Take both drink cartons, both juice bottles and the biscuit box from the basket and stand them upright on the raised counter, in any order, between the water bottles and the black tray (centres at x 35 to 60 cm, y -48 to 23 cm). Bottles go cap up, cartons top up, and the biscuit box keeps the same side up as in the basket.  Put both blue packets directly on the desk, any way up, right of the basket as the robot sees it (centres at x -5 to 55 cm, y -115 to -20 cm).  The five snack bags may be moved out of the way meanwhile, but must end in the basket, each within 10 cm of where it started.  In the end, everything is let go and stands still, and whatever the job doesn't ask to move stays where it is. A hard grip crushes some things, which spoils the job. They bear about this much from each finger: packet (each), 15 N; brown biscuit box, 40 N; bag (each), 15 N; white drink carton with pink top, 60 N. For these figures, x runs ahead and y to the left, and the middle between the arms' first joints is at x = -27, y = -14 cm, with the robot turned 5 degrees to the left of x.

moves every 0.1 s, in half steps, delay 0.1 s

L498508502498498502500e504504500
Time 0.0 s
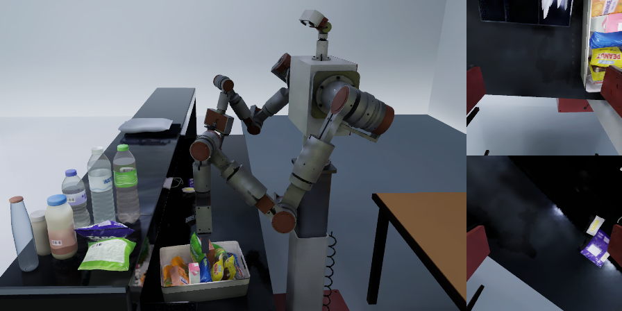C520 R474658728475597495430485570085e529647770 L478669517501600500492500600085e538647516

R502504500 L490528503493494505500e518512502
R502504500 L481554512489488511500e534524505
L476576522486484517500e550534507
L475590532484486522500e561540510
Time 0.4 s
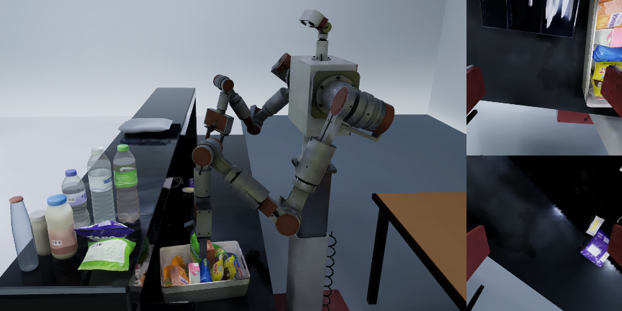C520 R474658728475597495430485570085e529646770 L474677520495600494485505599085e543650517

L475596548483490526500e571542513
L481596564489494531500e579540514
L490588581495498534500e583538515
L498576594499504532500e581532516
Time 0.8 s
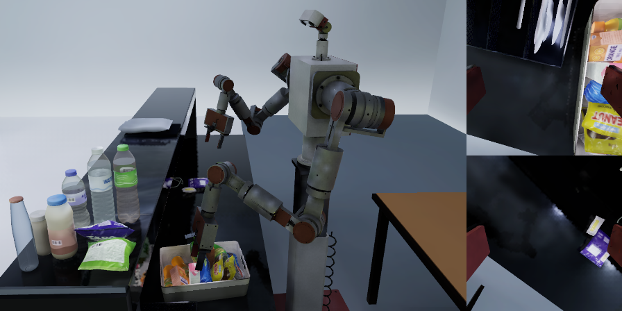C520 R474658728475597495430485570085e529647770 L468697533474595483475510596085e558658520

L508562601503508528500e573526517
L516546598506508523500e563520514
L518530580506508517500e549512509
L511516545505506511500e532508503
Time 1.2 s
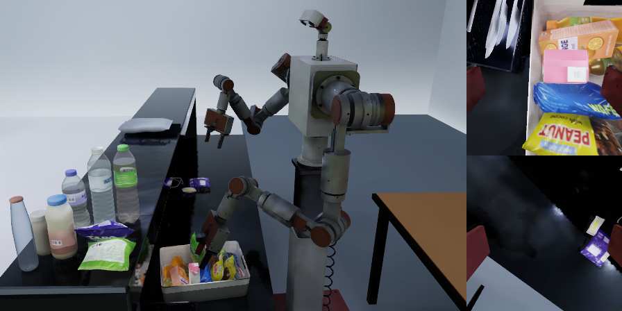C520 R474658728475597495430485570085e529647770 L470709554454588487478502598085e572664524

L505506513e514502499
hold
L500500496
L500500496
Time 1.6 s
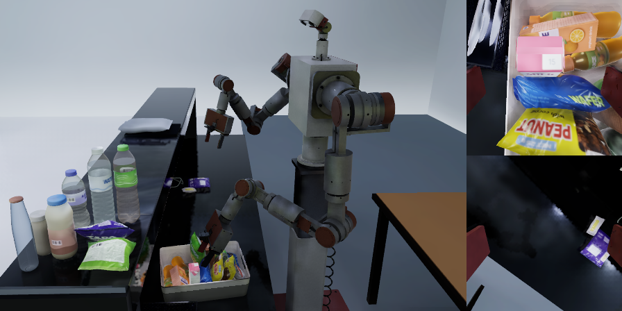C520 R474658728475597495430485570085e529647770 L471711559451587490480500598085e575664524

L501500494
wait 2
L494510497500498500491
L488520495500498500491
L486522495500498500489
L486522495500498500491
L488524495
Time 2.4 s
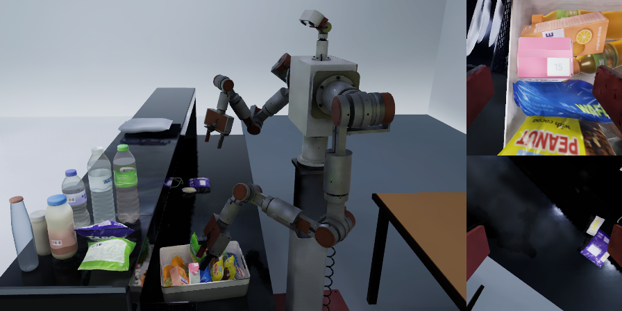C520 R474658728475597495430485570085e529647770 L469715557451587489479501598071e575664524

L490520495
L488520495
L486522497
L486522497
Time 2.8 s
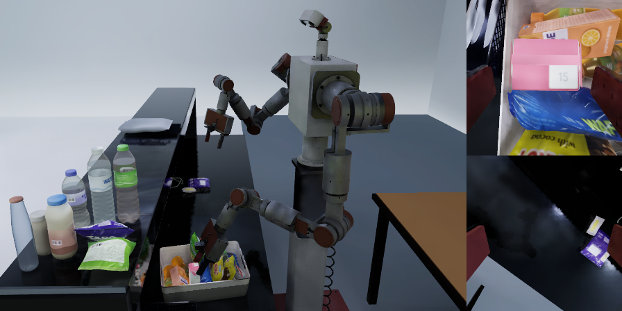C520 R474658728475597495430485570085e529647770 L466720557451587489479501598069e573664524

L486522495
L486522497
L488522497
L494512499500500500491
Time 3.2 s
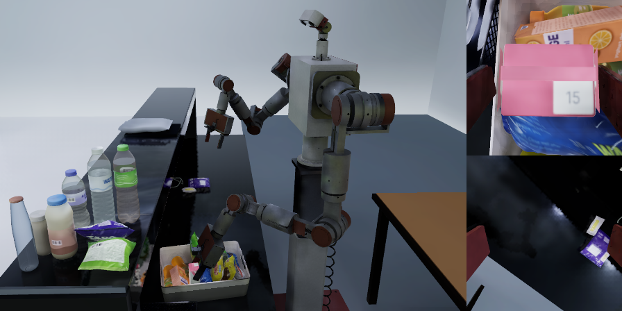C520 R474658728475597495430485570085e529647770 L463725556451587489479501598069e572664524

L498502500500500500491
L500500500500500500482
L500500498500500500482
L500500498500500500482
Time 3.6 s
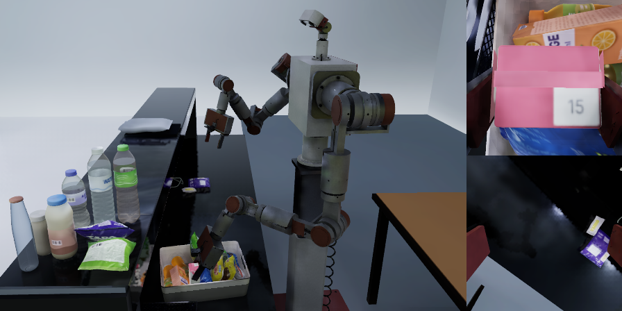C520 R474658728475597495430485570085e529647770 L463726556451587489479501598049e571664524

L500500500500500500482
L500500500500500500482
L500500500500500500491
L500500500500500500491
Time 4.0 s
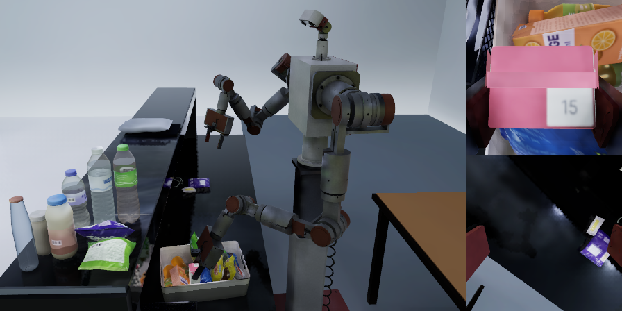C520 R474658728475597495430485570085e529647770 L463726556451587489479501598045e571664524

L500488500500500500491
L500476500
L500472500
L500472500
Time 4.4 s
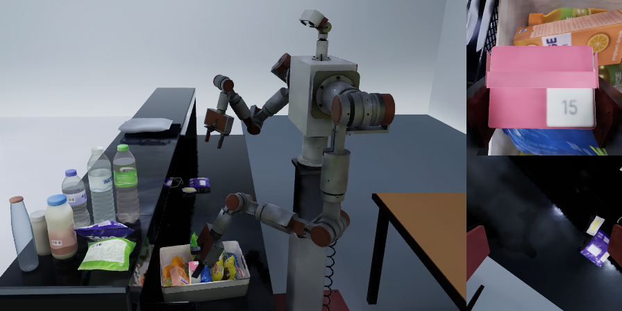C520 R474658728475597495430485570085e529647770 L463723556452587489478500598045e571664524

L500472500
L500472500
L500474500
L498478502
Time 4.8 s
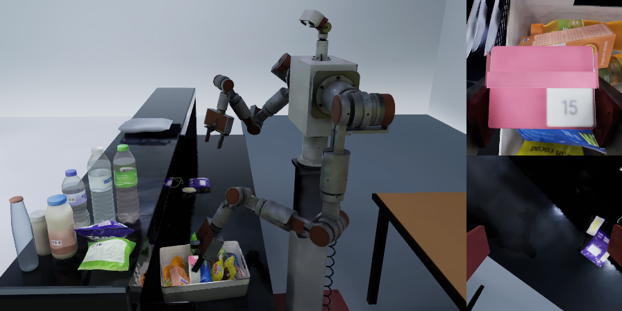C520 R474658728475597495430485570085e529647770 L463717556452587489478500598045e570663524

L498478502
L500474500
L500472500
L500472500
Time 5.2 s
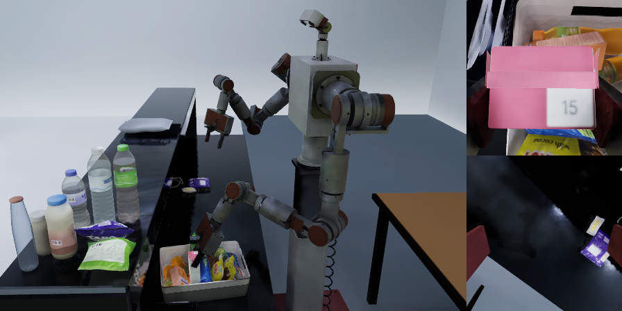C520 R474658728475597495430485570085e529647770 L463712556452587489478500598045e569663524

L500472500
L498472500
L500472500
L500478500
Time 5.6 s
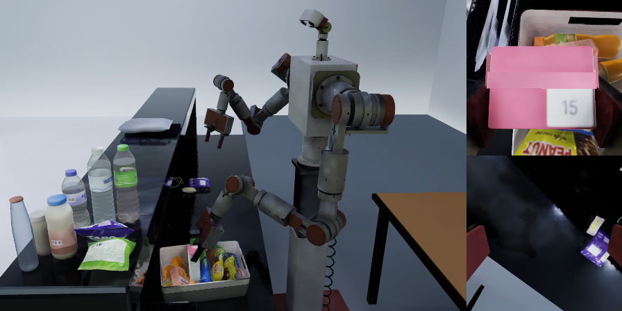C520 R474658728475597495430485570085e529647770 L463706555452587489478500598045e567663524

L500490500
L498498502
hold
hold
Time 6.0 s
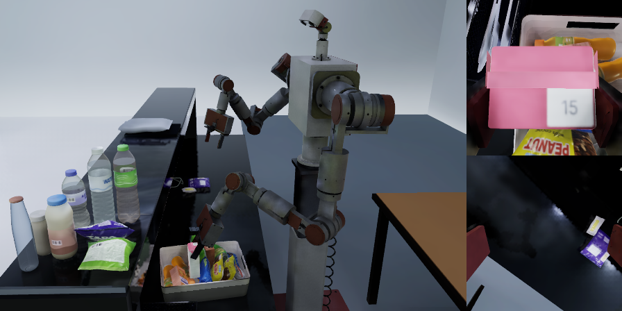C520 R474658728475597495430485570085e529647770 L463704556451587489478500598045e566662525

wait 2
L490484501502500500490e487496507
L465440508508500497490e452486519
L439382524517504496490e408470535
L427326543522512496490e376450550
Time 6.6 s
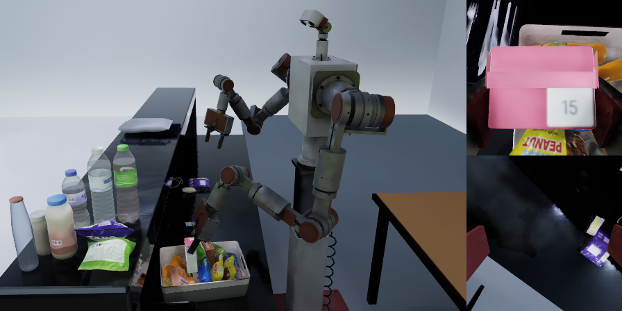C520 R474658728475597495430485570085e529647770 L458695557454588493479497598045e559660528

L435288562528524497490e359428560
L456266578530536501490e359410564
L483264583525544507490e373400563
L508286575519546510490e396400556
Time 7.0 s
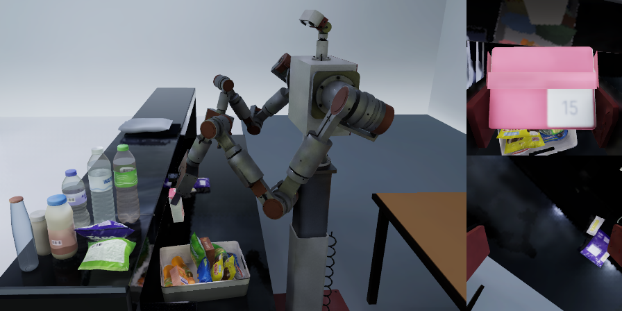C520 R474658728475597495430485570085e529647770 L447650571456588520500477597045e532645539

L520334558513542511490e425416545
L517400532505526509490e457448528
L507462511502508504490e485480511
L502492502
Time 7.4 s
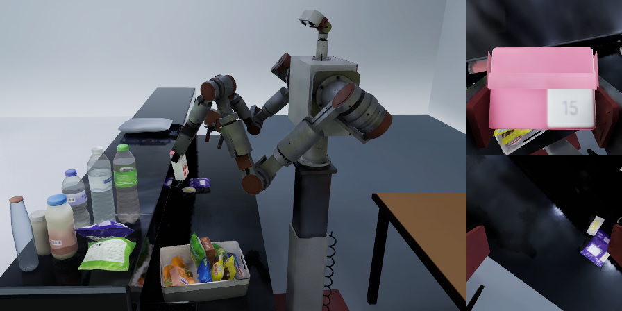C520 R474658728475597495430485570085e529647770 L450620581458583538525471592045e517630548

hold
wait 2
L495498508500504500490e496496500
L483494526496512504490e490486499
L469490549491522507490e480476498
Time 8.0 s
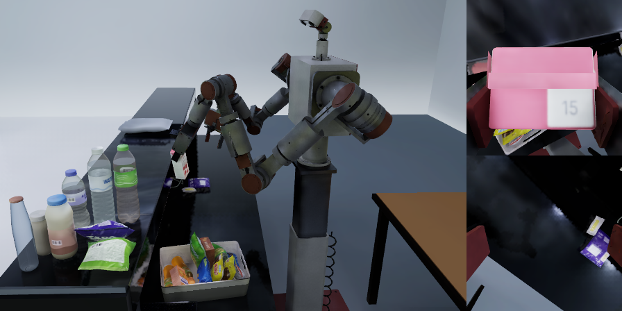C520 R474658728475597495430485570085e529647770 L450619582459583538528472592045e516628548

L457488570491530509490e472464499
L449488585489534509490e466452499
L446492593487536509490e460442498
L444496593487538511490e460436498
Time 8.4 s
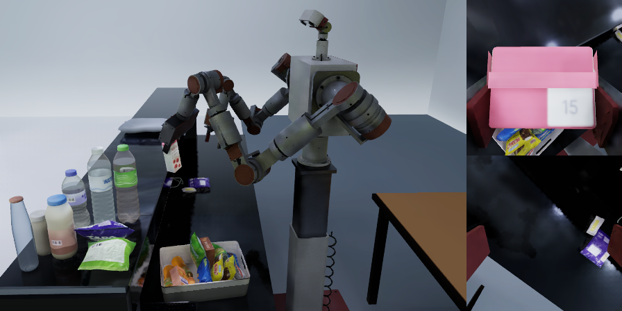C520 R474658728475597495430485570085e529647770 L440617598463583541551481584045e510620548

L447502587485538511490e462432498
L448510577485534509490e464430498
L449514563489528509490e470432499
L451514547489522507490e474438499
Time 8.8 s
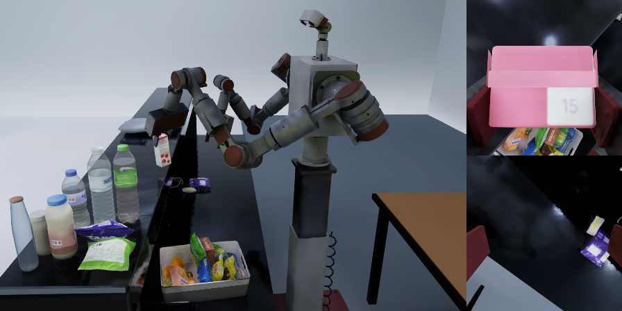C520 R474658728475597495430485570085e529647770 L428619617469585542573494568045e502606548

L453516531489518505490e478440502
L460510520493514507490e484452500
L469508511495508506490e490466499
L481504504e494478499
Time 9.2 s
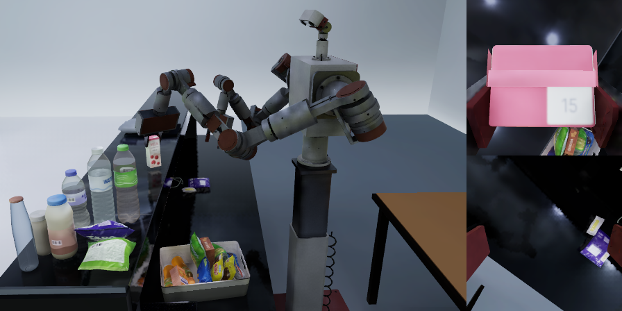C520 R474658728475597495430485570085e529647770 L419623624470587540582501558045e498595548

L494500501e498490500
hold
hold
hold
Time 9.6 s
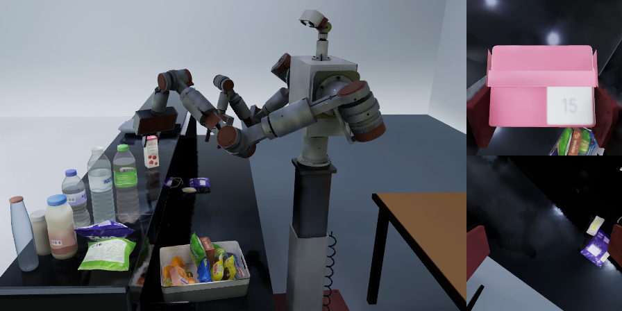C520 R474658728475597495430485570085e529647770 L418623624470587540582502557045e498593548

hold
L500510500
L500518500
L500516500
L500510500e496492481
L500504500500502500522e494490483
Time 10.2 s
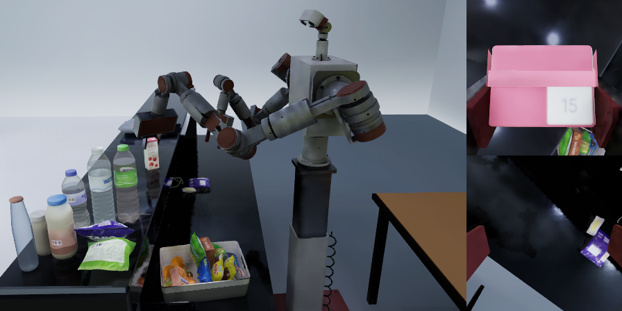C520 R474658728475597495430485570085e529647770 L418626625470587540582502557045e498594547

L498500498500502500522
L500500500500500500509
hold
hold
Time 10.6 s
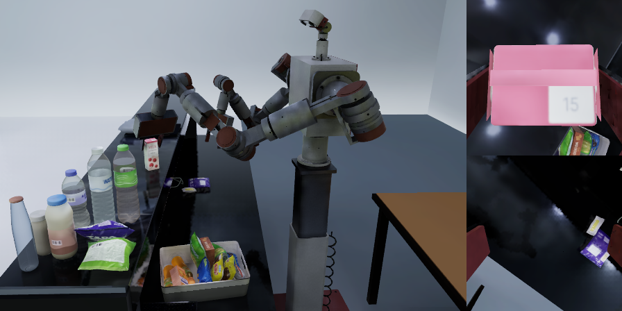C520 R474658728475597495430485570085e529647770 L418626624470586540583502556066e497593545

hold
L505490494
L507480489
L507476489
L507476489
L509476489e494482477
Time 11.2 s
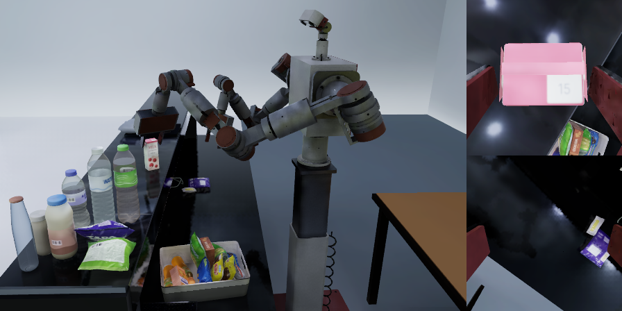C520 R474658728475597495430485570085e529647770 L419622623470586540583503556066e497592544

L509476489e492480475
L507476487
L507480489
L505482490500500500483
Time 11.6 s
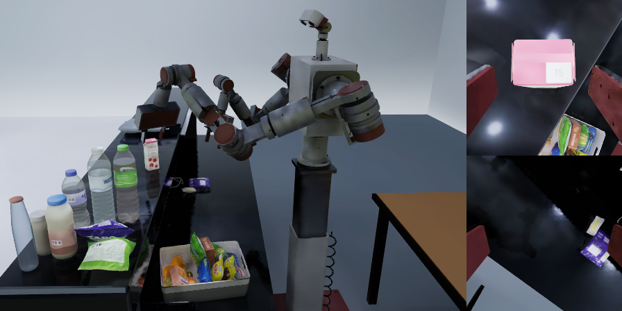C520 R474658728475597495430485570085e529647770 L421617620470586540583503556066e496589540

L505482492500500500483
L504492496500500500494
hold
hold
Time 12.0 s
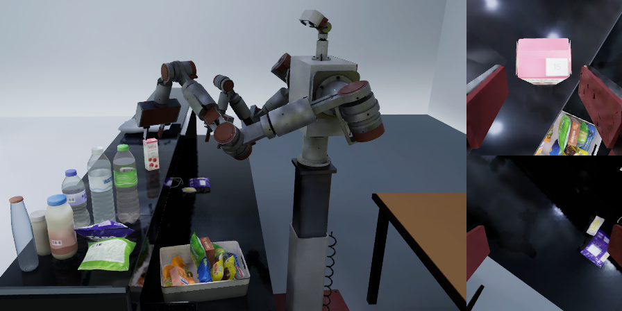C520 R474658728475597495430485570085e529647770 L421614619470586540583503556051e496588538

hold
L503502494498502502500e501502492
L514508479497512506500e502508464
L532520461495522510500e505516428
L554538445491532511500e512522403
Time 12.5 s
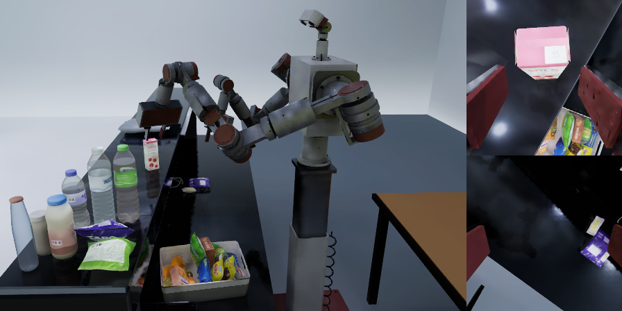C520 R474658728475597495430485570085e529647770 L424615616470586541586506551051e496589532

L579554440489540511500e520522387
L603568434487542505500e528520382
L621574434486542501500e534516387
L625570442488538497500e536510401
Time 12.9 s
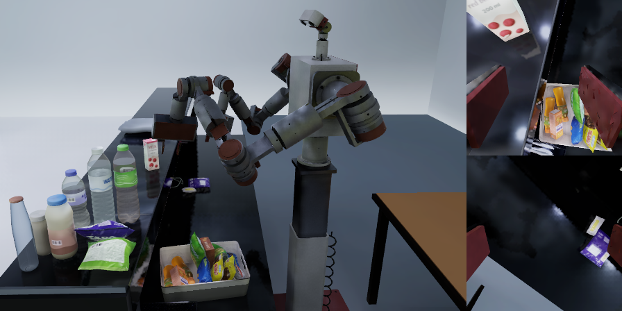C520 R474658728475597495430485570085e529647770 L443627603477588542597515521051e500594510

L607558453492530495500e532508423
L568534469496518496500e521504452
L524514486498506498500e508500483
L504502498
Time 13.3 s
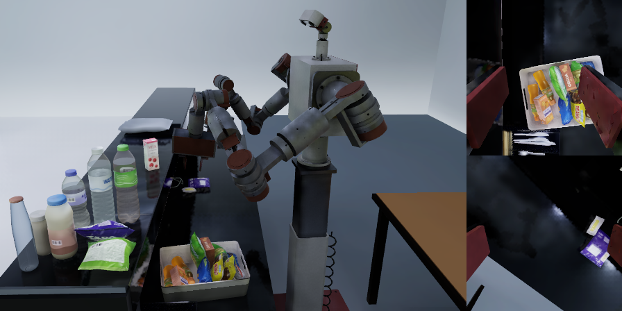C520 R474658728475597495430485570085e529647770 L462637594487591540599513502051e506595495

hold
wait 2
L497520494502500498500e507512493
L488574477507496493500e527542477
L485642454509490489500e552576459
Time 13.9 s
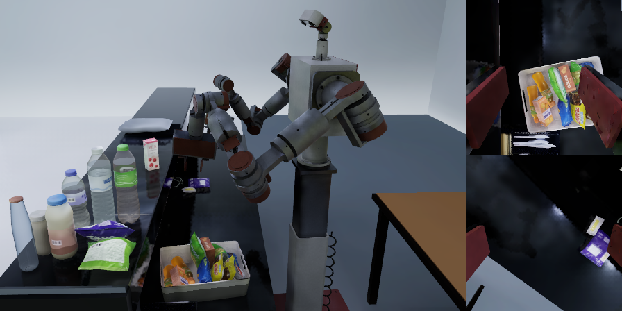C520 R474658728475597495430485570085e529647770 L462641594489590542599512502051e508598493

L494700425509486487500e578596446
L516734399505484486500e597600440
L542744382501484488500e607590441
L563726378497488492500e604572446
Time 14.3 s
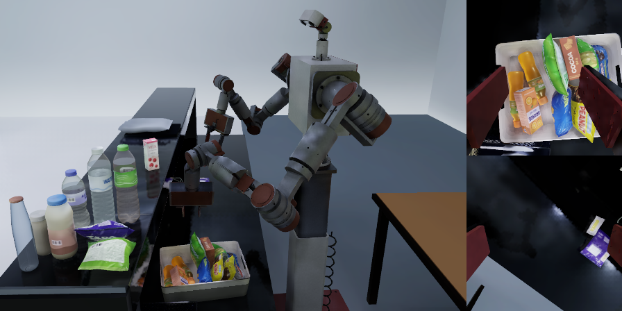C520 R474658728475597495430485570085e529647770 L462684577491588546599503512050e524616483

L569680394495492493500e585550458
L551608433496494496500e553526475
L523540472e521510490
L505508494
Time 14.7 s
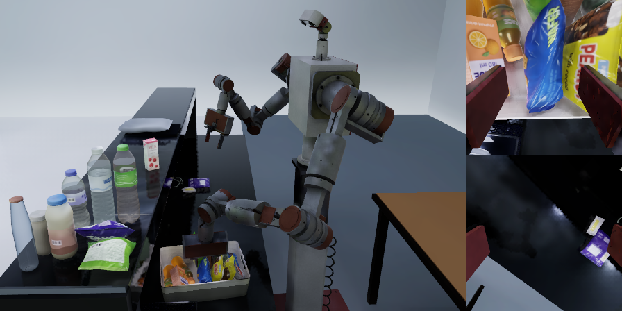C520 R474658728475597495430485570085e529647770 L473716558493590543598499518050e539626475

hold
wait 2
L491502505500510500500
L485504509500518500500
L489510513500508500500e501532532
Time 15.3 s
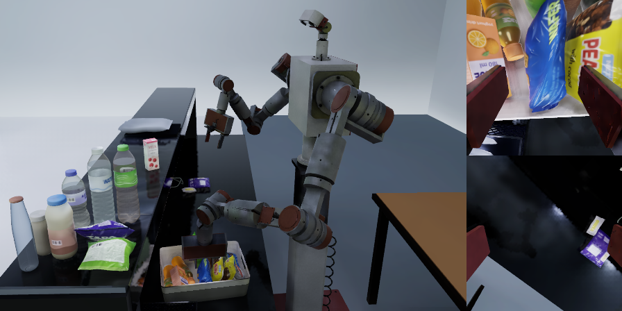C520 R474658728475597495430485570085e529647770 L472717558494590544599500513050e539627476

L497520514e518548536
L503528514
L501526514
L499524512e513536533
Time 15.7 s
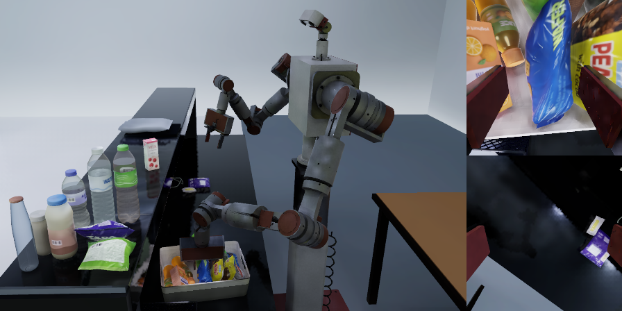C520 R474658728475597495430485570085e529647770 L471721560495590543599500511050e540633482

L499524512e516540536
L504528517
L501524514
L499524512
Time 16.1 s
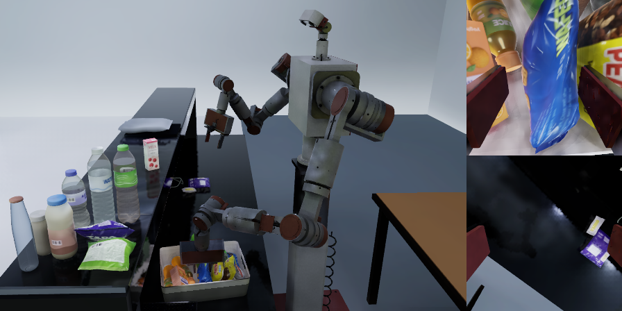C520 R474658728475597495430485570085e529647770 L471726563495590543599500511050e542638488

L499524514e507522531
L499520512e509524529
L509512509500500498495
L514504503500500498495
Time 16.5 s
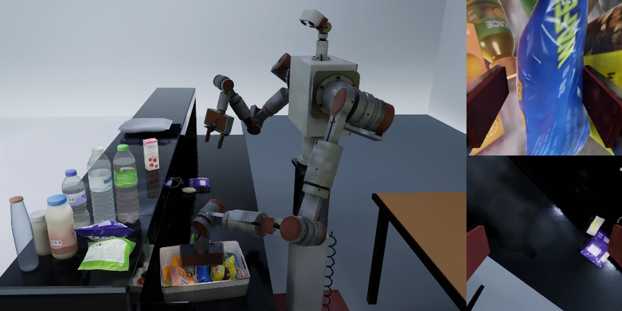C520 R474658728475597495430485570085e529647770 L470731565495590544599500511049e543642492

L508500501500500500495
L502500500500500500495
L500500500500500500495
L500500500500500500495
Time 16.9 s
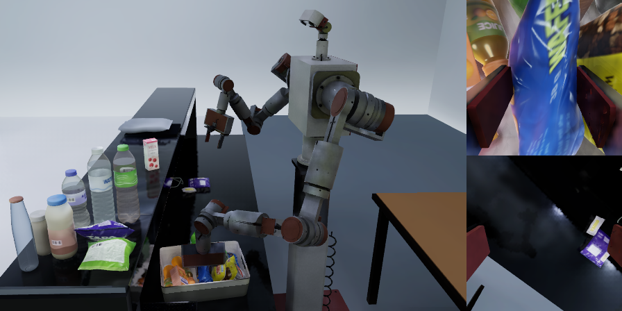C520 R474658728475597495430485570085e529647770 L472731566495590544599500510042e543642492

L500500500500500500495
L500500500500500500495
L500500500500500500495
L500500500500500500495
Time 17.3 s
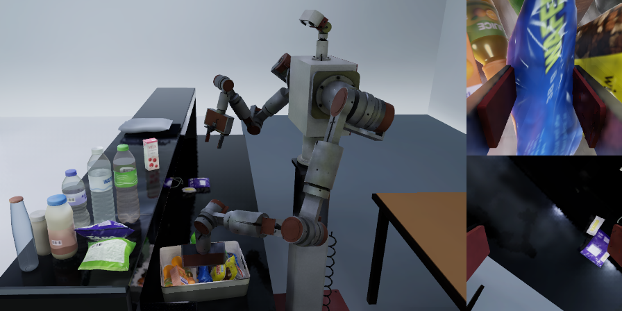C520 R474658728475597495430485570085e529647770 L472731566495590544599500510036e543642492

L500500500500500500495
L500500500500500500495
L500500500500500500495
L500500500500500500495
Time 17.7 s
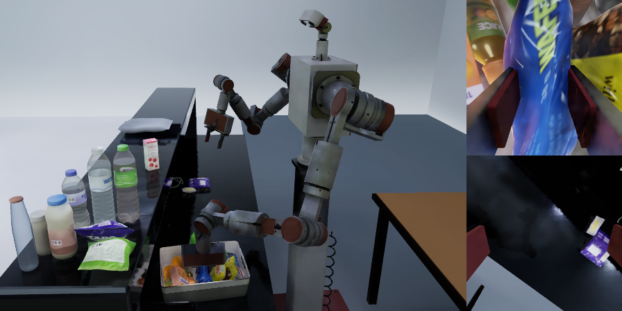C520 R474658728475597495430485570085e529647770 L472731566495590544599500510030e543642492

L500500500500500500495
L500500500500500500495
L500500500500500500495
L500500500500500500495
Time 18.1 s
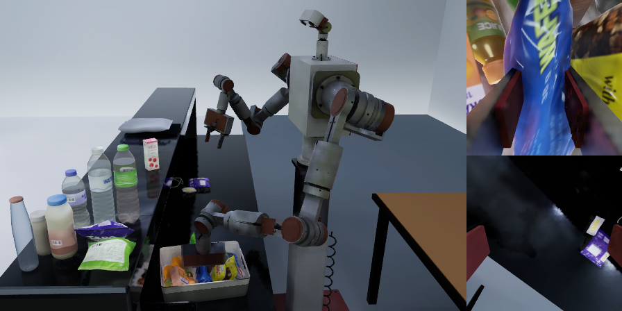C520 R474658728475597495430485570085e529647770 L472731566495590544599500510025e543642492

hold
hold
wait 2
L502488500500500500495
L502476498500500500508
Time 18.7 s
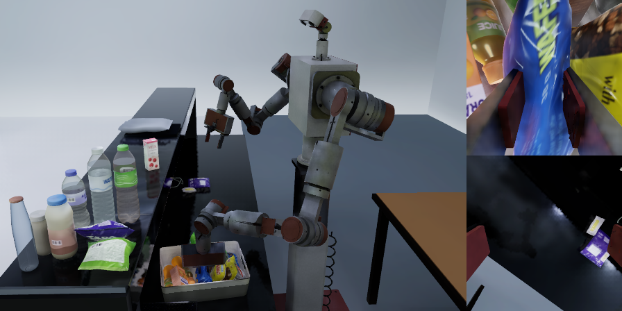C520 R474658728475597495430485570085e529647770 L472730566495590544599500510023e543642492

L500474498
L500474498
L502472498e506502497
L502472496e506502497
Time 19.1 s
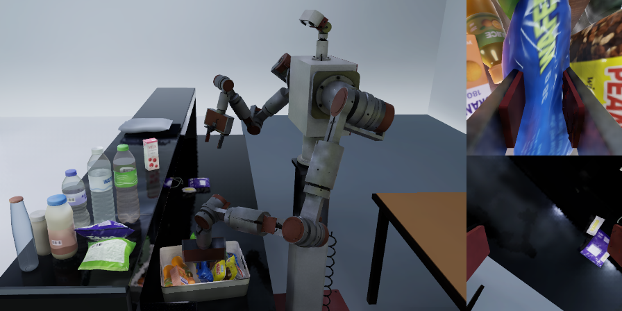C520 R474658728475597495430485570085e529647770 L472725566495590544599500510022e544641490

L500474498
L500474500
L500474496
L501474494
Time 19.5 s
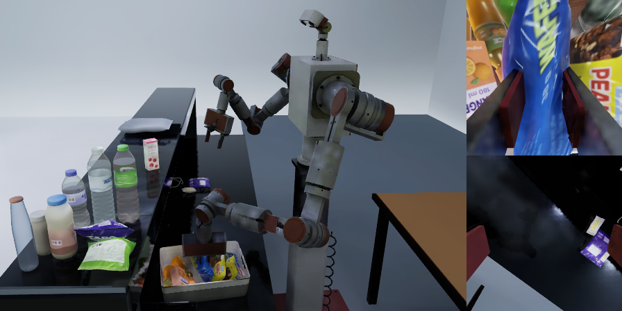C520 R474658728475597495430485570085e529647770 L473719566496590544599500510022e544641489

L501474494
L501472494
L501472494
L501474494
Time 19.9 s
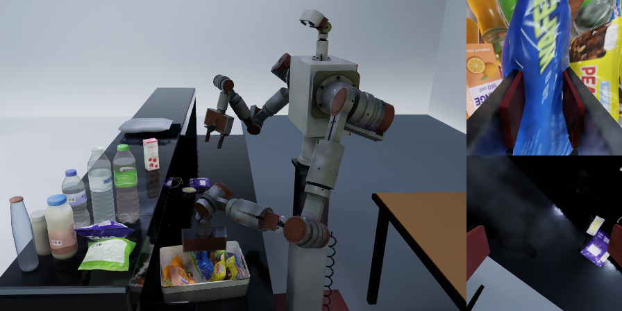C520 R474658728475597495430485570085e529647770 L473713565496590544599500510022e544639486

L501474494
L501474494
L498484498
L498496498
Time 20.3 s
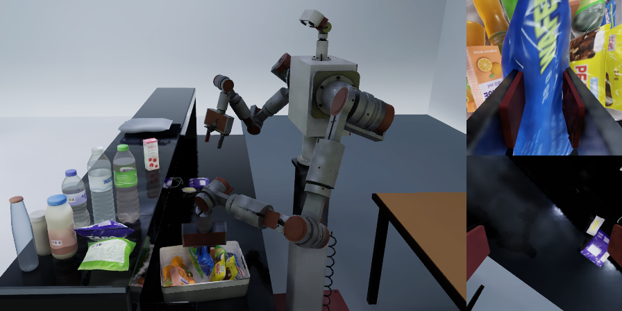C520 R474658728475597495430485570085e529647770 L473708564496590544599500510022e544637484

hold
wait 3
L531470493499502490500e494482483
L595416472493504469500e485448450
L606408463491506467500e486440444
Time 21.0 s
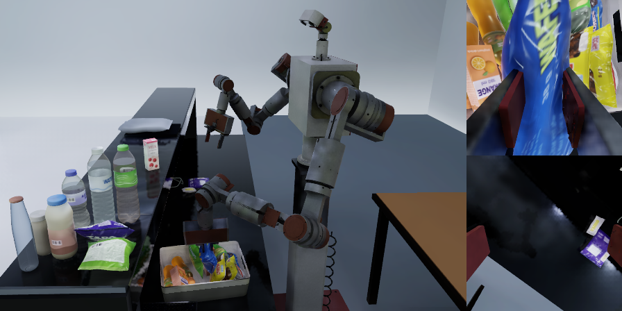C520 R474658728475597495430485570085e529647770 L479702562503590543599492510022e543634481

L549456477495504485500e493470473
L507492493
L500500500
hold
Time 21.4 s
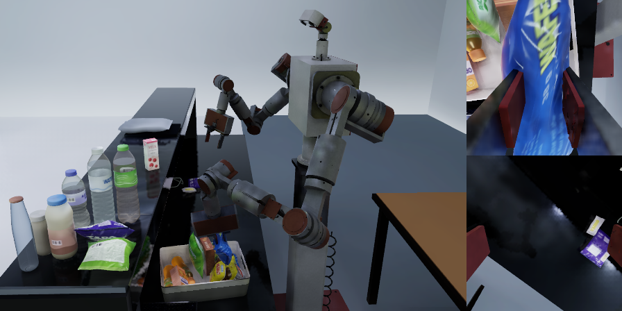C520 R474658728475597495430485570085e529647770 L489693558513591540598483508022e541628476

hold
L497504526e492510515
L490514596506500503500e472530557
L488516678512500505500e455550606
L490504732513502507500e447554643
L499484745515504510500e448544655
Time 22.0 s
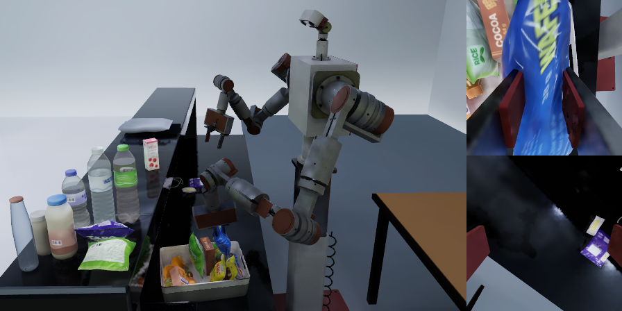C520 R474658728475597495430485570085e529647770 L488696584511589544598484508022e536635490

L506470714515504510500e462528637
L508472638511502507500e479512588
L504486555e492504535
L501498510
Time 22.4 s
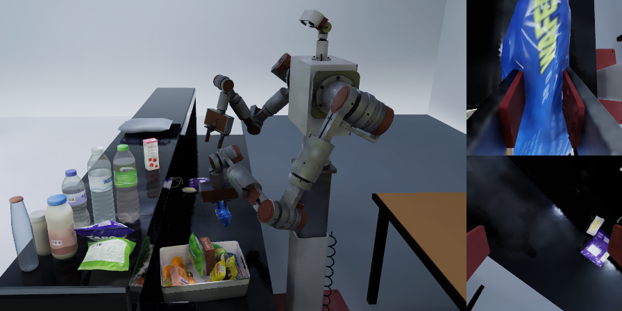C520 R474658728475597495430485570085e529647770 L489691622507585552599489505022e528640515

hold
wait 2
L493508507500498500500e499502510
L478530522498488500500e501508530
L461556542494476499500e506518557
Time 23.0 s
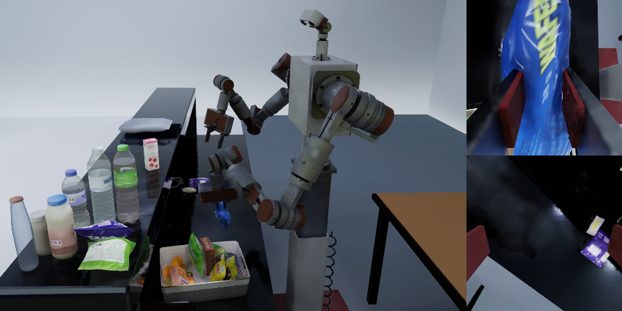C520 R474658728475597495430485570085e529647770 L487694622505586551599489508022e528641518

L454576560494470501500e512524582
L452588574494468503500e518526596
L462594579492466503500e523522609
L474590582491470505500e527516611
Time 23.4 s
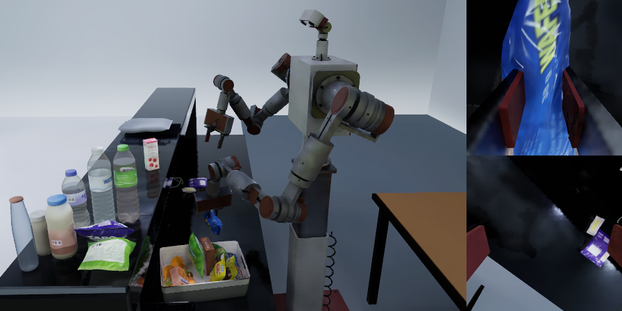C520 R474658728475597495430485570085e529647770 L476711635492588546594492532022e531645534

L486580581493476505500e529510610
L498564578495480506500e530504600
L509548569495486508500e525498585
L511534553497490506500e520496562
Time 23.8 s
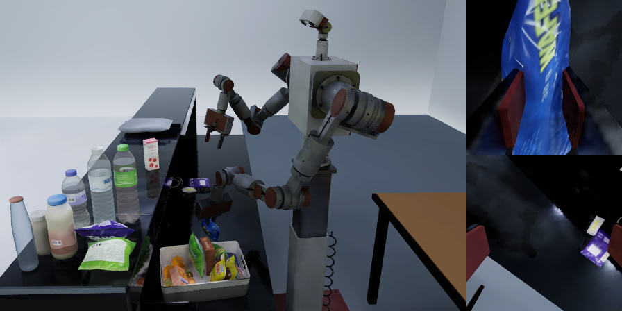C520 R474658728475597495430485570085e529647770 L473728651480590539587498549022e537647556

L507518533e512496539
L503504512e504498517
hold
hold
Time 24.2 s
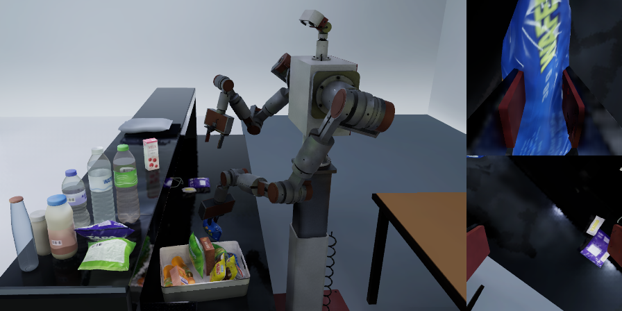C520 R474658728475597495430485570085e529647770 L475731657477590538585500552022e539647563

hold
hold
L500510500498500500490
L500518500
L502514502500500500480e522508518
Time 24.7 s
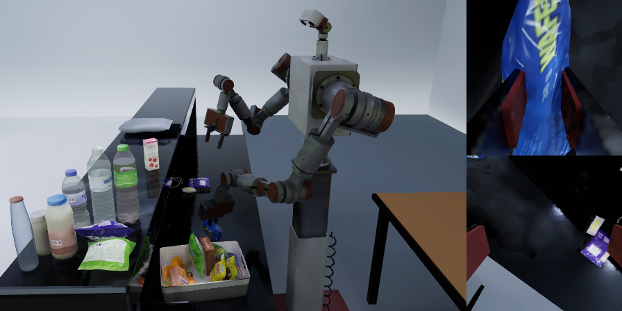C520 R474658728475597495430485570085e529647770 L475733657478590537585500552021e540647564

L500510502500500500480e524510517
L504506502500500500528
L502502500500500500528
L500500500500500500516
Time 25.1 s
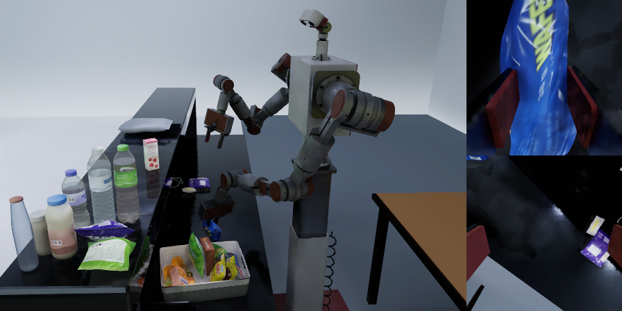C520 R474658728475597495430485570085e529647770 L474733658477590538586500552039e542647567

hold
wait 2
L503490494
L505480490
L507476489e523516492
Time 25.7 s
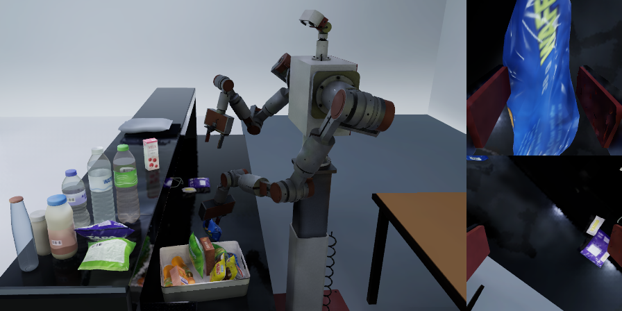C520 R474658728475597495430485570085e529647770 L475732657477590538586500552047e543648566

L507476489e525516494
L509478491
L507478489
L507476489
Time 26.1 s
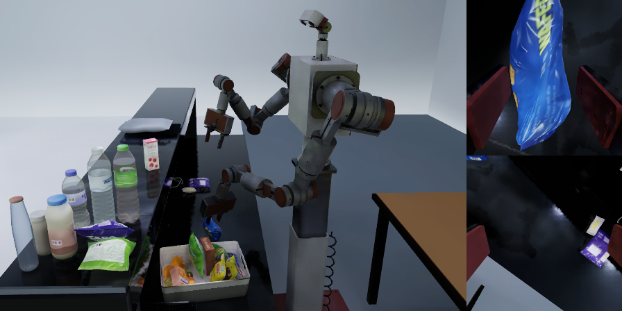C520 R474658728475597495430485570085e529647770 L476727655477590538585500552047e546650564

L507476489
L503486492
L503490494
L505484494
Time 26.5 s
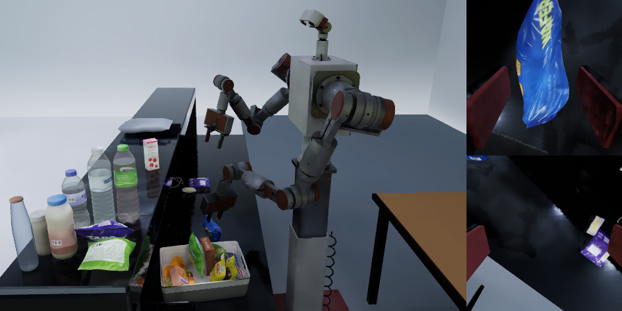C520 R474658728475597495430485570085e529647770 L477723653477590538586500552047e547652561

L502490496
Le510504505
Le510504505
hold
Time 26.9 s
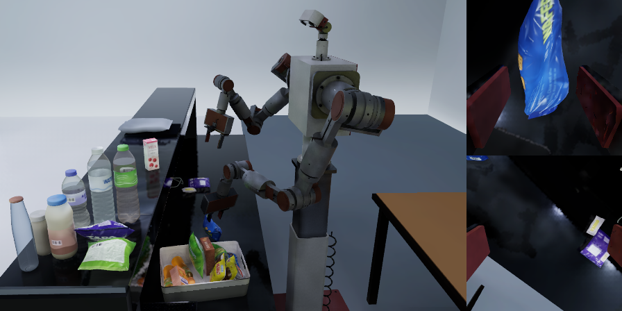C520 R474658728475597495430485570085e529647770 L478722652477590537585500552047e548653561

hold
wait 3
L498498496e504502498
L491490485e506504499
L483478472500504500500e510504499
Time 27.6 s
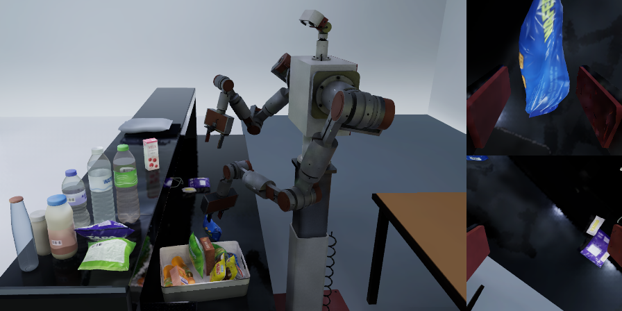C520 R474658728475597495430485570085e529647770 L477721651477590537586500552047e549653561

L478470458500508500500e514506499
L474466441500508500500e518508500
L474464425498508500500e520508500
L479464411498508498500e522508502
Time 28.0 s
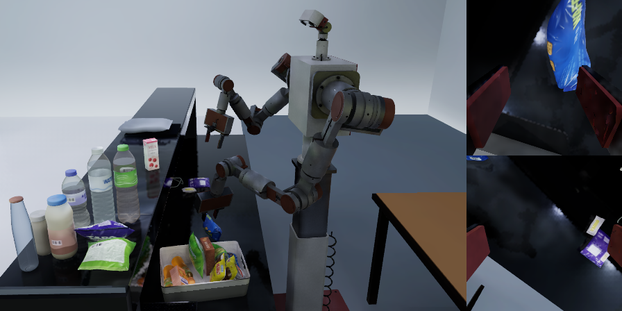C520 R474658728475597495430485570085e529647770 L472714640479590538589501546047e552654561

L484468402500508498500e526508503
L492474397500508498500e526508503
L501480394500508498500e526508503
L508484398500508498500e524506502
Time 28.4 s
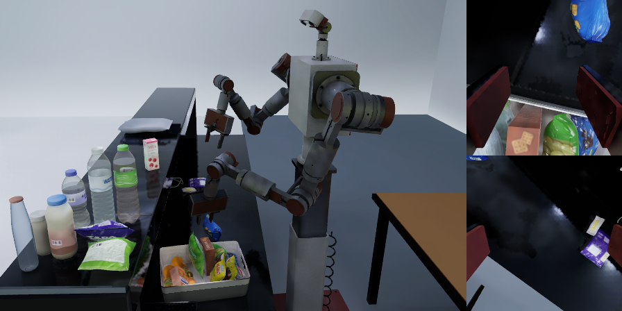C520 R474658728475597495430485570085e529647770 L469708618483591538592501539047e557656561

L515488409500508500500e522506504
L518492423500506500500e520504504
L516496441500504498500e514502503
L509498467e506502503
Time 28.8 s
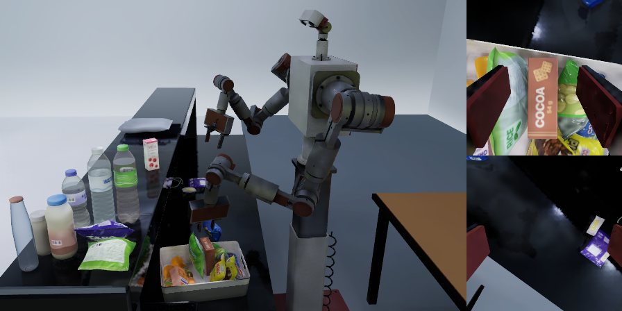C520 R474658728475597495430485570085e529647770 L472705599485591539594501534047e561657562

L505498490e504500500
L502500498
hold
hold
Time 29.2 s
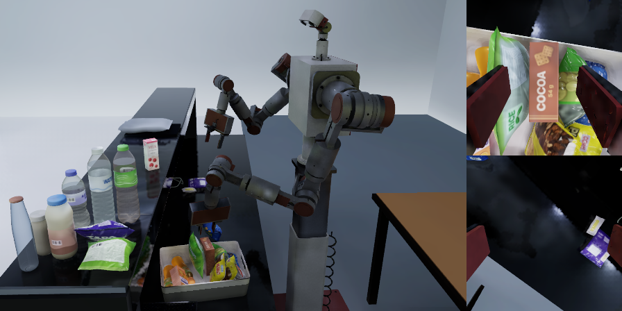C520 R474658728475597495430485570085e529647770 L473705596486591540594500534047e562658561

hold
L500512500
L502524502
L502528502e501514454
L502528502e498514439
L502530496
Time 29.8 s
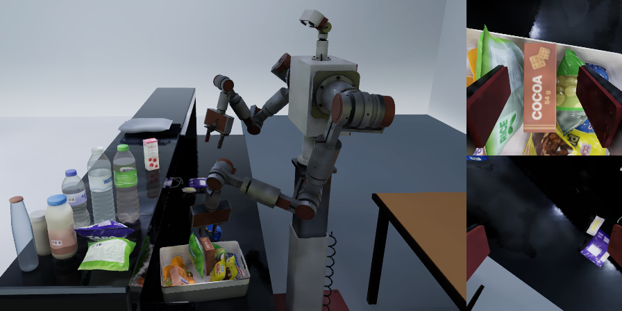C520 R474658728475597495430485570085e529647770 L474709597486591540594500533047e563659557

L502528498
L500516500e493506455
L500516500e488506442
L500524496
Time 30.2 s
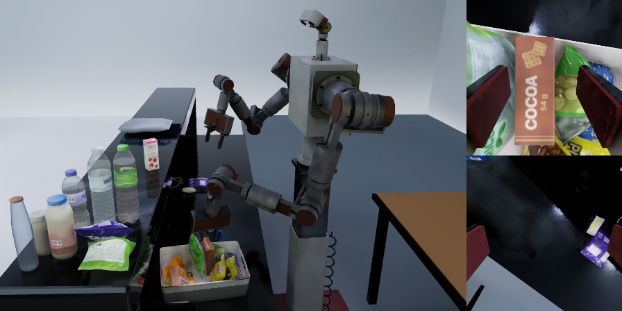C520 R474658728475597495430485570085e529647770 L474714598486591540594499533047e563660550

L500528498
L500528500e492502461
L500528500e489500453
L498528496
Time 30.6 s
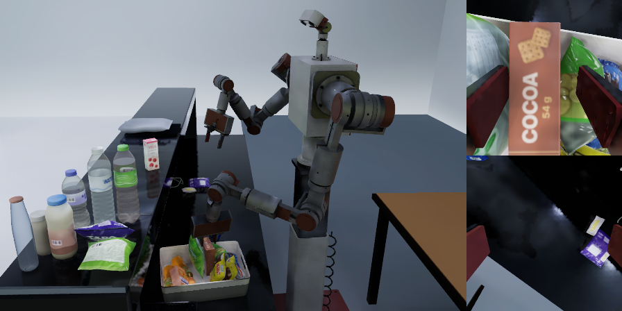C520 R474658728475597495430485570085e529647770 L474720598486591540594500533047e562661543

L498514496500500500495
L500504500500502500495
L500500500500502500489
L500500500500500500489
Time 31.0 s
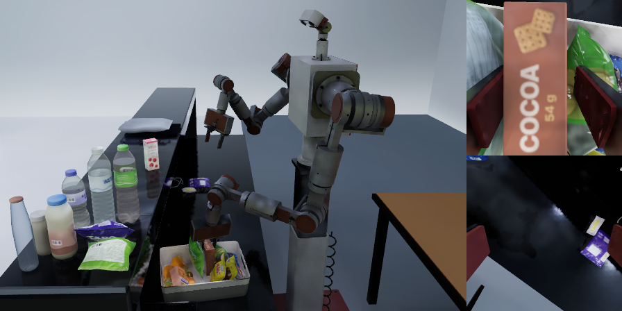C520 R474658728475597495430485570085e529647770 L474723597487591540594499533041e561661540

L500500500500500500489
L500500500500500500489
L500500500500500500489
L500500500500500500489
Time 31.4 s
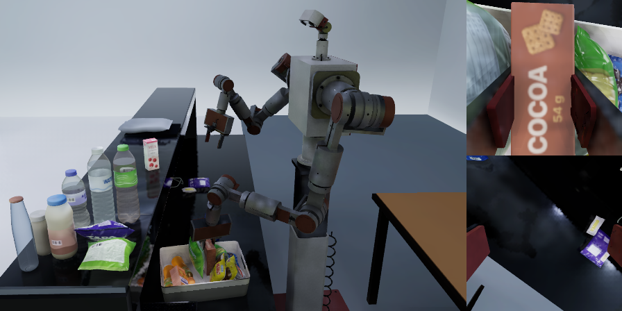C520 R474658728475597495430485570085e529647770 L474723597487591540595499533030e561661540

L500500500500500500495
L500500500500500500495
L500488500500500500495
L500476500500500500505
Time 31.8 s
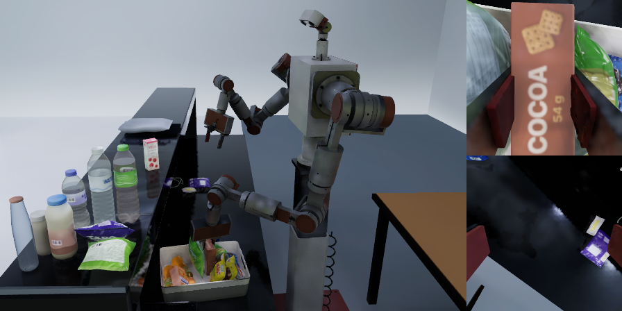C520 R474658728475597495430485570085e529647770 L474722597487591540595499533030e561661540

L500472500e487496471
L500472500e484496464
L500474498
L500474500
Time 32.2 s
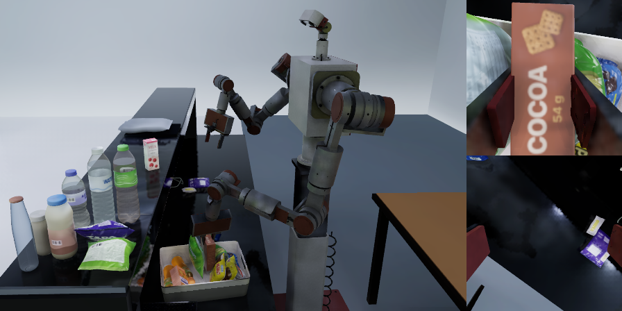C520 R474658728475597495430485570085e529647770 L474717597487591540595500533030e559660536

L498472500
L500474500e486496480
L500474500e486494476
L498474498
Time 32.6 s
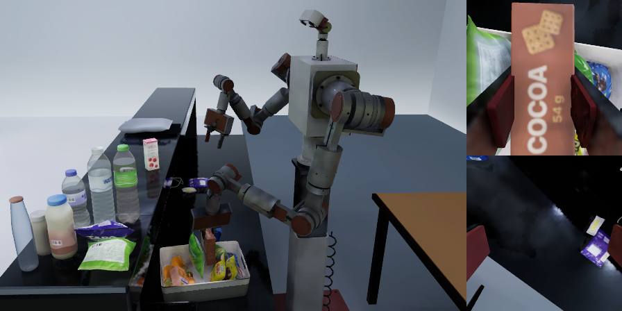C520 R474658728475597495430485570085e529647770 L474711598487590540595500532030e557660535

L498472500
L500472500
L500472500
L500472500e486494484
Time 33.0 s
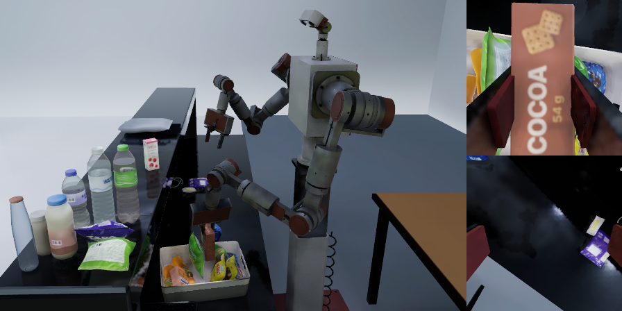C520 R474658728475597495430485570085e529647770 L474705597486591540595500533030e555659533

L500472502e484492482
L498474498
L498486500
hold
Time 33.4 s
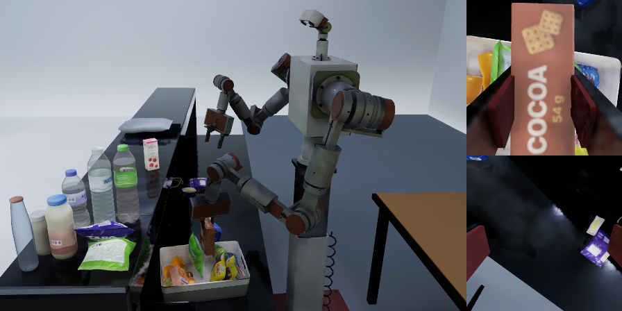C520 R474658728475597495430485570085e529647770 L474699598486590540595500532030e552658531

hold
hold
L499490506500498496500e488494503
L494466519499496488500e453478509
L490432535496496479500e414454517
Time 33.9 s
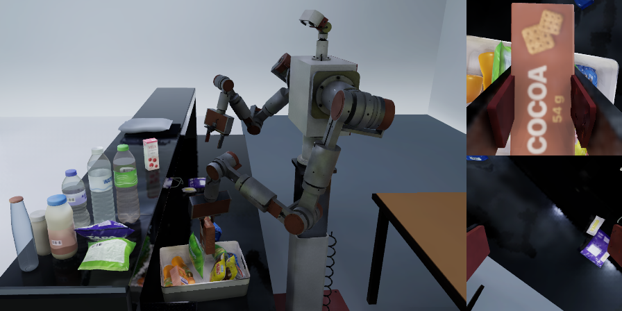C520 R474658728475597495430485570085e529647770 L473697598489591540594497534030e548656532

L490404539493494473500e385430522
L493384533487492471500e377410528
L498376520481494472500e380398530
L501382508478494478500e399396528
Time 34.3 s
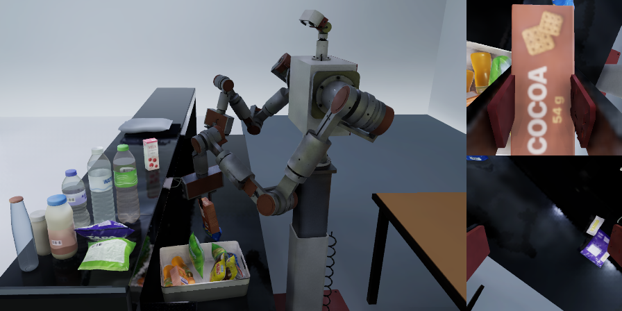C520 R474658728475597495430485570085e529647770 L473677605507594532589480541030e527641536

L502402500479494486500e425412523
L500438498485498492500e456444516
L498474498494500497500e483476508
L500494500
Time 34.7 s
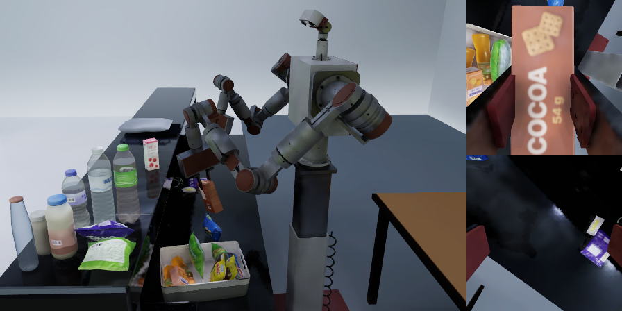C520 R474658728475597495430485570085e529647770 L473660605515597520585477547030e512625540

hold
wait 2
L478472500499492506500e490484503
L424402498500474518500e465446510
L380322498505454533500e444404518
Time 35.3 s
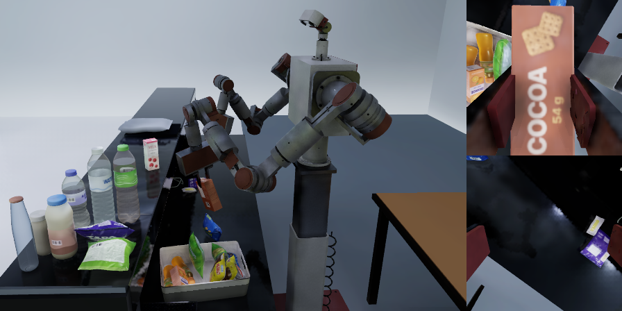C520 R474658728475597495430485570085e529647770 L469654605511597521583479552030e510621541

L374278497508446537500e441382522
L402286496511452533500e452386521
L444354498510470523500e473422513
L480440500505490511500e489470505
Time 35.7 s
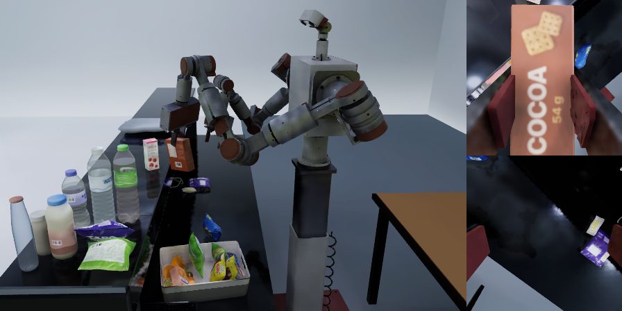C520 R474658728475597495430485570085e529647770 L446612604479595525562493578030e500601545

L496488500
hold
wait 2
L484508502500490500500e500496502
L441526504500466502500e498490502
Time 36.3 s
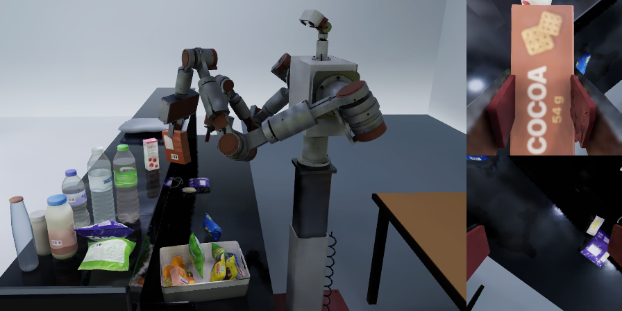C520 R474658728475597495430485570085e529647770 L444608604476594525559494580030e499597545

L398542500499446506500e494484503
L377548485499438512500e493480505
L386542474496444516500e496482504
L426526478497466512500e496488504
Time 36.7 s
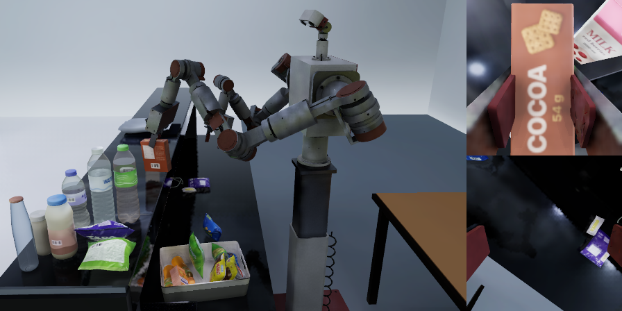C520 R474658728475597495430485570085e529647770 L423618602463592512523496597030e498595546

L473510491499488506500e498496502
L496502500
hold
hold
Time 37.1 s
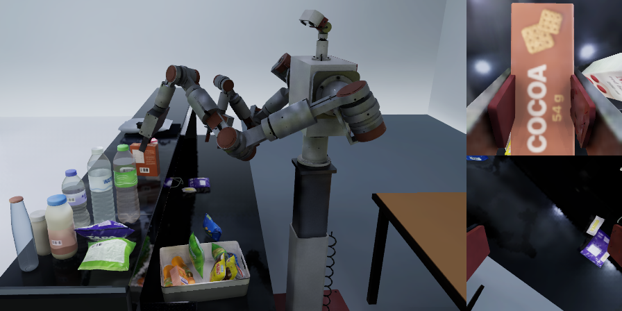C520 R474658728475597495430485570085e529647770 L416620600458591507513498599030e498594546

hold
L500508500500500500490
L500518500
L500516500
L500510500e496490483
L500504500500500500522e494488483
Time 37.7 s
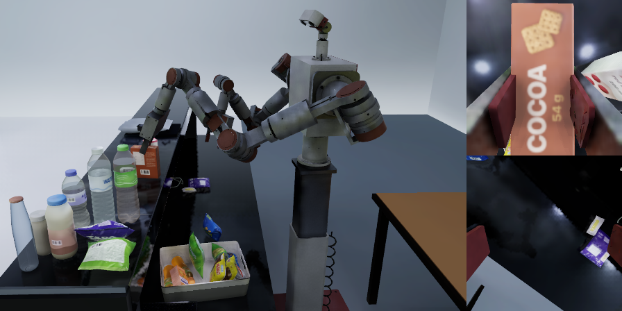C520 R474658728475597495430485570085e529647770 L416623601458591508513498599029e498595546

L498500498500500500522
L500500500500500500509
hold
hold
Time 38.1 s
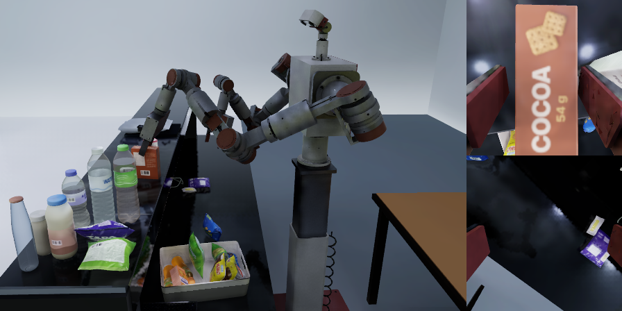C520 R474658728475597495430485570085e529647770 L416623601458590508513498599050e497594544

hold
L504490498
L510478499
L512474497
L512476497
L510476497e493478485
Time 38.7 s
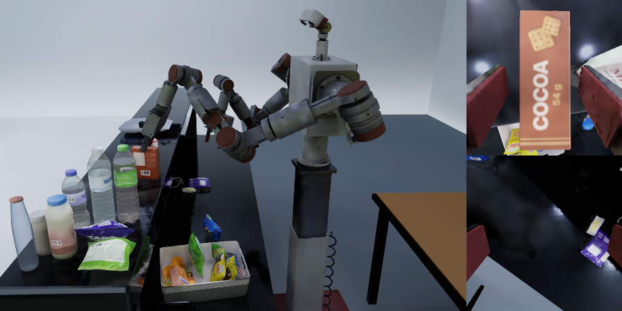C520 R474658728475597495430485570085e529647770 L418619601458590508513498599050e497593544

L510474497e491474485
L510474497
L510478499
L508482497500500500524
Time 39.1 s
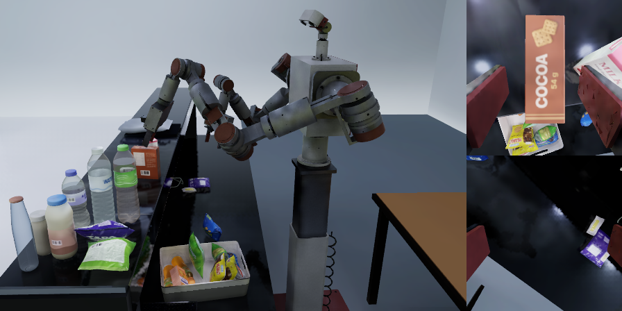C520 R474658728475597495430485570085e529647770 L421613601458590508513498599050e496589542

L508482497500500500524
L504490498500500500506
hold
hold
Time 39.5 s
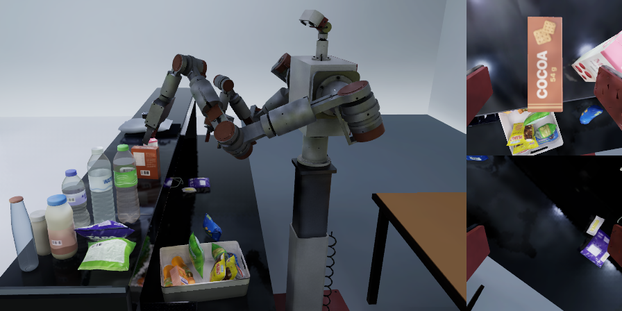C520 R474658728475597495430485570085e529647770 L422611600458590508513498599074e496588542

hold
L508510501504498496500e502510500
L528536503515490487500e510542499
L554568500529482475500e524582498
L577594492538474466500e540616498
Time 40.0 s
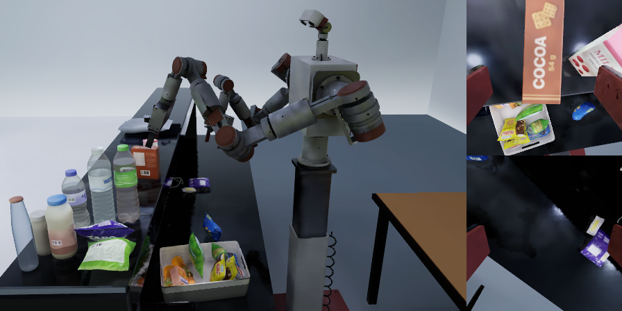C520 R474658728475597495430485570085e529647770 L426615600463592513507488599074e498595542

L594610482542464458500e561638498
L606618465545456452500e580648500
L614620449543450450500e598646502
L617618440537448450500e610636505
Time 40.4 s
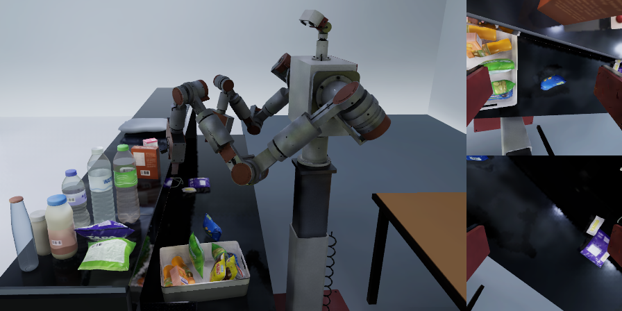C520 R474658728475597495430485570085e529647770 L447638594486592537469461587074e511623541

L617610436529450453500e612616507
L609594439522456458500e606592507
L587572451515466467500e584564507
L553544471508480483500e552536505
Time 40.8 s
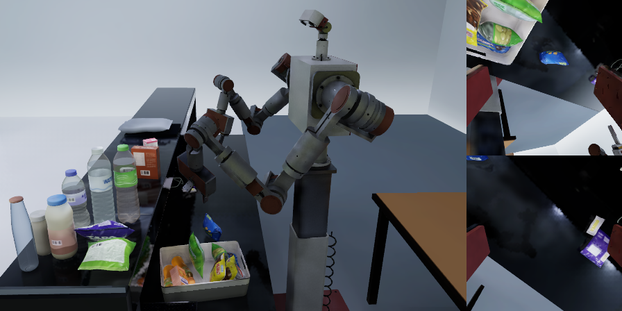C520 R474658728475597495430485570085e529647770 L470659581499585553429462559074e532645542

L521518490503492494500e522514502
L504504498
hold
hold
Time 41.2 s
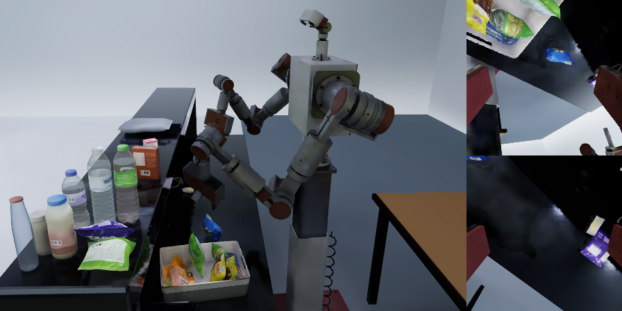C520 R474658728475597495430485570085e529647770 L475663578500584555423465554074e539649543

hold
L498506500498496498500e500500498
L488524497494486495500e508506497
L479548492491472491500e517512494
L471572485485458488500e527518493
L466592476481450488500e535522490
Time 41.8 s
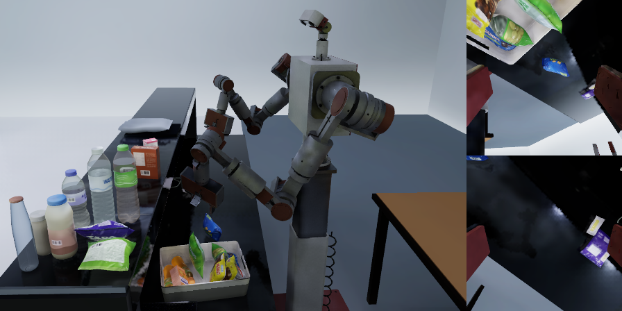C520 R474658728475597495430485570085e529647770 L471670577496587550414472542074e541651542

L467604468479446492500e539524488
L468612461476442496500e548526487
L472614455476442500500e550526485
L477608453475448506500e550524485
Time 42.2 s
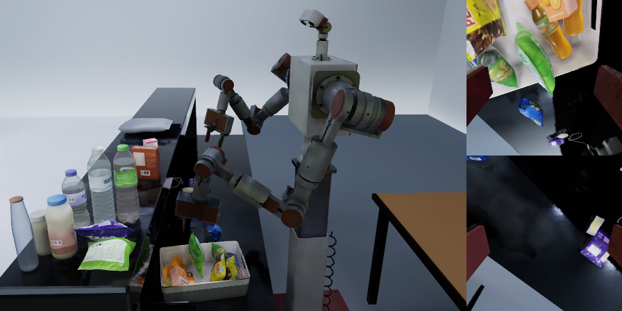C520 R474658728475597495430485570085e529647770 L463693570483594530402481504074e550656540

L482598456477454510500e552522487
L486586462480460514500e550520487
L491574471482468518500e547518489
L496560479486476519500e543516490
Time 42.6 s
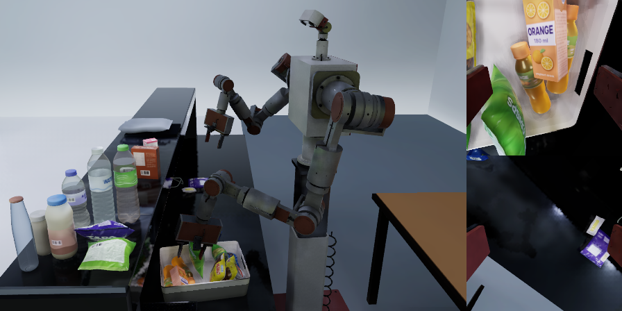C520 R474658728475597495430485570085e529647770 L459713561468594506408470474074e560661537

L497544490490484515500e535512492
L500530496495490512500e523508494
L502518498497494508500e517504496
L500508498e504502498
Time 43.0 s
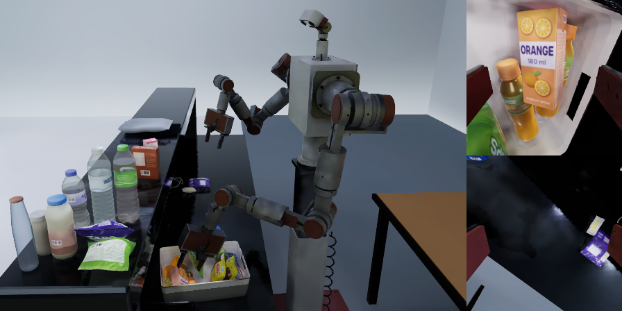C520 R474658728475597495430485570085e529647770 L458721559458591496416459465074e567663535

hold
hold
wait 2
L496506498
L493512491
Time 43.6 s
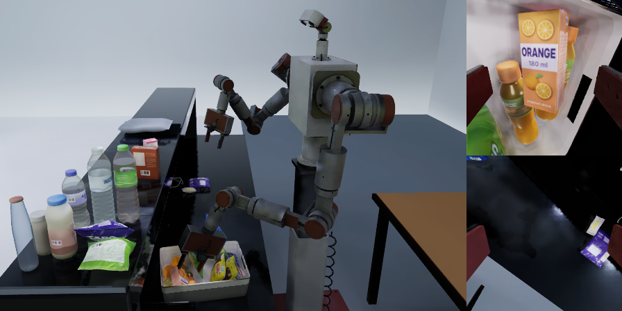C520 R474658728475597495430485570085e529647770 L458723559457590496416458465074e568663535

L491518493
L488522497
L488524499e483494488
L488524499e481494486
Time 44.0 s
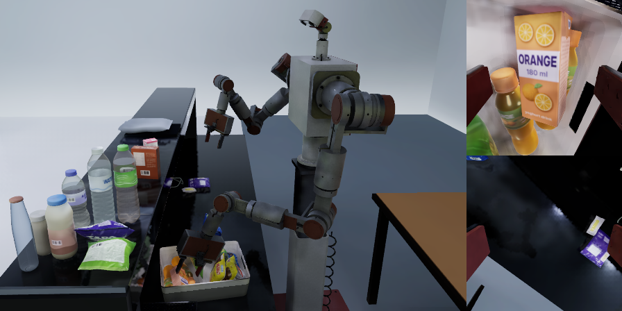C520 R474658728475597495430485570085e529647770 L457727558457590495416458465074e566663534

L492514499
L492514499
L490522499
L488524499
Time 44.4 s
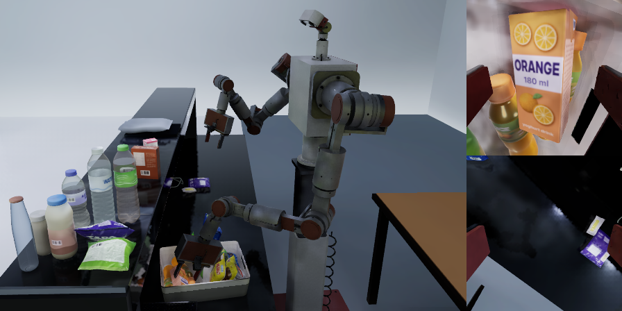C520 R474658728475597495430485570085e529647770 L455731558457590495416458465074e564662532

L488524499
L488524499
L488524499
L486522499
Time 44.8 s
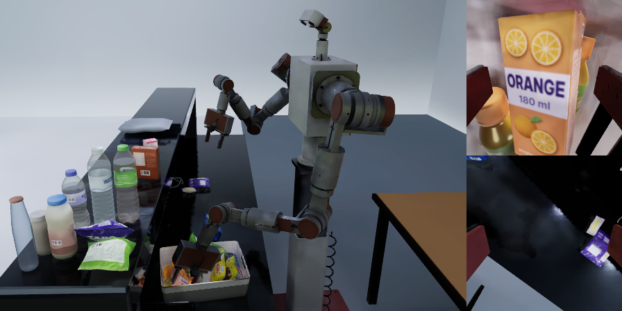C520 R474658728475597495430485570085e529647770 L452737557457590495416458466074e562661532

L490518499
L496508500500498500491
L498500500500498500491
L500500502500500500482
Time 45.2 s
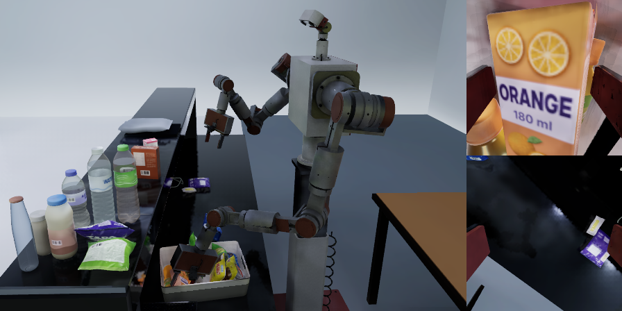C520 R474658728475597495430485570085e529647770 L451740556457590495416458465068e560661533

L500500502500500500482
L500500500500500500482
L500500500500500500482
L500500500500500500491
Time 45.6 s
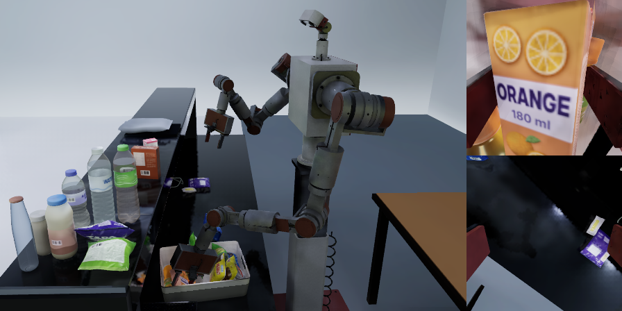C520 R474658728475597495430485570085e529647770 L451740557457590495416458465058e560661533

L500500500500500500491
L500488500500500500491
L500476500
L500472500
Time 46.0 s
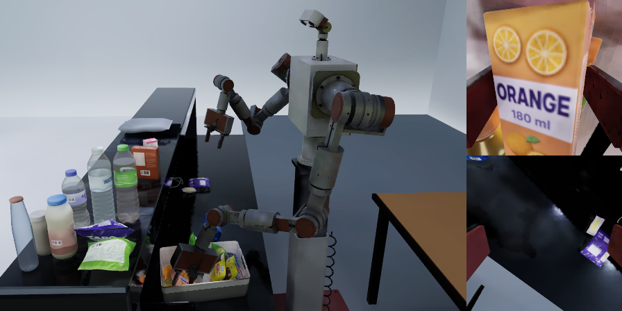C520 R474658728475597495430485570085e529647770 L451738557457590495416459464057e560661533

L500472500
L500474500
L500474500
L500472500
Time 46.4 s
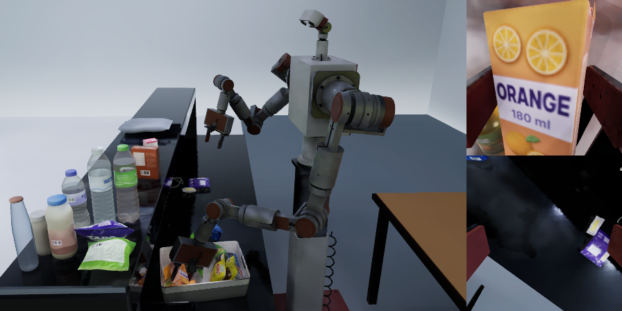C520 R474658728475597495430485570085e529647770 L450732557457590495417458464057e560661533

L500484500
L500484500
L500476500
L500474500
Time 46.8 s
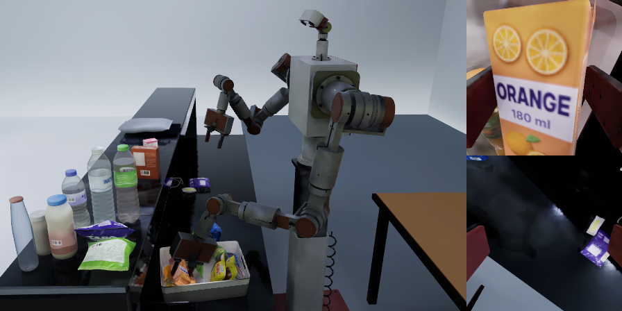C520 R474658728475597495430485570085e529647770 L450728558457590495416459464057e560661533

L500472498
L500472500e491496487
L498472500e489496487
L498472498
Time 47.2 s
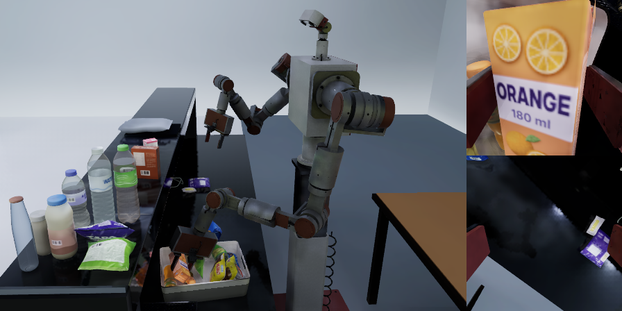C520 R474658728475597495430485570085e529647770 L451722558457590495416459464057e559660532

L500484500
hold
hold
hold
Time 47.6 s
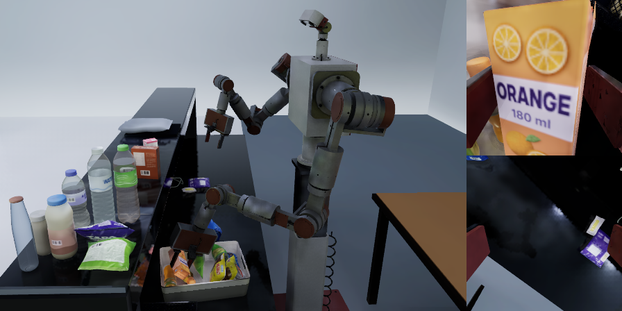C520 R474658728475597495430485570085e529647770 L450719558457590495416459464057e559660531

hold
L496492500498504504490e500500498
L487474505489512513490e511504493
L480452514479524526490e521508488
L479428532474534536490e534512479
L487406551471542543490e543512476
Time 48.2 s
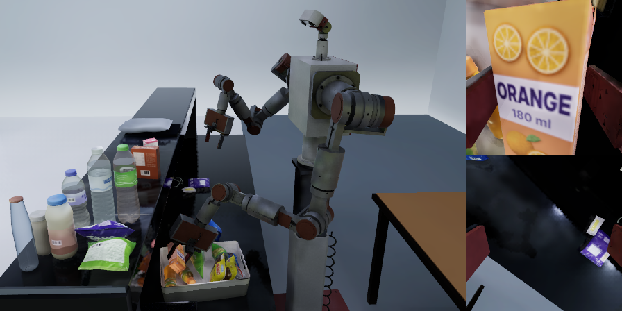C520 R474658728475597495430485570085e529647770 L447710560444582492420444481057e562661529

L502388575471546549490e551514473
L523378591473548549490e553512473
L540372601475546548490e551510475
L554378598479540544490e546508479
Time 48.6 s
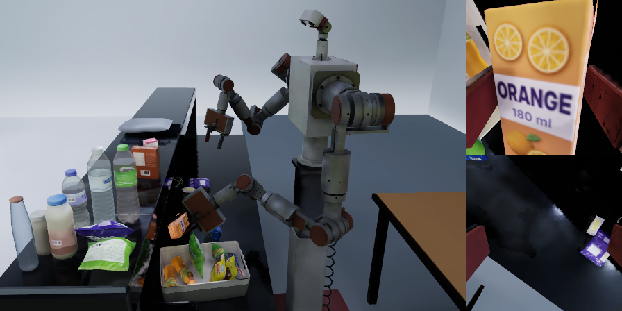C520 R474658728475597495430485570085e529647770 L448684577417555502446418520057e572664524

L559394587484534539490e542506480
L554418564489526529490e534504483
L535452536494516516490e519502490
L513484513497504506490e506500497
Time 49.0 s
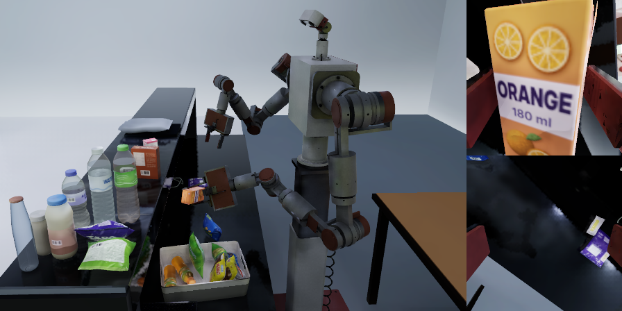C520 R474658728475597495430485570085e529647770 L460664594408533518476411539057e579665520

L504498502
hold
hold
hold
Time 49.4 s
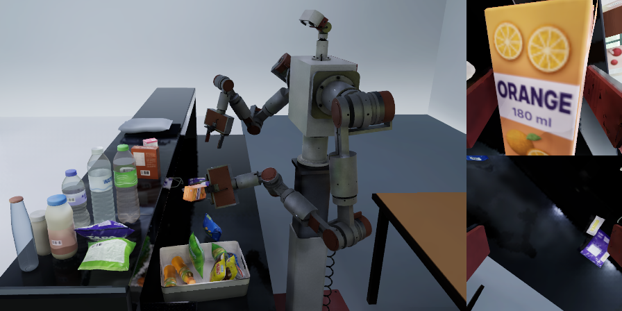C520 R474658728475597495430485570085e529647770 L461662595407532519478411540057e578665521

L478474522495504510490e479498512
L428408579478514536490e426494551
L389330643459522562490e374480592
L393284684448524573490e350460611
L425290679451520569490e365446605
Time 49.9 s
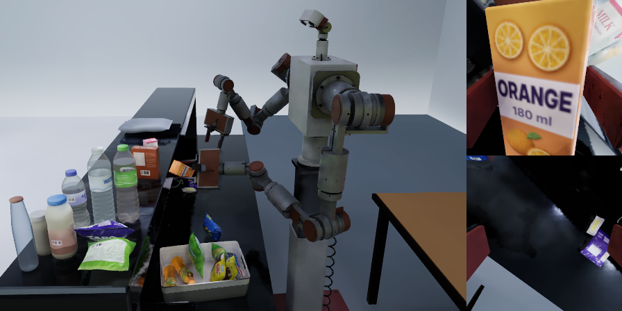C520 R474658728475597495430485570085e529647770 L444639616404506526511422561057e563662532

L463356623469514547490e412456569
L489440549488506517490e467480525
L499490508
hold
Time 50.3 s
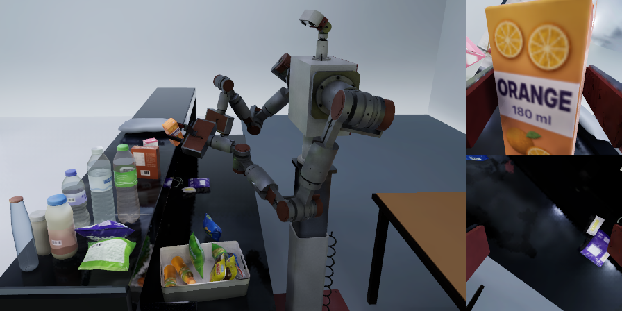C520 R474658728475597495430485570085e529647770 L437613638408485536537441572057e546655546

hold
hold
L491504509492500503490e490494503
L468518535473500509490e467480509
L442534558452502515490e440462516
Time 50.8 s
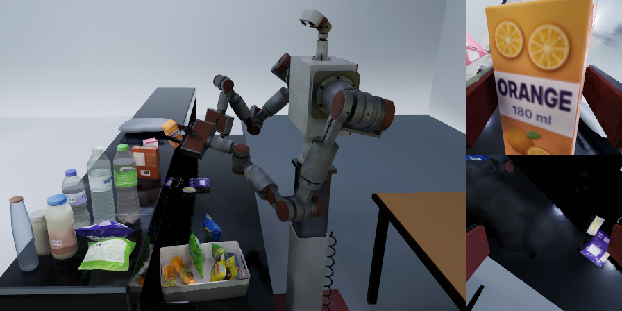C520 R474658728475597495430485570085e529647770 L435615639408486536537446576057e544653546

L425540565440502520490e426448519
L420540554438500520490e426444521
L430530537446500517490e440448518
L454518519467500511490e463466510
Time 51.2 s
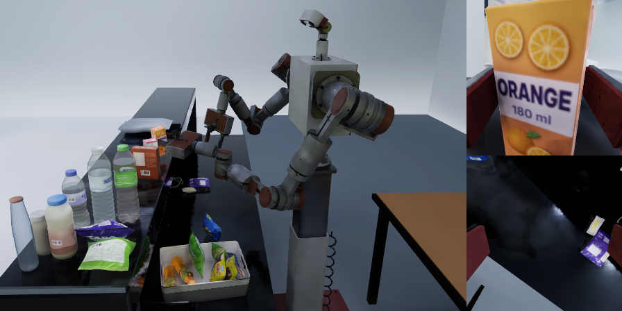C520 R474658728475597495430485570085e529647770 L419625651409492541542489590057e531644549

L481504506487500505490e486486503
hold
hold
hold
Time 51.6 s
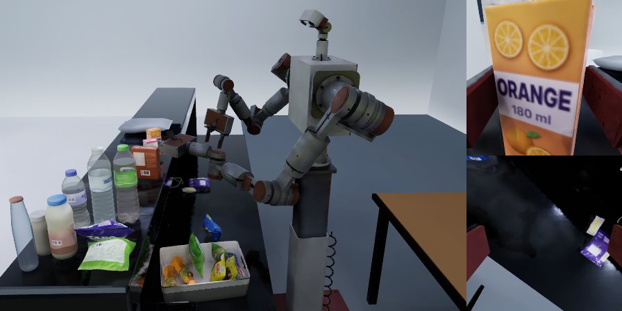C520 R474658728475597495430485570085e529647770 L415626652410493542542500591056e527640551

hold
L500510500
L500520500
L502514500e525518515
L500510500e528520519
L502506500502500498515
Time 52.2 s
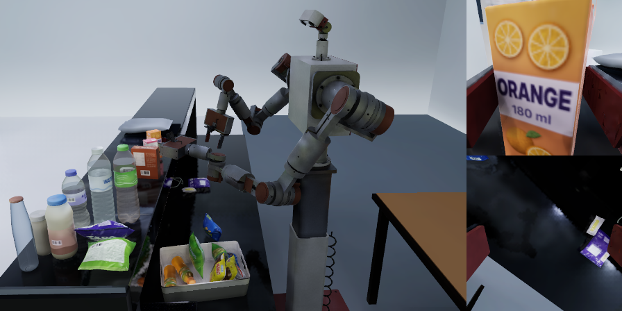C520 R474658728475597495430485570085e529647770 L415629653410492543543501590056e529642552

L502500500500500500515
L500500500500500500506
hold
hold
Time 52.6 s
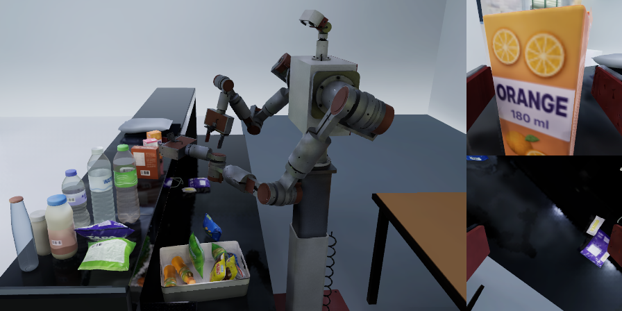C520 R474658728475597495430485570085e529647770 L416629653410492543543500590070e530643553

hold
L508494497
L517486492
L521486490
L521488490e526520501
L519486490e528520503
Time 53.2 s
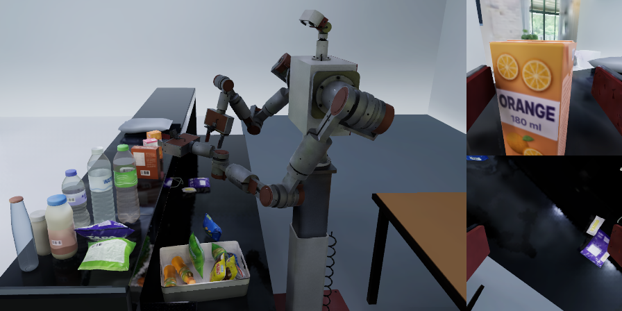C520 R474658728475597495430485570085e529647770 L419625652410492543543500590070e533645552

L519486490
L519484490
L519486492
L515490491500500500478
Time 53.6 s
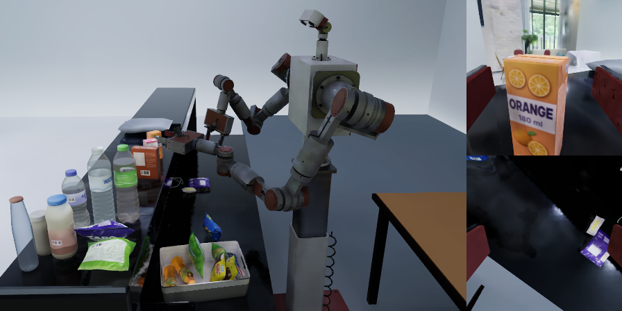C520 R474658728475597495430485570085e529647770 L424621650410492543543500590070e537648551

L513492491500500500478e518512502
L508494497500500500492e516510506
hold
hold
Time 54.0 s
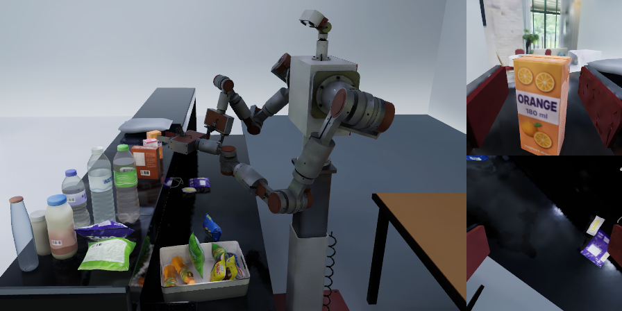C520 R474658728475597495430485570085e529647770 L426621648410492542543500590050e540650551

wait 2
L510514485505496494500e516510498
L538548446512484479500e561536496
L576594401520474462500e613560494
L611636379522470446500e652566491
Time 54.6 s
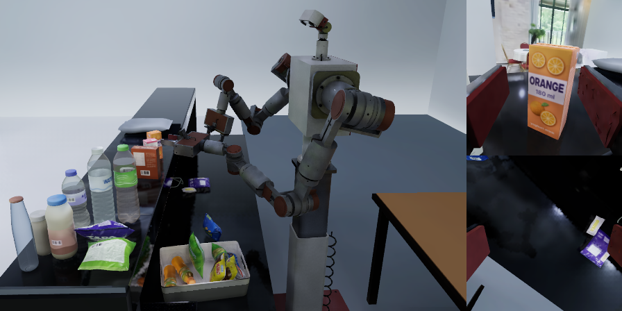C520 R474658728475597495430485570085e529647770 L432626640406499535535490593050e548654551

L633654379518470440500e661554494
L633636401516478445500e643536495
L592590441510488463500e595518496
L538538480504496484500e536506500
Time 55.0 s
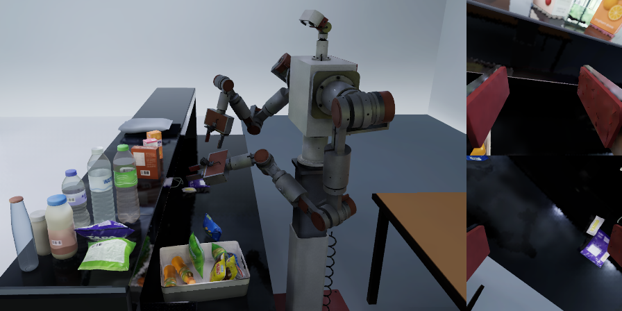C520 R474658728475597495430485570085e529647770 L457654617407533519508469595050e577665549

L508506497
hold
hold
hold
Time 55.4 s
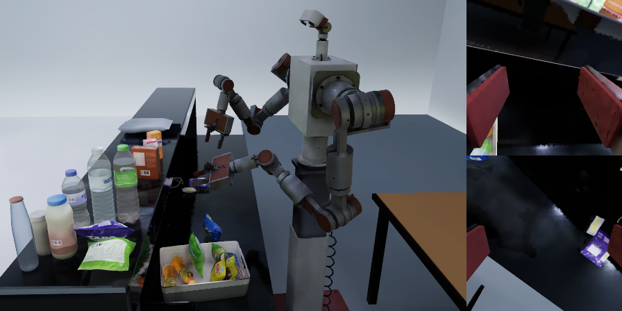C520 R474658728475597495430485570085e529647770 L460657616409537518506468595050e581665549

L493510491502496496500e496500500
L477540468507488487500e488498499
L458572437517478476500e476496498
L445602410526466466500e464494496
L445624386533454457500e454492497
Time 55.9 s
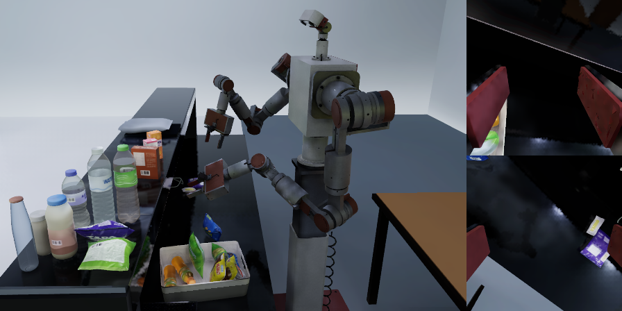C520 R474658728475597495430485570085e529647770 L454669605413548511489460591050e577665548

L455634371539444452500e448488499
L471638368545434448500e446486498
L491634374552428447500e444482500
L511620393556426447500e446482500
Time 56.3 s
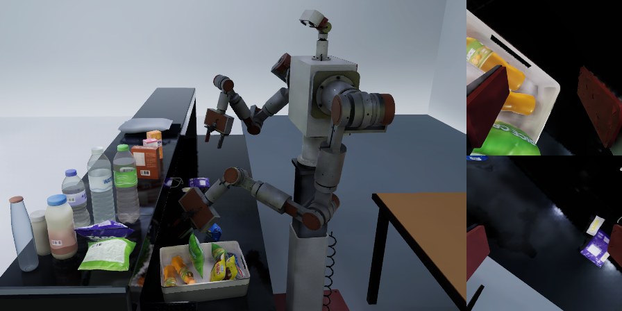C520 R474658728475597495430485570085e529647770 L446700577436577496435449557050e567662548

L528602422556424447500e445480502
L539582454555426449500e449478503
L542558482553434455500e455480503
L538538504548442461500e463482504
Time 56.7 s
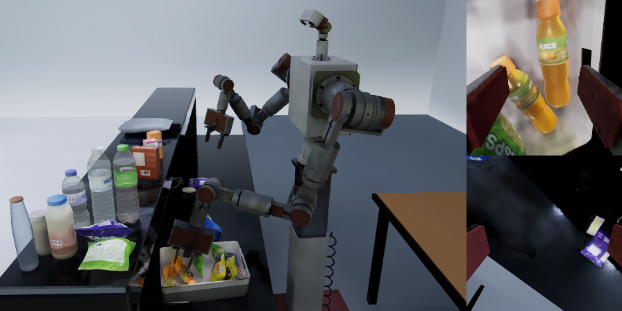C520 R474658728475597495430485570085e529647770 L453721562471596507404472490050e556658548

L528520519542452466500e469484505
L520506520531466475500e476486504
L511500513518482486500e488492503
L503500506507494495500e496498502
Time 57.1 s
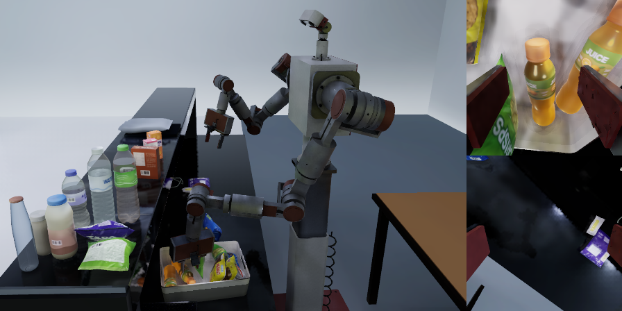C520 R474658728475597495430485570085e529647770 L459726565488596527410501456050e550655549

hold
hold
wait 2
L504508502500496502500
L507518507502494502500
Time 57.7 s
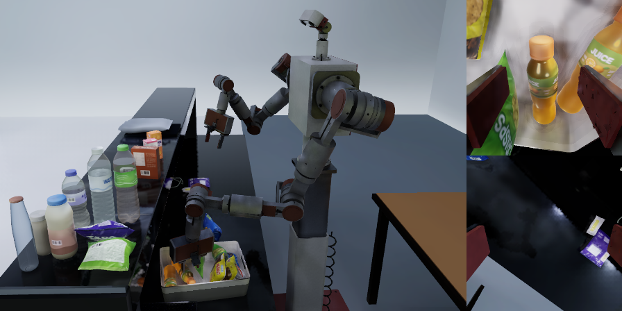C520 R474658728475597495430485570085e529647770 L459726565489595528411503454050e549655548

L505526507e509510467
L500526504e501508452
L500528500
L498528502
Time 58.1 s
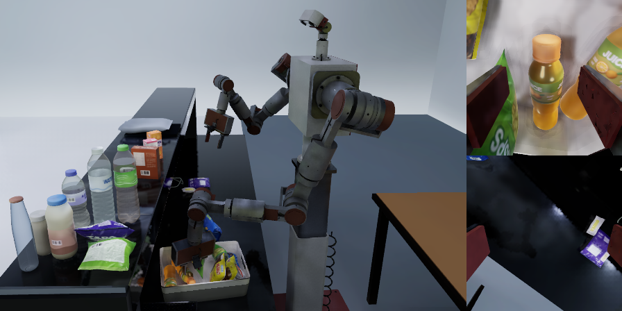C520 R474658728475597495430485570085e529647770 L460730567488595529412504452050e551656544

L498526504
L498526504e494500465
L498526504e492500459
L500528500
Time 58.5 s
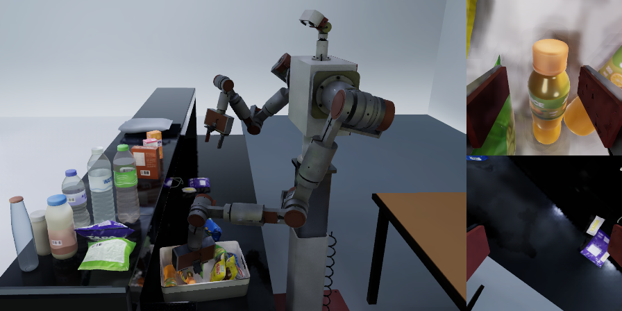C520 R474658728475597495430485570085e529647770 L460737568488595530412504452050e550656541

L498526504
L498526504
L498526504e488496479
L498522504e489496475
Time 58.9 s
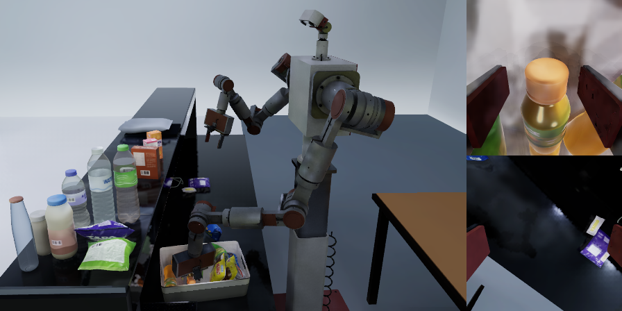C520 R474658728475597495430485570085e529647770 L460743569488595529412504452050e549656538

L500512500498500500491
L500502498498500500491
L500500500500500500482
L500500500500500500482
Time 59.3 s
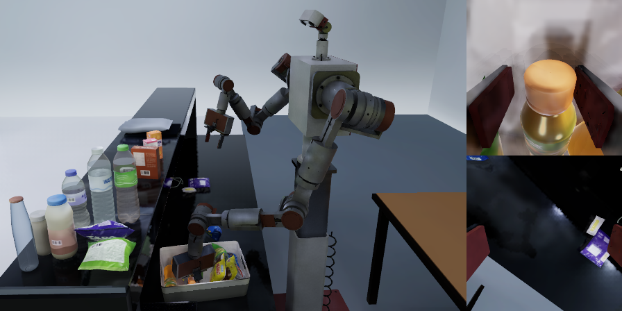C520 R474658728475597495430485570085e529647770 L460745569488595529412504452037e548655536

L500500500500500500482
L500500500500500500482
L498500500500500500491
L500500500500500500491
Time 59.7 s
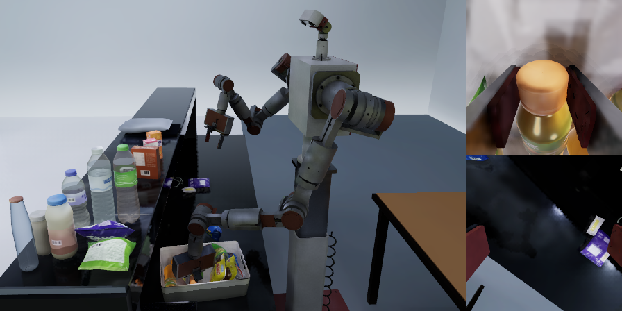C520 R474658728475597495430485570085e529647770 L460745569488595529412504452030e548655536

L498488500500500500491
L498476498
L498472498
L496474498e496498478
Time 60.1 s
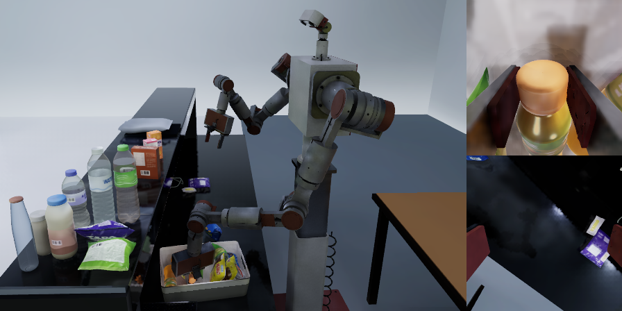C520 R474658728475597495430485570085e529647770 L459742570488595529412504452030e548655536

L496474498e495498473
L496474496
L496472498
L496474500
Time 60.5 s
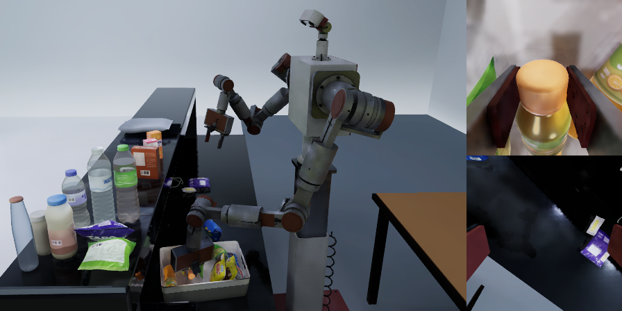C520 R474658728475597495430485570085e529647770 L459736569488595529412504452030e548655532

L496474500
L496472498e494496481
L496472498e494496479
L496474496
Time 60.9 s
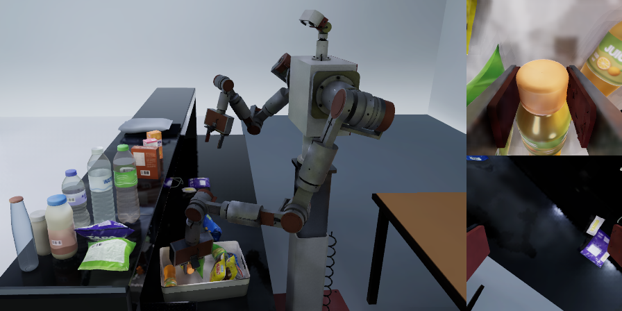C520 R474658728475597495430485570085e529647770 L458730569488595529413504452030e547655531

L496474498
L496472500
L496472500
L496474498
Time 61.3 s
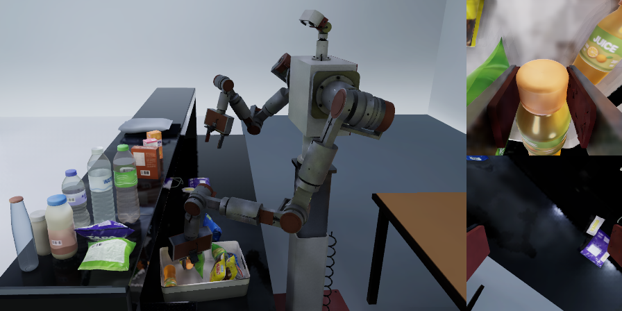C520 R474658728475597495430485570085e529647770 L457724568488595529412504452030e546654529

L498486498
Le497498490
Le497498490
hold
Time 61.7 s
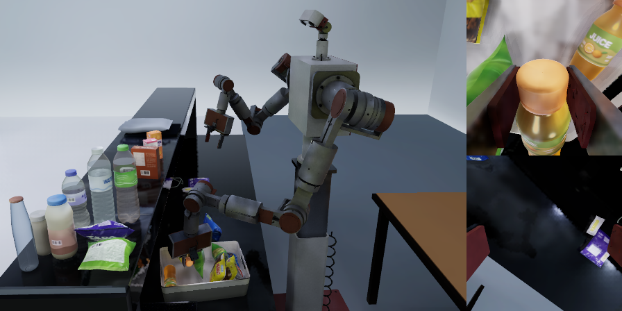C520 R474658728475597495430485570085e529647770 L457722568489595529412504452030e546654528

hold
hold
L496490496504504502490e501500490
L494466483509512511490e512502465
L495434469514524524490e525504434
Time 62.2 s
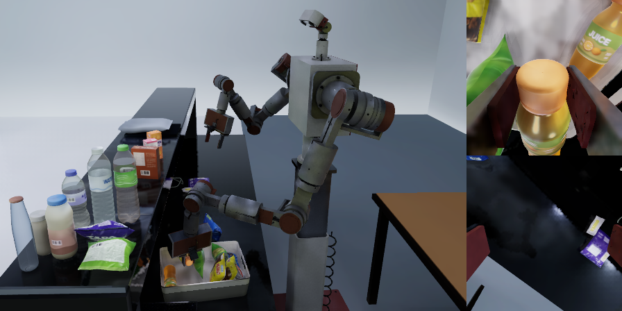C520 R474658728475597495430485570085e529647770 L457720567487594531411503454030e547654525

L502404460517536532490e537500409
L512380459518544540490e543494396
L530362467516550544490e547486390
L547360477511550545490e547478394
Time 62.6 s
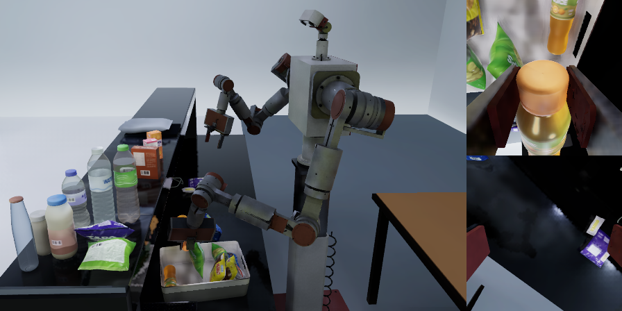C520 R474658728475597495430485570085e529647770 L458696560475584549403482482030e554653507

L558374488508548541490e544476408
L559400498505540531490e531476429
L538440502502524518490e520484458
L514480499501508506490e510494485
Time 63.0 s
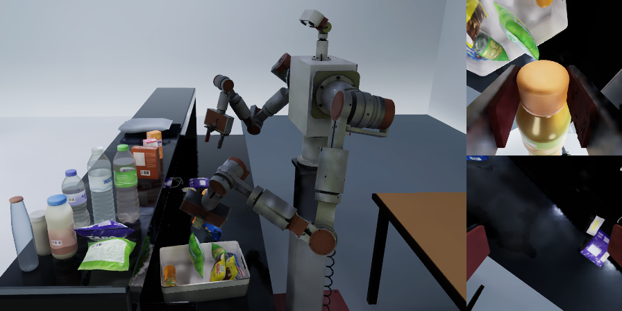C520 R474658728475597495430485570085e529647770 L468672558472573562411455512030e561649490

L502498498
hold
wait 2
L484486502495504510490e486494499
L441450508483516532490e450476493
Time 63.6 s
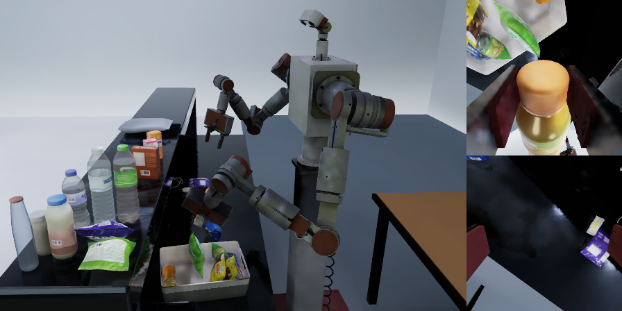C520 R474658728475597495430485570085e529647770 L469670558471572563413453514030e560647487

L392402517466528559490e407450486
L361352524454536578490e379422484
L356314530445542589490e371400483
L372294535440542592490e381388486
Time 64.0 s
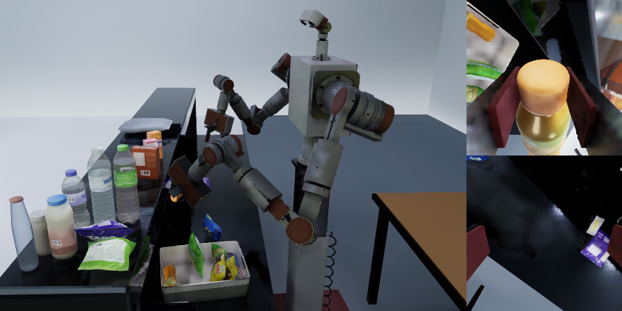C520 R474658728475597495430485570085e529647770 L445646562451570552450428549030e542636485

L402300538443536585490e401388488
L434334533453528566490e427402490
L466398523470516539490e458438496
L487460507490504515490e484476498
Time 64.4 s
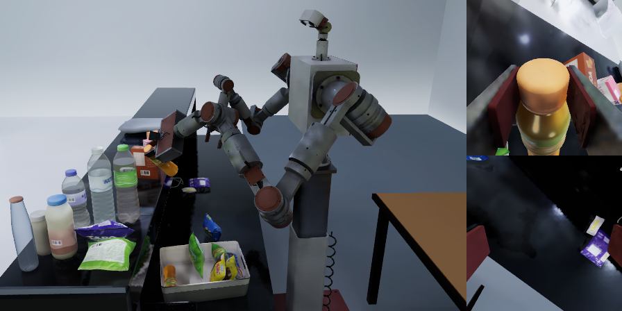C520 R474658728475597495430485570085e529647770 L427608570427553543506442581030e523615483

L498492500
hold
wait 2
L492500503493502505490e498496498
L473500511480510522490e496492496
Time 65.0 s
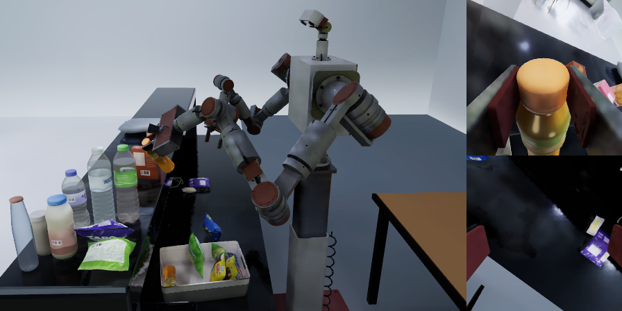C520 R474658728475597495430485570085e529647770 L425605571425551543510445583030e521612483

L458502522464518541490e497488494
L456504534455524550490e497486494
L467508545451528551490e495486493
L483514547455526544490e496488496
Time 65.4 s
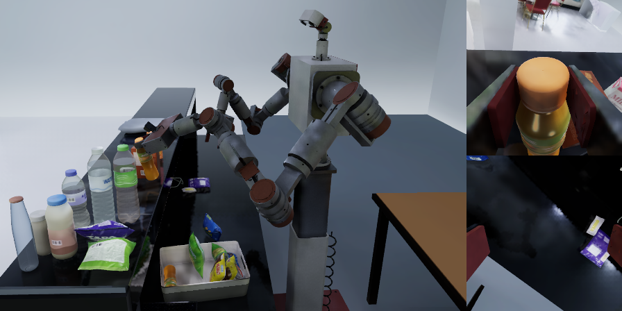C520 R474658728475597495430485570085e529647770 L417606577418538542536477591030e521610482

L495512532471518527490e498492496
L499504512489508511490e500498498
hold
hold
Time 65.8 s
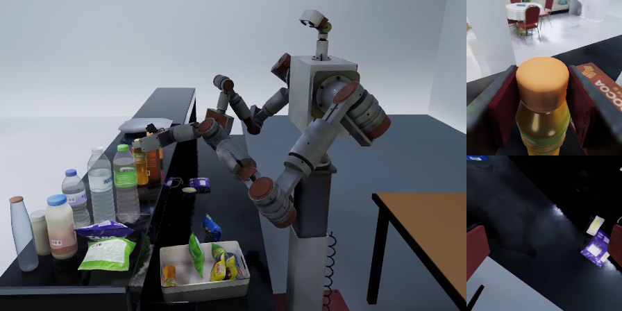C520 R474658728475597495430485570085e529647770 L416608582417532545547500588030e520609481

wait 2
L500510500
L500518500
L500516500e512544519
L500510500e513550526
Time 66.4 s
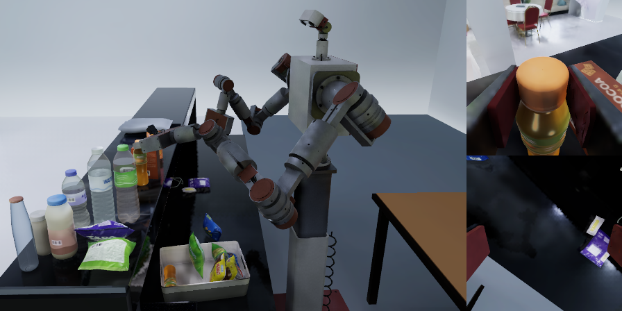C520 R474658728475597495430485570085e529647770 L415610581416532545547501588030e521611481

L502508502502500498517
L502504500500500498517
L500500500500500500507
hold
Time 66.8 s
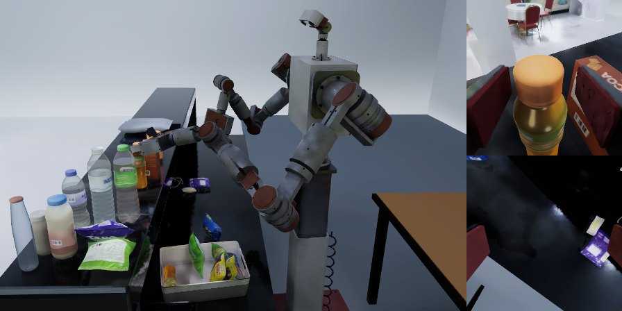C520 R474658728475597495430485570085e529647770 L415611581416532545547501588046e523616484

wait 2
L509494495
L517486492
L521484492e510516503
L519484488e512522505
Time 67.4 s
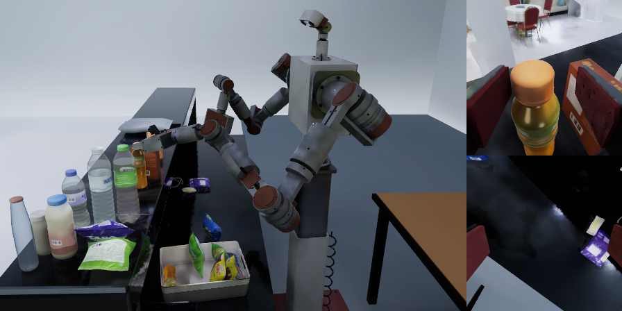C520 R474658728475597495430485570085e529647770 L418609581416531545548501588046e523616483

L519488488
L521486490
L519484492
L517486490e506508501
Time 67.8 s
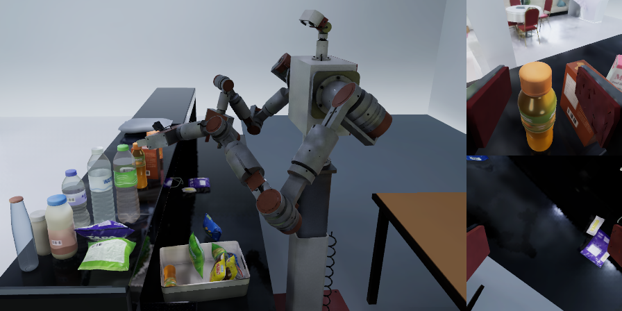C520 R474658728475597495430485570085e529647770 L422605579416531545548501588046e525618482

L515488491e506512505
L515490493
L507494495
hold
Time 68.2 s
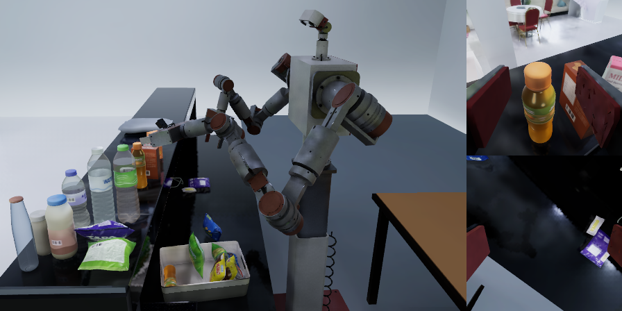C520 R474658728475597495430485570085e529647770 L425602577416531545548500588046e527618481

hold
hold
L504512502505500494500e504506500
L516544506520500482500e521520496
L529580511540500466500e543538490
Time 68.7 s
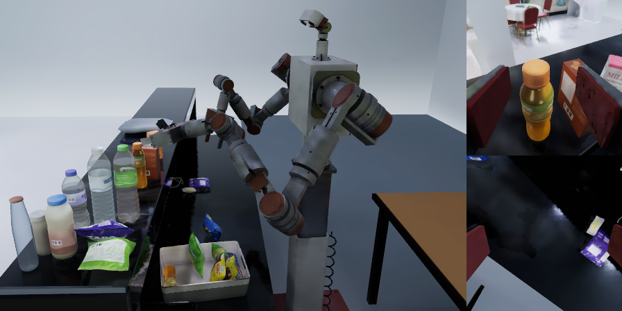C520 R474658728475597495430485570085e529647770 L426605577418532546548495588046e529620481

L545610513555498453500e564552486
L561624510568496443500e582560482
L570626505577490434500e595560480
L575618498582484428500e602556482
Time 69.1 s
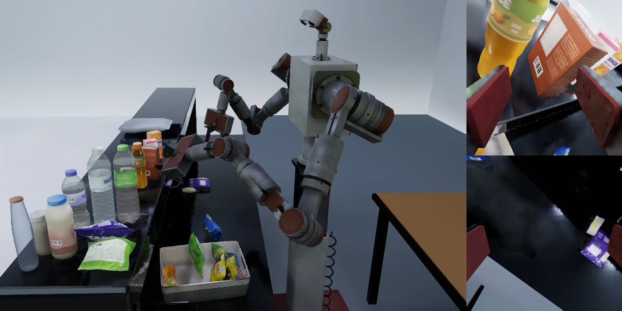C520 R474658728475597495430485570085e529647770 L437627580430537561532440573046e543630478

L575606490582480430500e609548481
L570592479577478434500e606536483
L561576472569478439500e596526486
L547560471560478448500e582516488
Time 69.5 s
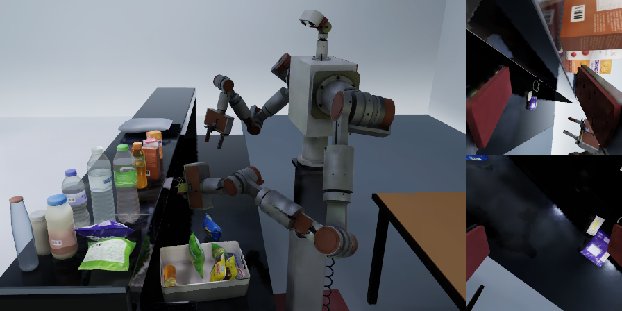C520 R474658728475597495430485570085e529647770 L452648577438530572482405524046e564640474

L535544473544480462500e563510490
L522526482525488476500e537504494
L509510493507496493500e512502499
hold
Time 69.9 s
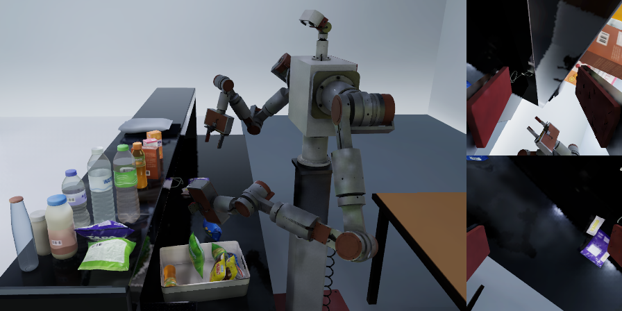C520 R474658728475597495430485570085e529647770 L458657572436526572457410494046e576642472

hold
hold
hold
L496514500498500496500e494498499
L484546498495498485500e485508513
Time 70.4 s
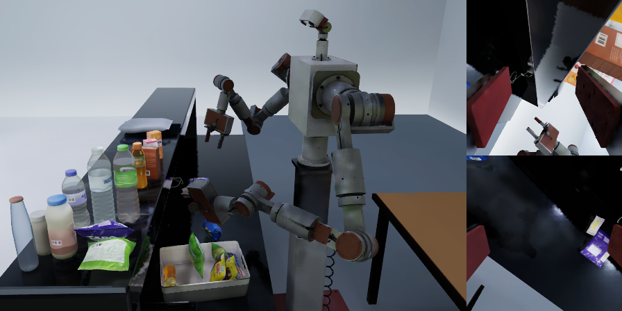C520 R474658728475597495430485570085e529647770 L458657572436526572456410494046e576642473

L472586497491492473500e475520532
L464618496488486463500e465528549
L463642492484482456500e455532562
L465652486481478452500e446530571
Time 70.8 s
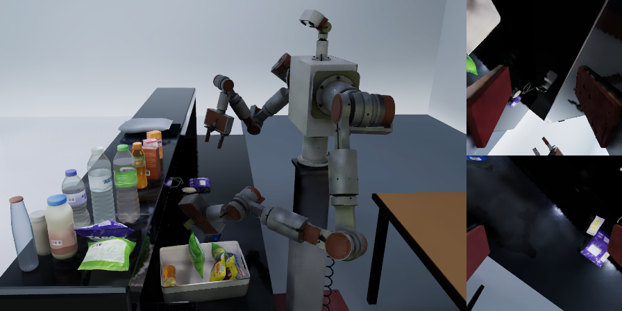C520 R474658728475597495430485570085e529647770 L452679570439547564437423496046e570646480

L470648483477474449500e440526578
L478634480477468449500e437520582
L486614476477466453500e440514580
L494592477476468461500e446508575
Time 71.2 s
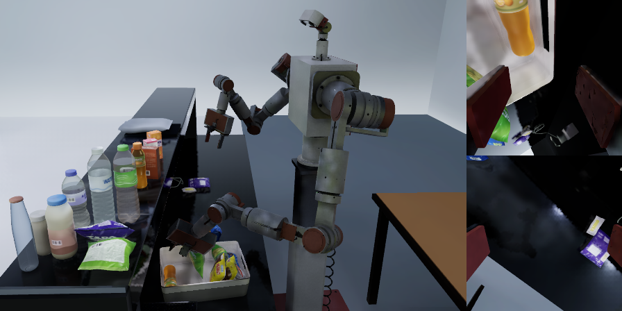C520 R474658728475597495430485570085e529647770 L447711565452577541413452489046e558651496

L498566480477472469500e453502564
L502540484482478478500e465500549
L501518492489486489500e481500528
L498506498496496498500e493500509
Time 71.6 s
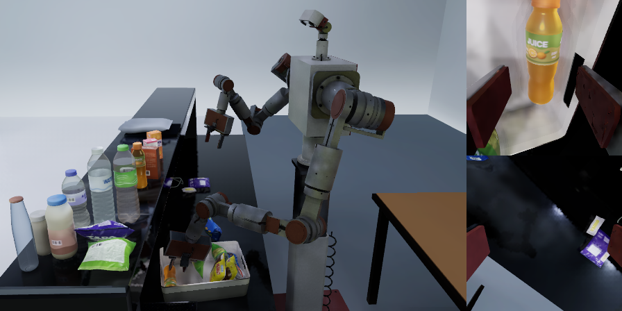C520 R474658728475597495430485570085e529647770 L447724561464591520408469477046e549652508

hold
hold
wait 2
L496510504
L491520507
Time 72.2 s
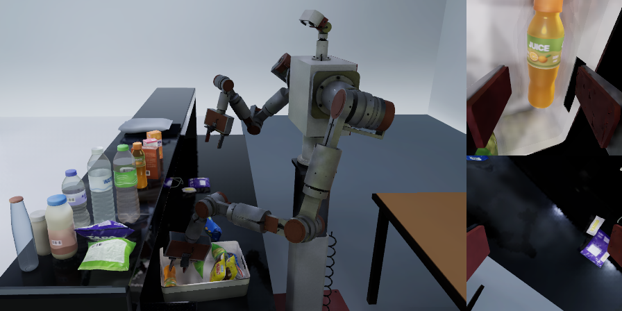C520 R474658728475597495430485570085e529647770 L447725561465592519408469476046e548652510

L489524509
L487524509
L489522509500502500500
L489522509
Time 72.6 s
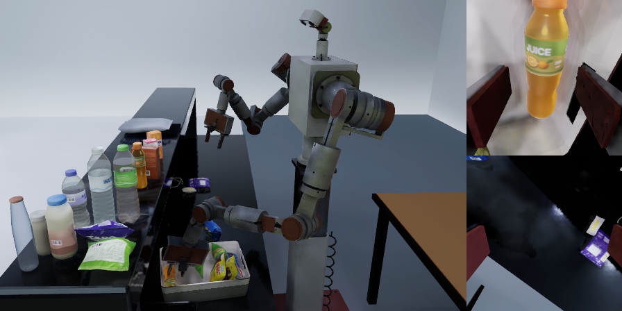C520 R474658728475597495430485570085e529647770 L445730562465592519408469476046e546652513

L487524509
L487522509
L489522505
L492524501
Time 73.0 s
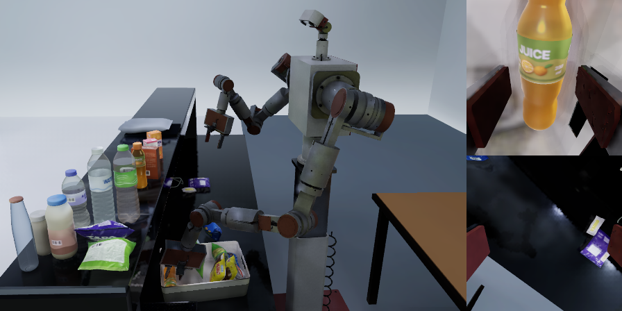C520 R474658728475597495430485570085e529647770 L443735563465592519408469477046e543651516

L492526499
L494516499
L496508500
L496508502
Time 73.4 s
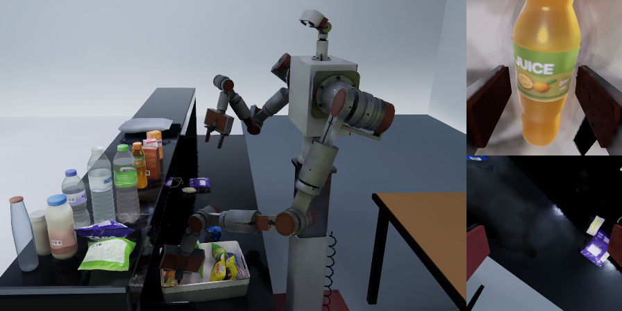C520 R474658728475597495430485570085e529647770 L441739563465592519408469477046e542651518

L506504503
L516500504
L520500502
L522502502
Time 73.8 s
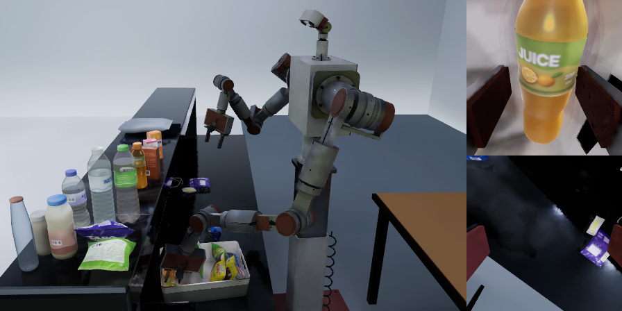C520 R474658728475597495430485570085e529647770 L442740565464591520408469477046e543651518

L512504499500502498512
L502506496500502498512
L498512498
L496516498
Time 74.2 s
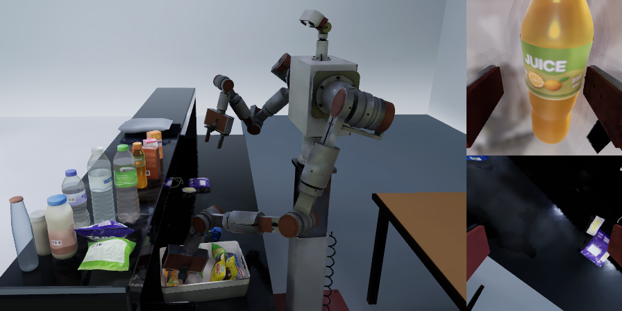C520 R474658728475597495430485570085e529647770 L444741565465592520407470478058e544652517

L496516500
L496514500
L498508500500500500491
L498502500500500502491
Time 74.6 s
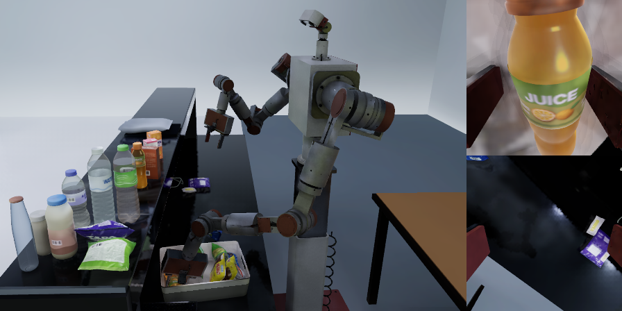C520 R474658728475597495430485570085e529647770 L444744564465592519407470478056e543652518

L500500500500500500482
L500500500500500500482
L500500500500500500482
L500500500500500500491
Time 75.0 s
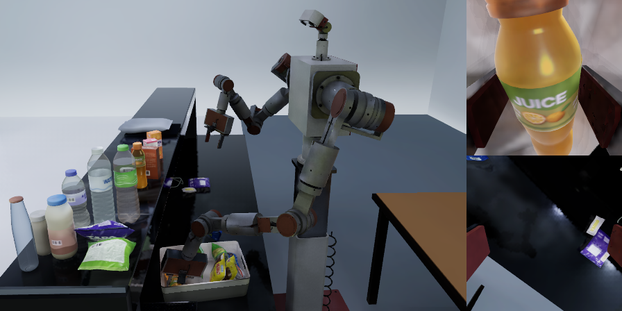C520 R474658728475597495430485570085e529647770 L444744564465592520407469478046e543652518

L500500498500500500491
L502488500500500500491
L504476502
L506474501
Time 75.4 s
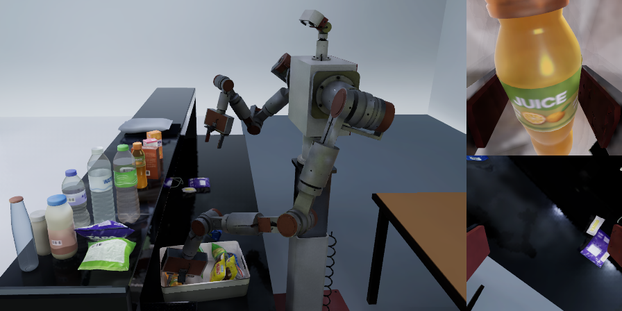C520 R474658728475597495430485570085e529647770 L444742565465591520407469478046e544652518

L506474499
L506474499
L506474501
L506474501
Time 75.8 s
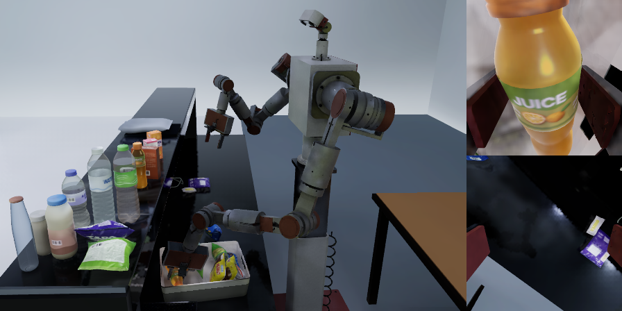C520 R474658728475597495430485570085e529647770 L445736565465591520407469478046e545652516

L504482498
L504484498
L504476500
L504472500
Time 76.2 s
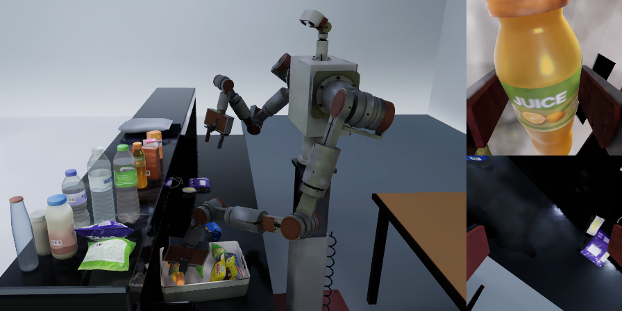C520 R474658728475597495430485570085e529647770 L446731565465591520407469478046e546652514

L506474501
L506474501
L504474500
L504474500
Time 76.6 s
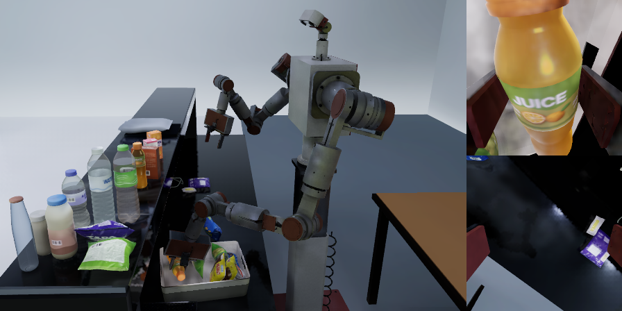C520 R474658728475597495430485570085e529647770 L447725565465591520407469478046e547652513

L504482500
L502494500
hold
hold
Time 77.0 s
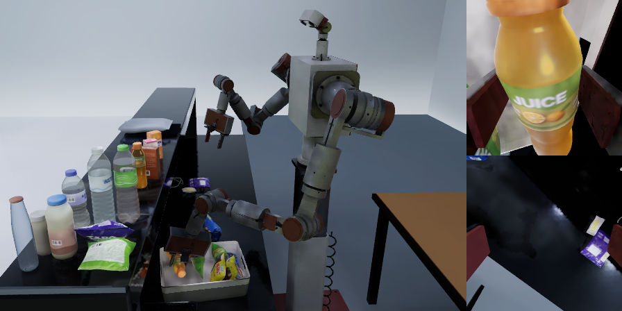C520 R474658728475597495430485570085e529647770 L447722565465591520408469478046e547652511

hold
L500496500502502502490e505500492
L494482501505512511490e511498471
L492462503510526521490e522492446
L495438506513536531490e532486423
L505418509514542540490e538478407
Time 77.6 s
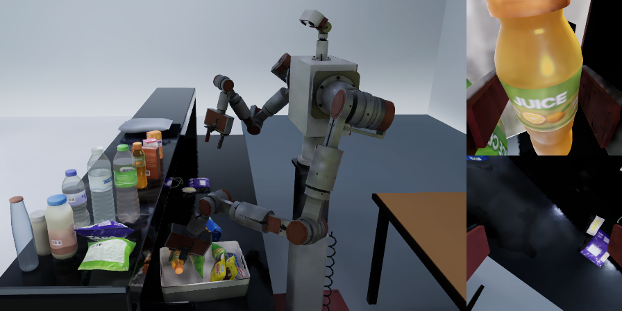C520 R474658728475597495430485570085e529647770 L446716566458585530409459489046e550651503

L517398514514546544490e541468398
L532382519513546546490e543458396
L548372521515544548490e545450398
L558370520513540546490e544446406
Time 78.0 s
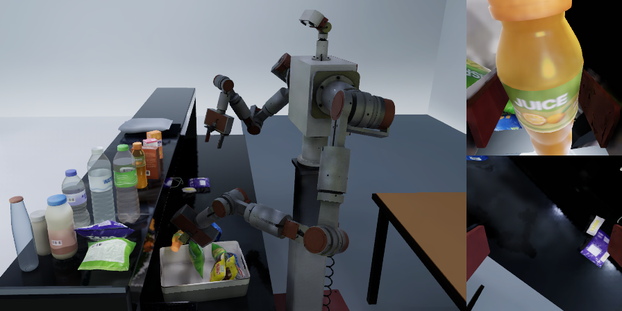C520 R474658728475597495430485570085e529647770 L451692571447563556430430512046e559644482

L563376516512532539490e536444419
L557392514513524533490e531448433
L545420511509516525490e523460452
L528454505505508513490e513476473
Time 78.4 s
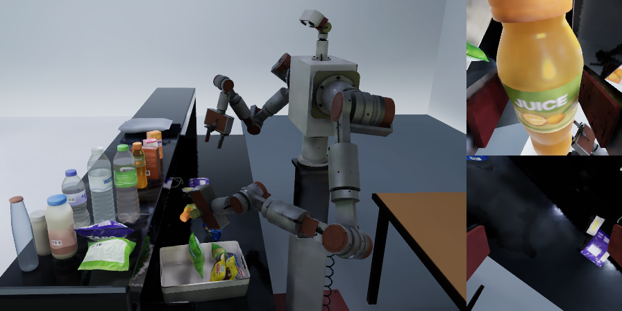C520 R474658728475597495430485570085e529647770 L463666575446542573457412518046e566633466

L510484499e505490488
hold
hold
hold
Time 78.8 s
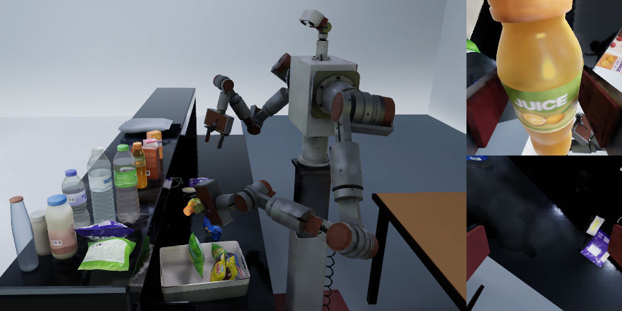C520 R474658728475597495430485570085e529647770 L466663575447539575461410519046e567630463

hold
L490490495495502510490e492492495
L460460482479508532490e475476489
L425422464456514558490e457460484
L405386450442516578490e446444480
L397360443433518588490e444432476
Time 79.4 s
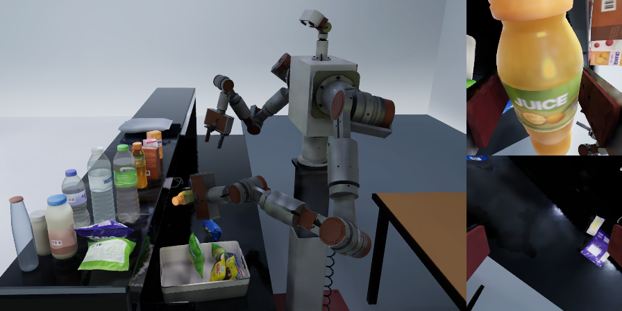C520 R474658728475597495430485570085e529647770 L455651570440538571492410542046e561624460

L401346442429514587490e446428478
L417348447436510578490e456432481
L440374460447506563490e469444485
L466420474468502537490e483464490
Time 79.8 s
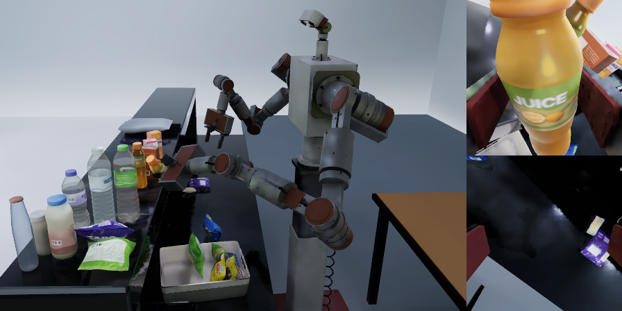C520 R474658728475597495430485570085e529647770 L435620558426529560544453577046e551611456

L489468491487500513490e492486497
L496494498
hold
hold
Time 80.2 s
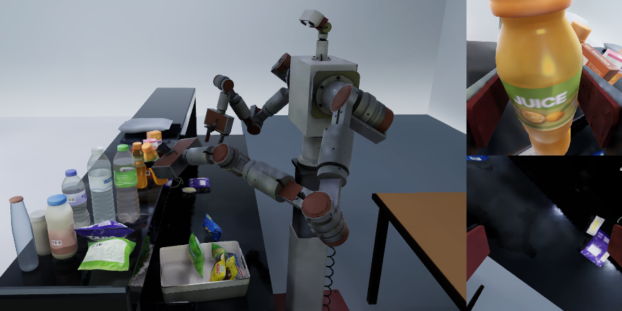C520 R474658728475597495430485570085e529647770 L433614556423527558549467581045e549607456

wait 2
L488504503493500505490e493514511
L455516507476496516490e474546540
L424528512461490524490e452574576
L416532516453486525490e446584597
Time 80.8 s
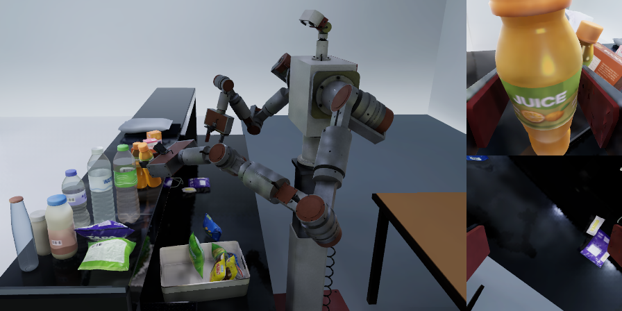C520 R474658728475597495430485570085e529647770 L426615557419527553550482585045e545613461

L428526519458486520490e452574598
L454516515475492511490e469546567
L483506506492498503490e489518527
hold
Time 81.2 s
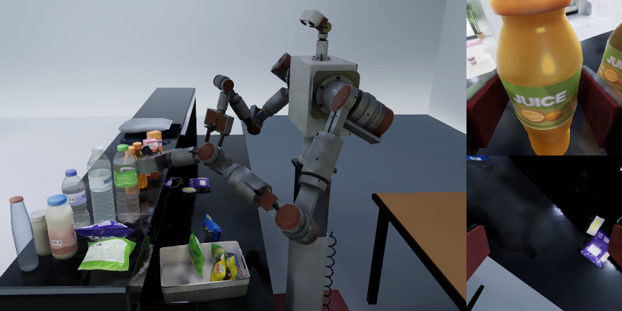C520 R474658728475597495430485570085e529647770 L413620560413528539544510589045e537626477

hold
hold
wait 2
L500510500
L500520500
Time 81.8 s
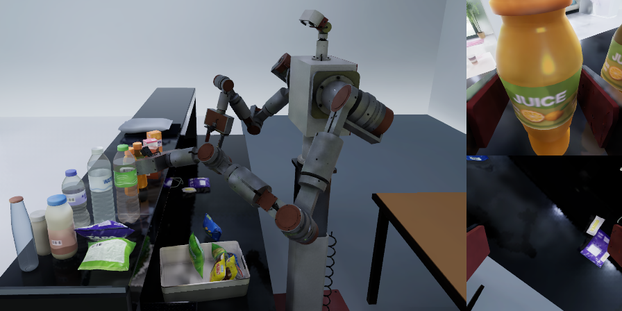C520 R474658728475597495430485570085e529647770 L413621559412529539543511590045e537626478

L500516500
L500510500
L500506500500498500516
L500502500500500500516
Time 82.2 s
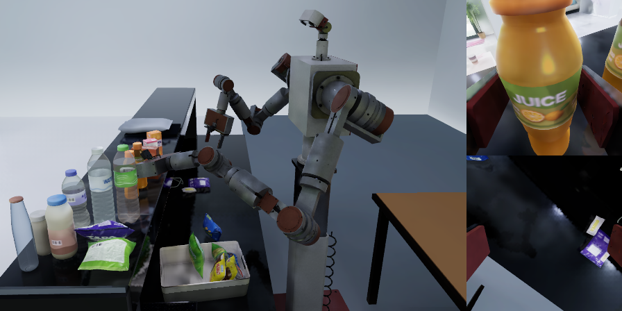C520 R474658728475597495430485570085e529647770 L413623559412529538543511590050e538628478

L500500502500500500506
hold
hold
hold
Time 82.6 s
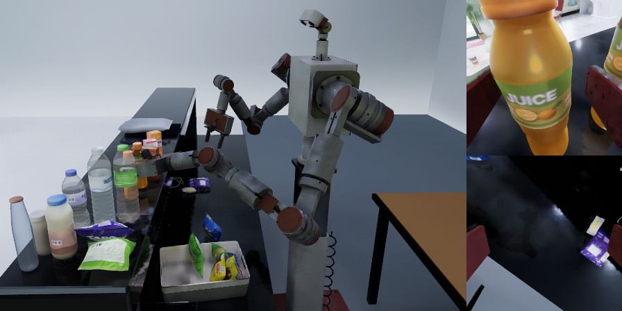C520 R474658728475597495430485570085e529647770 L413623559412528538543511590060e538628478

L511492495
L519486492
L521486492
L519484490e506482477
L519484490e507480475
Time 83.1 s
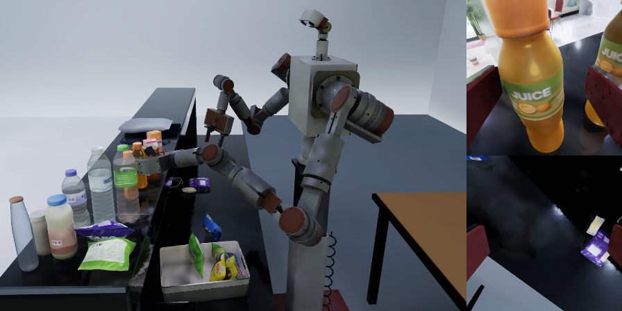C520 R474658728475597495430485570085e529647770 L416620558412528539543511590060e540627476

L519484490
L521484490
L519486492
L515488491500500500460
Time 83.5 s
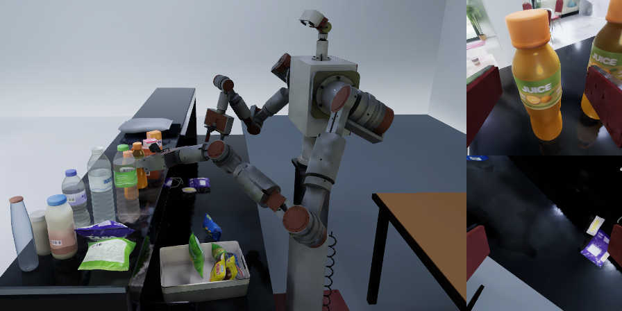C520 R474658728475597495430485570085e529647770 L421616557412528539543511590060e541624472

L513490493500500500460
L508496497500500500479
L502500498500500500495e499488492
Le497488492
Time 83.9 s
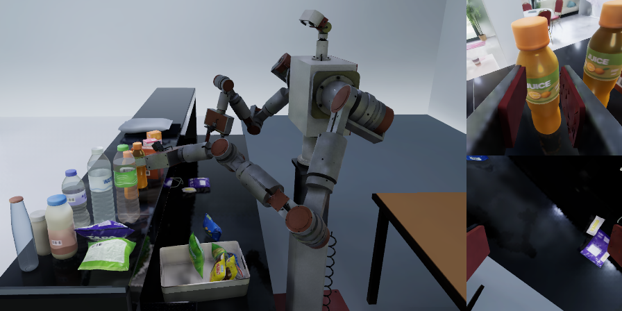C520 R474658728475597495430485570085e529647770 L423615555412528539543511590023e543623470

hold
hold
hold
L531552553497514490500e497506506
L614660662491546467500e494522523
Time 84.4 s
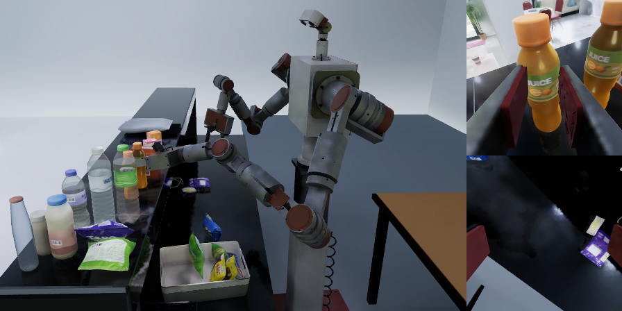C520 R474658728475597495430485570085e529647770 L424618557413530540545511589021e543623470

L696720725489568453500e494536536
L627624632497540472500e496522524
L583562571500522482500e499514514
L552538542499514490500e499508508
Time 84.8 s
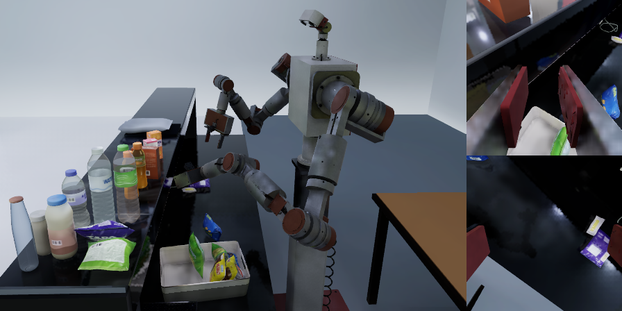C520 R474658728475597495430485570085e529647770 L453649590441550563574501568021e542627474

L515512512
hold
hold
hold
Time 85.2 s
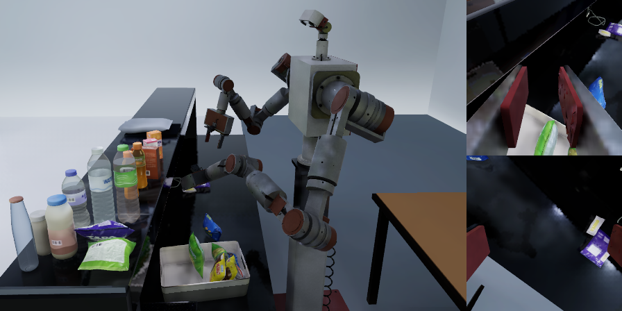C520 R474658728475597495430485570085e529647770 L457652594446552566577499564021e542629476

L500512500496500500500e498500504
L500550502486502495500e494514519
L504596504475504489500e494534544
L517632508465506484500e495550564
L537656512458512480500e496556580
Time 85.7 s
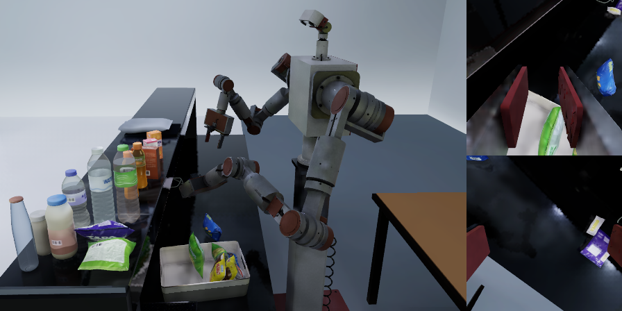C520 R474658728475597495430485570085e529647770 L458667593449563558578504563021e541633482

L561666516454518473500e499558592
L585662519455524469500e504558601
L604644523457530467500e508554603
L616620524461534466500e510544604
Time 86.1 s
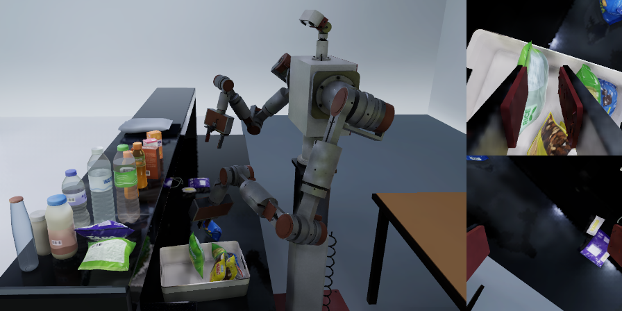C520 R474658728475597495430485570085e529647770 L472702596473589537588508547021e540645501

L616590524469534465500e510536596
L604562521475530469500e510526581
L583538517482524476500e510518563
L549520511491514487500e506510537
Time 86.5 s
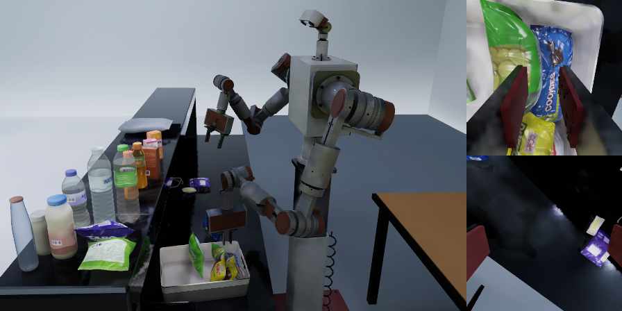C520 R474658728475597495430485570085e529647770 L495721600502598519597493523021e542652520

L517506506496506496500e503504512
hold
hold
hold
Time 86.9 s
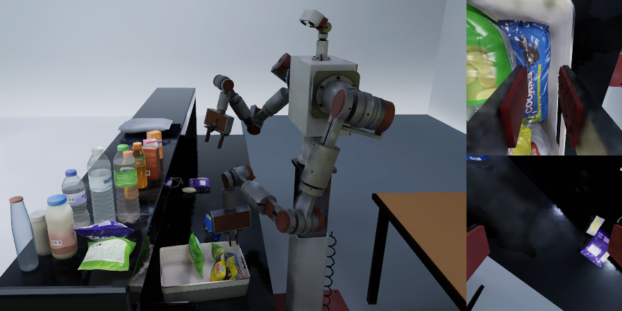C520 R474658728475597495430485570085e529647770 L500722601507599516598490519021e544653524

hold
L503510494
L505518490500498500500
L505524492e540524520
L502528498e547528533
L506528505
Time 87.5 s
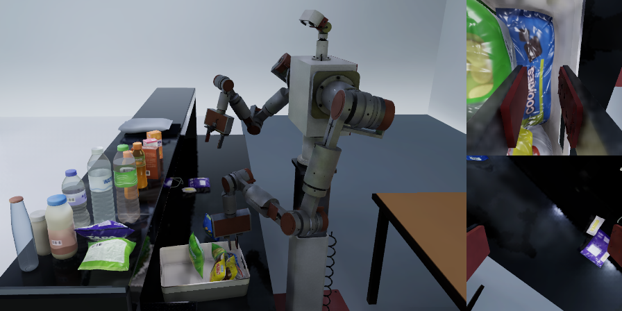C520 R474658728475597495430485570085e529647770 L500726599507599515598490520021e548656525

L504528502
L502528500e528514523
L502524500e533516530
L496514502
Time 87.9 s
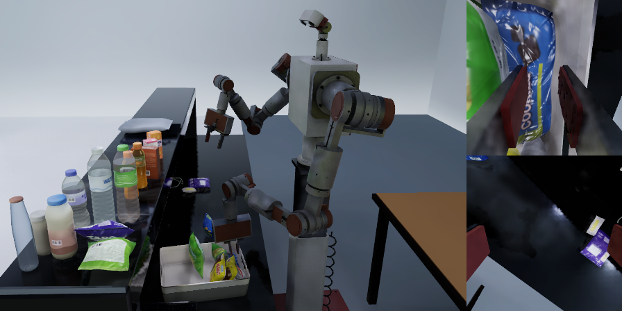C520 R474658728475597495430485570085e529647770 L501732600507599515598490520021e552658530

L484506498
L484508498500500500514
L486510499500500500514e503502514
L490514499500500500520e507504515
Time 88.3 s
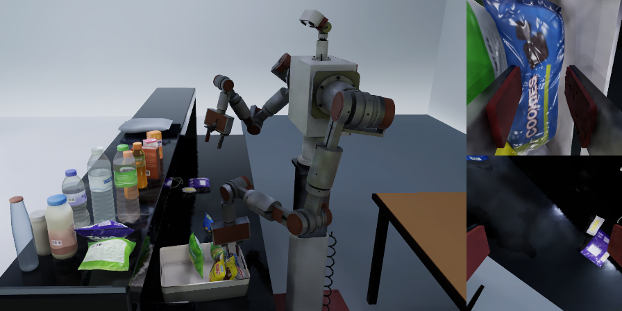C520 R474658728475597495430485570085e529647770 L499735599507599515598490520033e553659532

L494516499500500500516
L498518498
L500518500
L492510499
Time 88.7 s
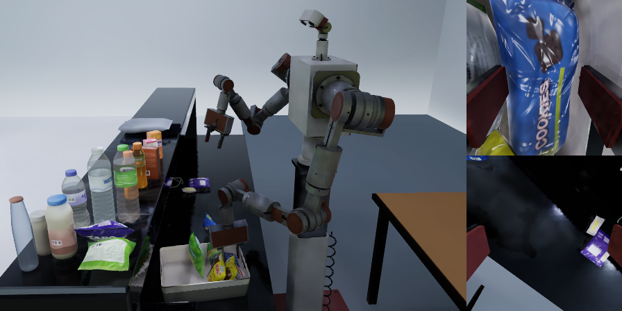C520 R474658728475597495430485570085e529647770 L497738599507599515598490520051e553659534

L484502498
L484500498
L484500498
L498502500500500500512
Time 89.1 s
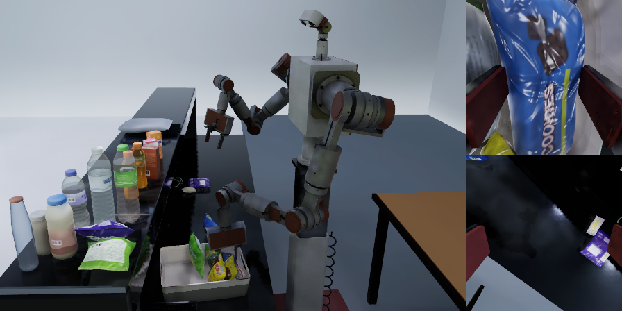C520 R474658728475597495430485570085e529647770 L495739598508599515598489520051e552658534

L514504501500500500512
L508508501499500506500
L502514500499500512500
L500518500499500514500
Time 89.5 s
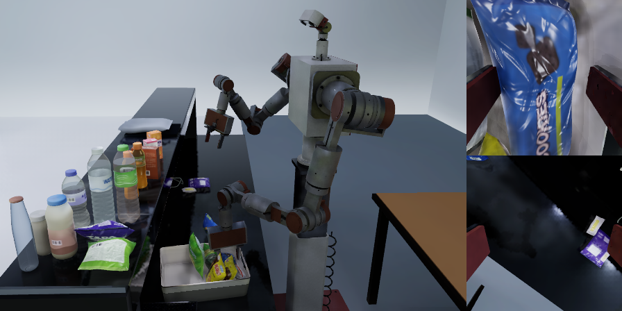C520 R474658728475597495430485570085e529647770 L496740599505599515598493519062e554659535

L500520500497500512500
L502516498497500506500e525510513
L502512498e519508514
L502508500500498500495
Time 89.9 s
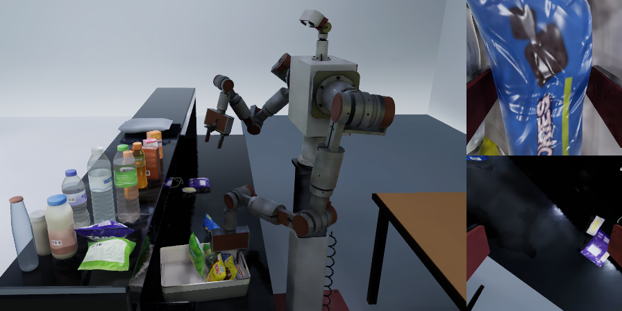C520 R474658728475597495430485570085e529647770 L495744598497599513598500519062e558661534

L500502502500500500495
L500500500500500500494
L500500500500500500494
L500500500500500500494
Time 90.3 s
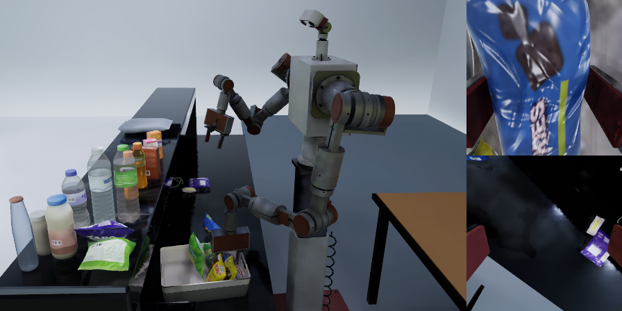C520 R474658728475597495430485570085e529647770 L496745598498599513598500520056e559661535

L500500500500500500494
L500500500500500500494
L500500500500500500494
L500500500500500500494
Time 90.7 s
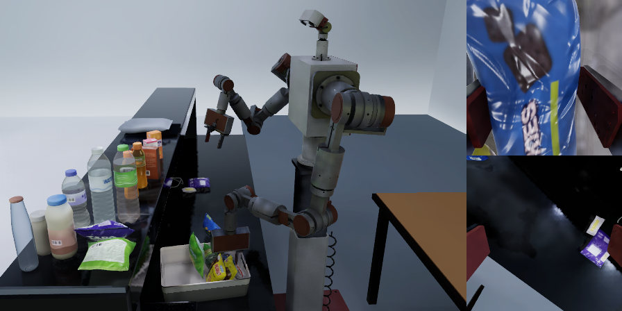C520 R474658728475597495430485570085e529647770 L496745598498599513598500520048e559661535

L500500500500500500494
L500500500500500500494
L500500500500500500494
L500500500500500500494
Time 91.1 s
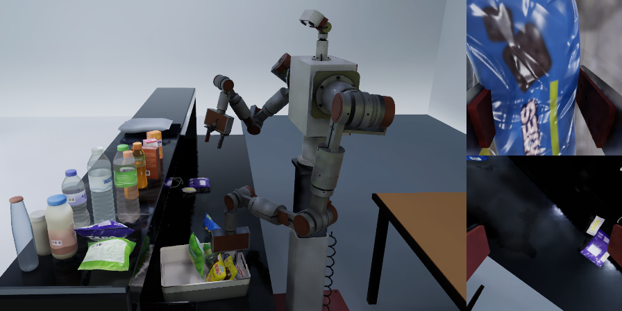C520 R474658728475597495430485570085e529647770 L496745598498599513598500520043e559661535

L500500500500500500495
L500500500500500500495
L502488500508500503507
L502476500514500503500
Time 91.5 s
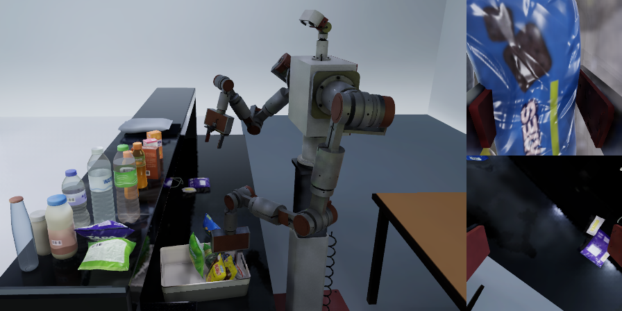C520 R474658728475597495430485570085e529647770 L496744599497599515598500520042e560661534

L504474500514500501500
L504474500514500501500
L502476498514500503500
L504476498520500504500
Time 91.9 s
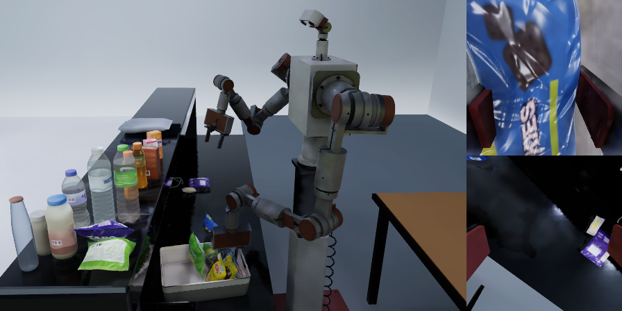C520 R474658728475597495430485570085e529647770 L496738600495597525598500520042e564662529

L506474499528500505500
L504482496522500504500
L502482498522498504500
L502474502530498505500
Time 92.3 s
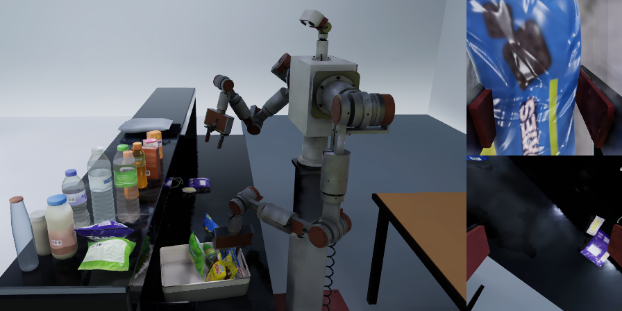C520 R474658728475597495430485570085e529647770 L497733599492591542598500520042e570663520

L504482500520500504500
L502484504520500504500
L497478510528500505500
L499482510522500502500
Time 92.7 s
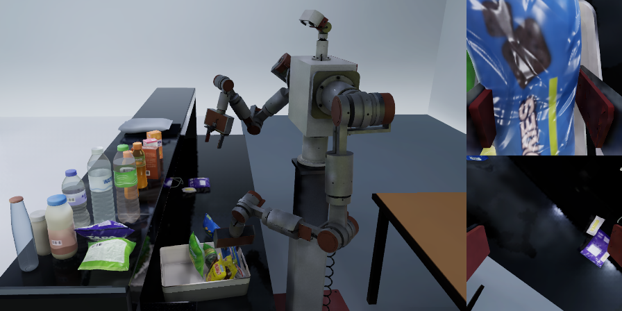C520 R474658728475597495430485570085e529647770 L497728601489581558598500519042e575663515

L499486512508500501500
L496486520
L496484524
L496484524
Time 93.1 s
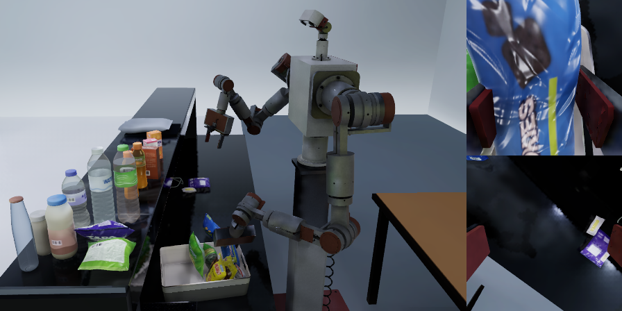C520 R474658728475597495430485570085e529647770 L496726603488577563598500520042e576663513

L496484524
L496484524
L497490512
L497488510
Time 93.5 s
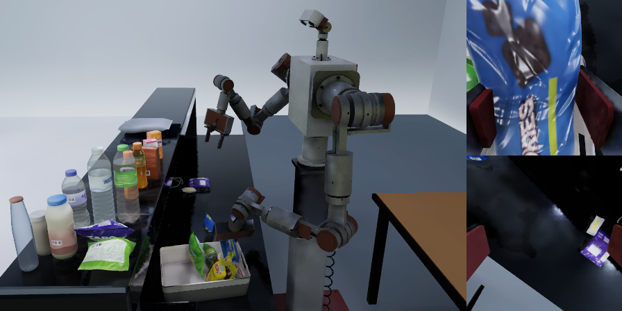C520 R474658728475597495430485570085e529647770 L496723608488577563598500520042e574663516

L497480514
L496476518
L498478518
L496478516
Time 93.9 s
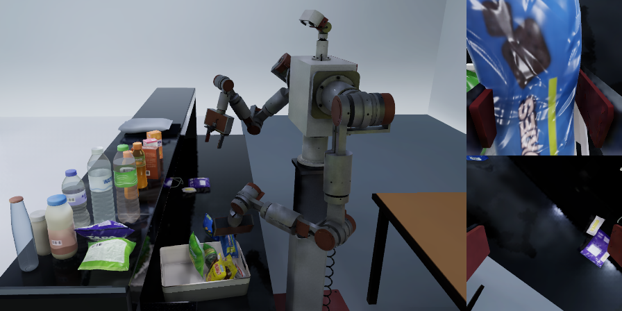C520 R474658728475597495430485570085e529647770 L495719611488577563598500520042e573663518

L496478516
L496478516
L497484512
L497482506
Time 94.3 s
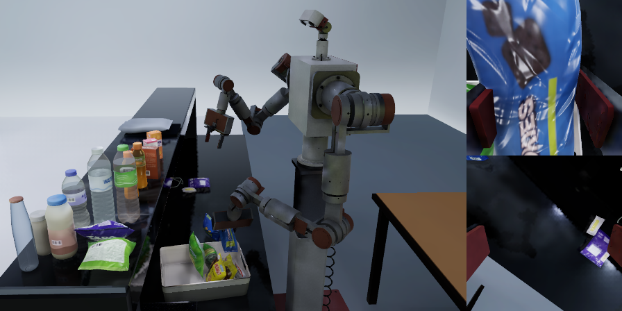C520 R474658728475597495430485570085e529647770 L494714614488577563598500520042e571663521

L500476504
L500472504
L500472504
L498474504
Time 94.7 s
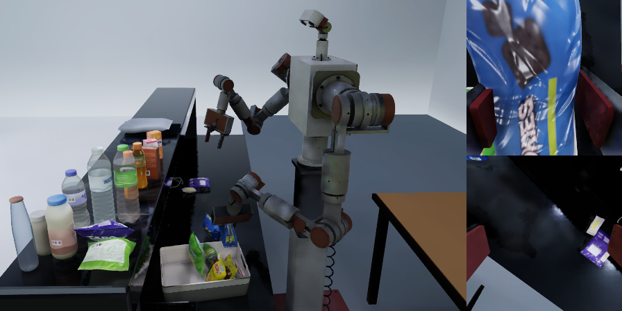C520 R474658728475597495430485570085e529647770 L494709615488577563598500520042e570663521

L498474504
L500472504
L500476504
L500490502
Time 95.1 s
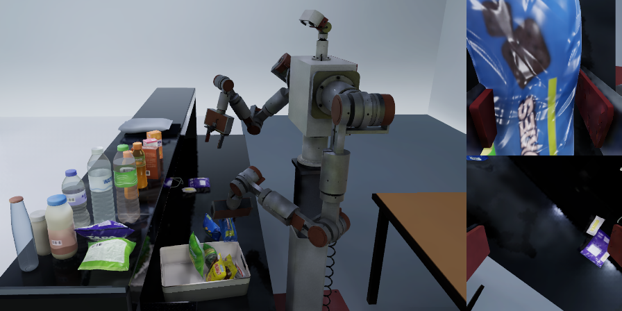C520 R474658728475597495430485570085e529647770 L494703616488577563598500520042e569663522

hold
hold
hold
L510494517504502500500e516506520
L537478554518506498500e555518568
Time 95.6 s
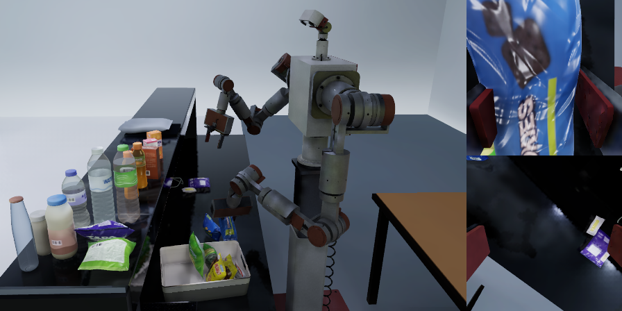C520 R474658728475597495430485570085e529647770 L494702617488576563598500519042e570663525

L564460583530508497500e597522616
L573454588537504496500e616510641
L563460569533500495500e607494630
L542474540521498496500e571488588
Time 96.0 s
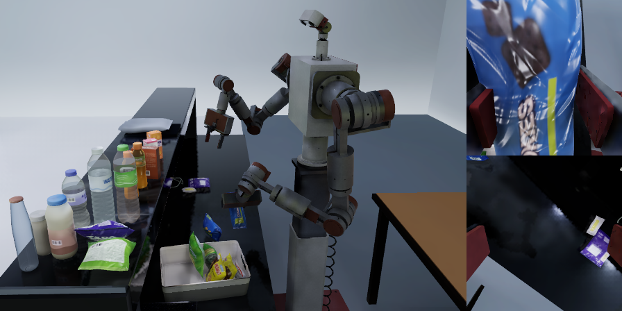C520 R474658728475597495430485570085e529647770 L506694632492561579599496514042e587666545

L518490516508498497500e531494535
L504498504
hold
hold
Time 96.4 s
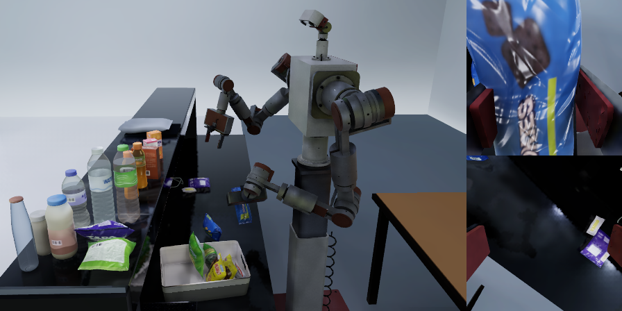C520 R474658728475597495430485570085e529647770 L510692636492556582599493515042e594664555

hold
L501504506500504504500e498500500
L506518523495514510500e486500503
L512534543488526519500e471498509
L516546560481538528500e458498514
L521560569476548534500e444494516
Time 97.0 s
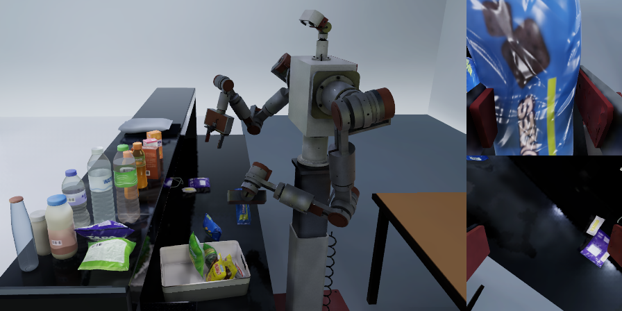C520 R474658728475597495430485570085e529647770 L513697643498561579600504499041e590664556

L523570569474558540500e438492518
L524578559471566545500e433488521
L522582544469570549500e433484521
L513582529469572549500e433482521
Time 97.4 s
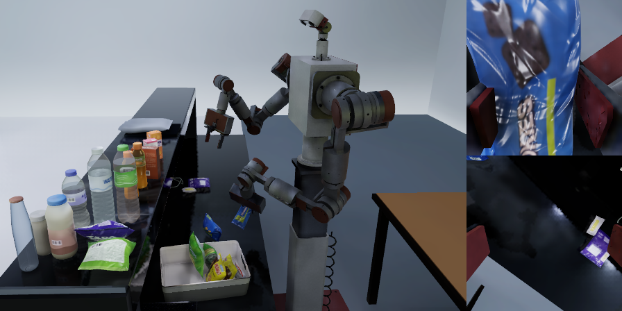C520 R474658728475597495430485570085e529647770 L518714656510577563582530451041e577662560

L503580512467574547500e435478524
L490572497467570545500e439478522
L479560488472562539500e450480517
L476548481475552532500e460482514
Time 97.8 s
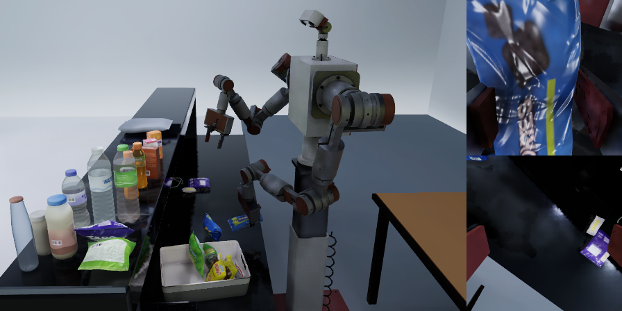C520 R474658728475597495430485570085e529647770 L519731658507593537530533411041e564658565

L478534482479538524500e471486511
L485518488488522515500e483492504
L492506495497508506500e494498499
L498500500
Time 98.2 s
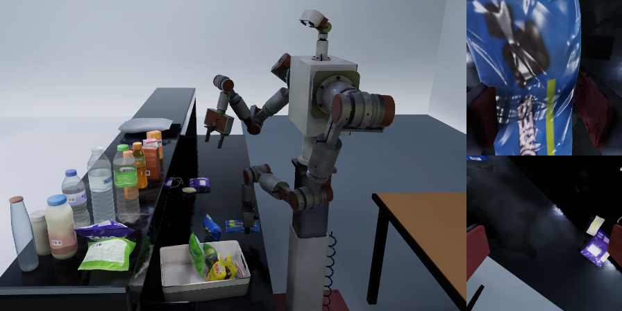C520 R474658728475597495430485570085e529647770 L515737655500597524503524403041e558655567

hold
hold
hold
L500512500500500500490
L502524500
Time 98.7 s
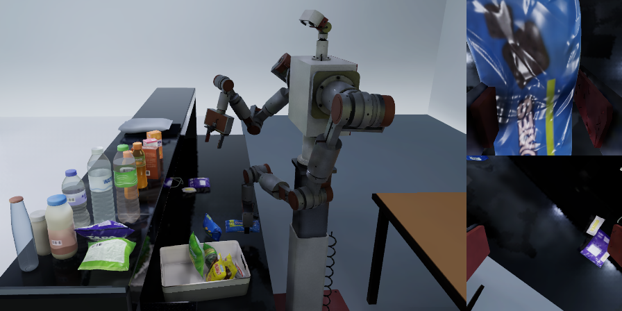C520 R474658728475597495430485570085e529647770 L515737655500597524502524403040e558655567

L504526500500500500461e516500516
L502526500500500500461e515500514
L504516502500498498462
L500508500
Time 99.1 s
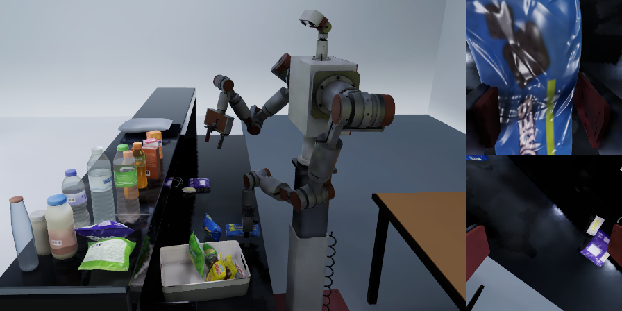C520 R474658728475597495430485570085e529647770 L515743654500597524502524403039e560655569

L500508500
L500504500500500500529
L500500502500500502529
L500500500500500500520
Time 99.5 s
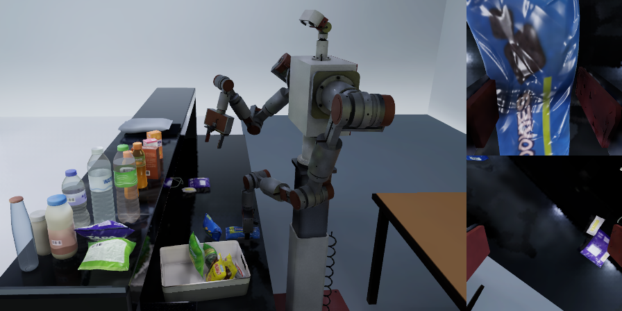C520 R474658728475597495430485570085e529647770 L515744654500597524502524403057e560655569

hold
hold
hold
L500488498
L500476498
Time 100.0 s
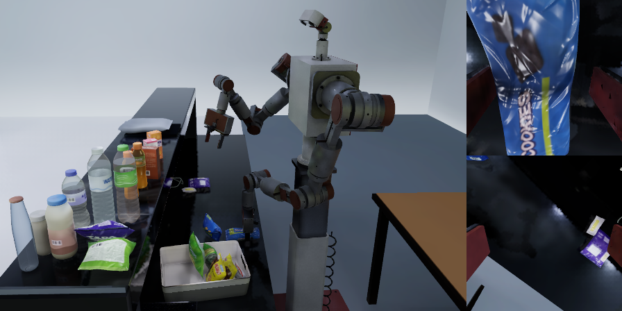C520 R474658728475597495430485570085e529647770 L515744655500597524503524403067e560655569

L500474496
L500474496e519504506
L500474496e521504508
L502474498
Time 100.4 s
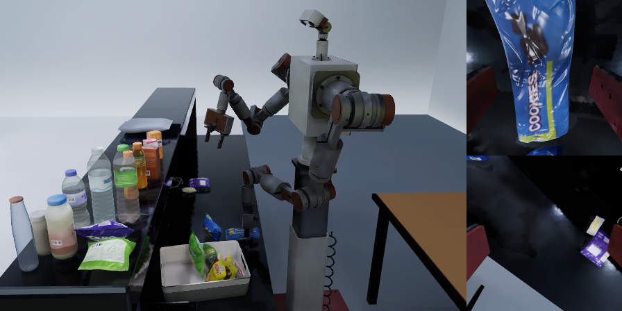C520 R474658728475597495430485570085e529647770 L515738654500597524502524403067e562656569

L500478498
L500478496
L500474496
L500474496
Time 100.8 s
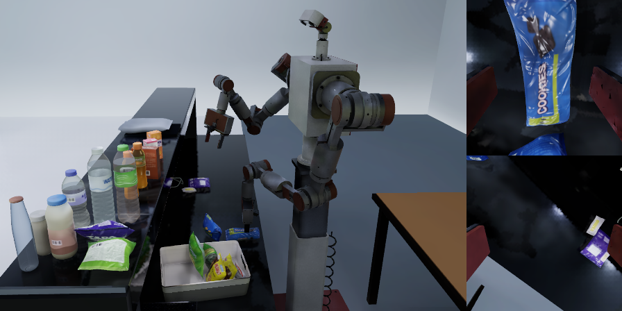C520 R474658728475597495430485570085e529647770 L515732654500597525503525403067e563656569

L500474496e511502507
L500472496e513502507
L500472498
L498476498
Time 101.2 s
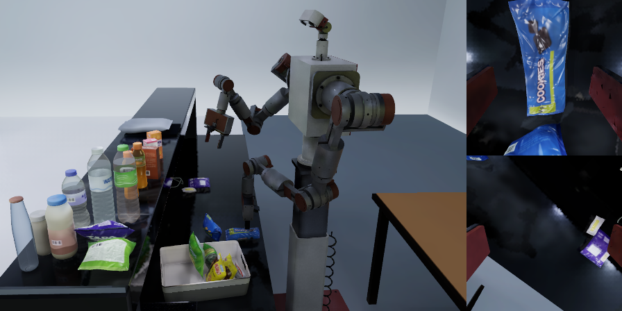C520 R474658728475597495430485570085e529647770 L515727652500597524503524403067e565657569

L500478498
L500474498
L500480496
L500492498
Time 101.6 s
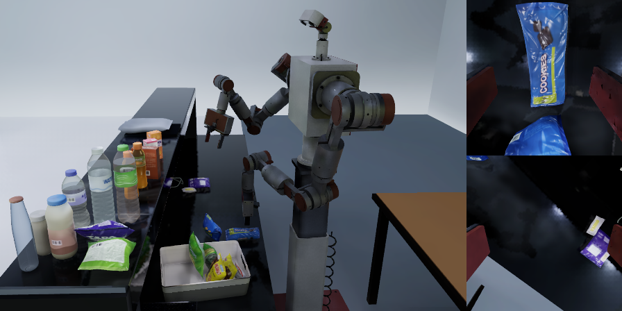C520 R474658728475597495430485570085e529647770 L515721652500597524502524403067e565657569

hold
hold
hold
hold
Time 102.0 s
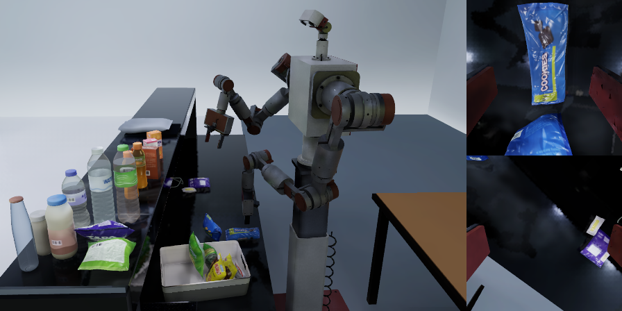C520 R474658728475597495430485570085e529647770 L515721652499597524502524403067e565657569

hold
hold
hold
hold
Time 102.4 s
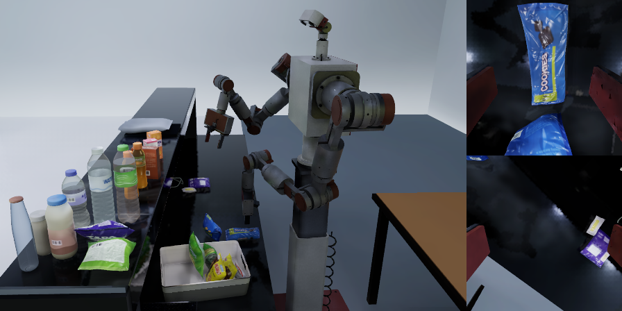C520 R474658728475597495430485570085e529647770 L515721652500597524502524403067e565657569

hold
hold
hold
hold
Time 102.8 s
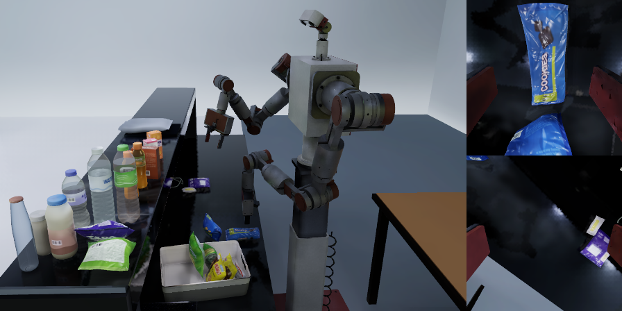C520 R474658728475597495430485570085e529647770 L515721652500597524502524403067e565657569

done
